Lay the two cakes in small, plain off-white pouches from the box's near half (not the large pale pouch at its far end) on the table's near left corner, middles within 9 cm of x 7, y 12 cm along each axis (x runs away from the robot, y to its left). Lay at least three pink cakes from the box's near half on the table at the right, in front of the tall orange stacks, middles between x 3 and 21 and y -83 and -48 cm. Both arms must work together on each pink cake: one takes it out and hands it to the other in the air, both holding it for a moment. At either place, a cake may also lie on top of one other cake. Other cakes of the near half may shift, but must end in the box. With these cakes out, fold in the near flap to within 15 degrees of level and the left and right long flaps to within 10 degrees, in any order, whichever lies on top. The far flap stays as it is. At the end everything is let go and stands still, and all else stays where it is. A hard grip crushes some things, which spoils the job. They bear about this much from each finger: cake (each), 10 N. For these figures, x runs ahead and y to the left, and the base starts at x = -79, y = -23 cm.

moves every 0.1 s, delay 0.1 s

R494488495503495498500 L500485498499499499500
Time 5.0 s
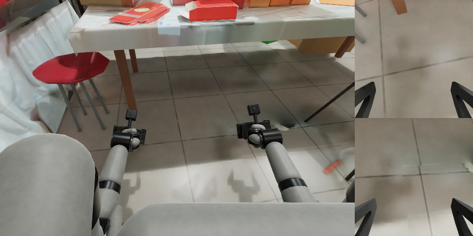C546 R586655384513563576598480499089e576605264 L448661379489569572598518498089e458605264

R490476489506490495500 L500471495
R488474485506488494500 L501461496499499498500
R491478482505488493500 L497465493497498498500
R489477483506488493500 L498469491496498498500
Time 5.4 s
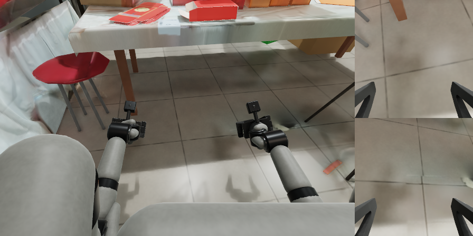C546 R581644381506556583596475510089e581605257 L450648379490570571599516498089e457605263

R489475485507488493500 L500467492497499498500
R488476485506487494500 L499465494498498499500
R487476484506487493500 L498462496498498499500e502498507
R488475484506488493500 L499461496498498499500
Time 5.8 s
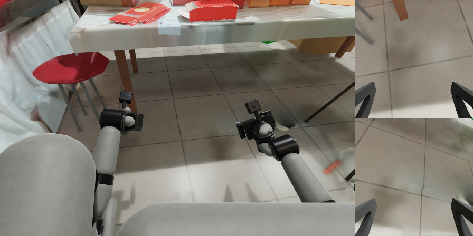C546 R575633375495547588591465524089e589603249 L450635375491574567599513499089e456604264

R489475485506488493500 L500461496498499498500
R491474486507488493500 L501462496498499498500
R490473486507488493500 L501462496499499498500
R489474485506488493500 L503462497499499497500
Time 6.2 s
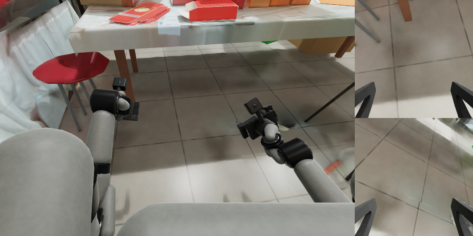C546 R570621370483538591582455535089e597599242 L449620373490576564599512502089e455602268

R488474485506488493500 L501462497498499497500
R488474485507488493500 L502461497498499497500
R487475485507488494500 L495461495501500499500e485472502
R494485491503493496500 L493474496498498501500
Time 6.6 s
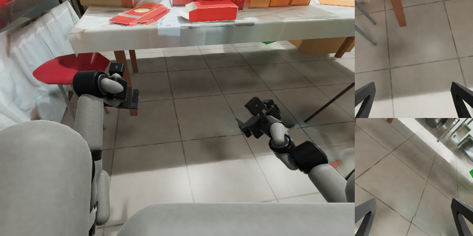C546 R564610364470530590571444542089e603594237 L451606372494576565600506501089e452597273

R500492497 L500488497496498501500
R497485494502495497500 L500482496497499500500
R496482495503495498500e506464500 L501484495496499499500
R494478492504494496500e509460500 L500477495498500499500
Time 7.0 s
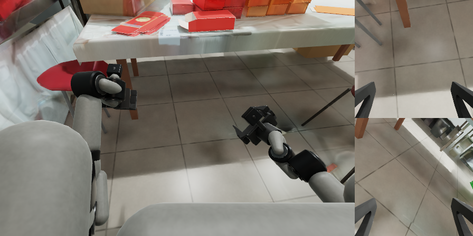C545 R562614363464528589566440546089e603591236 L449606374493577563600507502089e451596274

R497485494503496496500 L500482495497499499500
R493476492505493496500 L500477494498499499495
R498485495502496497500 L500483495497498499495
R494478492504494496500 L499477495498499499500
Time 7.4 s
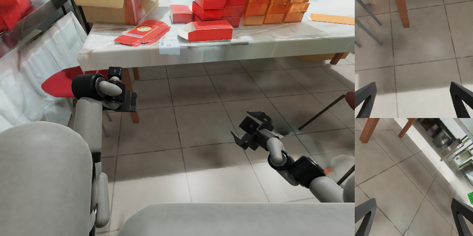C545 R556618362458526587559435548089e602589238 L447608375494578562600506502086e449596276

R497484495503496497500 L500482495496499499500
R494476493505493497500 L499477494498499499500
R498485495503496498500 L500482495496498500500
R494475493505494497500 L499477494498499499500
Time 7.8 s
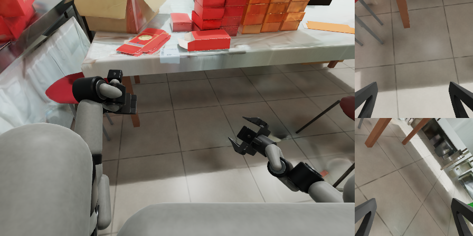C546 R554625358451524584551430550089e604591237 L447613371494579561600505504084e451600273

R496483495503496497500 L499482495497499499500
R493475493505494497500 L500477494
R497483495503496498500 L500482495496499500500
R494475493505493497500 L499477494498499499500
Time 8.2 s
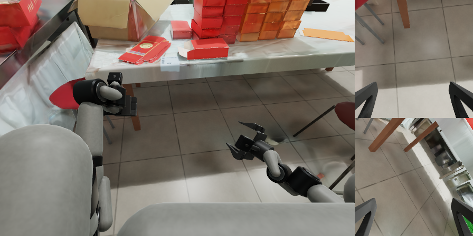C545 R554625356445522580544426550089e606588238 L450611371494580560600504505084e454597273

R497482496503496497500 L500482495496498499500
R494474495506494497500 L499477494498499499500
R496481497504496498500 L500482495496498499500
R493474494505494497500 L500476494498499499500
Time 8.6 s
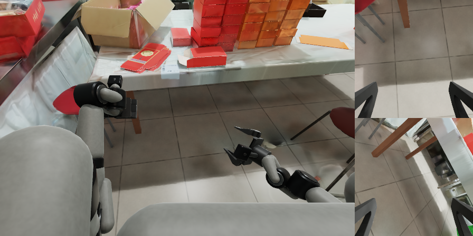C546 R551630356439521576536421550089e606589243 L450614374495581558600502506084e455598275

R495479497504496498500 L500482495496499499500
R493473494505493498500 L499476495498499499500
R496481496503496499500 L500482495496498499500
R492473494506493498500 L500475495498499499500
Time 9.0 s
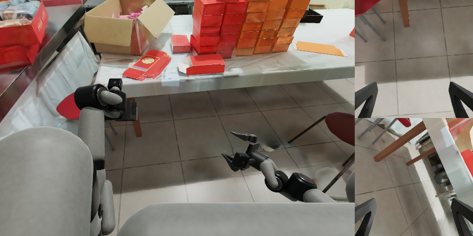C546 R548636350433520572528418549089e604592241 L449618369495582557600501507084e455600271

R496481497504496498500 L500482495496499499500
R493474495505494497500 L499477494498499499500
R495480497504496498500 L500482494497499499500
R492473494505493498500 L499476494498499499500
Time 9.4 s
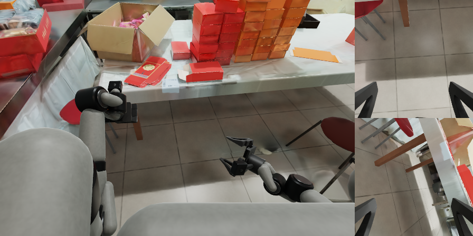C546 R546640347429519568521414546089e602593242 L450621369496583555600500507084e455601272

R496481497503496499500 L501482495496499499500
R491473493502494503500e494484499 L495486498496503499500
R487469488500491505500e502488496 L490487501497508499500
R485471485499490506500 L486487503498509501500
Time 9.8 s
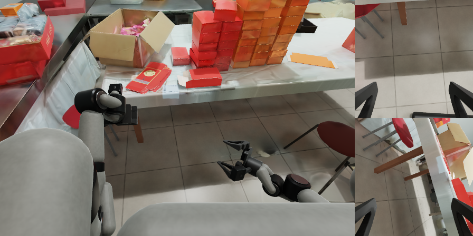C545 R541640348422516560516412545089e601595249 L449623371499585553600498505084e453601274

R488476483498490505500 L484488504498509501500
R487475481498489505500 L486488504498510499500
R487475483499490504500 L485487504499509500500
R488476485499490504500 L487486504499509500500
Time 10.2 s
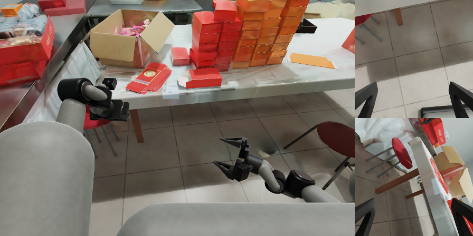C545 R535630342413510548517415549089e605591249 L443619373506586551600497492084e439592275

R486473483498489505500 L488486503497509500500
R487474485499490504500 L486486503498507501500
R486470482499488505500 L487478502496507501500
R482466478498486507500 L488475499493508501500
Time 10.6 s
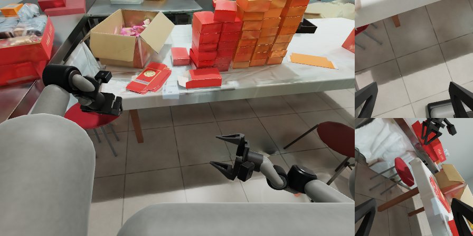C545 R529619335406504535516417553089e609587251 L439613374512587547598497481084e428580277

R480461476498485507500 L488466496491504503500
R481461477499485507500 L489462493490500504500
R482461477499484507500 L494463493490499504500
R481461477499485507500 L490463492490499505500
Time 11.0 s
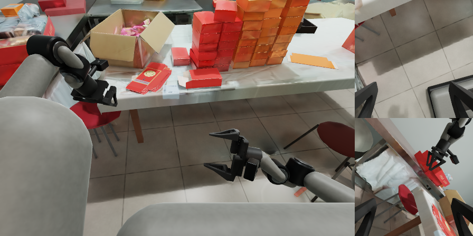C545 R521604325401494514513420559089e612582255 L437602371514593534597495475084e421563282

R481460478499485507500 L487458494490498506500e495432511
R481461478499485507500 L489457494490498506500e502429510
R481461478499485507500 L490455495492498505500
R481459478499485508500 L491453497493498504500
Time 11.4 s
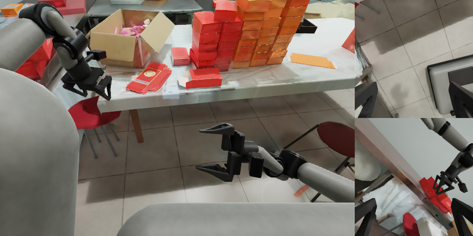C545 R513590315402484493508424564089e612578260 L435590367507598516597497476084e421537287

R480458478499485509500 L494455495491499504500e531424506
R480457478499485509500 L494453497492499505500
R488473488500491505500 L502461505498501503500
R496489497501497502500 L505477508
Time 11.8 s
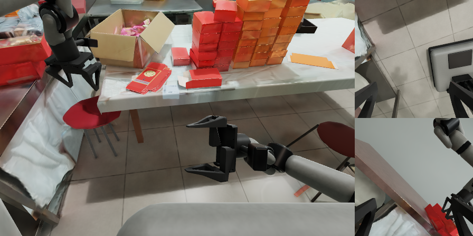C545 R505575305407473474502426567089e611577266 L431576363501600502598500479084e431513289

R500499502 L503498500
L499506497
R501498501 L499504498
R501498501 L499502498
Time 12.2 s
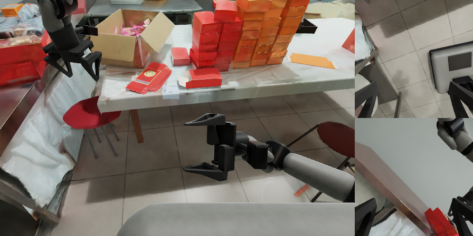C545 R505573305408472472502426567089e610577267 L432572365501600504598500478084e433510289

L499501499
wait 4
B505501499
B509502498
B514504497
B517505497
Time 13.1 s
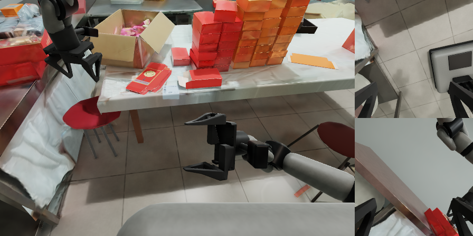C545 R505573306408472472502426567089e610577268 L432573365501600504597500478084e433510290

B518506496
B518506496
B518506496
B518506496
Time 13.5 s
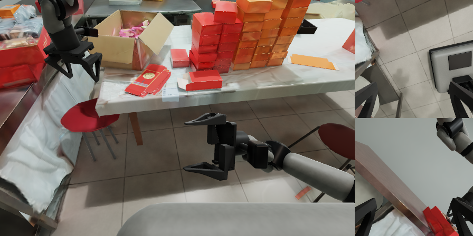C546 R503571300408472473503426567089e608575261 L431571360501600504597500477084e431508285

B518506496
B518506496
B518506497
B518506497
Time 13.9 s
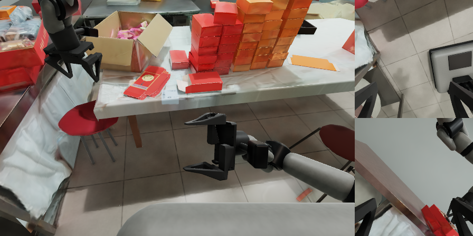C545 R505576301408472472502426567089e610580263 L432576360501600504598500478084e433512285

B518506496
B518506496
B518506496
B518506496
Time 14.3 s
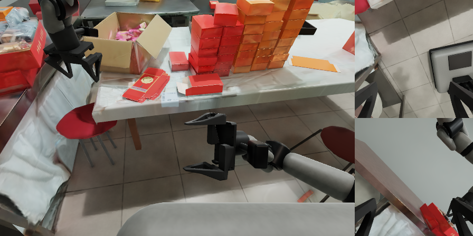C546 R504575303408472472502426567089e610579265 L431575362501600504598500478084e433512287

B518506496
B519506496
B519506497
B519506496
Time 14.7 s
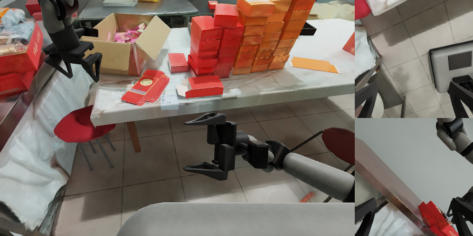C546 R504573302408472473503426567089e609577263 L432573362501600504597500477084e433510287

B518506496
B518506496
B518506496
B518506497
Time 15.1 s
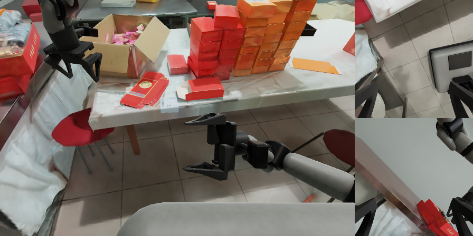C545 R505576302408472472502426567089e610580264 L432576361501600504598500478084e434512286

B518506497
B518506496
B518506496
B518506496
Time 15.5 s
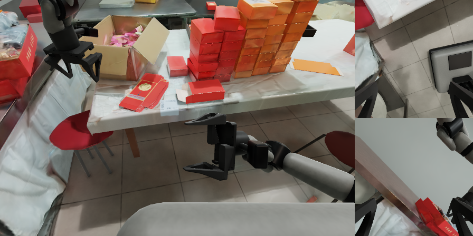C546 R502573303408472474503426567089e607577263 L430573363501600504597500476084e430510288

B518506496
B518507497
B518507497
B518506496
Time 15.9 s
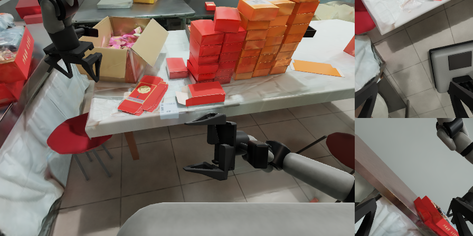C546 R503572301408472472503426567089e608576262 L431572360501600504597500478084e432509285

B518506496
B518506496
B518506496
B518506496
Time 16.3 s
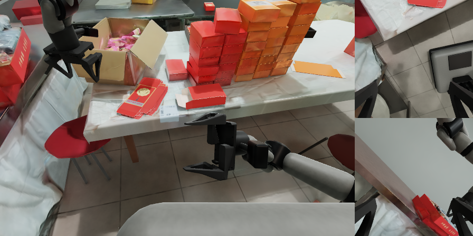C546 R500573298408472472502426567089e606577260 L428573357501600504598500478084e429510282

B518506496
B518506496
B518506496
B518506497
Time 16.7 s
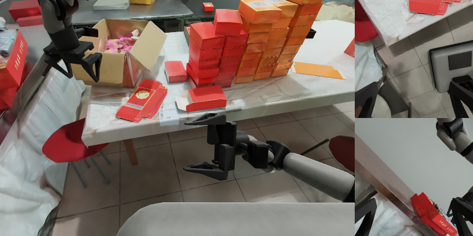C546 R504573302408472472502426567089e610577264 L432573361501600504598500478084e433510286

B518506497
B518506496
B518506496
B518506496
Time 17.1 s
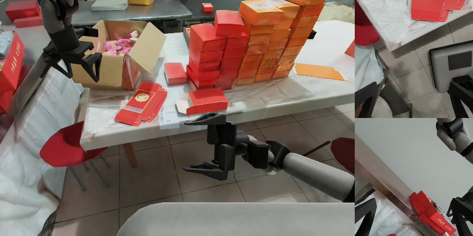C546 R505572300408472473503426567089e610576261 L433572360501600504597500477084e434508285

B519506496
B519506496
B518506496
B518506497
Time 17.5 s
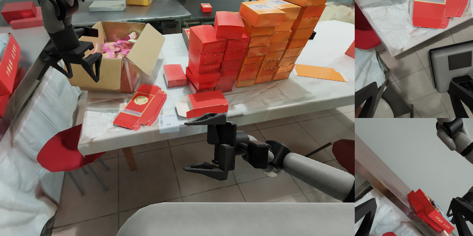C546 R503574303408472472502426567089e609578266 L430574362501600504598500478084e432511287

B518506497
B518506496
B518507496
B518507496
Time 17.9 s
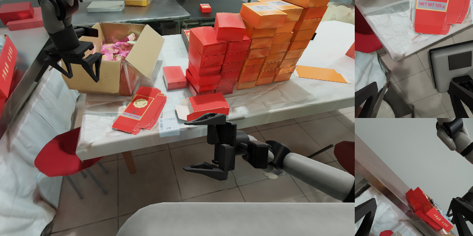C545 R504573302408472473503426567089e610577263 L432573362501600504597500477084e433510287

B518506496
B518506496
B518506496
B518506496
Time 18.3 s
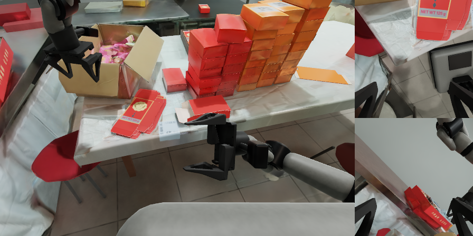C546 R505576299408472472502426567089e610580261 L432576358501600504598500478084e434513283

B518506497
B518506497
B518506496
B518506496
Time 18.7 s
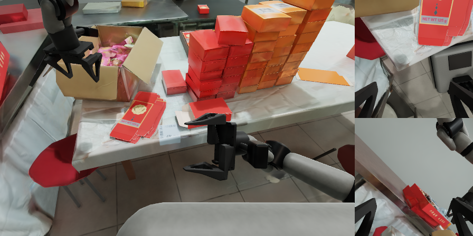C545 R503572302408472473503426567089e608576264 L430572362501600504597500477084e431508287

B518506496
B518506496
B518506497
B518506496
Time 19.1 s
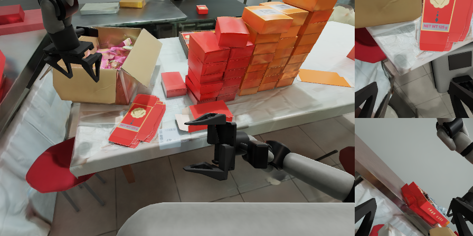C546 R503569300408472474504426567089e608573260 L432569360501600504597500476084e432506285

B518506496
B518506496
B518506496
B518507497
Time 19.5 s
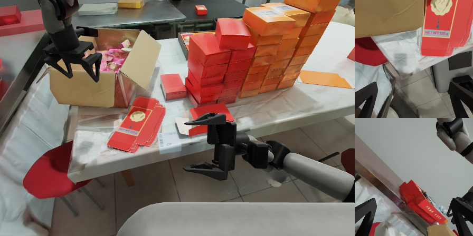C546 R505573303408472473503426567089e610577264 L433573362501600504597500477084e434509287

B518507497
B518507497
B518506496
B518506496
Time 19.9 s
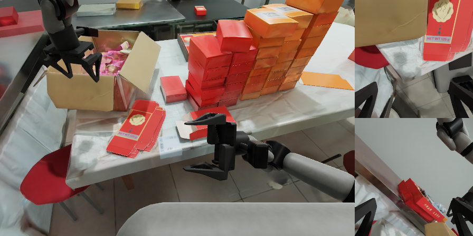C546 R504572300408472472502426567089e610576261 L432572359501600504597500478084e433509284

B518506496
B518506496
B518506496
B518506496
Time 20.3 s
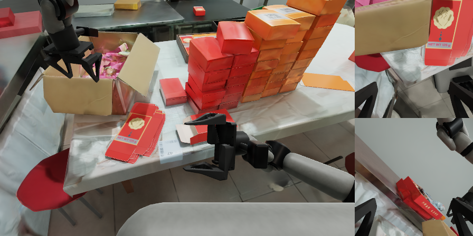C546 R504574303408472473503426567089e609578265 L431574363501600504597500477084e432511288

B518506496
B518506496
B518506497
B518506497
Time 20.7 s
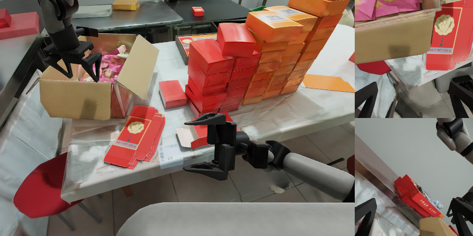C546 R503571301408472472502426567089e608575263 L430571360501600504597500478084e431508285

B518506497
B518506496
B518506496
B518506496
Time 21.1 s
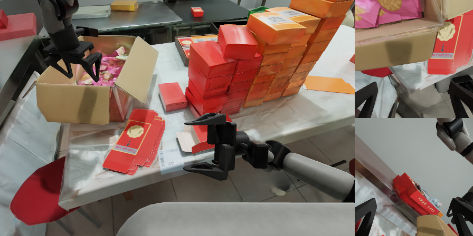C546 R502572302408472473503426567089e607576263 L430572362501600504597500477084e431509287

B518506496
B518506496
B518506496
B518506496
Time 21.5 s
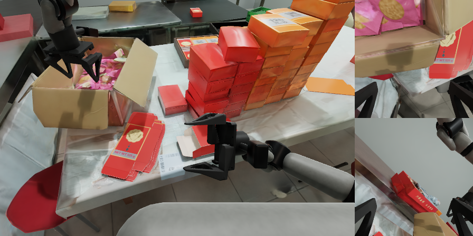C546 R505576302408472473503426567089e610580263 L433576361501600504597500477084e434513287

B518506497
B518506497
B518507496
B518507496
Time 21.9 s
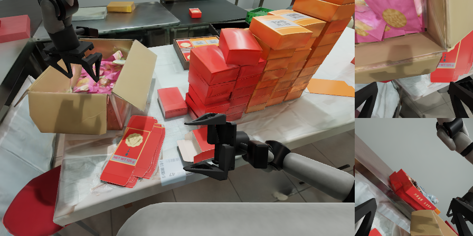C546 R508574299408472472502426567089e613578261 L435574358501600504598500478084e437511283

B518506496
B518506496
B518506496
B518506496
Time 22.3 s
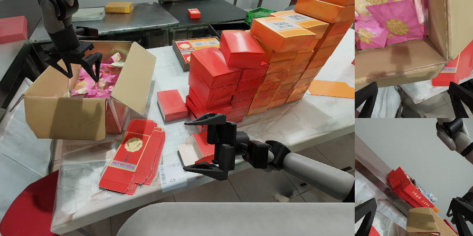C546 R505570301408472472502426567089e610574263 L432570360501600504597500478084e434507285

B518506497
B518506497
B518506496
B517506496
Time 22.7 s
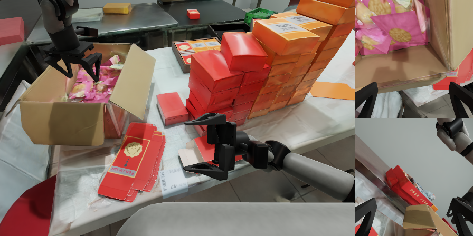C546 R503575300408472472502426567089e608579262 L430575359501600504598500478084e432511285

B518506496
B518506496
B518506496
B518506496
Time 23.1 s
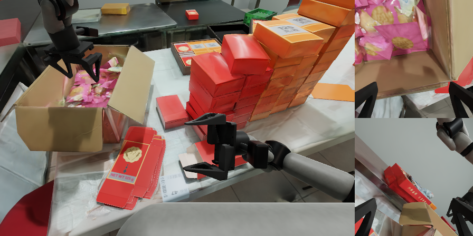C546 R504576302408472473503426567089e609580263 L432576361501600504597500477084e433513286

B518507496
B518507496
B518507497
B518506497
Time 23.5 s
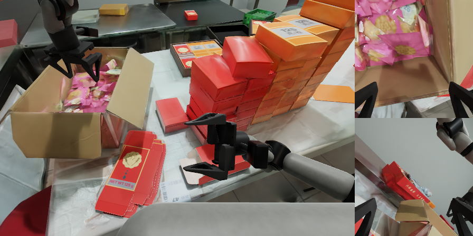C545 R504574304408472472502426567089e609577266 L431573363501600504598500478084e433510288

B518506496
B518506496
B518506496
B518506496
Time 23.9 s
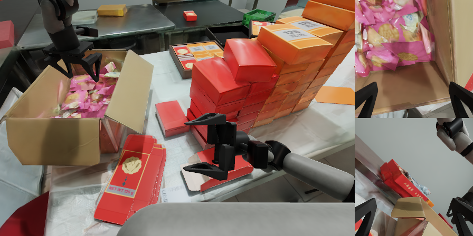C545 R504574302408472472503426567089e610578264 L432574362501600504597500478084e433511287

B513505498
B508503499
hold
hold
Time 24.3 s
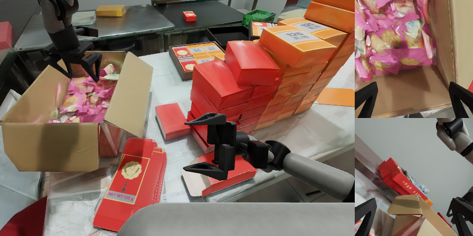C546 R503571303408472472502426567089e608575265 L430571362501600504598500478084e431508287

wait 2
L499511496501499500500
L497522492
L494531489501498499500
L491529490e495498489
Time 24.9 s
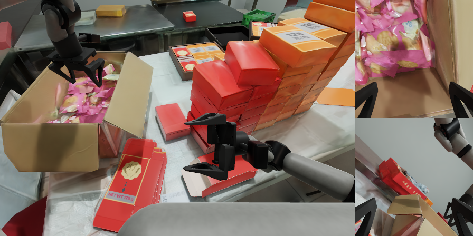C546 R503571302408472472502426567089e608575265 L431577360502600505598499479084e429510285

L494526490502499499500e497497490
L495522493503499499500
L497508498503499500500
L497512495
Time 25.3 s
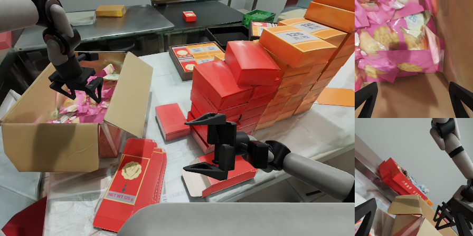C546 R503571302408472472502426567089e608575265 L428587356502600507598499480084e427510282

L499517494501499500500
L498519493
L497511495
L498507497
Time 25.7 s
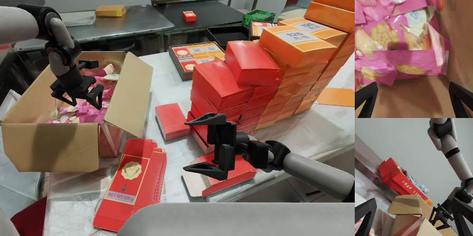C546 R503571302408472472502426567089e608575265 L427593355502600508598500481084e425512280

L499507497
L499510496
L499509496500499500500
L499508497
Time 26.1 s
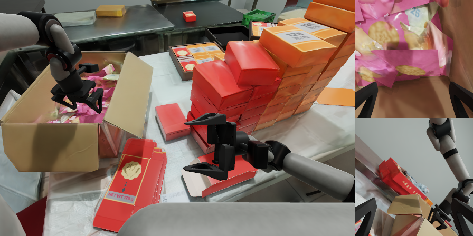C546 R503571302408472472502426567089e608575265 L427596354502600508598500481084e425512280

L499507497
L499508497501500500500
L499505497
L499503498
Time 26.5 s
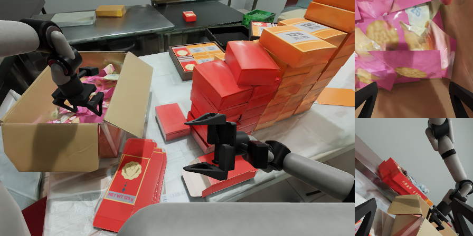C546 R503571302408472472502426567089e608575265 L427598353502600509598500482084e424513279

hold
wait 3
L499512497
L497523495
L496532490
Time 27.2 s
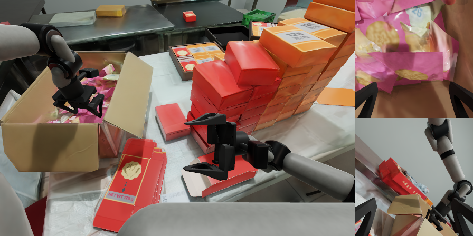C546 R503571302408472472502426567089e608575265 L426601353502599511598500482084e424514279

L495529491
L496517495
L496513497
L497513499
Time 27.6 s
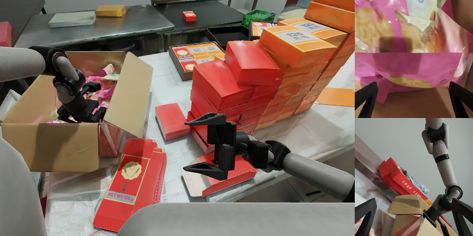C546 R503571302408472472502426567089e608575265 L426611350503599509598498482084e423518280

L497513498
L497512498
L497509500
L499508500
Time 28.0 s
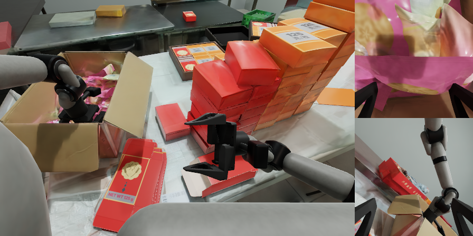C546 R503571302408472472502426567089e608575265 L425616350503599510598499483084e422520280

L499508501
L498508501
L499508501
L500506501
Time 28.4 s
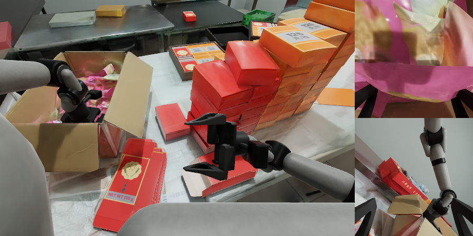C546 R503571302408472472502426567089e608575265 L425619350503600509598499483084e422522281

L499503501500500501495
L499502501500500500495
L499502500500500500495
L499502499500500501495
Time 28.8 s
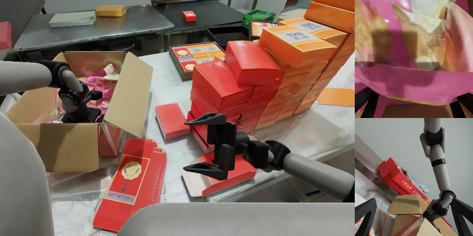C546 R503571302408472472502426567089e608575265 L425619350503600509599499483079e423522282

L499502500500500501495
L500501500500500500495
L500500500500500500495
L500500500500500500495
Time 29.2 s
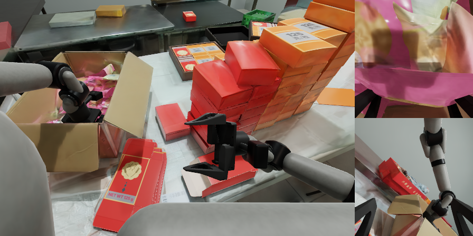C546 R503571302408472472502426567089e608575265 L425620350502600510599499483071e423522282

L499499500500500500495
L499499500500500500495
L499499500500500500495
L499499500500500500495
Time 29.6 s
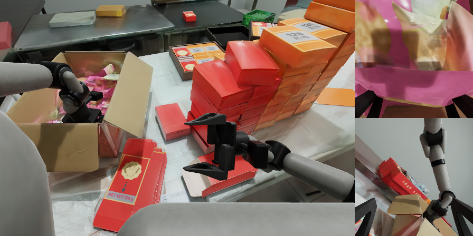C546 R503571302408472472502426567089e608575265 L425620350502600510599499483068e423523282

L499499500500500500509
hold
hold
hold
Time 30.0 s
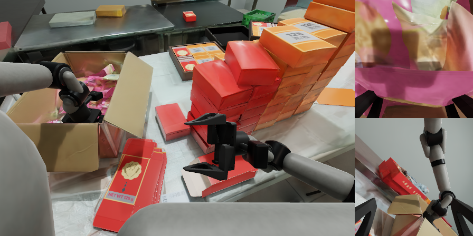C546 R503571302408472472502426567089e608575265 L425620350503600510598499483068e423522282

R494498502496499500500 L500492500
R489496504492497501500 L500484500
R486496504491496501500 L502473501
R486496505491496501500 L502464501
R486496505490496501500 L505461501
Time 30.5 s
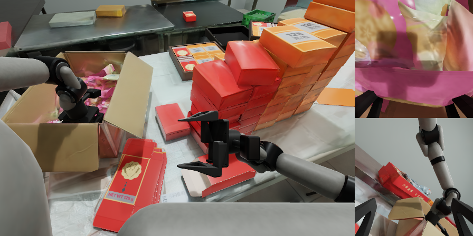C546 R499570304410468472501433574089e606577267 L424615350501600509598500482068e422520280

R486496505490496501500 L507460501501502498500
R492497503495497501500 L510460500502505497500
R497498501 L512459499504506496500
L513460497505508495500
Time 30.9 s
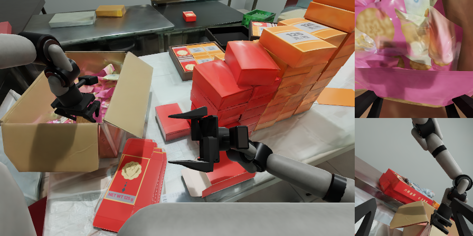C546 R495569306411463472499441581089e603578270 L427602349505599510598497478068e422513276

L514461496505509494500
L514462495505510494500
L515462495506510494500
L516461496506510494500
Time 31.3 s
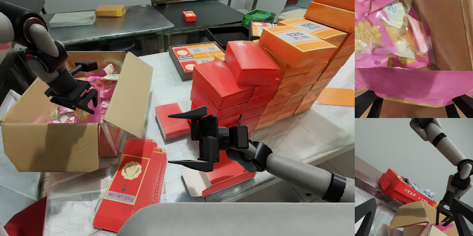C546 R495569306411464472498441581089e603578270 L432588346514598514593491465068e421506267

L516461496506510494500
L519463495506511493500
L521465492506512492500
L523471488505512491500
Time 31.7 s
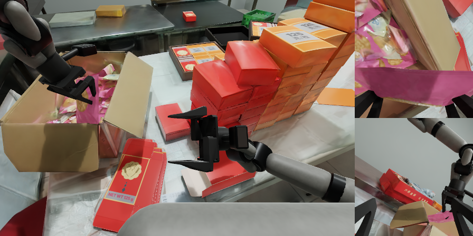C546 R495569306411464471498441581089e603578270 L438576343526595517586485451068e420501258

L525475484504513490500
L526483479503513489500
L527489477502512489500
L527495474500511489500
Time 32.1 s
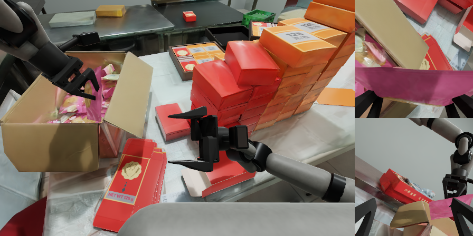C546 R495569306411464471498441581089e603578270 L448568337542589515573476436068e420499249

L527496475500512489500
L527497475501512489500
L527497475501512489500
L527497474500512489500
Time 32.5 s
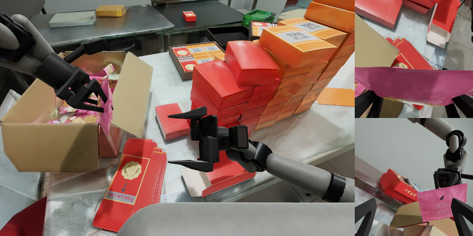C546 R495569306411464471498441581089e603578270 L459568327558582507557466425068e419499242

L527497475500511489500
L528498474500511489500
L528498474500512488500
L526498476500511489500
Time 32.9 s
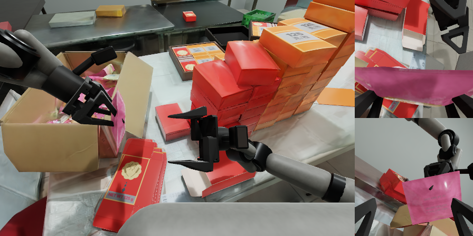C546 R495569306411464471498441581089e603578270 L469568317570572497538459417068e419500238

L521499479499509491500
L518498483499508493500
L511498490500504496500
L511498491500504496500
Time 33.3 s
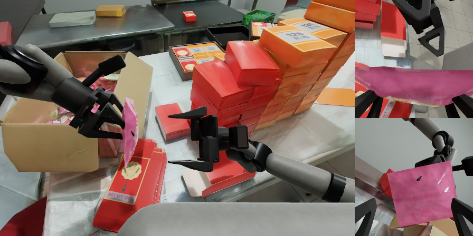C546 R495569306411464471498441581089e603578270 L476568310576564488524455414068e419501236

L511498491500504496500
L511498490500504496500
L510497491500504496500
L508497492500503496500
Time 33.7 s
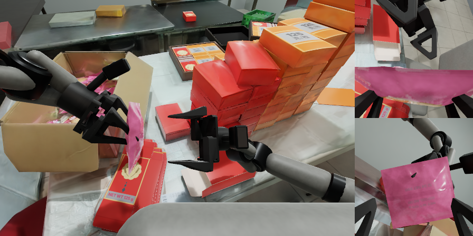C546 R495569306411464471498441581089e603578270 L479568307578561485518454413068e419501236

L509498492500503497500
L509498492499503497500
L509497492499504497500
L507497495500503497500
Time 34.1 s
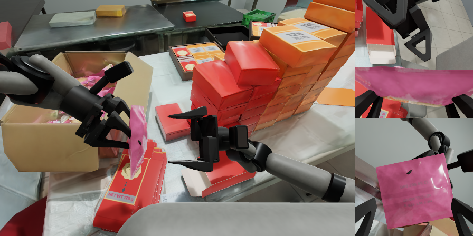C546 R495569306411464471498441581089e603578270 L481569305579558482514454413068e419501235

L505498496
L504498497
L504498497
L504497498
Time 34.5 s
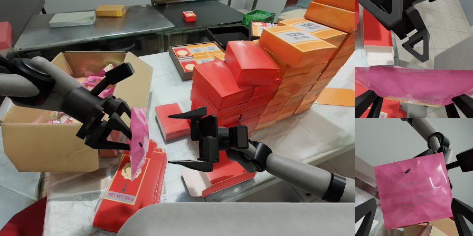C546 R495569306411464471498441581089e603578270 L482569304580557481512454412068e419501236

L504497498
L503497498
L502498499
hold
hold
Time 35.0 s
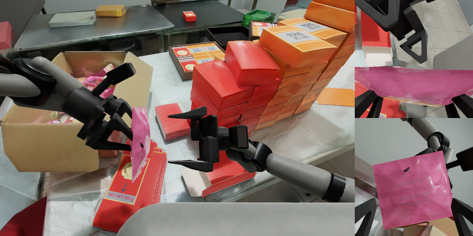C546 R495569306411464471498441581089e602579270 L482568304580557480511453412068e419501236

hold
R489497499500500501500
R478495498500501503500
R482495498
R485496499
R485498500
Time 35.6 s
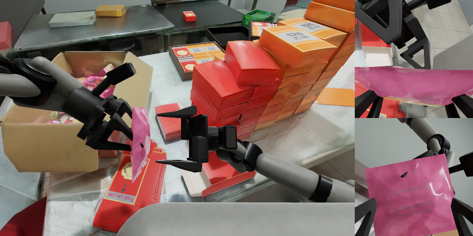C546 R489567305412462471499440580089e598583271 L482568304580557480511453412068e419501236

R486496499499501502500
R489496499
R489498500
R490499500
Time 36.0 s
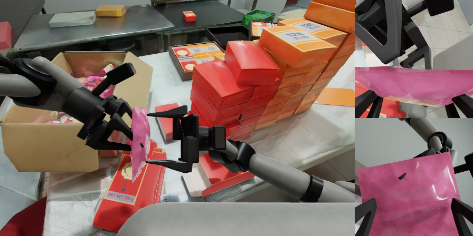C546 R484566304413461471500441580089e595585271 L482568304580557480511453412068e419501236

R494499501
R495499500
R494499500
R492499499
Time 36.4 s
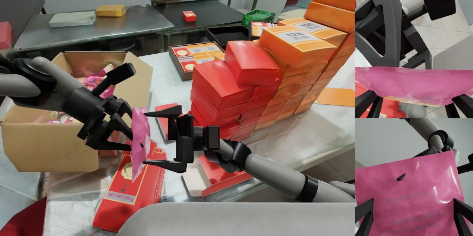C546 R481566304413461471500441580089e594586272 L482568304580557480511453412068e419501236

R492498500
R495499501
R498500501499501501495
R500501501499501500495
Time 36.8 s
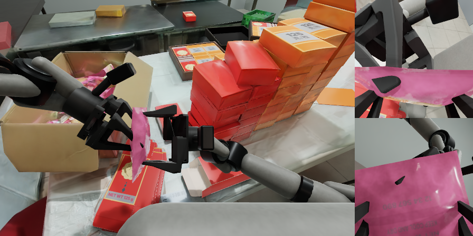C546 R479565303413461471500441580088e592587272 L482568304580557480511453412068e419501236

R500500501499501500495
R500500501499501500495
R500500501499501500495
R500500500500500500495
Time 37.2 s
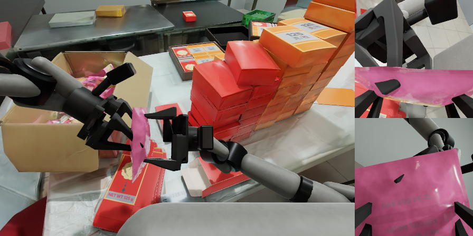C546 R479566304413460472501441581080e592588272 L482568304580557480511453412068e419501236

R500500500500500500495
R500499500500500500495
R500499500500500500495
R500500501500500500495
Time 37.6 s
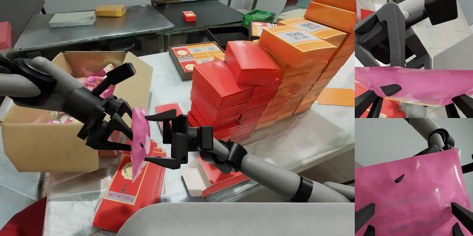C546 R478566304413460472501441581073e592588272 L482568304580557480511454412068e419501236

R500499501500500500495
R501499501500500500495
R501499501500500500495
R500499501500500500495
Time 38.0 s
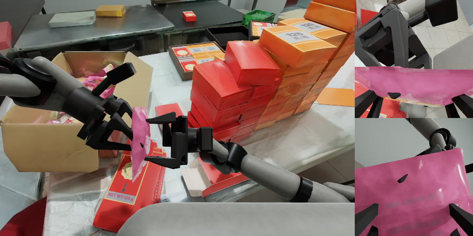C546 R478566303413461471500441581066e592588272 L482568304580557480511454412068e419501236

R500498501500500501495
R501499501500500501495
R500499501500500500509
hold
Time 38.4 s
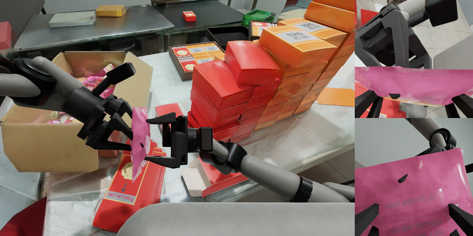C546 R478566303413461471500441581065e592588272 L482568304580557480511454412068e419501236

hold
hold
hold
L500499500500500500514
L500499500500500500514
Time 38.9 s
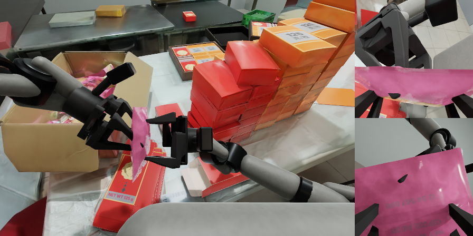C546 R478566303413460471500441581066e592588272 L482568304580557480511454412070e419501236

L500500500500500500509
R500499498
R500499498
hold
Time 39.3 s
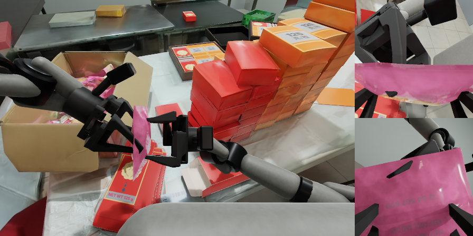C546 R479566304413460472500441581066e592587272 L482568304580557480511454412081e419501235

R511500499 L493498502
R522500499 L486496503
R530504501499501497500 L481496506500498502500
R531509504497501495500 L479498509501497504500
R532512505496501494500 L480499512501497506500
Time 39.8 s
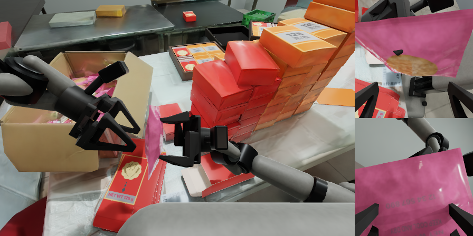C546 R487567305412461474501443582066e598583270 L478568305580557480512453413081e419501235

R532513506496502494500 L480502514501496508500
R532513505496502494500 L481503516501495508500
R532513505496502493500 L482503517501495508500
R532513506496502493500 L481504518501494509500
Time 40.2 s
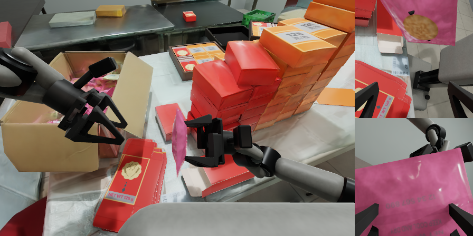C546 R499573307408466480499450586066e607574267 L471569309576564485522454414081e419501235

R532512506496502493500 L481505518501494510500
R532513506496501493500 L481504518502494510500
R533515507496501493500 L481504518502495509500
R533514507496502493500 L480504518501494509500
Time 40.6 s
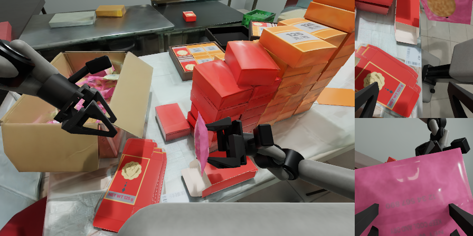C546 R511578310405473484497456590066e614564264 L464571315569572491534457416081e419501238

R532513507495502493500 L481504519501494509500
R532513507495502493500 L481504518501495509500
R532513507496502494500 L481504518501495509500
R532513506496502494500 L481505518501494509500
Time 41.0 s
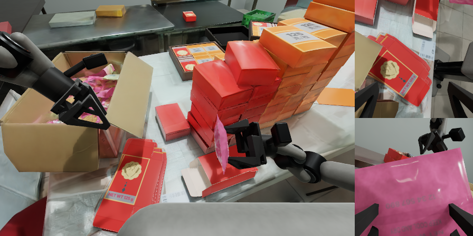C546 R524584313403480489497463593066e618556262 L457573322560580496545462419081e419500242

R532513506496502493500 L481505517501494509500
R532512506496502493500 L481505517501494509500
R533512507496502493500 L481505518501494509500
R533512507496502494500 L481505517501495509500
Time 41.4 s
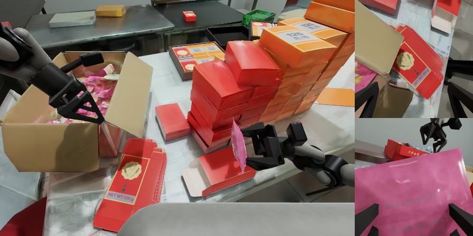C546 R536590316401488494497470595066e619550261 L450575328551586501555469423081e419500246

R533512507496502494500 L481505517501495509500
R532512506495502493500 L481504517501494509500
R532512506495502493500 L481504518501494509500
R532513508495503492500 L481505517501494509500
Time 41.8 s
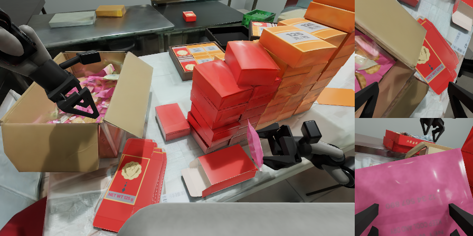C546 R549594320400496497498477597066e620546260 L443577334540591505564476427081e419501251

R532513509494505491500 L481505517501494509500
R532511510494506491500 L481505517500495509500
R533509511494506490500 L481505517500495509500
R533508512494507489500 L482507516500494509500e498508516
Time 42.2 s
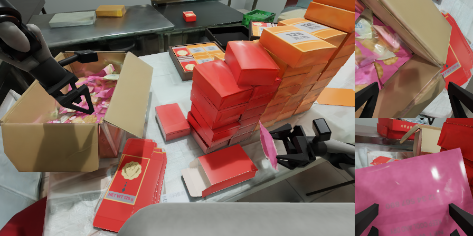C546 R561600324400508505504485599066e621542259 L436579340529595508572484433081e419502256

R533507513494508488500 L482508515500494508500e498509515
R533505517494509488500 L481512512499494507500
R533505517494509488500 L481514510499494507500
R533505517495509488500 L480513511499494507500
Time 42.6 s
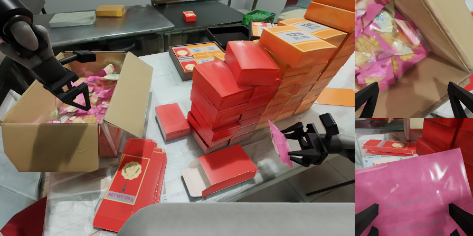C546 R574604329404524514513494599066e622536259 L429582346518598510579491439081e419505262

R534505516495509487500 L482512511499494507500
R534505516495509487500 L483513510499494506500
R534504516494509487500 L484515508499494505500
R533505516494509488500 L483516507499494504500
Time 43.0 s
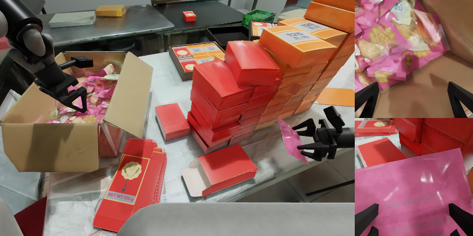C546 R586608335412541523525500597066e621531259 L422588349510599509584497446082e420508268

R533504516495509488500 L484517506498494504500
R533504516495509488500 L484517506498494504500
R534504516495509487500 L485518506498494504500
R534504517495510487500 L485518505498494504500
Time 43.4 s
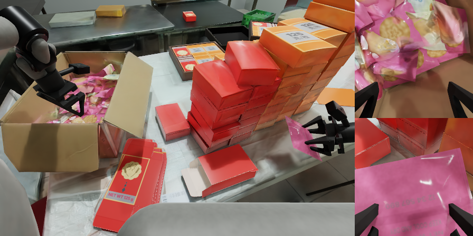C546 R599612341423557528537504593066e621529259 L416594352504600508588500453082e420512273

R533504517495509488500 L485518504498494503500
R533504516495509488500 L485517505499495503500
R531504517495509489500 L484517505498494504500
R527504516495508490500 L490510503499496503500
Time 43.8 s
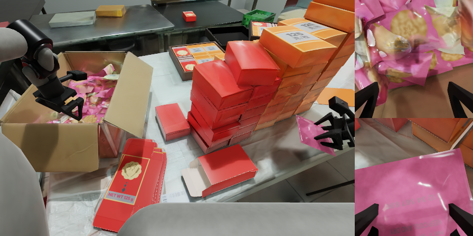C546 R613615347439573532550504586066e621528260 L410601353500600505592502460082e421516277

R522502514496507491500 L497504502
R517501512497505493500
R510499509499503496500 L499498502
R508499507499502497500 L498498501
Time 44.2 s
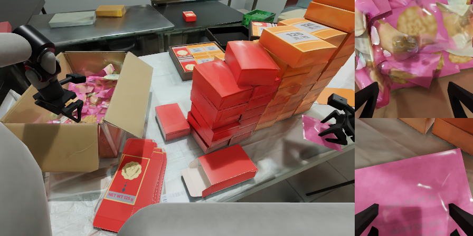C546 R622617351451581532558503581066e621531261 L408603354498600504593504462082e421518279

R509500506499502496500 L498498501
R510499507499503497500
R508498506499502497500
R507498506499502497500
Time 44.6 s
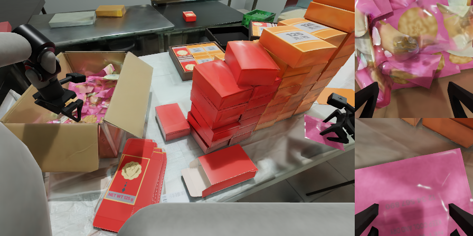C546 R625618352456584531561502579066e621532262 L408603354497600505593504463082e421518279

R506498506500502498500
R507498506500502498500
R507498505499502497500
R504497504
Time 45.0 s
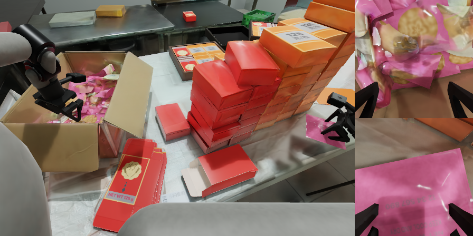C546 R628619354460586531563502577066e621533263 L408603354497600505593504462082e421518279

R501496503
R500496502
R500496502
R501496502
R502497502
R501497502
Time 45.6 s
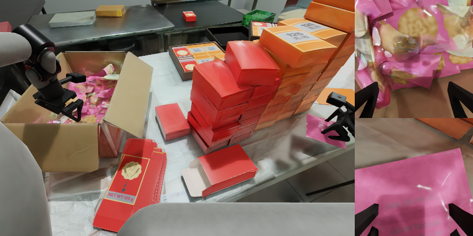C546 R628619354461587531564501577066e621534263 L408603354497600505593504462082e421518279

R500498501
hold
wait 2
R499505501 L497511497
R498510502 L493523494
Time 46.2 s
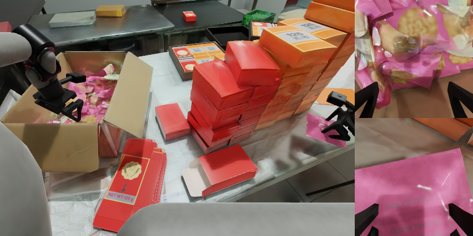C546 R628619355461587531564501577066e621534263 L408604354497600505593505462082e421518279

R496514502 L491531491
R496515501 L491528491
R498512500 L492517494
R499511501 L494514496
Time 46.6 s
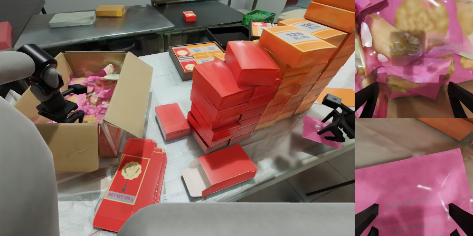C546 R627622356461587531563501577066e621537264 L406614352497600505592504462082e420522279

R499511501 L495514498
R498510501 L497513498
R497511500 L499511499
R498511501 L499508502
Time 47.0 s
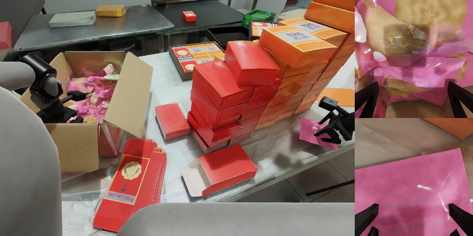C546 R627625356461587531563501577066e621540265 L404619350497600504593505462082e420525280

R498510501 L501508502
R498507500 L500505502
R498507500 L500504502
R499508500 L500505502
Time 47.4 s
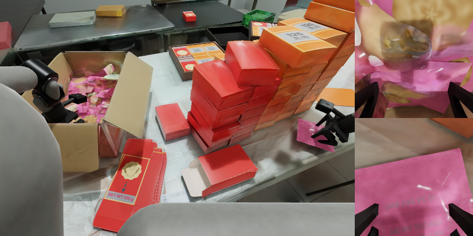C546 R626628357461587531563501577066e620542266 L403622350497600504593504463082e420526280

R498509501 L500507502
R498509500 L500506501
R499506500500500501515 L500503502500500500495
R500504500500500500515 L499500502500500500495
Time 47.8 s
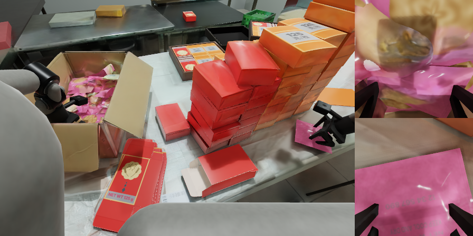C546 R626630357461587531564501577068e620544266 L404624350497600504593504463081e420528281

R500503499500500500508 L500499502501500500495
R497504497 L499499501500500500495
R497504497 L500500501500500500495
R499504497 L500499501500500500495
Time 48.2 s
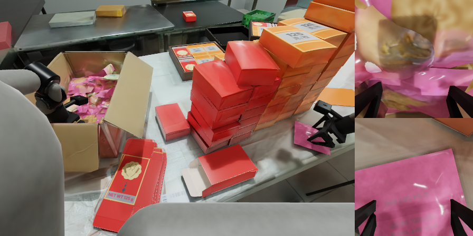C546 R626630358461587532564500577079e620544266 L403624350497600504593505463072e420528281

R500503498 L501499500500501500495
R498501499 L501499500500501499495
L500499500500500500495
L500500500500500500495
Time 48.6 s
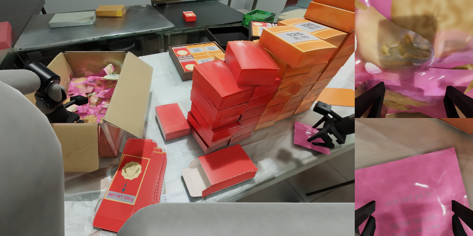C546 R626631357461587532564500577079e620544266 L404624351497600504593504463067e420528281

L500500499500500500495
L500499500500500500509
hold
hold
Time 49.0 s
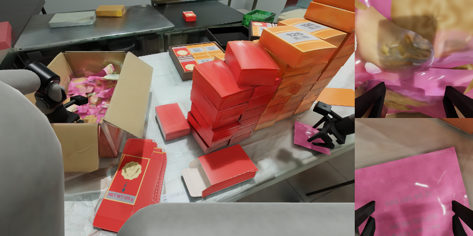C546 R626631357461587532564500577079e620544266 L404624351497600504593504463065e420528281

hold
R503487498 L501494500
R505475496 L501489500
R507468493500499500500 L504481502
R506464492500499501500 L504477501
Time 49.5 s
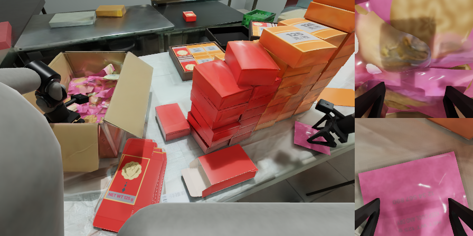C546 R626626356460586532564501577079e621541265 L404622351497600505592505462066e420527281

R491470489502498506500 L506475500
R480477486503498509500 L508474499
R475484485503498511500 L511473500
R475487485504498511500 L510472500501499499500
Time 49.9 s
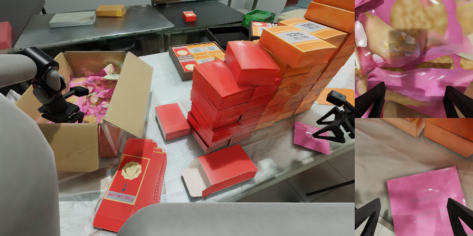C546 R620615353450580534561504579079e621530261 L408613351497600505592505462066e420522279

R474488485505498511500 L511473500502499498500
R473488485504498511500 L510474498502498498500
R473487486504498511500 L511474497502497498500
R473487486504498512500 L512474498503497498500
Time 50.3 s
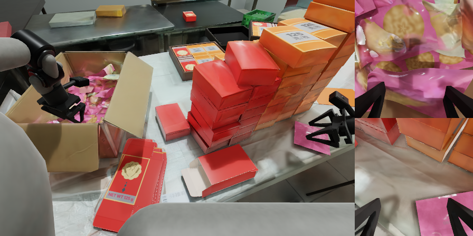C546 R608610347436567537557509581079e621524258 L413604351501600506593502463066e420517276

R473488486504498512500 L512475498503497497500
R472488485504497512500 L512474498503497497500
R471487485504497512500 L512473498504497497500
R471488484504497512500 L513473498504497496500
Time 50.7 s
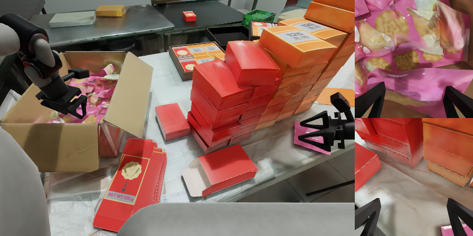C546 R596605342424552540553513584079e620521257 L419596349505599510594498467066e419513272

R471488485504497512500 L513474497504496496500
R471488484504497512500 L512474498504496497500
R470488484504497512500 L513474498504497497500
R470488484504496513500 L513474498504497496500
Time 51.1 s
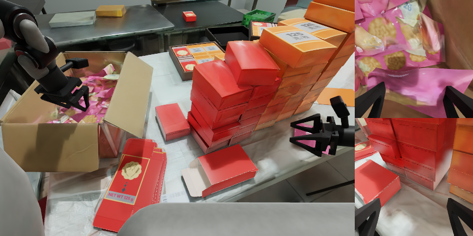C546 R584600337415534541548516586079e620521255 L425587348511598515595493471066e418509268

R470488485504496513500 L514474497504497496500
R469488485504497513500 L514475497504497496500
R468488484504497513500 L515476496503498495500
R468488485504496513500 L515477495502498495500
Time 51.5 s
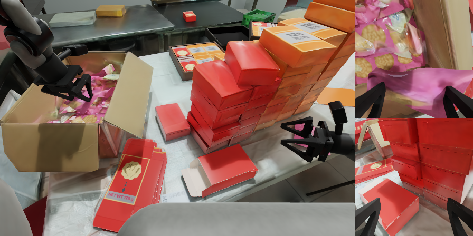C546 R572595331410516540542518589079e620522255 L432578347518596520596488474066e418506263

R468488485504496513500 L516480493502498494500
R467487485505496514500 L519482492501500492500
R467488484505496514500 L519484490499501491500
R467489484505496513500 L521486489498501490500
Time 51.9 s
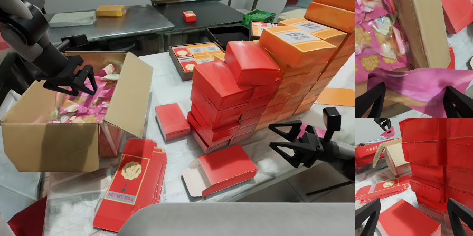C546 R560590326407497537536519591079e621527255 L439571344527594522595479475066e418503259

R467488484505496513500 L523489487497503488500
R468488485504497513500 L523490486497504487500
R468488486504497513500 L522493485496504487500
R468488486505497514500 L522494485495504487500
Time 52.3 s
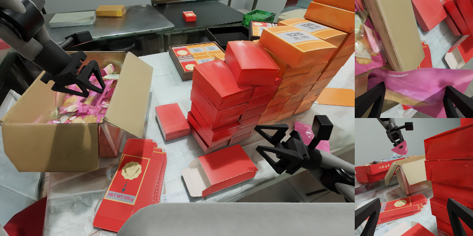C546 R547585320408478532529518594079e621535256 L449568340543589517588462472066e418502257

R468488486505497514500 L523495484495504487500
R468488485504497513500 L523495484495504487500
R468487487504498513500 L523494484495504486500
R467487489504498513500 L523494485495505486500
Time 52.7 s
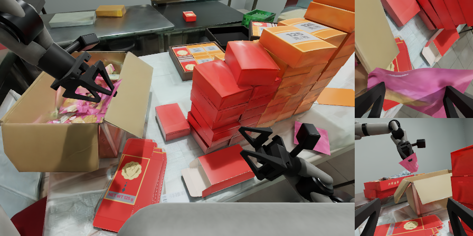C546 R535580315413459527522516596079e620548256 L458566334559580508578445470066e418503256

R466487492503498513500 L523494484495505486500
R466487494502499513500 L522495485495505487500
R466487496501500512500 L521496485495504487500
R465489497500500511500 L522495485495504487500
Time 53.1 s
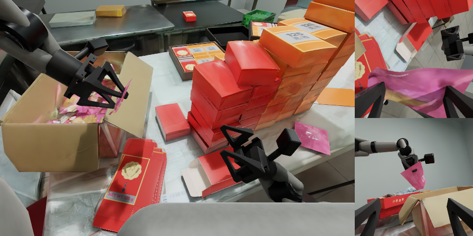C546 R522575312421444524519515597079e616562257 L467564327574567498564429470066e417504255

R465489499499500511500 L522495485496504487500
R465489500499500511500 L523495485496505486500
R479494500499500506500 L514497490497503491500
R481494500500500506505 L512498492497502493500
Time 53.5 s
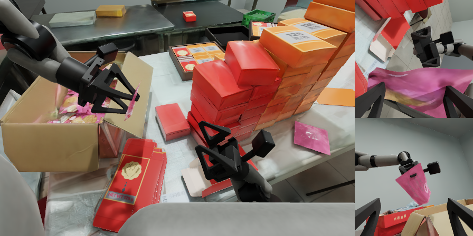C546 R510571312430433525517519597079e608577257 L476562322584553490549418471066e416505255

R479495501500500505505 L513496492497502492500
R477493501499500506500 L515496490496503491500
R487496500500500504500 L510497494498502494500
R488498499500500503500 L509497495498501495500
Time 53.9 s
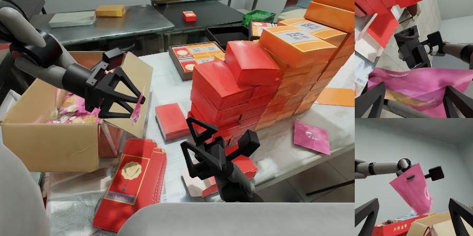C546 R503569312436428526517520596083e602585257 L480562319588546486541413472066e416506256

R488498499500500502500 L509496495498502494500
R488497499499500503500 L509497494498502494500
R489498499 L507498495499501496500
R489499499500499502500 L507498495499501496500
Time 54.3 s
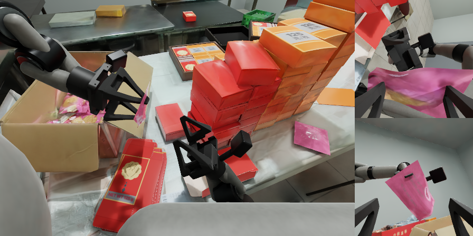C546 R499568312439426527517522596083e597589257 L482561318590540484535410473066e416506256

R491498500 L507497496498501496500
R491498499500499502500 L506497496498501496500
R491497498500499502500 L506497496498501496500
R493499498 L505498497499501497500
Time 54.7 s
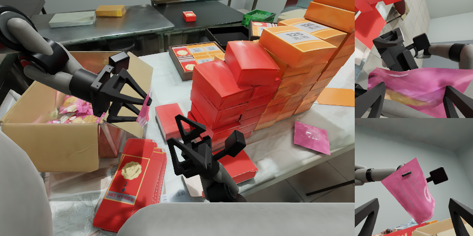C546 R497567313441424528516523596083e594591257 L484561317591537483532409474066e416507256

R496500498 L503498498
R497500498 L502497499
R497500498 L502498499
R497500498 L502498499
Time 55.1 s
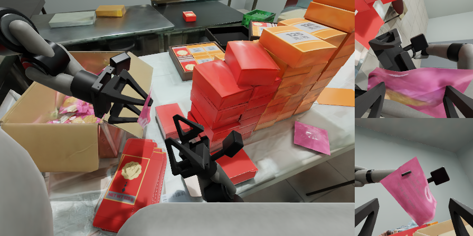C546 R496567313442424528516523596083e593592257 L485561316592535482531408474066e416507257

R498500499 L501498499
L501498499
hold
hold
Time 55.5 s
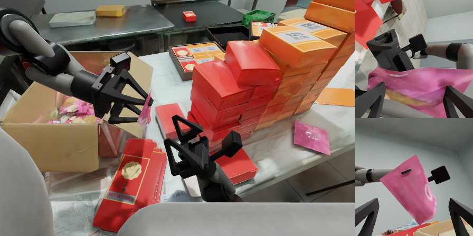C546 R495567313441424527515523596083e592593257 L485560316592535482530408475066e416507257

hold
R491494504
R482490507500501500500
R487490507
R490490507
R489492507
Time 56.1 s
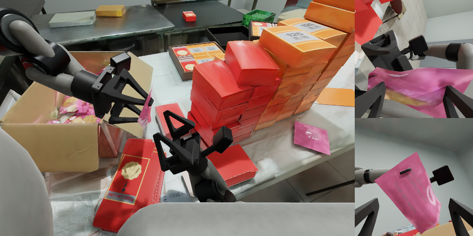C546 R490565314441424528516523596083e589595258 L485560316592535482530408475066e416507257

R491491506
R492491505
R490492505
R489490505
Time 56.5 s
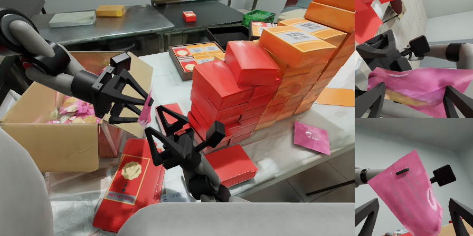C546 R486562316441424528516523596083e586596260 L485560316592535482530408475066e416507257

R489490505
R494493504500501500495
R498496503500501500495
R500499502500501500495
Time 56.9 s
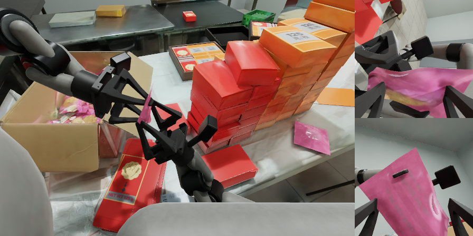C546 R482560317441424528516523596080e582598261 L485560316592534482530408475066e416507257

R501499501500501500495
R501499501500501500495
R501498501500500500495
R501499501500500500495
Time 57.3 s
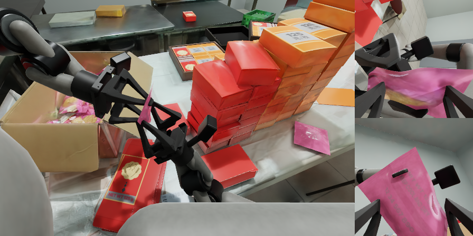C546 R482560317441424528516523596073e582598261 L485560316592534482530408475066e416507257

R501499501500500500495
R501499500500500500495
R500499500500500500495
R500499500500500500495
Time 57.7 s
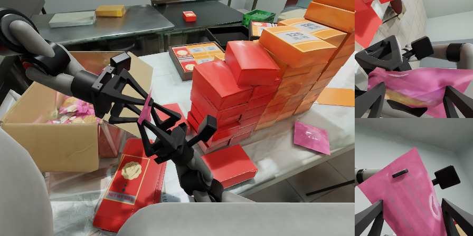C546 R482559317441424528516523596065e582598261 L485560316592534482529408474066e416507257

R500499501500500500495
R501500501500500500495
R501500501500500500495
R500499501500500500495
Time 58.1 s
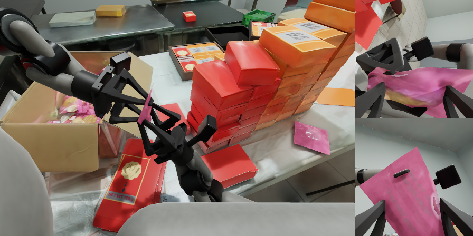C546 R482559317441424528516523596061e582598261 L485560316592534482529408474066e416507257

R500499500500500500495
R500499500500500500509
hold
hold
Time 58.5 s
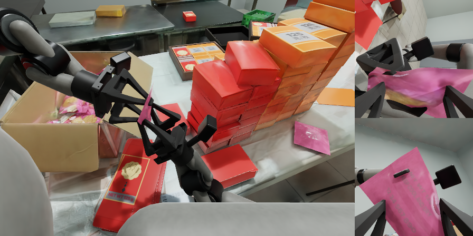C546 R482559317441424528516523596060e582598261 L485560316592534482529408474066e416507257

hold
L500499500500500500516
L500500500500500500516
L500500500500500500510
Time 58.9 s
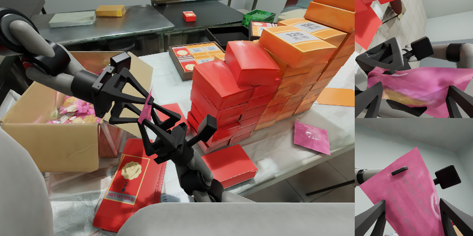C546 R482559317441424528516523596061e582598261 L485560316592534482529408474076e416507257

hold
hold
hold
R511503497 L493497502
R521506495 L485495504501500501500
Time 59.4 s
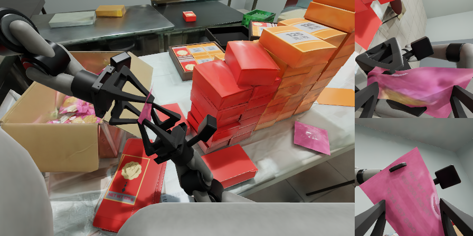C546 R483560317441424528516523596061e584597261 L485560316592533482528408475081e416507257

R529511495501499494500 L479499508503500504500
R531514497501498490500 L476502510504500505500
R533515499502497487500 L476506511505501507500
R532515498503497486500 L476508511506501508500
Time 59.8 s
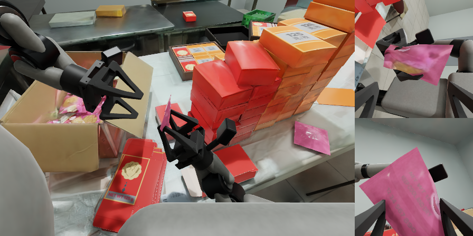C546 R493565316434430528517522596061e595589260 L479559319591538481531410470081e416506256

R533515498503497486500 L477509512507501508500
R533515499502497486500 L477510513508501509500
R533514499502497486500 L476510515508501509500
R533513499503496486500 L476508514508502509500
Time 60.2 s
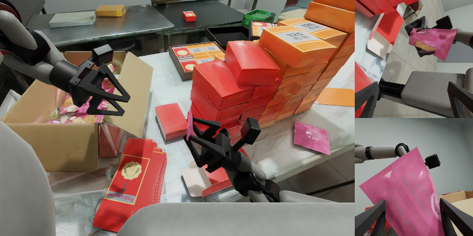C546 R506572316421444524517517597061e610574259 L470563323585550483540417461081e416506257

R533514499502496486500 L477509514508502509500
R533514499502497486500 L478509514509502508500
R532513498503497487500 L477509514509502508500
R532514499503497486500 L476509514508502509500
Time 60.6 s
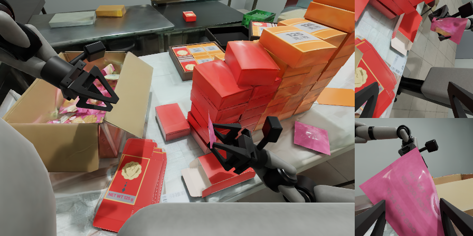C546 R519578316410460519515513598061e618557259 L462567328578561487548428450081e415506257

R533515500502497486500 L475509514508501509500
R534515500502497486500 L476509514508501509500
R534514499502496486500 L476509513508501509500
R533514500502496486500 L475509515509501509500
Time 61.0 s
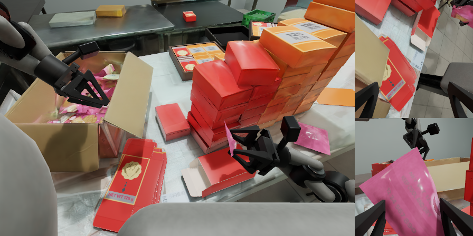C546 R531585316404478514513508599061e621545258 L453571333571570491554439442081e415507257

R534514502502497486500 L474509515509501510500
R533515502501498486500 L474510514509501510500
R533515504500498485500 L474509515509501510500
R533514506500498485500 L473509515509501510500
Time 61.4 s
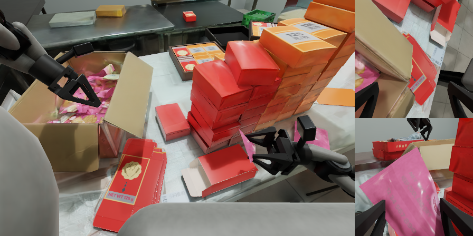C546 R545592317401497511511504599061e621536257 L445574338562579498558453433081e415507257

R533512509500499485500 L473509515509501510500
R533512510499499486500 L474509514508501509500
R532511512499499486500 L474510514508501509500
R531511513498500485500 L475511514508501509500
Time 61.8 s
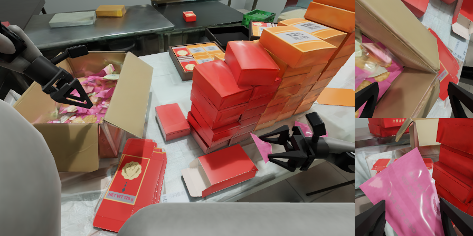C546 R558598321402517510511503599061e621530257 L436578343552585506560468427081e415508257

R531510514498501485500 L475512513507501509500
R532510513499500486500 L475513513506501509500
R532511513499500486500 L476514513505502508500
R531511513498500485500 L478514513505502507500
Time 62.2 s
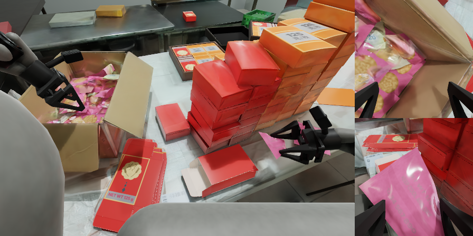C546 R570603327408536512514503599061e621527257 L427583348543590512562481424081e414510258

R530510514498500486500 L480516513505502507500
R530510515499500486500 L480516512504502507500e496512507
R530511514499501486500 L481517512503502507500e496513508
R528511514498501487500 L481520509503502506500
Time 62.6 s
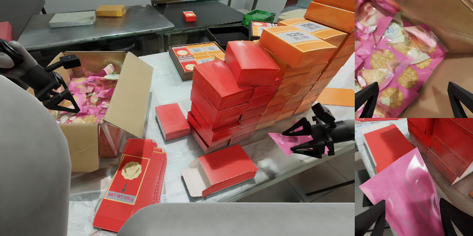C546 R583608333418556512516503599061e621526258 L420589353535592516560491421081e413513261

R529510515498501487500 L480522508502501506500
R529510515498500487500 L480520510502501506500
R515505509499499493500 L490511508502501504500
R513504508499500494500 L490508508503501504500
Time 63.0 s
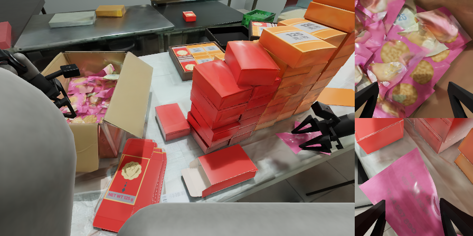C546 R596613339430571512519502598061e621528259 L413597355530594517559496419081e413517264

R515506508499499492500 L487508509503501504500
R518505510499500492500 L486510508502501504500
R509502506499500496500 L492507505501501503500
R507502504499500497500 L494505505502501503500
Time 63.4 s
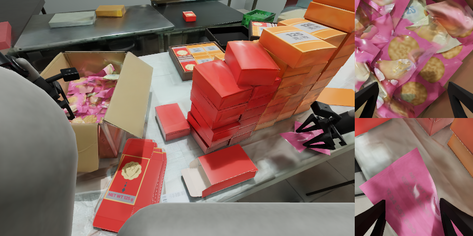C546 R602616342438577511519502598061e622530260 L409600357526595518558500418081e413520266

R508503505500499496500 L493504506502501503500
R509502506500500496500 L491505505502500503500
R506501504499500497500 L493504505
R506501503499499497500 L494503505
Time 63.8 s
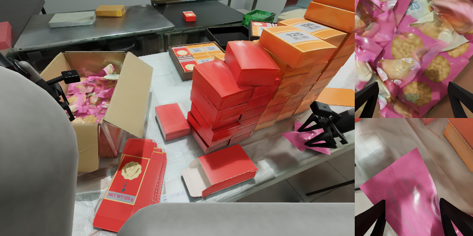C546 R605617344442581511520501598061e622532261 L408602358525595519557502418081e413521267

R506500504500499497500 L493502505502500502500
R506500504500500497500 L494503504502501503500
R506501503499500497500 L493503504502501503500
R504500503 L495501504
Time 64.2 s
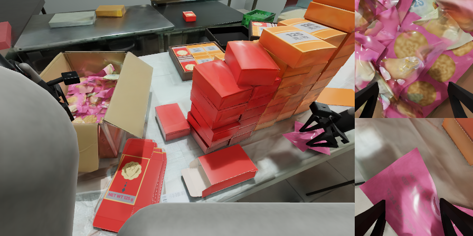C546 R607618345446583510520501598061e622533262 L406604359523595520556503417081e413522267

R501498502 L496500503
R499498501 L497499503
R500498501 L496499503
R500498501 L497499503
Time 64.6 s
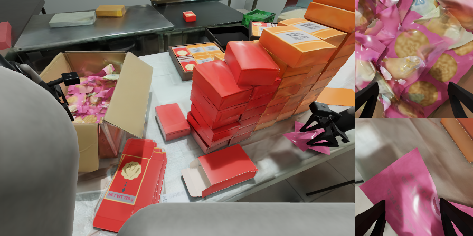C546 R608619345446584510520501598061e622533262 L406604359523595520556504417081e413522268

L497499503
L498499502
L498499501
hold
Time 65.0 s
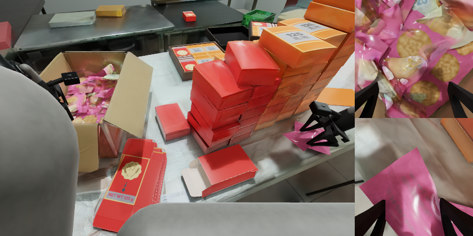C546 R608618345446584510519501598061e622533262 L405604360522595521556505417081e413523268

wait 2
R498505500 L499510506
R496510500 L498521511
R495514500 L501530513
R496514500 L503529511
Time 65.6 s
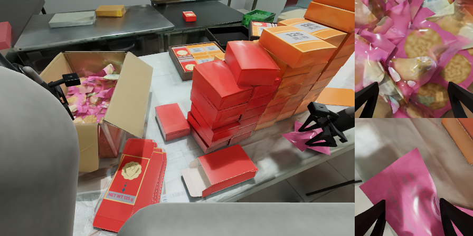C546 R607620345446584509518501598061e622535262 L404608363521595522557506418081e413526271

R498510500 L503518508
R498510501 L503513506
R498511501 L502512506
R497510501 L503512504
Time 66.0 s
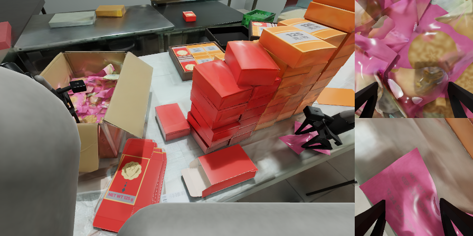C546 R606624346446584509518501598061e621538263 L404616367521595521556506418081e415532276

R497511500 L505511502
R498511500 L504508503
R498510500 L502507503
R499507500 L502504501
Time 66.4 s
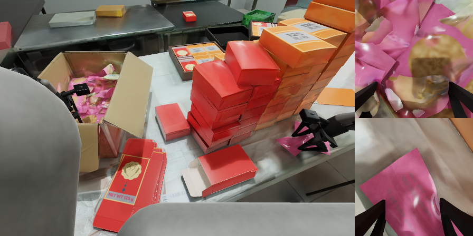C546 R605627346446584509518501598061e621540263 L405620368522595521556506417081e415535277

R499506501 L502505500
R499507501 L502505501
R498509500 L503507502
R498509500 L503506501
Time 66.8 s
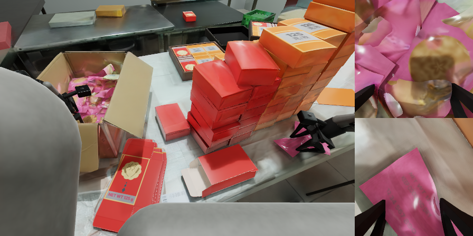C546 R604629346446584509518501598061e621542264 L405622368522595521556506418081e416537278

R499506500501501500519 L502502501500500500495
R500502500501501500519 L500500500499500500495
R500502499500501500512 L500500500499500500495
R500502498 L500499500500499500495
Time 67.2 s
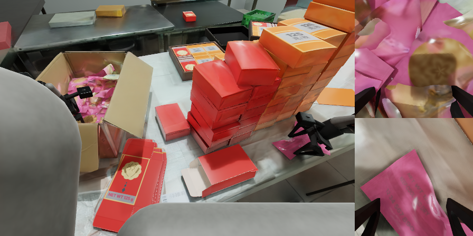C546 R604631346446584510519501598078e621543264 L405624369521595521556506417076e416538279

R500502498 L500499499500500499495
R501502498 L501499499500500499495
R500502498 L501499500499500500495
L501499500500500500495
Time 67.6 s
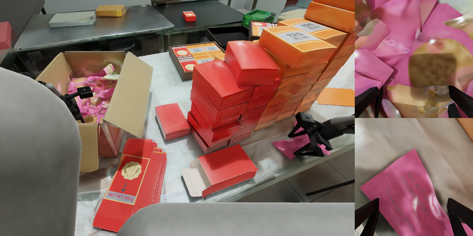C546 R604631346446584510519501598079e621544264 L406624369522595521556505417069e416538279

L500499500500500500495
L499499500500500500495
L500499500500500500495
L500499500500500500509
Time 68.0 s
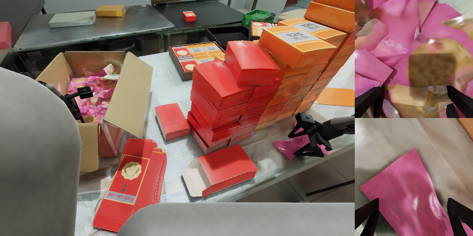C546 R604631346446584510520501598079e621544264 L406624368522595521556505417067e416538279

hold
hold
hold
R504487499 L502494499
R507475499 L503488499
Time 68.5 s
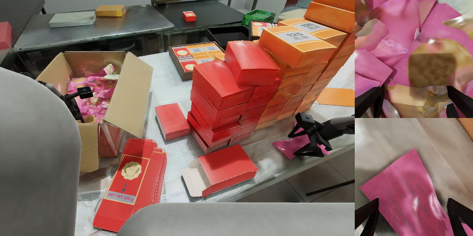C546 R604631346446584510520501598079e621543263 L406624368522595521556505417067e416538279

R508467498501499501500 L505480500
R505465497501499502500 L504476499
R492471491501499507500 L505473497
R481475487501499511500 L506472496
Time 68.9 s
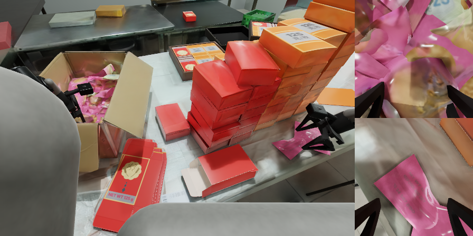C546 R605619345444582512520500598079e622535262 L408618367522595520556504417067e415534277

R475481486502500513500 L508471495501499500500
R474483487503500513500 L508471494501499499500
R473483487504500514500 L509471493500499498500
R473483487504500514500 L509472492500498497500
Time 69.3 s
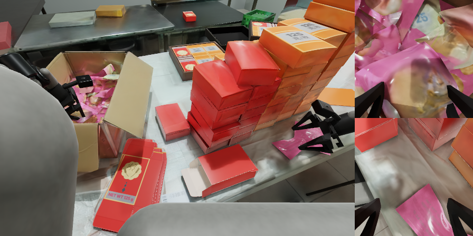C546 R595612340429569514520501598079e621528259 L413609364524595520556504417067e414527272

R473484487503501514500 L513474490499498494500
R473484487502501514500 L515475488498498492500
R472484487503500514500 L514476487497497491500
R473484487503500514500 L515477488497497490500
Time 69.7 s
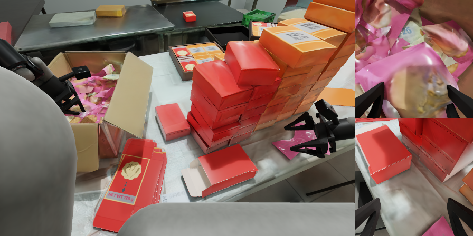C546 R583605335416552517521501598079e621524258 L418600360532593519558497419067e413521268

R472484486503501514500 L515477488498497490500
R473484486503501514500 L516477487498498490500
R473484487503501514500 L515477486497498490500
R473485488503501514500 L515477487497497490500
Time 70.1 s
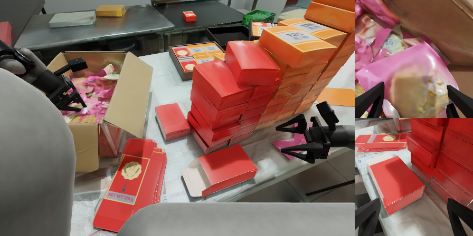C546 R571599329408533520521501598079e621523257 L425592355544588517560485421067e413516263

R472484487503500515500 L516477487497497490500
R472484487503500515500 L517477487497498490500
R472484487503501515500 L516476487498498490500
R470484487503501515500 L516477487498497490500
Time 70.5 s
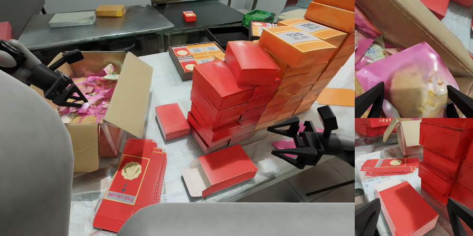C546 R560593324403514521522501598079e621525256 L432584350556582516560474424067e413512259

R470484487503500515500 L516478487497497490500
R470484487503500515500 L517478487497498490500
R470484487503500516500 L519478486496498489500
R470484486503500516500 L519480485496498489500
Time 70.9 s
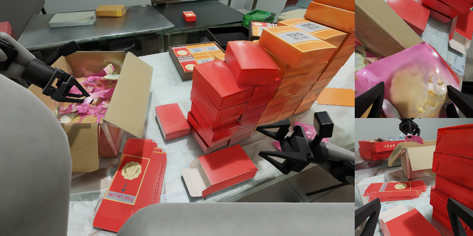C546 R549586319403493523523503597079e621530256 L439576345566574515558462428067e413509255

R470484487504501515500 L519482485496498489500
R469484488504501514500 L520484484495498490500
R468485491503500514500 L521485484495499490500
R467485492503500513500 L523486484495499489500
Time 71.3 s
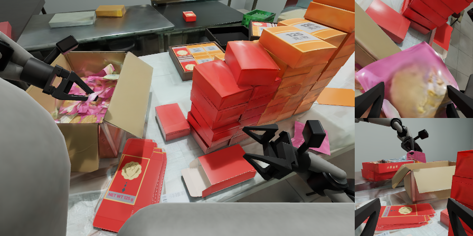C546 R537581314406473523523503597079e621540256 L447570339576564512554450432067e414506251

R467487495502500512500 L523489483494498489500
R466488496502500511500 L523491483494499490500
R465489498502501510500 L522491484494499491500
R465489500502501509500 L522491485494499490500
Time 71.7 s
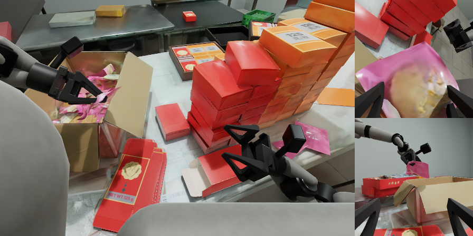C546 R523576312412459523523503597079e619554257 L456567332584553508546436438067e414505248

R466489501502500509500e485535507 L522492485494498490500
R466489501502500509500e482535509 L522494484494498491500
R465489502503500508500 L522493484494499491500
R466488502503501508500 L522492485494499491500
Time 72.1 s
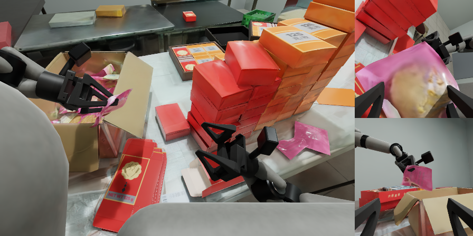C546 R510573312417449522524504597079e613568258 L465565326591541506537425445067e415504246

R479492501501500506500 L513495491497499494500
R482495500500500505505 L512495492497499495500
R480496500501500504505 L513495491497498494500
R477494500501500505500 L515495490497499494500
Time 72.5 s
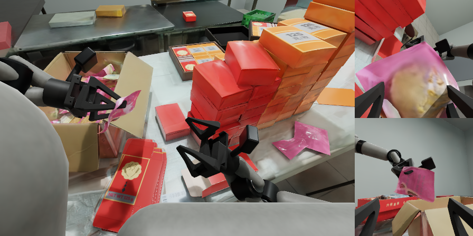C546 R501570312421443522524504597082e607578259 L472564321594533504531419451067e415504244

R487495500501500504500 L507496495498499497500
R490496500501500503500 L506495497499499497500
R489497499 L507495496499499497500
R488496499501500503500 L508496495499500497500
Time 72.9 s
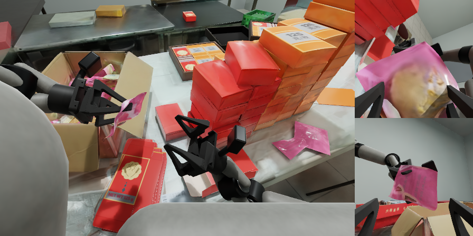C546 R495569312424439521524504597084e602584260 L475563319596528504527415454067e415504243

R490497500 L506497497499500497500
R491498500500500503500 L506496498499499497500
R491497499 L507496497499499497500
R491498499 L506497496499500497500
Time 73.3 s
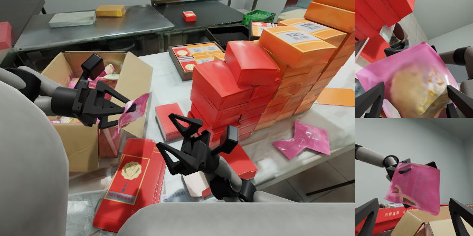C546 R492568312426437521524504597084e598587260 L478562317597525504524414456067e415504242

R492497499501500502500 L504497498
R495498500 L503497499
R498499499 L503497500
L501497500
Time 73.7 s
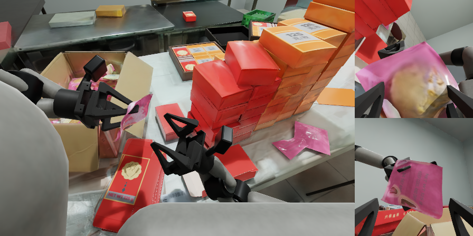C546 R489568312427436521524504597084e596590260 L479562316597524503523413456067e416504242

L501497500
L501497500
L501498500
R499498499 L501498500
R499498499
hold
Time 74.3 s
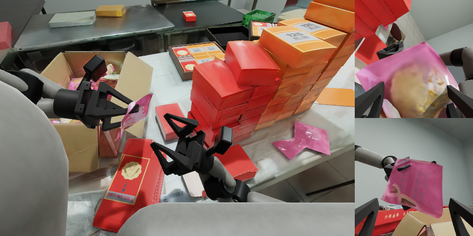C546 R489568312427435521524504597084e595590260 L479562316597523504522413456067e416504242

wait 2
R490494502499502501500
R480490505499504502500
R484492504498503502500
R488493504499503501500
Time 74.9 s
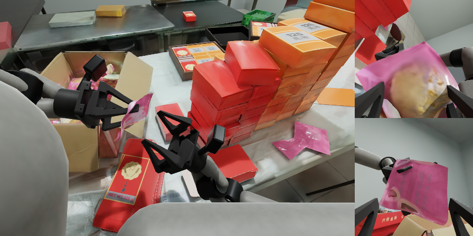C546 R485565313429434523527505596084e591593260 L479562316597523504522413456067e416504242

R487494505499503500500
R488492505
R490494504
R491497504
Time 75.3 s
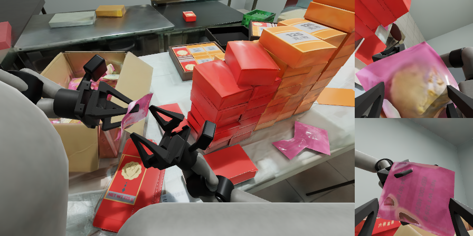C546 R480563314430433525529506595084e587595261 L479562316597523504522413456067e416504242

R492496503
R495497503
R495497503
R494497503
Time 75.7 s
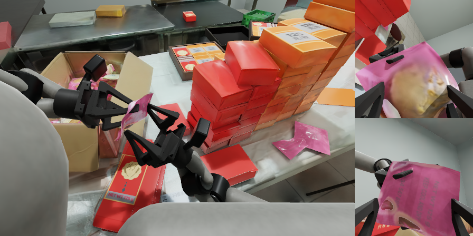C546 R478562315430433526529506595084e584597262 L479562316597523504522413456067e416504242

R494496503
R494496503
R496498503500501499495
R498499502500501499495
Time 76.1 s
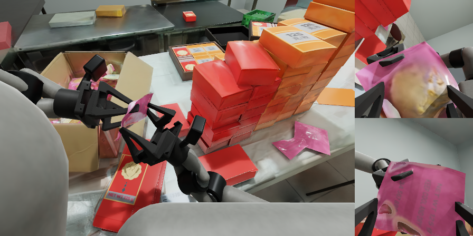C546 R476560315430433526529506595083e583597262 L479562316597523504522413456067e416504242

R499500502499500499495
R499499502499500500495
R500499501500500500495
R500499501500500500495
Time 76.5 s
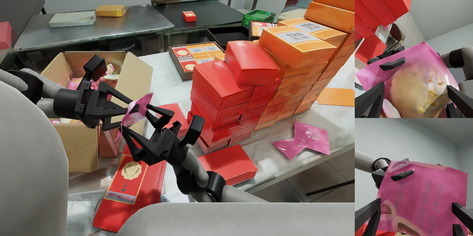C546 R475560315430434526530506595075e582597263 L479562316597523504522413456067e416504242

R500499501500500500495
R500499500500500500495
R500499500500500500495
R500499500500500500495
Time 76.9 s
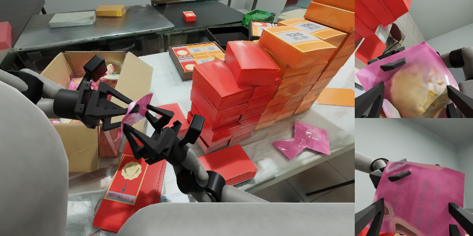C546 R475560316430434527530507595068e582597263 L479562316597523504522413456067e416504242

R499500500500500500495
R499500500500500499495
R500499500500500500495
R499500500500500499509
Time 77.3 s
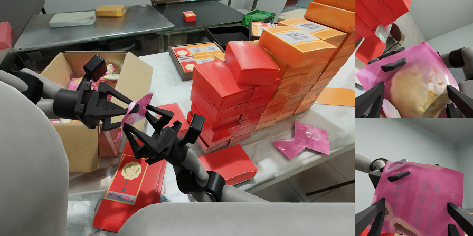C546 R475560316430434527530507595066e582597263 L479562316597523504522413456067e416504242

hold
hold
hold
hold
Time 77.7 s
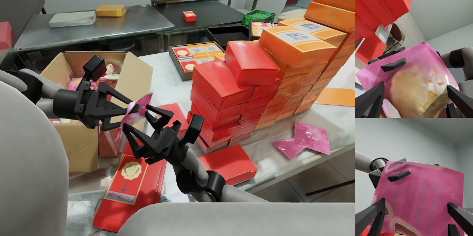C546 R475560316430434527530507595067e582597263 L479562316597523504522413457067e416504242

L500499501499499500515
L500499500499499500515
R502499500 L500500500500500500509
R502498500 L499502500
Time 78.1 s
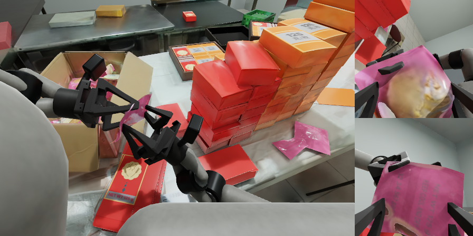C546 R475561316429435527530506595067e583597263 L479561316597522505522413457081e416504242

R501498500
R501498500
R511501498 L493498501
R521504495 L486497502
R528511496500498495500 L482498505501500503500
R529515498500497491500 L481500506501499505500
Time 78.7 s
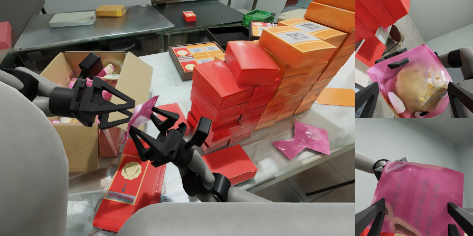C546 R480562314429435526529507595067e587594262 L476561317597523504522413456081e416503242

R531516500501497488500 L482503508501499505500
R531516500501496487500 L481505510502499506500
R532516500502496487500 L482507512503498508500
R532516501502496487500 L484508512502498508500
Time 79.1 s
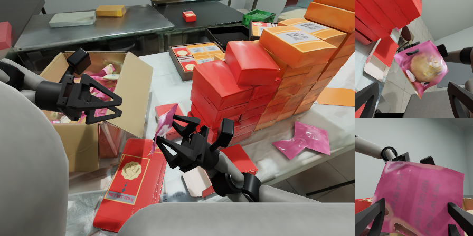C546 R492568314419446523525503597067e602582261 L469562321595531508531417454081e416503242

R531515500501496487500 L483510513502498509500
R531515501501496486500 L482510514502498509500
R531515500502496487500 L482511513502498509500
R532515501502496487500 L483511513502498509500
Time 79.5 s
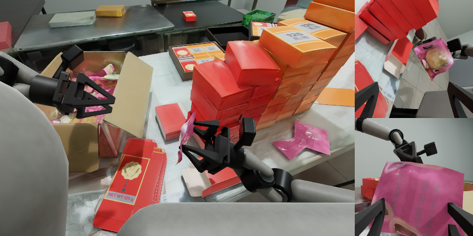C546 R504575314409461517519498598067e613566261 L462565326590542512542423451081e415504244

R532516501501496486500 L483511513502498509500
R533516501501496486500 L483511513503498509500
R533516501502496487500 L482511513503497509500
R533516502502496487500 L482510514502497509500
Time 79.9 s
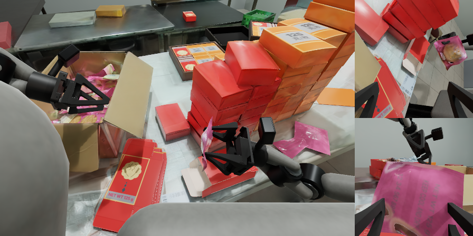C546 R516581313403478510512494599067e619552260 L455569331584552516552431450081e415504246

R533515502501497486500 L482509515503498509496
R533514502501497486500 L483510514503498509500
R533515502502496487500 L482512513502498509500
R533515502502496487500 L483510515503498509500
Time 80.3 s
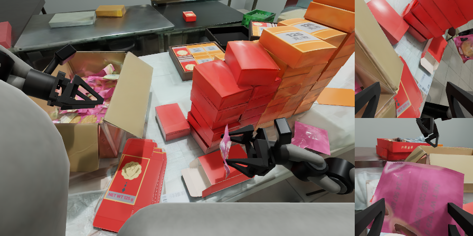C546 R528588313400496505505491599067e621540259 L448573337576562521562440449077e414505248

R533515501501496487500 L483510515503498509500
R533514502501496487500 L484511514503498509500
R533514504501497487500 L484512514503497509500
R533514504501497486500 L485512514503497508500
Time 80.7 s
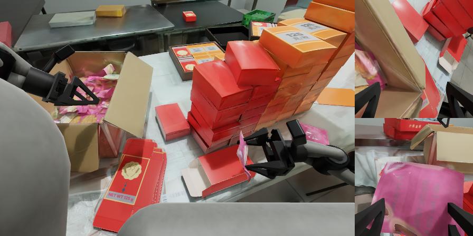C546 R541595313401513499497489599067e621533258 L441577342567570526571451449077e414507251

R533515506501497484500 L485513515503498508500
R533515508501497483500 L486515515502498508500
R532514511500498482500 L489517514502498508500
R531514514500499481500 L491518513502498508500
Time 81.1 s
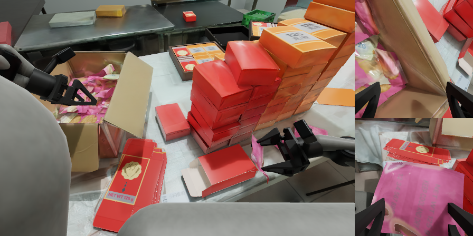C546 R553601315406534495491490599067e621528258 L435582348557576531578462450077e413509254

R529512517501499480500 L492519513502498507500
R529512518500499480500 L492519513502498507500
R529511519500500481500 L493520513502498507500
R529512519501500481500 L495520513502498506500
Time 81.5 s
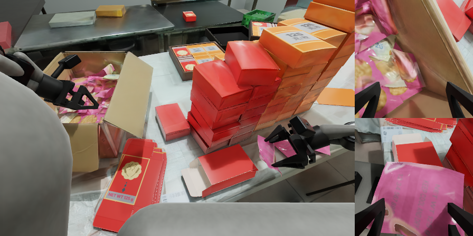C546 R564607321419558494487493599067e621525258 L432589353548580535583472452077e413512258

R527511518501499481500 L496521512501497506500
R526511519500499481500 L496521512501497506500
R514505513500500489500 L498513507501499504500
R512504512501500491500 L497511506501499503500
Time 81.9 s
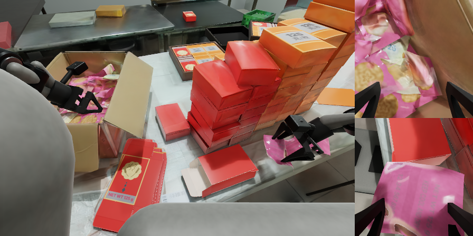C546 R575613328437577493485497599067e621524259 L430597358540583538586479454077e413516262

R516506512500500489500 L496512507501499504500
R516505513500500488500 L497514507501499504500
R509501509501500493500 L500509505
R507501507501500495500 L498507504500499502500
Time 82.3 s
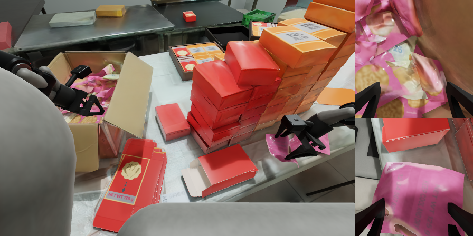C546 R581616331448585493485499599067e621525260 L429601360536584540588484455077e413519265

R508502508500500494500 L496507504500499503500
R508501509500500494500 L498507504
R507500508501499495500 L499507503500499502500
R507501507501500495500 L497506503
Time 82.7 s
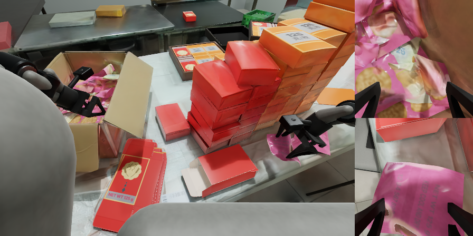C546 R583617333455589493484500599067e621526260 L429603362534585540588486456077e413520266

R507501507500500495500 L498506502500499502500
R506500507500500496500 L498506502
R505499507501500497500 L499505502
R505499505 L498504501
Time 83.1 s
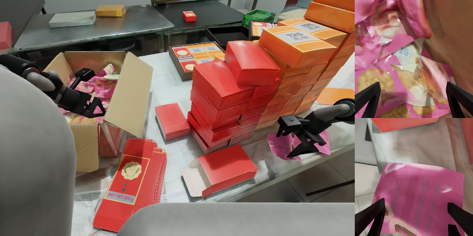C546 R585618334460591492484501599067e621527261 L429605362532586541589488456077e413521267

R503498504 L498502501
R502498504
R502498503
R502498503
R502498503 L498501500
R501498502
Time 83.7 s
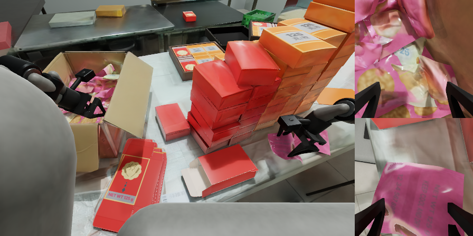C546 R586618335461592493484501599067e621527261 L428605363532586541589488457077e413522268

R501498501
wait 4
R499505500 L504509508
R498510500 L507518516
R496514499 L513525519
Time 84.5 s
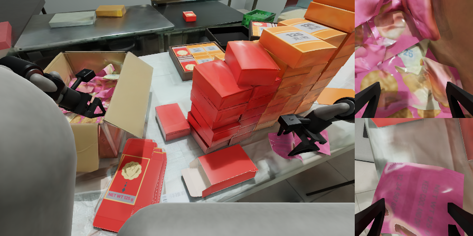C546 R586619336461592493484500599067e621528261 L428607365530586542590489457077e414524269

R496515498 L514524517500500499500
R497511499 L509514511
R497511499 L506512508
R497511499 L505511509
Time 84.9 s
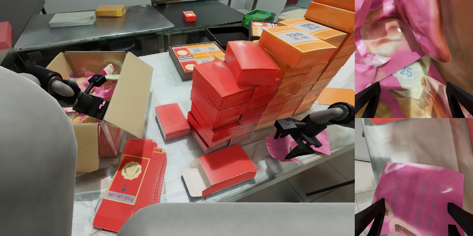C546 R585623335461592493483501599067e621531262 L432616371531586541590488457077e416531276

R497511499 L505511508
R497512499 L508510506
R497512499 L505507505
R496511498 L503506504
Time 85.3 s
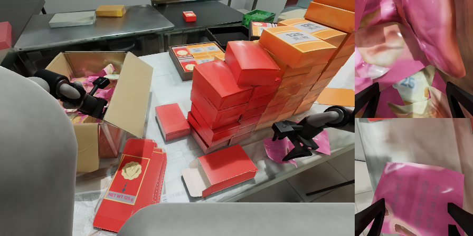C546 R585626335461592493483501599067e621533263 L433620374531586541590488457077e417535279

R497507498 L502503503
R498508499 L502503503
R498509499 L503503504
R496511498 L504505504
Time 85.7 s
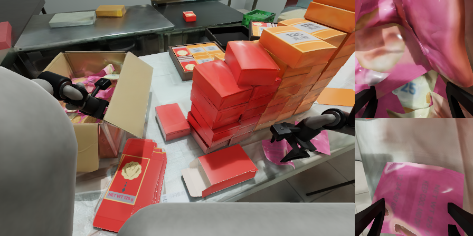C546 R584628335462592493483501599067e621535263 L433622375530586541590489458077e418536280

R496509498 L505505503
R498507498500501500514 L503502501500500500495
R499504498500501500513 L501499501500500500495
R498503499500500500508 L501498501500500500495
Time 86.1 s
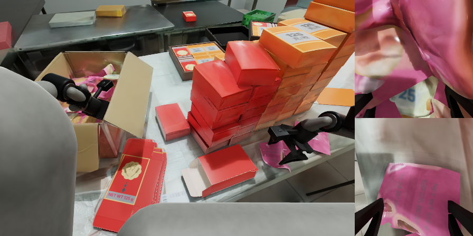C546 R584630335462592493484501599075e621537264 L434624376530586541590489458074e418538281

R498503499 L501498501500500500495
R498503498 L501498501501501500495
R499503497 L500499500500501500495
R499502498 L500499500500500500495
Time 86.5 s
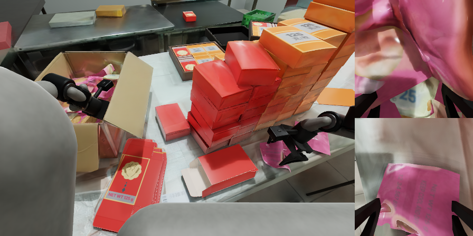C546 R584631336462592493484500599079e621537264 L434624376530586542590489457067e419538281

R500502498 L500499499500500500495
R500501499 L501499499500500499495
L501500499500500499509
hold
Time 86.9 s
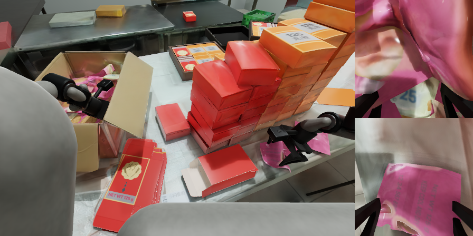C546 R584631336462592493484500599079e621537264 L434624376530586542590489457065e419538281

hold
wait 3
R502488500 L498494495
R504476500 L496488490
R505467499500500501500 L493478487
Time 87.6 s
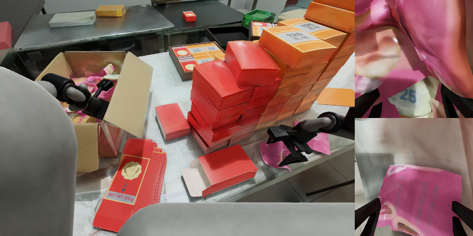C546 R583630335461592493484501599079e621536263 L435623375531585542589489457065e418537280

R506464499501500502500 L491471487
R495472491502499506500 L490465488
R486479484502498510500 L490464488
R479486480503498512500 L491464486501500502500
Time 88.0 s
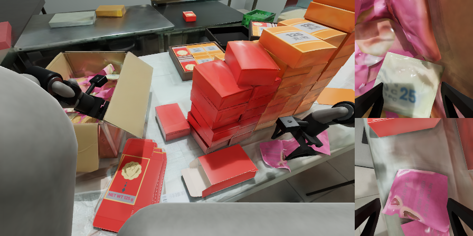C546 R582618333455589495483497599079e621527261 L433613369532585541589488456065e415529274

R479489480503499512500 L493465484
R477491478503499513500 L494467480501501501500
R477491478503498513500 L494468479501502501500
R477491479503498513500 L494467479501503501500
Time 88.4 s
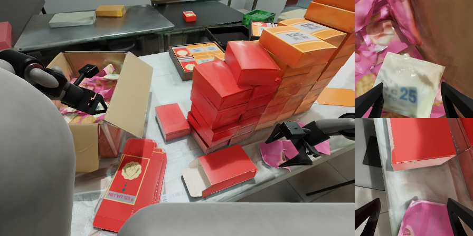C546 R571615325439579497482490598079e620522258 L432600362531585542588490454065e413519265

R477491480503499513500 L494467480501503501500
R477492479502499513500 L495467480502502501500
R476491478503498514500 L494468479502502501500
R476491479503498514500 L494468479501503501500
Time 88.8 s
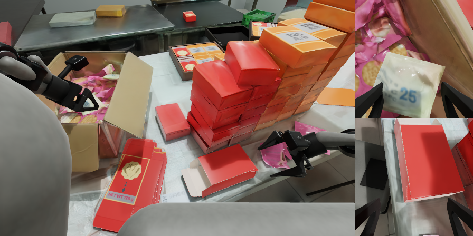C546 R561611317425566499483482597079e620521256 L431589353533585542586491450065e413510255

R477492479503498513500 L495467480502503501500
R476492480503498513500 L495468479502503501500
R474492480503498513500 L494469478
R472493483503498512495 L494472476501502502500
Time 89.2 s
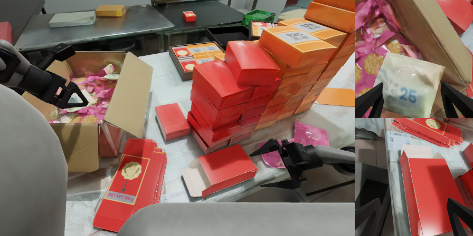C546 R551608308414550500485474595079e620524256 L430577345535584542584492446065e415503244

R469493487503498512495 L495473474502504502500
R467493492503497511495 L494485469501504501500
R466494495503497510495 L494493467501503501500
R467496499503497508495 L497505466500503501500
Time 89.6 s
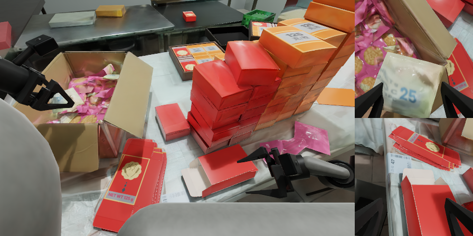C546 R539607304407537499486468594072e621530257 L429570334536584541581493442065e419498232

R468498502503498506495 L498510468500503501500
R469498505503498505495 L498514470499503501500
R469497507503498505495 L498515470499503501500
R470498508503497504495 L498516471500503501500
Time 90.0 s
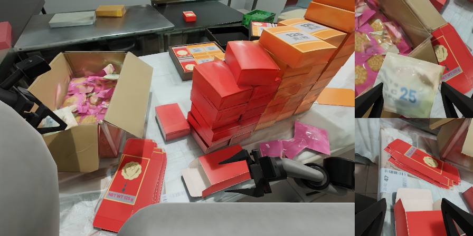C546 R527607304404529497486464592064e621540259 L429575321538584538578494438065e424496223

R469498507503497504495 L498518470499503501500
R467499506503497503495 L498518471499503501500
R467499506504498503495 L500520471499503501500
R467499506504499502495 L500523473498503501500
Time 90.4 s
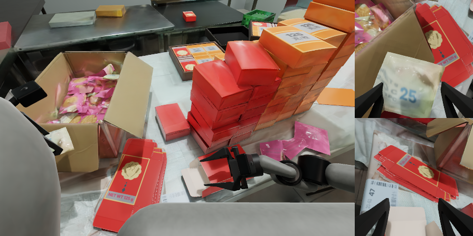C546 R514607307403525496486460591057e618552262 L428583309538585536575494434065e427496217

R467500506504499502495 L500524476498503501500
R466499505504500502495 L500527479499502502500
R465499505504500501495 L499530481499502502500
R466500504504501501495 L499531484499502502500
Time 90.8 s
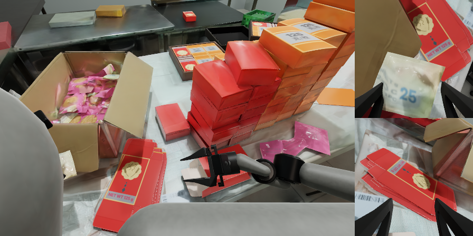C546 R501608309403524497486455588049e614564264 L430594300540586533572493431065e429496216

R466499504504501501495 L498532487499502503500
R466500504504501501495e482521511 L502533489499502502500
R466501505504501500495e480520512 L502533489498502503500
R467499506504501500495 L502532490498502502500
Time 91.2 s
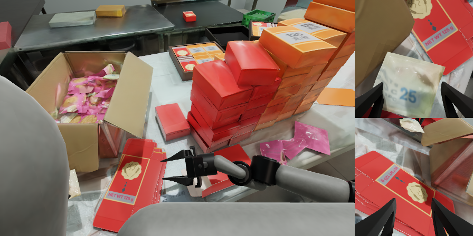C546 R487610310403524499487451586041e607574267 L430607294538587531571494429065e425497221

R467497507505501501495 L503531493499502501500
R466500505504501501495 L502529496
R466501505504501500495 L504527498499502501500
R479499503502500501495 L503515500
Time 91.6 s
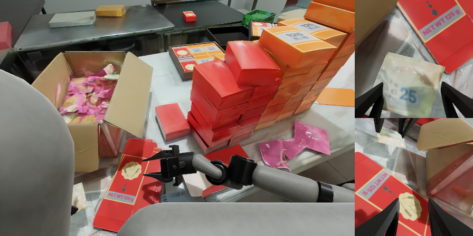C546 R474610312403525502488445583033e598582271 L431619292537588529569494428065e421501229

R482498503502500501495 L502512501
R482501504502501500495 L501512502
R479500502502501500495 L502514501
R487498501501500501495 L503509500
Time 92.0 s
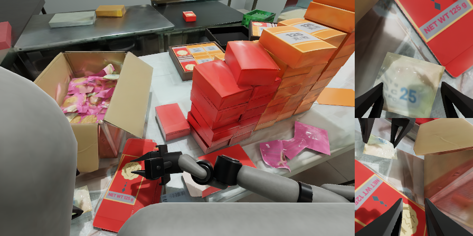C546 R466611313403524504489443581025e592586273 L432624292537589528568495427065e418504234

R491500502501500500495 L500507501
R491501502502500500495 L500507501
R489499501501500500495 L500507501
R491499501501500500495 L501506501
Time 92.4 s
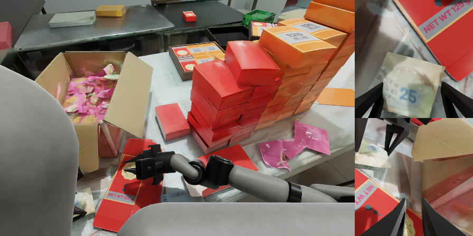C546 R461611313403524504489441580017e588589274 L433627292537589527568495427065e417506237

R493500501501500500495 L500505501
R493501501501500500495 L500505501
R493501501501501500495 L499505501
R493501501500501500495 L500504501
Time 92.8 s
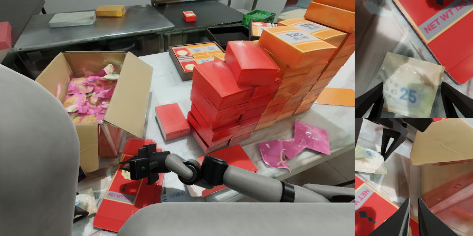C546 R458611314403524505489440579008e585590274 L433629293537589527568494427065e416508238

R497500501500500500495 L500502501501499501514
L499501500501499501511
L499501499500499500505
hold
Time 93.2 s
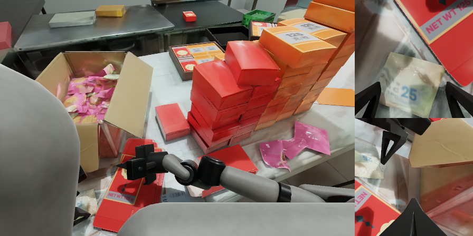C546 R457611314403524506490440579000e584591274 L433630293536589528568495427076e416508239

hold
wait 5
L498487498
L496475496
L493466497500501501500
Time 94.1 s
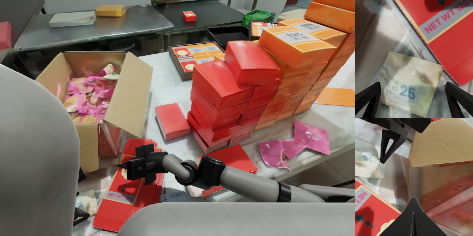C546 R457611314403524506490440579000e584591274 L433628292537589528569495428076e417507237

L490467498499502502500
L490466503499502503500
L489465509499503504500
L490466512499503505500
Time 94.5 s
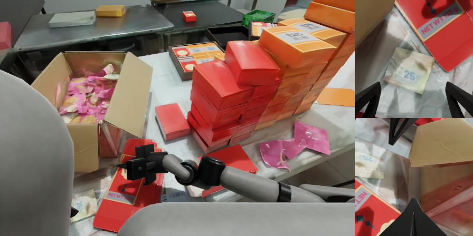C546 R457611314403524505490440579000e584591274 L430615292536590526568494427076e422500227

L490467513499503506500
L491467514498503505500
L490467514498503505500
L490467513498503505500
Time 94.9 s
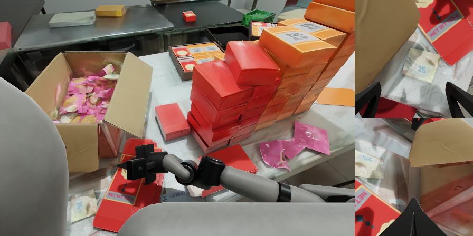C546 R457611314403524505490440579000e584590274 L426603297530593522565497424076e425497221

L491467512498503505500
L490467514498504506500
L491469514498504506500
L490472518498504505500
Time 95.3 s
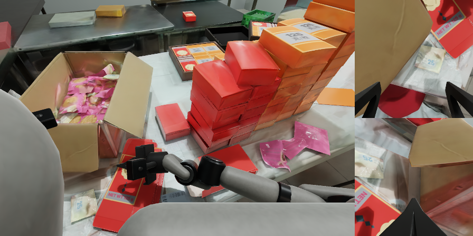C546 R457611314403524505490440579000e584590275 L422590303525595518563499422076e426496220

L490475521498504505500
L489480526498504506500
L488485528497504506500
L490491530497504505500
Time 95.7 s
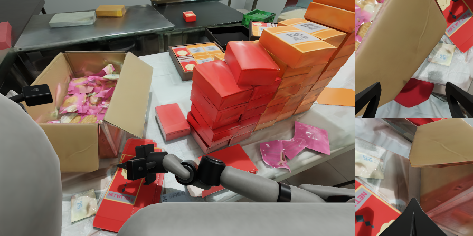C546 R457611314403524505490440579000e584590274 L418581312518597515559502419076e423496224

L491496530497504504500
L491499530496505504500
L490499532496505505500
L491500531497504505495
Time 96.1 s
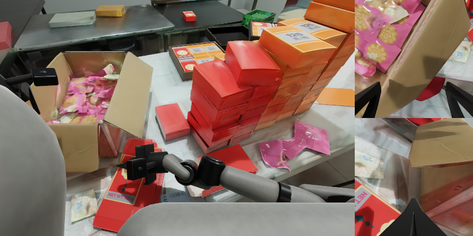C546 R457611314403524505490440579000e584590274 L413579325513599511554503416076e418500236

L491500531497504504495
L490502531497504504500
L490505531497504505500
L492512529497505505500
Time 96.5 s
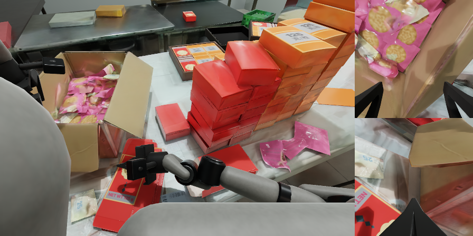C546 R457611314403524505490440579000e584590274 L408579339506599508549504413071e414505248

L491515528498505505500
L491519525498505505500
L492521524498506505500
L493524522499506505500
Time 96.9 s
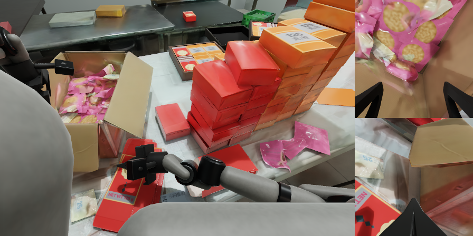C546 R457611314403524505490440579000e584590274 L403585350499600506543506410071e413513260

L494525521499505506500
L497515512499503504500
L498511513500503503500
L494510515501504503500
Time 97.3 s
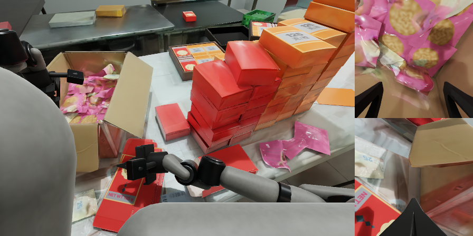C546 R457611314403524505490440579000e584590274 L401595356493600504538506408071e413520268

L492512515500503504500
L498510508499502502500
L499506507500502501500
L496503508501502502500
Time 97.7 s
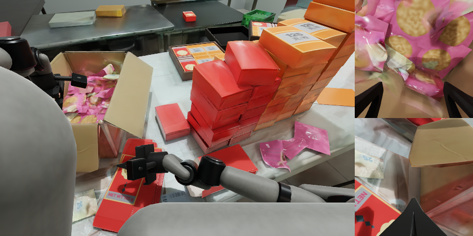C546 R457611314403524505490440579000e584590274 L400599361490599504534507406071e414524272

L495504508500502503500
L498505506
L499504506500502502500
L496502506
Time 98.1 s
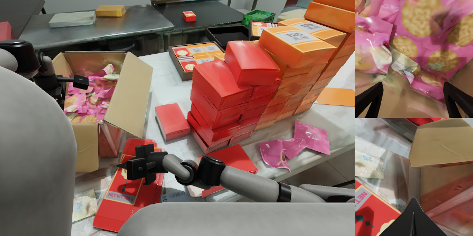C546 R457611314403524505490440579000e584590274 L398602363488599504532508406071e414527274

L496502506
L497502505501501502500
L499500503
L499499502
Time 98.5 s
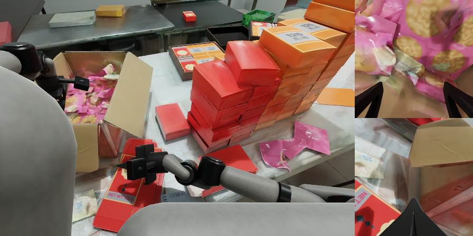C546 R457611314403524505490440579000e584590274 L397603365487599505531509405071e415528275

L499498502
L499498502
L499498501
L498497501
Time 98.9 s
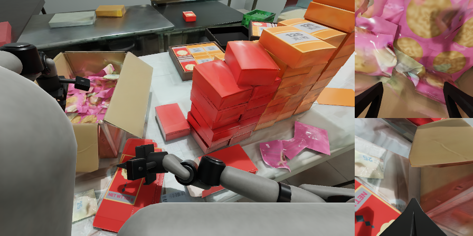C546 R457611314403524505490440579000e584590274 L398604365486599505531509405071e415528275

L498498501
L499498501
hold
hold
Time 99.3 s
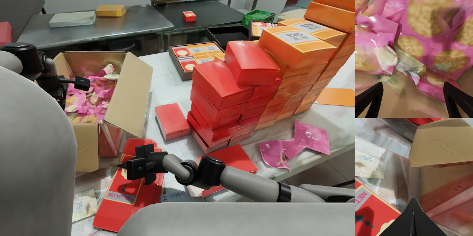C546 R457611314403524505490440579000e584590274 L397603365486599506530510405071e415529276

hold
L495511506
L489523511
L489532511
L494531509
L498519508
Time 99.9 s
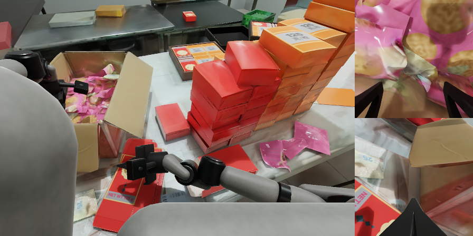C546 R457611314403524505490440579000e584590274 L392611369485599505531510405071e417534280

L499514506
L498514504
L499511501
L501513500
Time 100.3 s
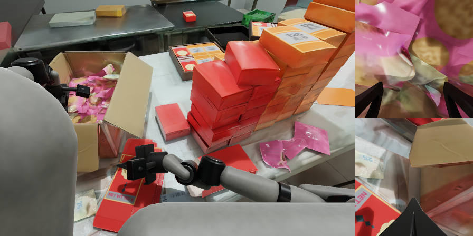C546 R457611314403524505490440579000e584590274 L390617371485599506531510405071e419539284

L502512501
L503513501
L504509501
L504511499
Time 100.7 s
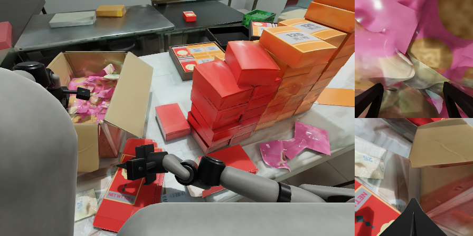C546 R457611314403524505490440579000e584590274 L390619371485599506531510405070e420541284

L504513498
L504515497
L504516496
L504515496499501499495
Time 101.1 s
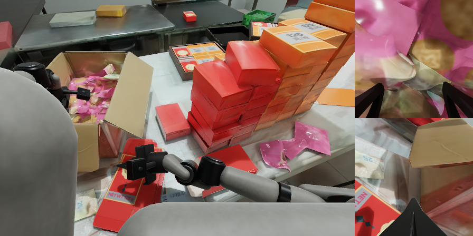C546 R457611314403524505490440579000e584590274 L390619372485599507531511405069e420541285

L504514496499500499495
L505514495498500499495
L505513495498500499495
L505513495498500499495
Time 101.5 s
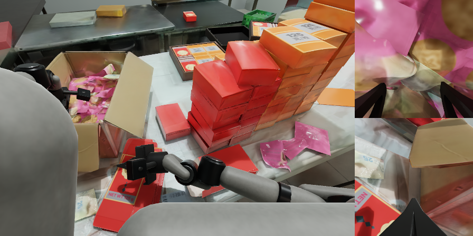C546 R457611314403524505490440579000e584590274 L389620372485599507530511405062e420541285

L505511496499500499495
L505510497499500499495
L504510497499501499495
L504510496499501499495
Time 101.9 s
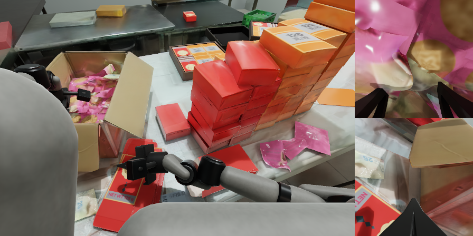C546 R457611314403524505490440579000e584590274 L390621372485599507530511405056e420542285

L505510497499500499495
L504510497499500499495
L504510497499500499495
L504509497499500499495
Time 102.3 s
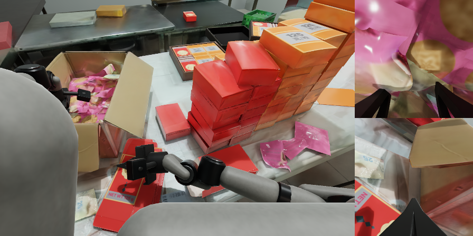C546 R457611314403524505490440579000e584590274 L390621372485599507530511405051e420542285

L505510497499500499495
L504510497499500499495
L504509497499500499495
L504510497499500499495
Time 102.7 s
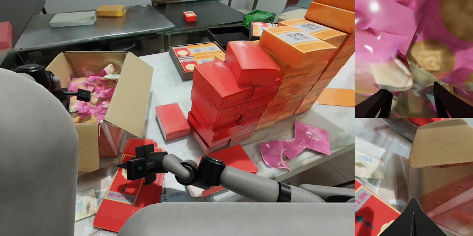C546 R457611314403524505490440579000e584590274 L389621372485599507530511405047e420542285

L505510497499500499509
L505510497499500499495
L505509497499500499495
L504509497499500499495
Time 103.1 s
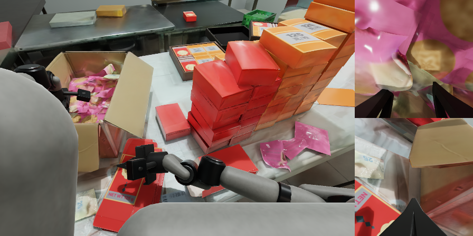C546 R457611314403524505490440579000e584590274 L389621372485599507530511405044e420542285

L505510497499501500495
L504509497499500500495
L504510497499500499495
L504510497499500499509
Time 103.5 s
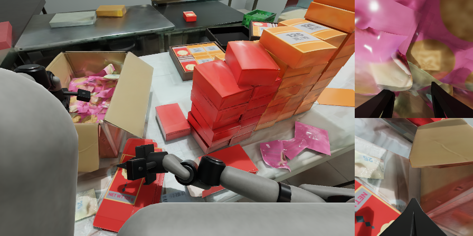C546 R457611314403524505490440579000e584590274 L389621371485599507531511405041e420542285

L505509497
L505509497
L505509497
L504510497
L504510497
L505509497
L505509497
L504509497
L504510497
L504510497
L505509497
L506506497499501499514
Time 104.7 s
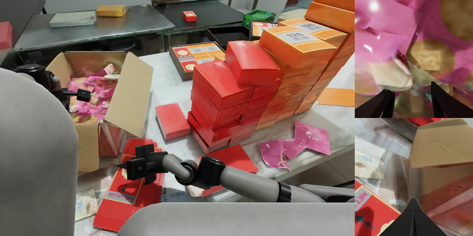C546 R457611314403524505490440579000e584590274 L389621371485599507531511405041e420542284

L506502496
L509503491499500500495
L514503489499499499495
L516503487499500499495
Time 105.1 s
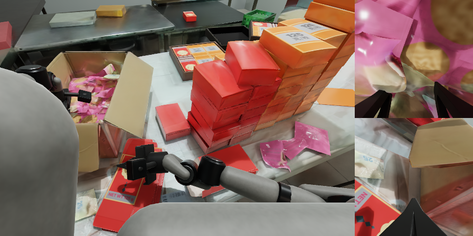C546 R457611314403524505490440579000e584590274 L391621370485599507530511405046e419540283

L515504486
L511500490499500499495
L506497493
L504487498499499499515
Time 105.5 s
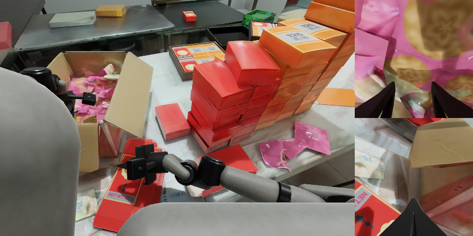C546 R457611314403524505490440579000e584590274 L396621367485599507529511405042e417538280

L505479501499499499517
L504472504500499500525
L504472505500499500516
L503483502499499499515
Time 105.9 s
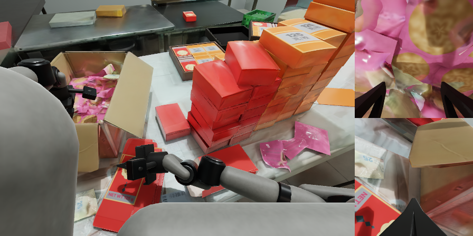C546 R457611314403524505490440579000e584590274 L398613368485599507529511405068e417535279

L502491499499499499508
L502496498499499499505
L501499497
L501499497
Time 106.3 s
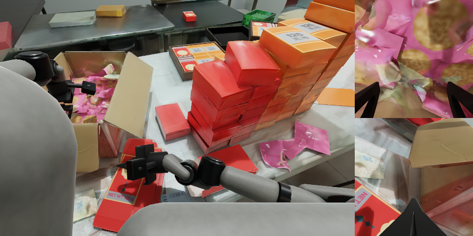C546 R457611314403524505490440579000e584590274 L399610369486599506529510405079e417533279

L501499497
L501499498
L501499498
L500499498
L500499499
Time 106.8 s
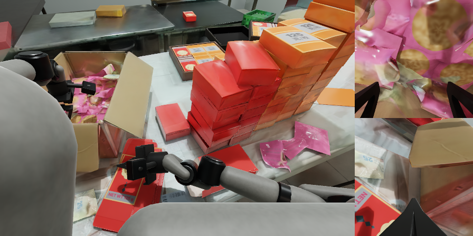C546 R457611314403524505490440579000e584590274 L399610368486599506530510405079e417533279

hold
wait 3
L500501501499508501500
L499502502498515502500
L496503502498518503495
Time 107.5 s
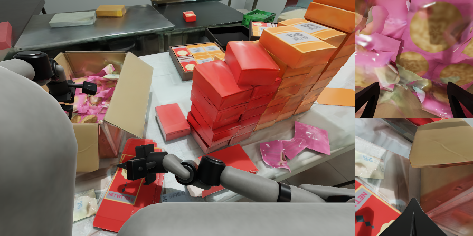C546 R457611314403524505490440579000e584590274 L400610369487599506523509403079e417533279

L494504502497517502495
L496504502497518502495
L496504503497518502500
L499506503497519502495
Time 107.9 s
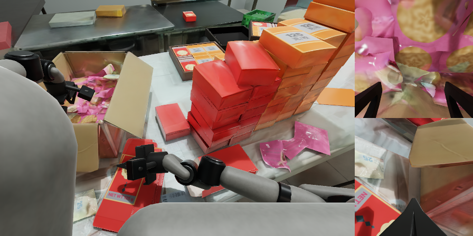C546 R457611314403524505490440579000e584590274 L398611369485599506497505400073e417533280

L498507502497518502495
L498506502497518502495
L499506503497518502500
L500504503499510501500
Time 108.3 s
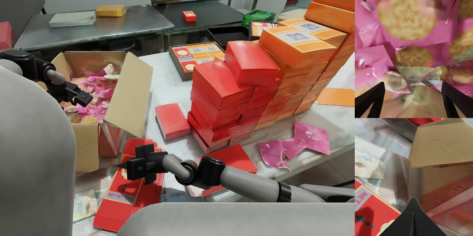C546 R457611314403524505490440579000e584590274 L397612370483598505471500404067e418535282

L502504502501503499500
L501503501
L500502500
hold
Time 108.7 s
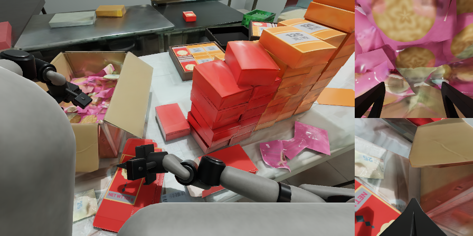C546 R457611314403524505490440579000e584590274 L397613370483598505466499406066e419536283

hold
hold
hold
hold
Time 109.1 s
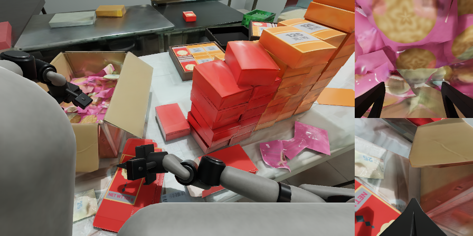C546 R457611314403524505490440579000e584590274 L397613371484598506466500406066e419537283

hold
L499508501
L498516501
L499521500
L501520500
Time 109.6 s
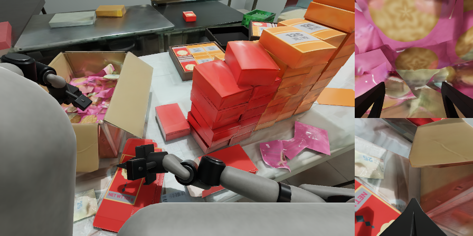C546 R457611314403524505490440579000e584590274 L396616371483598507466501406066e419538284

L501512501
L499508501
L497507502
L497508501
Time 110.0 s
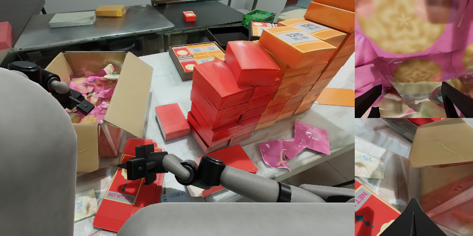C546 R457611314403524505490440579000e584590274 L396621371484598506466500406066e421541286

L499507501
L497506500
L495506500
L494506500
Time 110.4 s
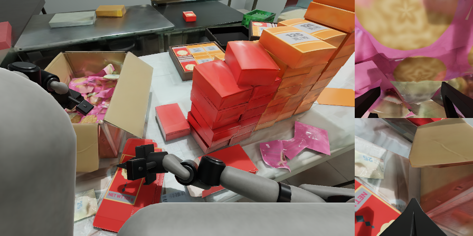C546 R457611314403524505490440579000e584590274 L394622373484598507465501406066e422543288

L496505498498500501495
L498505497498499501495
L500503498499499501495
L501501500500500500495
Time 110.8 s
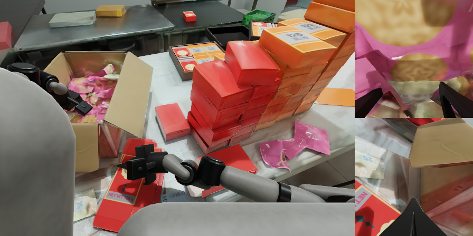C546 R457611314403524505490440579000e584590274 L393623373484598507465500406061e423544289

L499501499500500500495
L499501499499499500495
L500501499499500500509
hold
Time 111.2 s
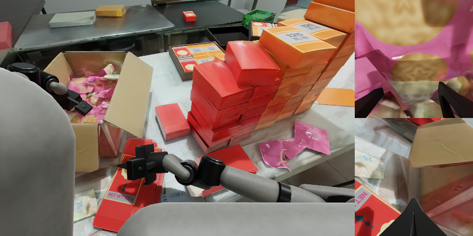C546 R457611314403524505490440579000e584590274 L393623373484598507466501406059e423544289

hold
hold
L504497497
L508495494
L511486493
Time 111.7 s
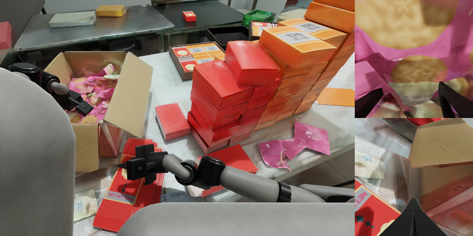C546 R457611314403524505490440579000e584590274 L395624372484598506464500407059e423543288

L504474493501498501495
L500465495501498501495
L500500500500500500495
L500500500500500500495
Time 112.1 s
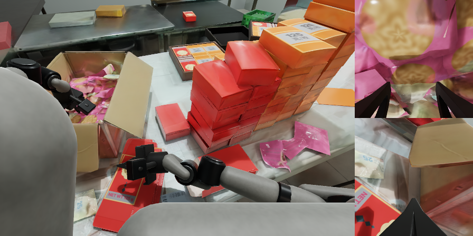C546 R457611314403524505490440579000e584590274 L398617369484599505465499406052e419538283

L505503496499500499495
L505495500500500499495
L496492502501499500495
L496492502501499500495
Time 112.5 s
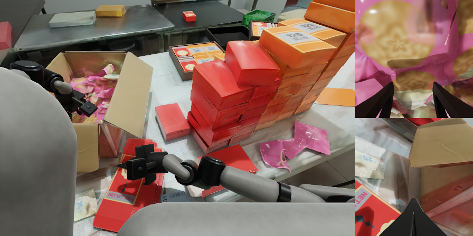C546 R457611314403524505490440579000e584590274 L400620369485599504463498407045e419539283

L496493501501499501495
L497494501501499501495
L498495501501499500495
L502498502500500499495
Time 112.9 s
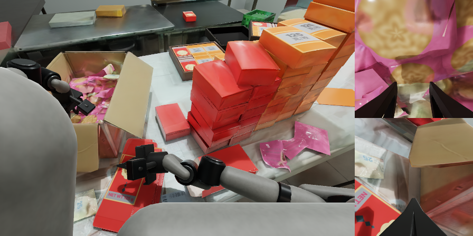C546 R457611314403524505490440579000e584590274 L398619369484599505464499407037e419538283

L501499501500500500495
L500499500500500500495
L500499500500500500495
L501500500500500500495
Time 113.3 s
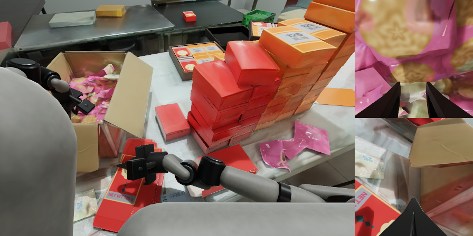C546 R457611314403524505490440579000e584590274 L398618369484599505465499406029e419538283

L500500500500500500495
L501499501500500500495
L501500500500500500495
L499500500500500500495
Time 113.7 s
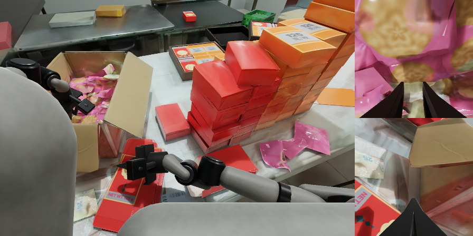C546 R457611314403524505490440579000e584590274 L398618369484599505465499406021e419538283

L500499500500500500495
L500500500500500500495
L500500500500500500495
L500500500500500500495
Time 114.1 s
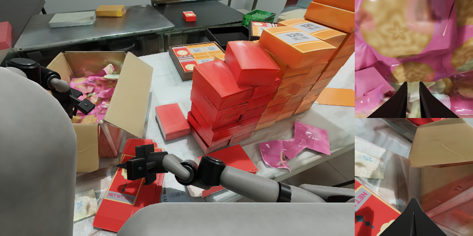C546 R457611314403524505490440579000e584590274 L398618369484599505465499406013e419538283

L500500500500500500495
L500500500500500500495
L500500500500500500495
hold
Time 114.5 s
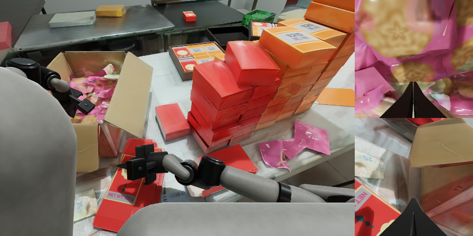C546 R457611314403524505490440579000e584590274 L398618369484599505465499406000e419538283

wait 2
L498499500501501502514
L497499502502502505514
L497499503504502506526
L495498503504502507515
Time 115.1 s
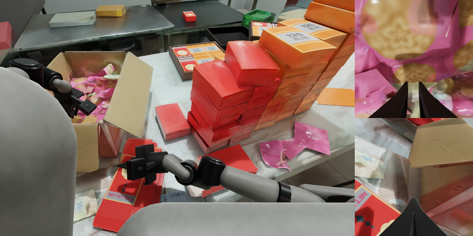C546 R457611314403524505490440579000e584590274 L399618369481598507463499407016e419537283

L494497502504502507522
L495497503504502506515
L495496503503502506522
L495496504503502507515
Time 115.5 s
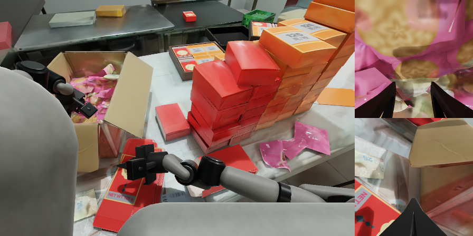C546 R457611314403524505490440579000e584590274 L397618370473596511461500408044e418536281

L496497504504502507522
L497498504504502506515
L496498502502501504508
L497498501
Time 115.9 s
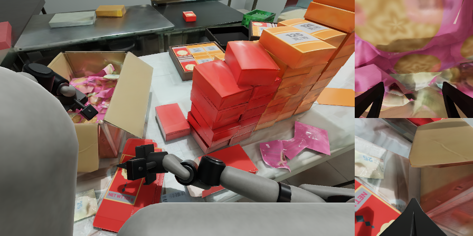C546 R457611314403524505490440579000e584590274 L396618371466593516459500409069e417536280

L499498501
L499498501
L499498501
hold
hold
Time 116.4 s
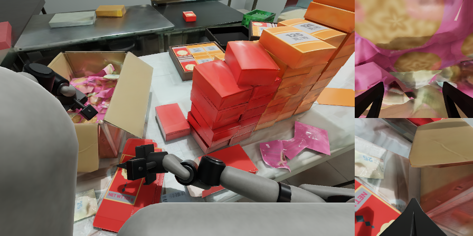C546 R457611314403524505490440579000e584590274 L396617371465592516459500409069e417536280

hold
L497505501
L495512502500501500500
L494516501
L499519500499502498500
L502514501
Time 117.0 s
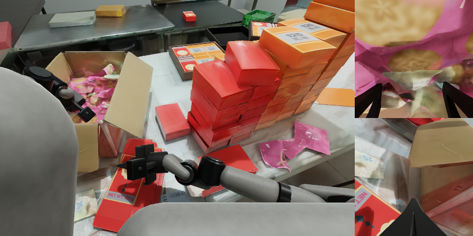C546 R457611314403524505490440579000e584590274 L393620372463591517458500409069e418538281

L498508501
L496505503
L496505503
L497505502
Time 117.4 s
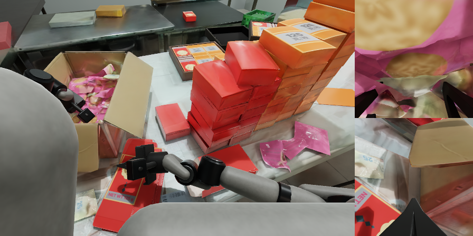C546 R457611314403524505490440579000e584590274 L391622373464592518458501409069e419540283

L498505501
L497505502
L499504500499500499495
L502504499499500499495
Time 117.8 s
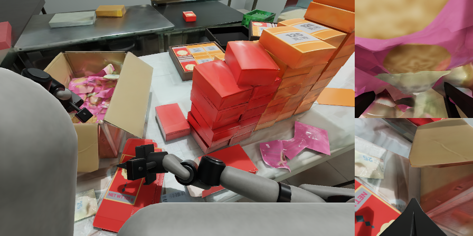C546 R457611314403524505490440579000e584590274 L389623374464592517458501409068e420541284

L504504499499500499495
L503504499499500499495
L503504499499500499495
L503504499499500499509
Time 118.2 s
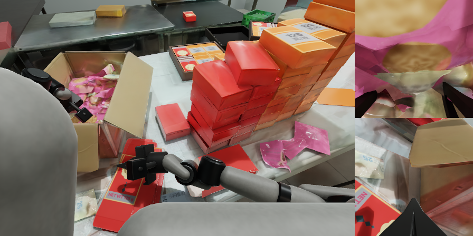C546 R457611314403524505490440579000e584590274 L389623374464592517458501409065e420541284

L503504499
L503504499
L503504498
L503503498
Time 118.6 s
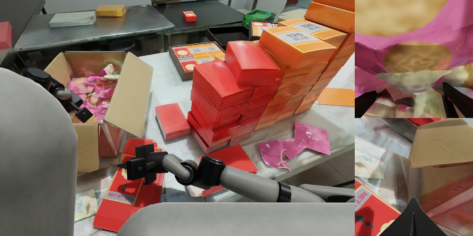C546 R457611314403524505490440579000e584590274 L389623374464592517458501409066e420541284

L501502499
L500502499
L501502499
L502502499
L501502499
L501502499
L501501499
L502501499
L501502499
hold
L504500497
L508498495
L510495493
L509491492
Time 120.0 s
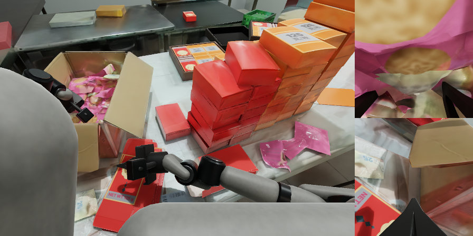C546 R457611314403524505490440579000e584590274 L391623374464592518457501409066e419540283

L506481494
L502470496
L500462500
L495457501503498502500
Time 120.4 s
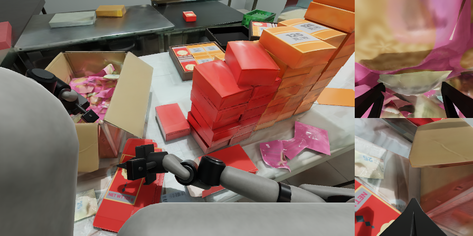C546 R457611314403524505490440579000e584590274 L397621370467593515455498410066e417537280

L496457501503499502500
L498460500
L496473500
L494483501
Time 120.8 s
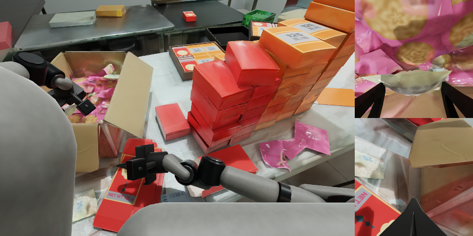C546 R457611314403524505490440579000e584590274 L398609370466593517455500411066e416530277

L494489501
L495490501
L495490501
L495490501
L496491502
L498494501
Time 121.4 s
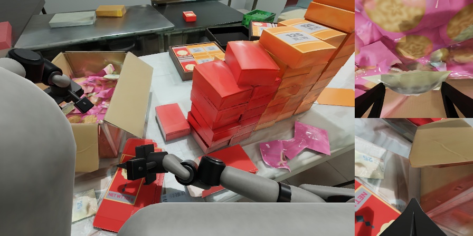C546 R457611314403524505490440579000e584590274 L397607370465592517456500410066e416529276

L499497501
hold
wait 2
L501490492500492497500
L502480485501485494500
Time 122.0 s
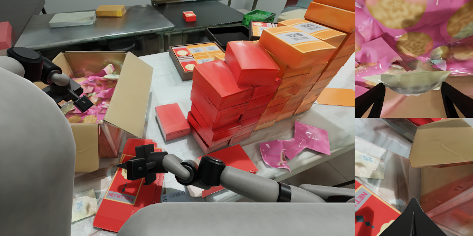C546 R457611314403524505490440579000e584590274 L397605369466593516458501409066e415528275

L500472482501483493500
L497472482501482493500
L498474482501482493500
L500475481501483493500
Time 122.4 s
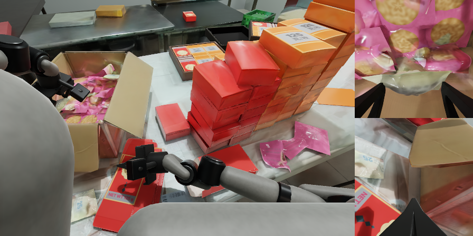C546 R457611314403524505490440579000e584590274 L398596362473596510483505402066e414521270

L501476480501483493500
L500475481501482493500
L500474482501482493500
L500474482501483493500
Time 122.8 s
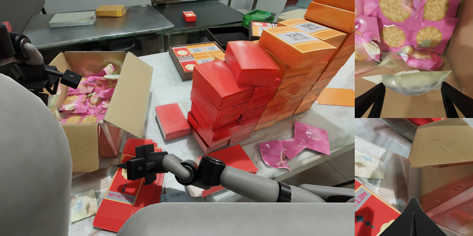C546 R457611314403524505490440579000e584590274 L399586354482598504509506401066e414514263

L501475482501483493500
L500475482501482493500
L501476481500482493500
L501477480500483493500
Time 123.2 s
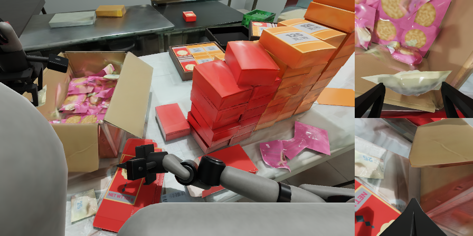C546 R457611314403524505490440579000e584590274 L400577347492600502535504407066e414509257

L502482477500482495500
L501486473500481497500
L501494469498482500500
L500499467498483502500
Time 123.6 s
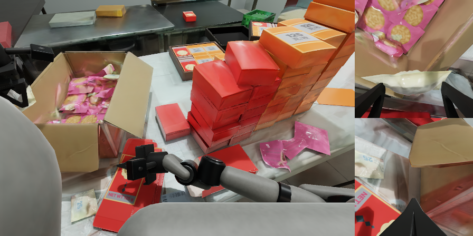C546 R457611314403524505490440579000e584590274 L401570336498600499559500419066e415504250

L502506468498486503500
L502510469498488504500
L504514471497492504500
L506517473497495504500
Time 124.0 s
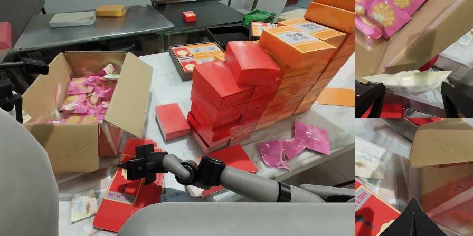C546 R457611314403524505490440579000e584590274 L402574323496600494574499433066e416502244

L507519475497498504500
L508521477497500503500
L508522478498501503500
L509524478497502503500
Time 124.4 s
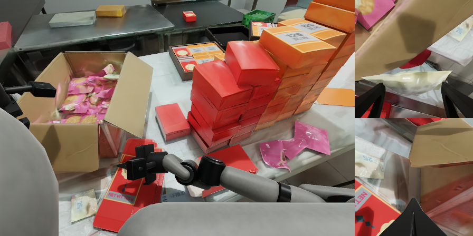C546 R457611314403524505490440579000e584590274 L406582312492599489576499434066e417502240

L510525477496503502500
L509525478497503502500
L509525477497502503500
L509525477496502503500
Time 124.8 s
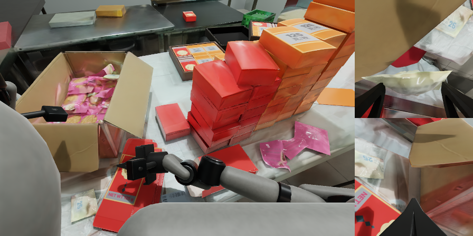C546 R457611314403524505490440579000e584590274 L410592303488598485573498432066e417502238

L511525477496503502500
L510525478497503502500
L511525477497502502500
L510525477496502502500
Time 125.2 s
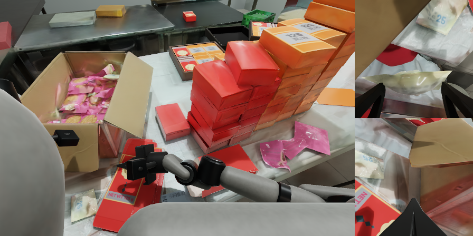C546 R457611314403524505490440579000e584590274 L415602294485597481571497430066e417504238

L511525477496503502500
L512526478496503502500
L512527479496503502500
L510526482497503502500
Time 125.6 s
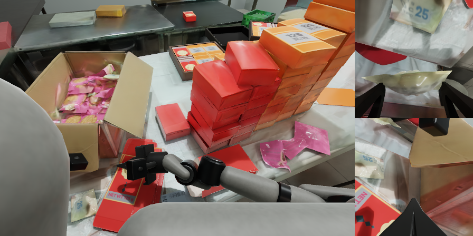C546 R457611314403524505490440579000e584590274 L419612285482595476569495428066e416506241

L506525486498502501500
L503524490
L499516495
L501515497
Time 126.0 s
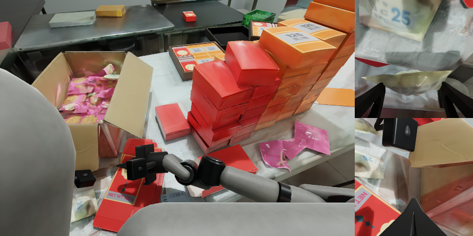C546 R457611314403524505490440579000e584590274 L421620279480594474568495427066e414510245

L500516498
L499516498
L500510499
L500508500
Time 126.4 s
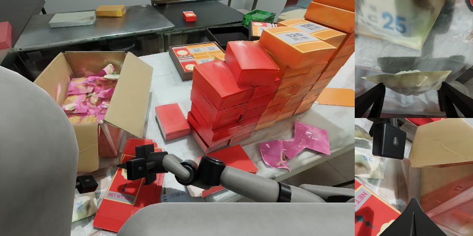C546 R457611314403524505490440579000e584590274 L420625278480594474568494427066e413513248

L500509500
L500510499
L500509499
L500509499
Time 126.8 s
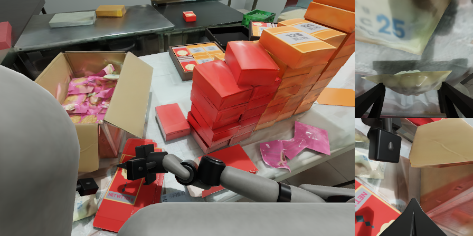C546 R457611314403524505490440579000e584590274 L420628278480594473568494427066e413514249

L500509500
L501506500500501500514
L501503500500501500510
L501502501
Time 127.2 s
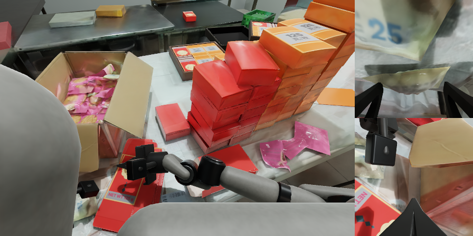C546 R457611314403524505490440579000e584590274 L420630277480594473568494427074e413516250

L501502501
L501502501
hold
hold
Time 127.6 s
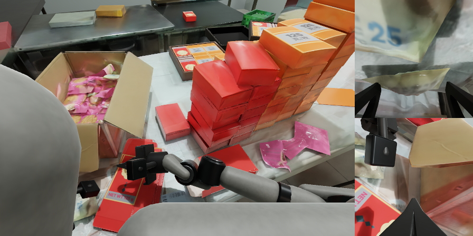C546 R457611314403524505490440579000e584590274 L420630277480594473568494427076e413516251

hold
hold
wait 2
L501487502
L502475503
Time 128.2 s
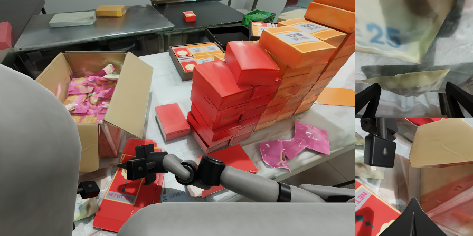C546 R457611314403524505490440579000e584590274 L421630277480594473568494427076e413515250

L501468506502499498500
L496467507504498498500
L485477512509496496495
L478487517513494493495
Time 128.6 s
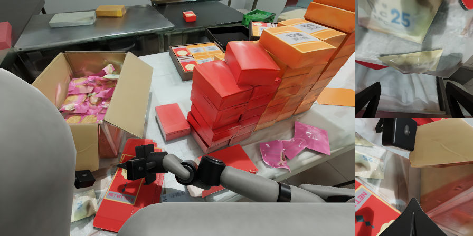C546 R457611314403524505490440579000e584590274 L421620281483596477568495427075e415509243

L469494515514491493495
L468496516515491492495
L471498516515492492495
L469497516515492492495
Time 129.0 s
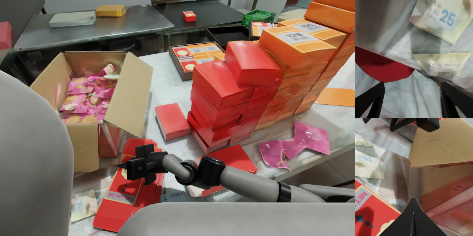C546 R457611314403524505490440579000e584590274 L410619288497600496575500434067e418504235

L471497517515492492495
L470498516514491492495
L472500515514492492495
L471500516514492492495
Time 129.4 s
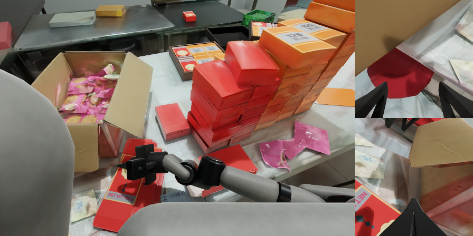C546 R457611314403524505490440579000e584590274 L398618295508598519583504444059e418503234

L474501516514493491495
L475502516514493491495
R487502504501500500500 L476502515514493490495
R474504508503500500500 L476502515514493490495
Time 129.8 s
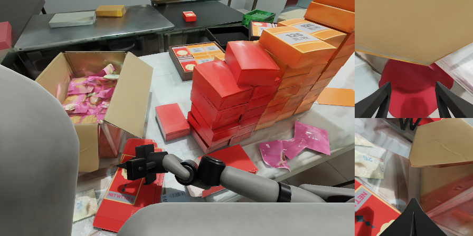C546 R456612314403524506490440579000e583591275 L385617303515590542589506456051e416506239

R465502510504500501500 L476503515514494491495
R464499509504500501500 L477503516514494491495
R467495506504500501500 L481502518514494491495
R469489504504500501500 L484502519514495492495
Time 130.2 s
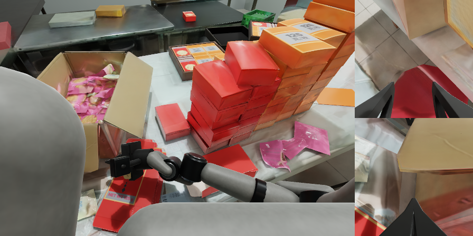C546 R445614319403525507489435576000e572594278 L374616310519576562594504467043e413514247

R481477500 L489500521515495493495
R492467496 L492499522515495494495
R498463491 L497497524516495495495
R500467488501500499500 L500495526517495496495
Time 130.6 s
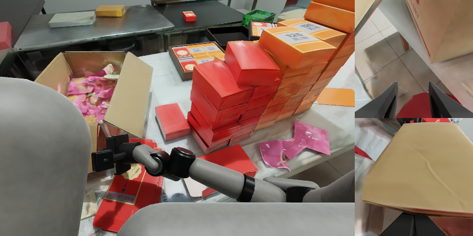C546 R438604319403523509491433574000e567594280 L367615320517558580597503477035e411523253

R500470484502500498500 L503495527517495496495
R500469482503500498500 L502494527517495496495
R500468485503500498500 L503498515509498497495
R499467490503500498500 L504502503502501499495
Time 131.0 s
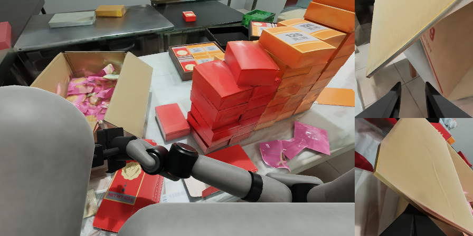C546 R438592314404526511490432572000e569592282 L367612331512536592599503486027e410531256

R500465498504501498500 L503500499500501500495
R499464500504501498500 L501499498500501500495
R497461502504501499500 L501499499500501500495
R497461503504500499500 L502499499499501500495
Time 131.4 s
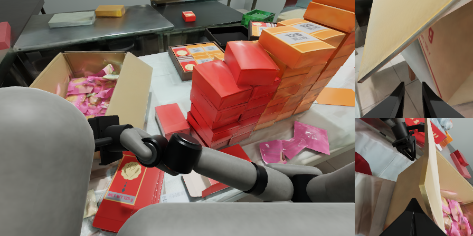C546 R439580314405529515489429570000e568588286 L367612332512535593599502486019e410532257

R498464509504500498500 L501499499500501500495
R499467516504501497500 L500499499500500500495
R499472525503502497500 L501499501500501500495
R498476526503502497500 L500499500500500500495
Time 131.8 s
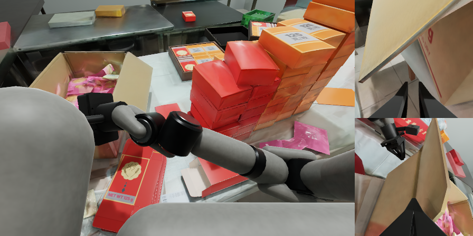C546 R439568319407532517487426566000e565583293 L367612332513535593599503485011e410532257

R498483530504503496500 L501500500500500500495
R499489532504503494500 L500500500500500500495
R499494534504503492500
R499496534504503492500
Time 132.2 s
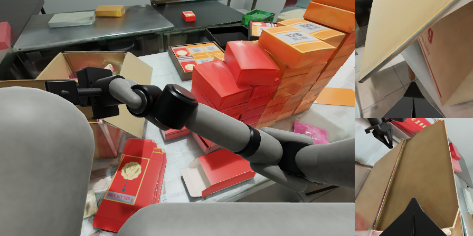C546 R438563331410538523484424563000e562577299 L367612332513535593599503485000e410532257

R499505531504503492500
R499512529504503492500
R499519525504503491500
R499520525504503491500
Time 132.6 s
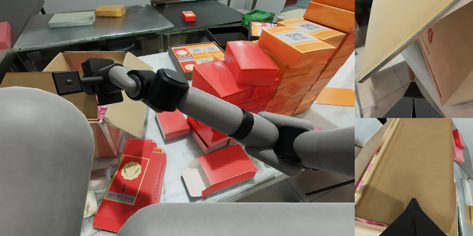C546 R438567344417547529478423560000e560571303 L367612332513535593599503485000e410532257

R499523521505503491500
R499525519505503491500
R498524512504503492500
R498522509504503493500
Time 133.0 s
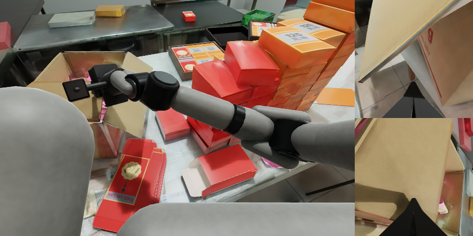C546 R439578353425555536471423557000e557568305 L367612332513535593599503485000e410532257

R497518505504502494500
R498517505503502495500
R503500500502501498500
R507488496
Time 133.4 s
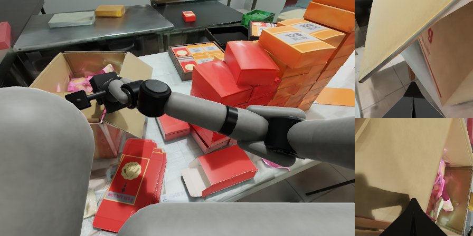C546 R438584355430559541466423554000e555566305 L367612332513535593599503485000e410532257

R508483495
R506492499
R506495500
R506493499
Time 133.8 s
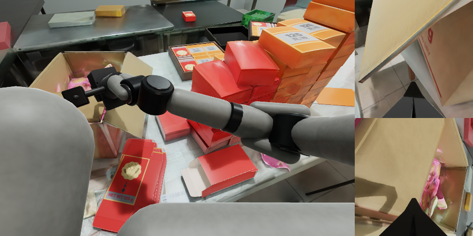C546 R439579353430558541466422553000e557565306 L367612332513535593599503485000e410532257

R506491499
R505493500
R506495500
R505494500
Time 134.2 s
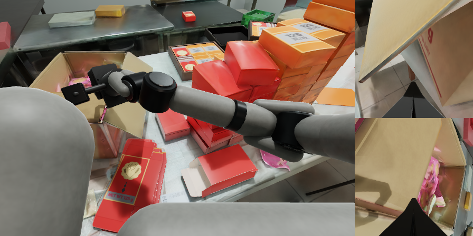C546 R441577352430559541466422553000e558564306 L367612332513535593599503485000e410532257

R505493499
R504495501
R503498501
R503500501
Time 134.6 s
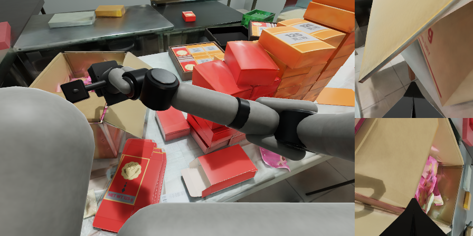C546 R442574352430558541466422553000e559563307 L367612332513535593599503485000e410532257

R502500501
R502500501
R502501501
R502500501
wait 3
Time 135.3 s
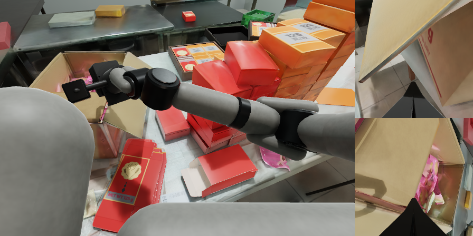C546 R442574352431559541466423553000e560563306 L367612332513535593599503485000e410532257

hold
R507502488504502502500 L504499508
R514505476507504504500 L508499516
R516511468509504505500 L507496519
R519511473509505505500 L508495519
R519508473510505505500 L502489515
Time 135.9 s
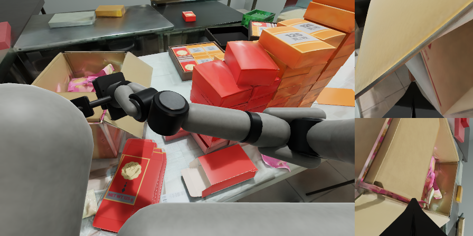C546 R448576343430551550473416547000e565566304 L369611336513536592599503485000e410531257

R518508472509505505500 L497483512
R517511472510506506500 L493481507
R517514474511507506500 L490480503
R513523480510510505500 L488476503501499501500
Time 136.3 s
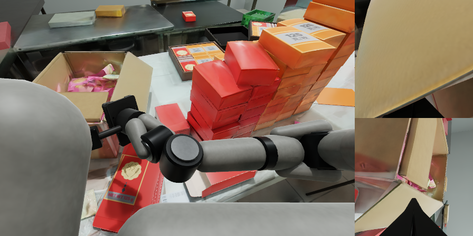C546 R455580332432538562483408536000e570570299 L369607340513536592599502485000e410528257

R509528488510513505500 L488474503
R502532496508513504500 L488474503502499501500
R495529498507512504500 L488474504
R494529504507513504500 L489473504502498502500
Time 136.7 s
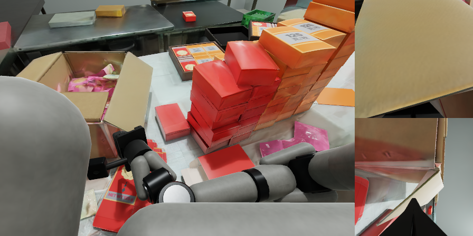C546 R460593329443526578492404527000e566580292 L365600339512536592599503485000e410524255

R493530504506512504500 L489472503502498502500
R493529507504510504500 L491472503
R493526512504509503500 L492473502501498502500
R491522516503505502500 L496472502
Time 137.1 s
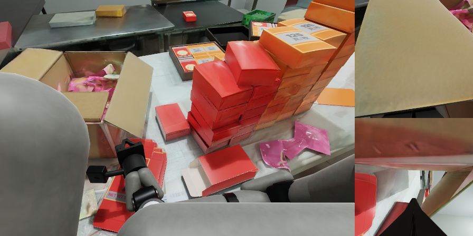C546 R459607334457519589499402520000e557591283 L361591340510535593599505487000e411520253

R490520519 L497472502502498502500
R500506520 L498471502502498502500
R509498515 L500473501
R517485506e520498501 L501474501501498502500
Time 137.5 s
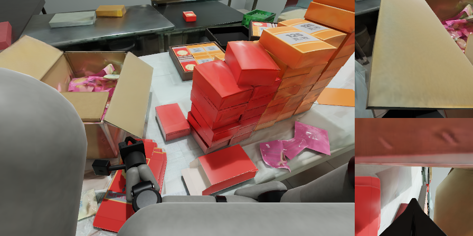C546 R458613342460517590501402519000e555594280 L361582340509534594599507488000e412514249

R525480503e528494503 L502474501501498502500
R525475500501498499500 L505475500
R524472501502496499500 L506476500501498502500
R522470502502494498500 L508478500501498502500
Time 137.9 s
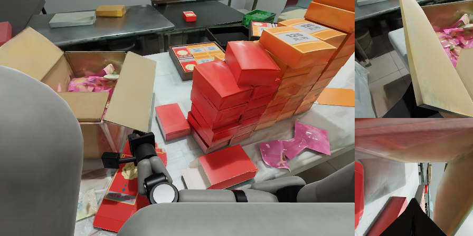C546 R467604343458516589502402519000e565591282 L363573340507534594599509490000e414509244

R519471500502493498500 L511480500
R513468499502491498500 L514483500
R509468498501491498500 L515485499500499502500
R504466499502491498500 L518489499
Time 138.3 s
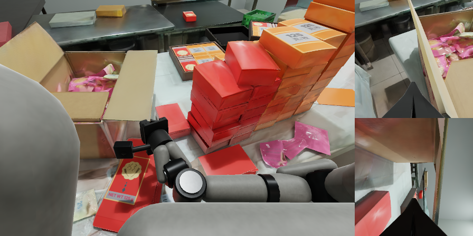C546 R474591344450516585499402517000e577582287 L369565341506532594599510491000e416504239

R500465499502491498500 L519491498
R493466499502491498500 L519493499
R487465501502492499500 L519494499
R480468500502492499500 L520498499498499501500
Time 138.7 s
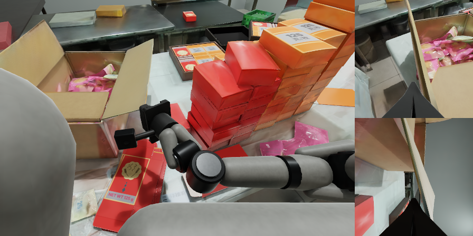C546 R473578343440516579494401516000e583573292 L377561341505532594599511491000e418501234

R476469499502491499500 L521500498
R470470498501490499500 L520502499
R467472497501490499500 L519505499498500501500
R464477496501490498500 L519509499
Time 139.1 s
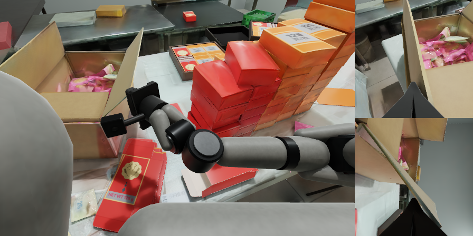C546 R465568344432518571489402514000e580567297 L386562341505534594599512491000e420500231

R464481497500490496500 L519510498
R462487497499490495500 L518513498498500500500
R460491496499490494500 L516514499
R460499495498490493500e473487514 L515516500498501501500
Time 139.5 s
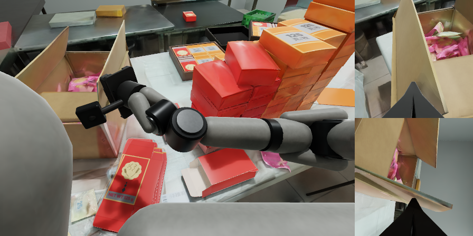C546 R451563344425523562481403514000e572563303 L393566341505536593599512490000e420500230

R461503496497489493500 L515518500
R464511496497489492500 L516520500
R468518496498490492500 L516522500498500500500
R471524495497490492500 L513521500
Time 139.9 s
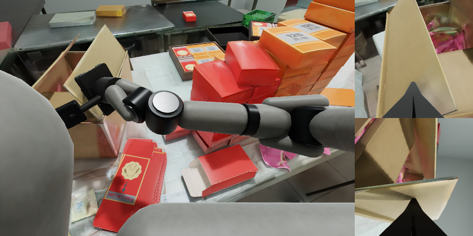C546 R438567343421535551468406514000e563559307 L398572341505537593599513490000e419501232

R476522496497491493500 L510518500498501500500
R483514497498494496500 L507513499
R487512497499495496500 L504511499
R488512497499494496500 L503510500
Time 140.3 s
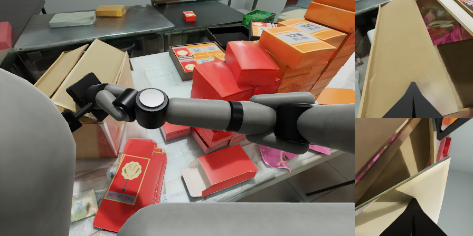C546 R430575343420543542458410514000e557559308 L401577341506538592599513489000e418502234

R490512496498495496500 L504511499
R492509497499496498500 L503509499
R493507496499496498500 L501509499498500500500
R494506497499497498500 L501509499
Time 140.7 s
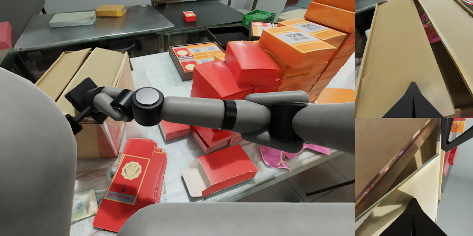C546 R428581343420548536453413513000e555558308 L403579341506538592599512488000e417503236

R495505497499497499500 L500508499
R495506497500497499500 L501508498
R495506497500497499500 L501508498
R495505497499497499500 L500507499
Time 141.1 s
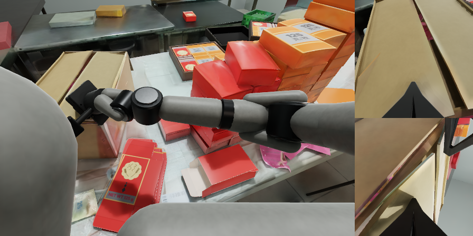C546 R427583343421551534450414512000e554558308 L403581341507539592599512488000e417504237

R496502497 L500506499
R497500496 L499504499
R497500496 L499503499
R497500497 L499503498
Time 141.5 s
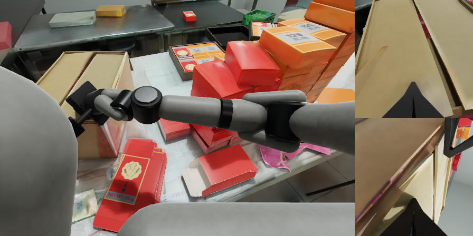C546 R427584343421551532450414512000e553558308 L403582341507539592599512488000e417504237

R497500496 L499503498
R498500497 L499502499
R498500498
hold
hold
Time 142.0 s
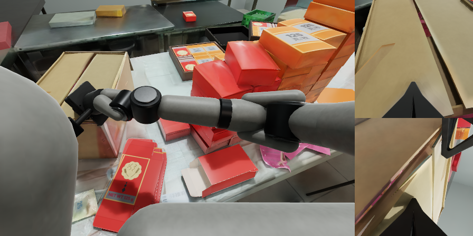C546 R426584343420551532450414512000e553558308 L403583341506540592599512488000e417504237

R505490498 L499491493
R510480496 L499481487
R515475496501501500508 L499474483500500501508
R519477502501502499508 L499471484501501501508
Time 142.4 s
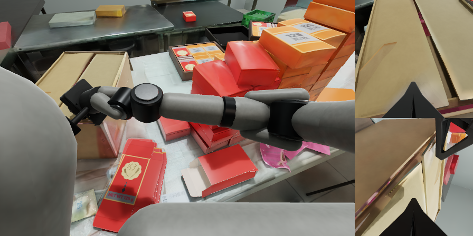C546 R427579339419551530450414511000e555557308 L403580338506540591599512489000e418502234

R519482500500501498519 L500476484500501500519
R518482501501502499514 L499479484500500500514
R516486500501502499521 L501483486500500500521
R515489500500501499515 L501486487500501500515
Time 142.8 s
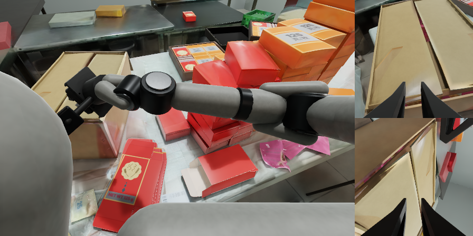C546 R433571337419551530450414511021e561554309 L402571331505540591599513489021e423498225

R514490501500501500522 L502488488500501499522
R514490501500502500515 L501488488500501499515
R513492500500502499522 L502488489501501499521
R513490501501501499515 L501488489501500500515
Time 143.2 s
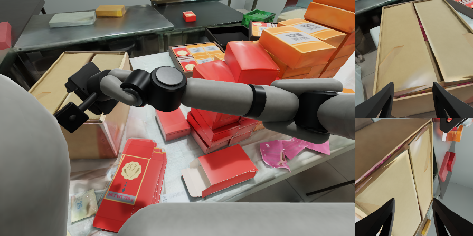C546 R437567336419551530450414512048e565552309 L402568326506540591598513488049e427495220

R509494503501501499508 L502492494500501500508
R505498504 L503495498
R503500503 L502497500
R503500503 L502497501
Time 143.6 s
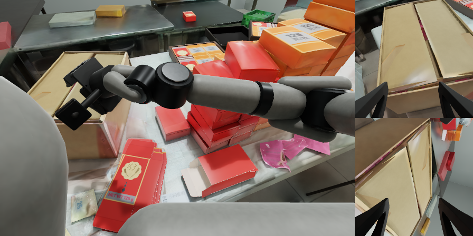C546 R439565336420551531450414511059e567551309 L402566324505541591599513489059e429495217

R503500503 L502497501
R503500503 L503497501
R502500502 L502498500
L501498500
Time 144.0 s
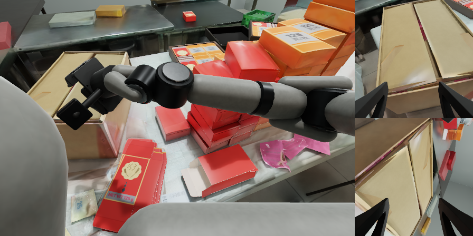C546 R440565336420551531449414511059e567551309 L402566324506541591598513488059e429495217

hold
hold
hold
hold
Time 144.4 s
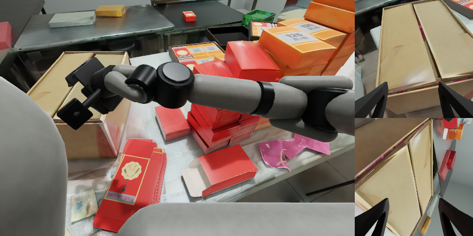C546 R440565336420551531449414511059e568551309 L402566324506541591598513488059e429495216

hold
hold
hold
hold
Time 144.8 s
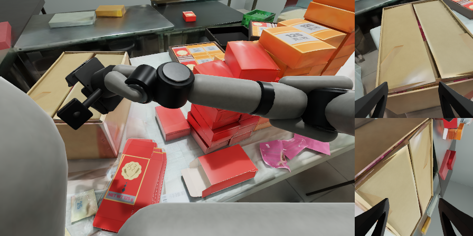C546 R440565336420551531449414511059e568551309 L402566324506541591598512488059e429495216

hold
hold
hold
hold
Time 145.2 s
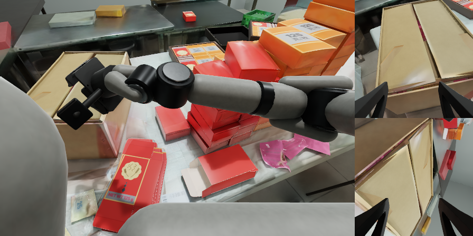C546 R440565336420551531449414511059e568551309 L402566324506541591598512488059e429495216

done
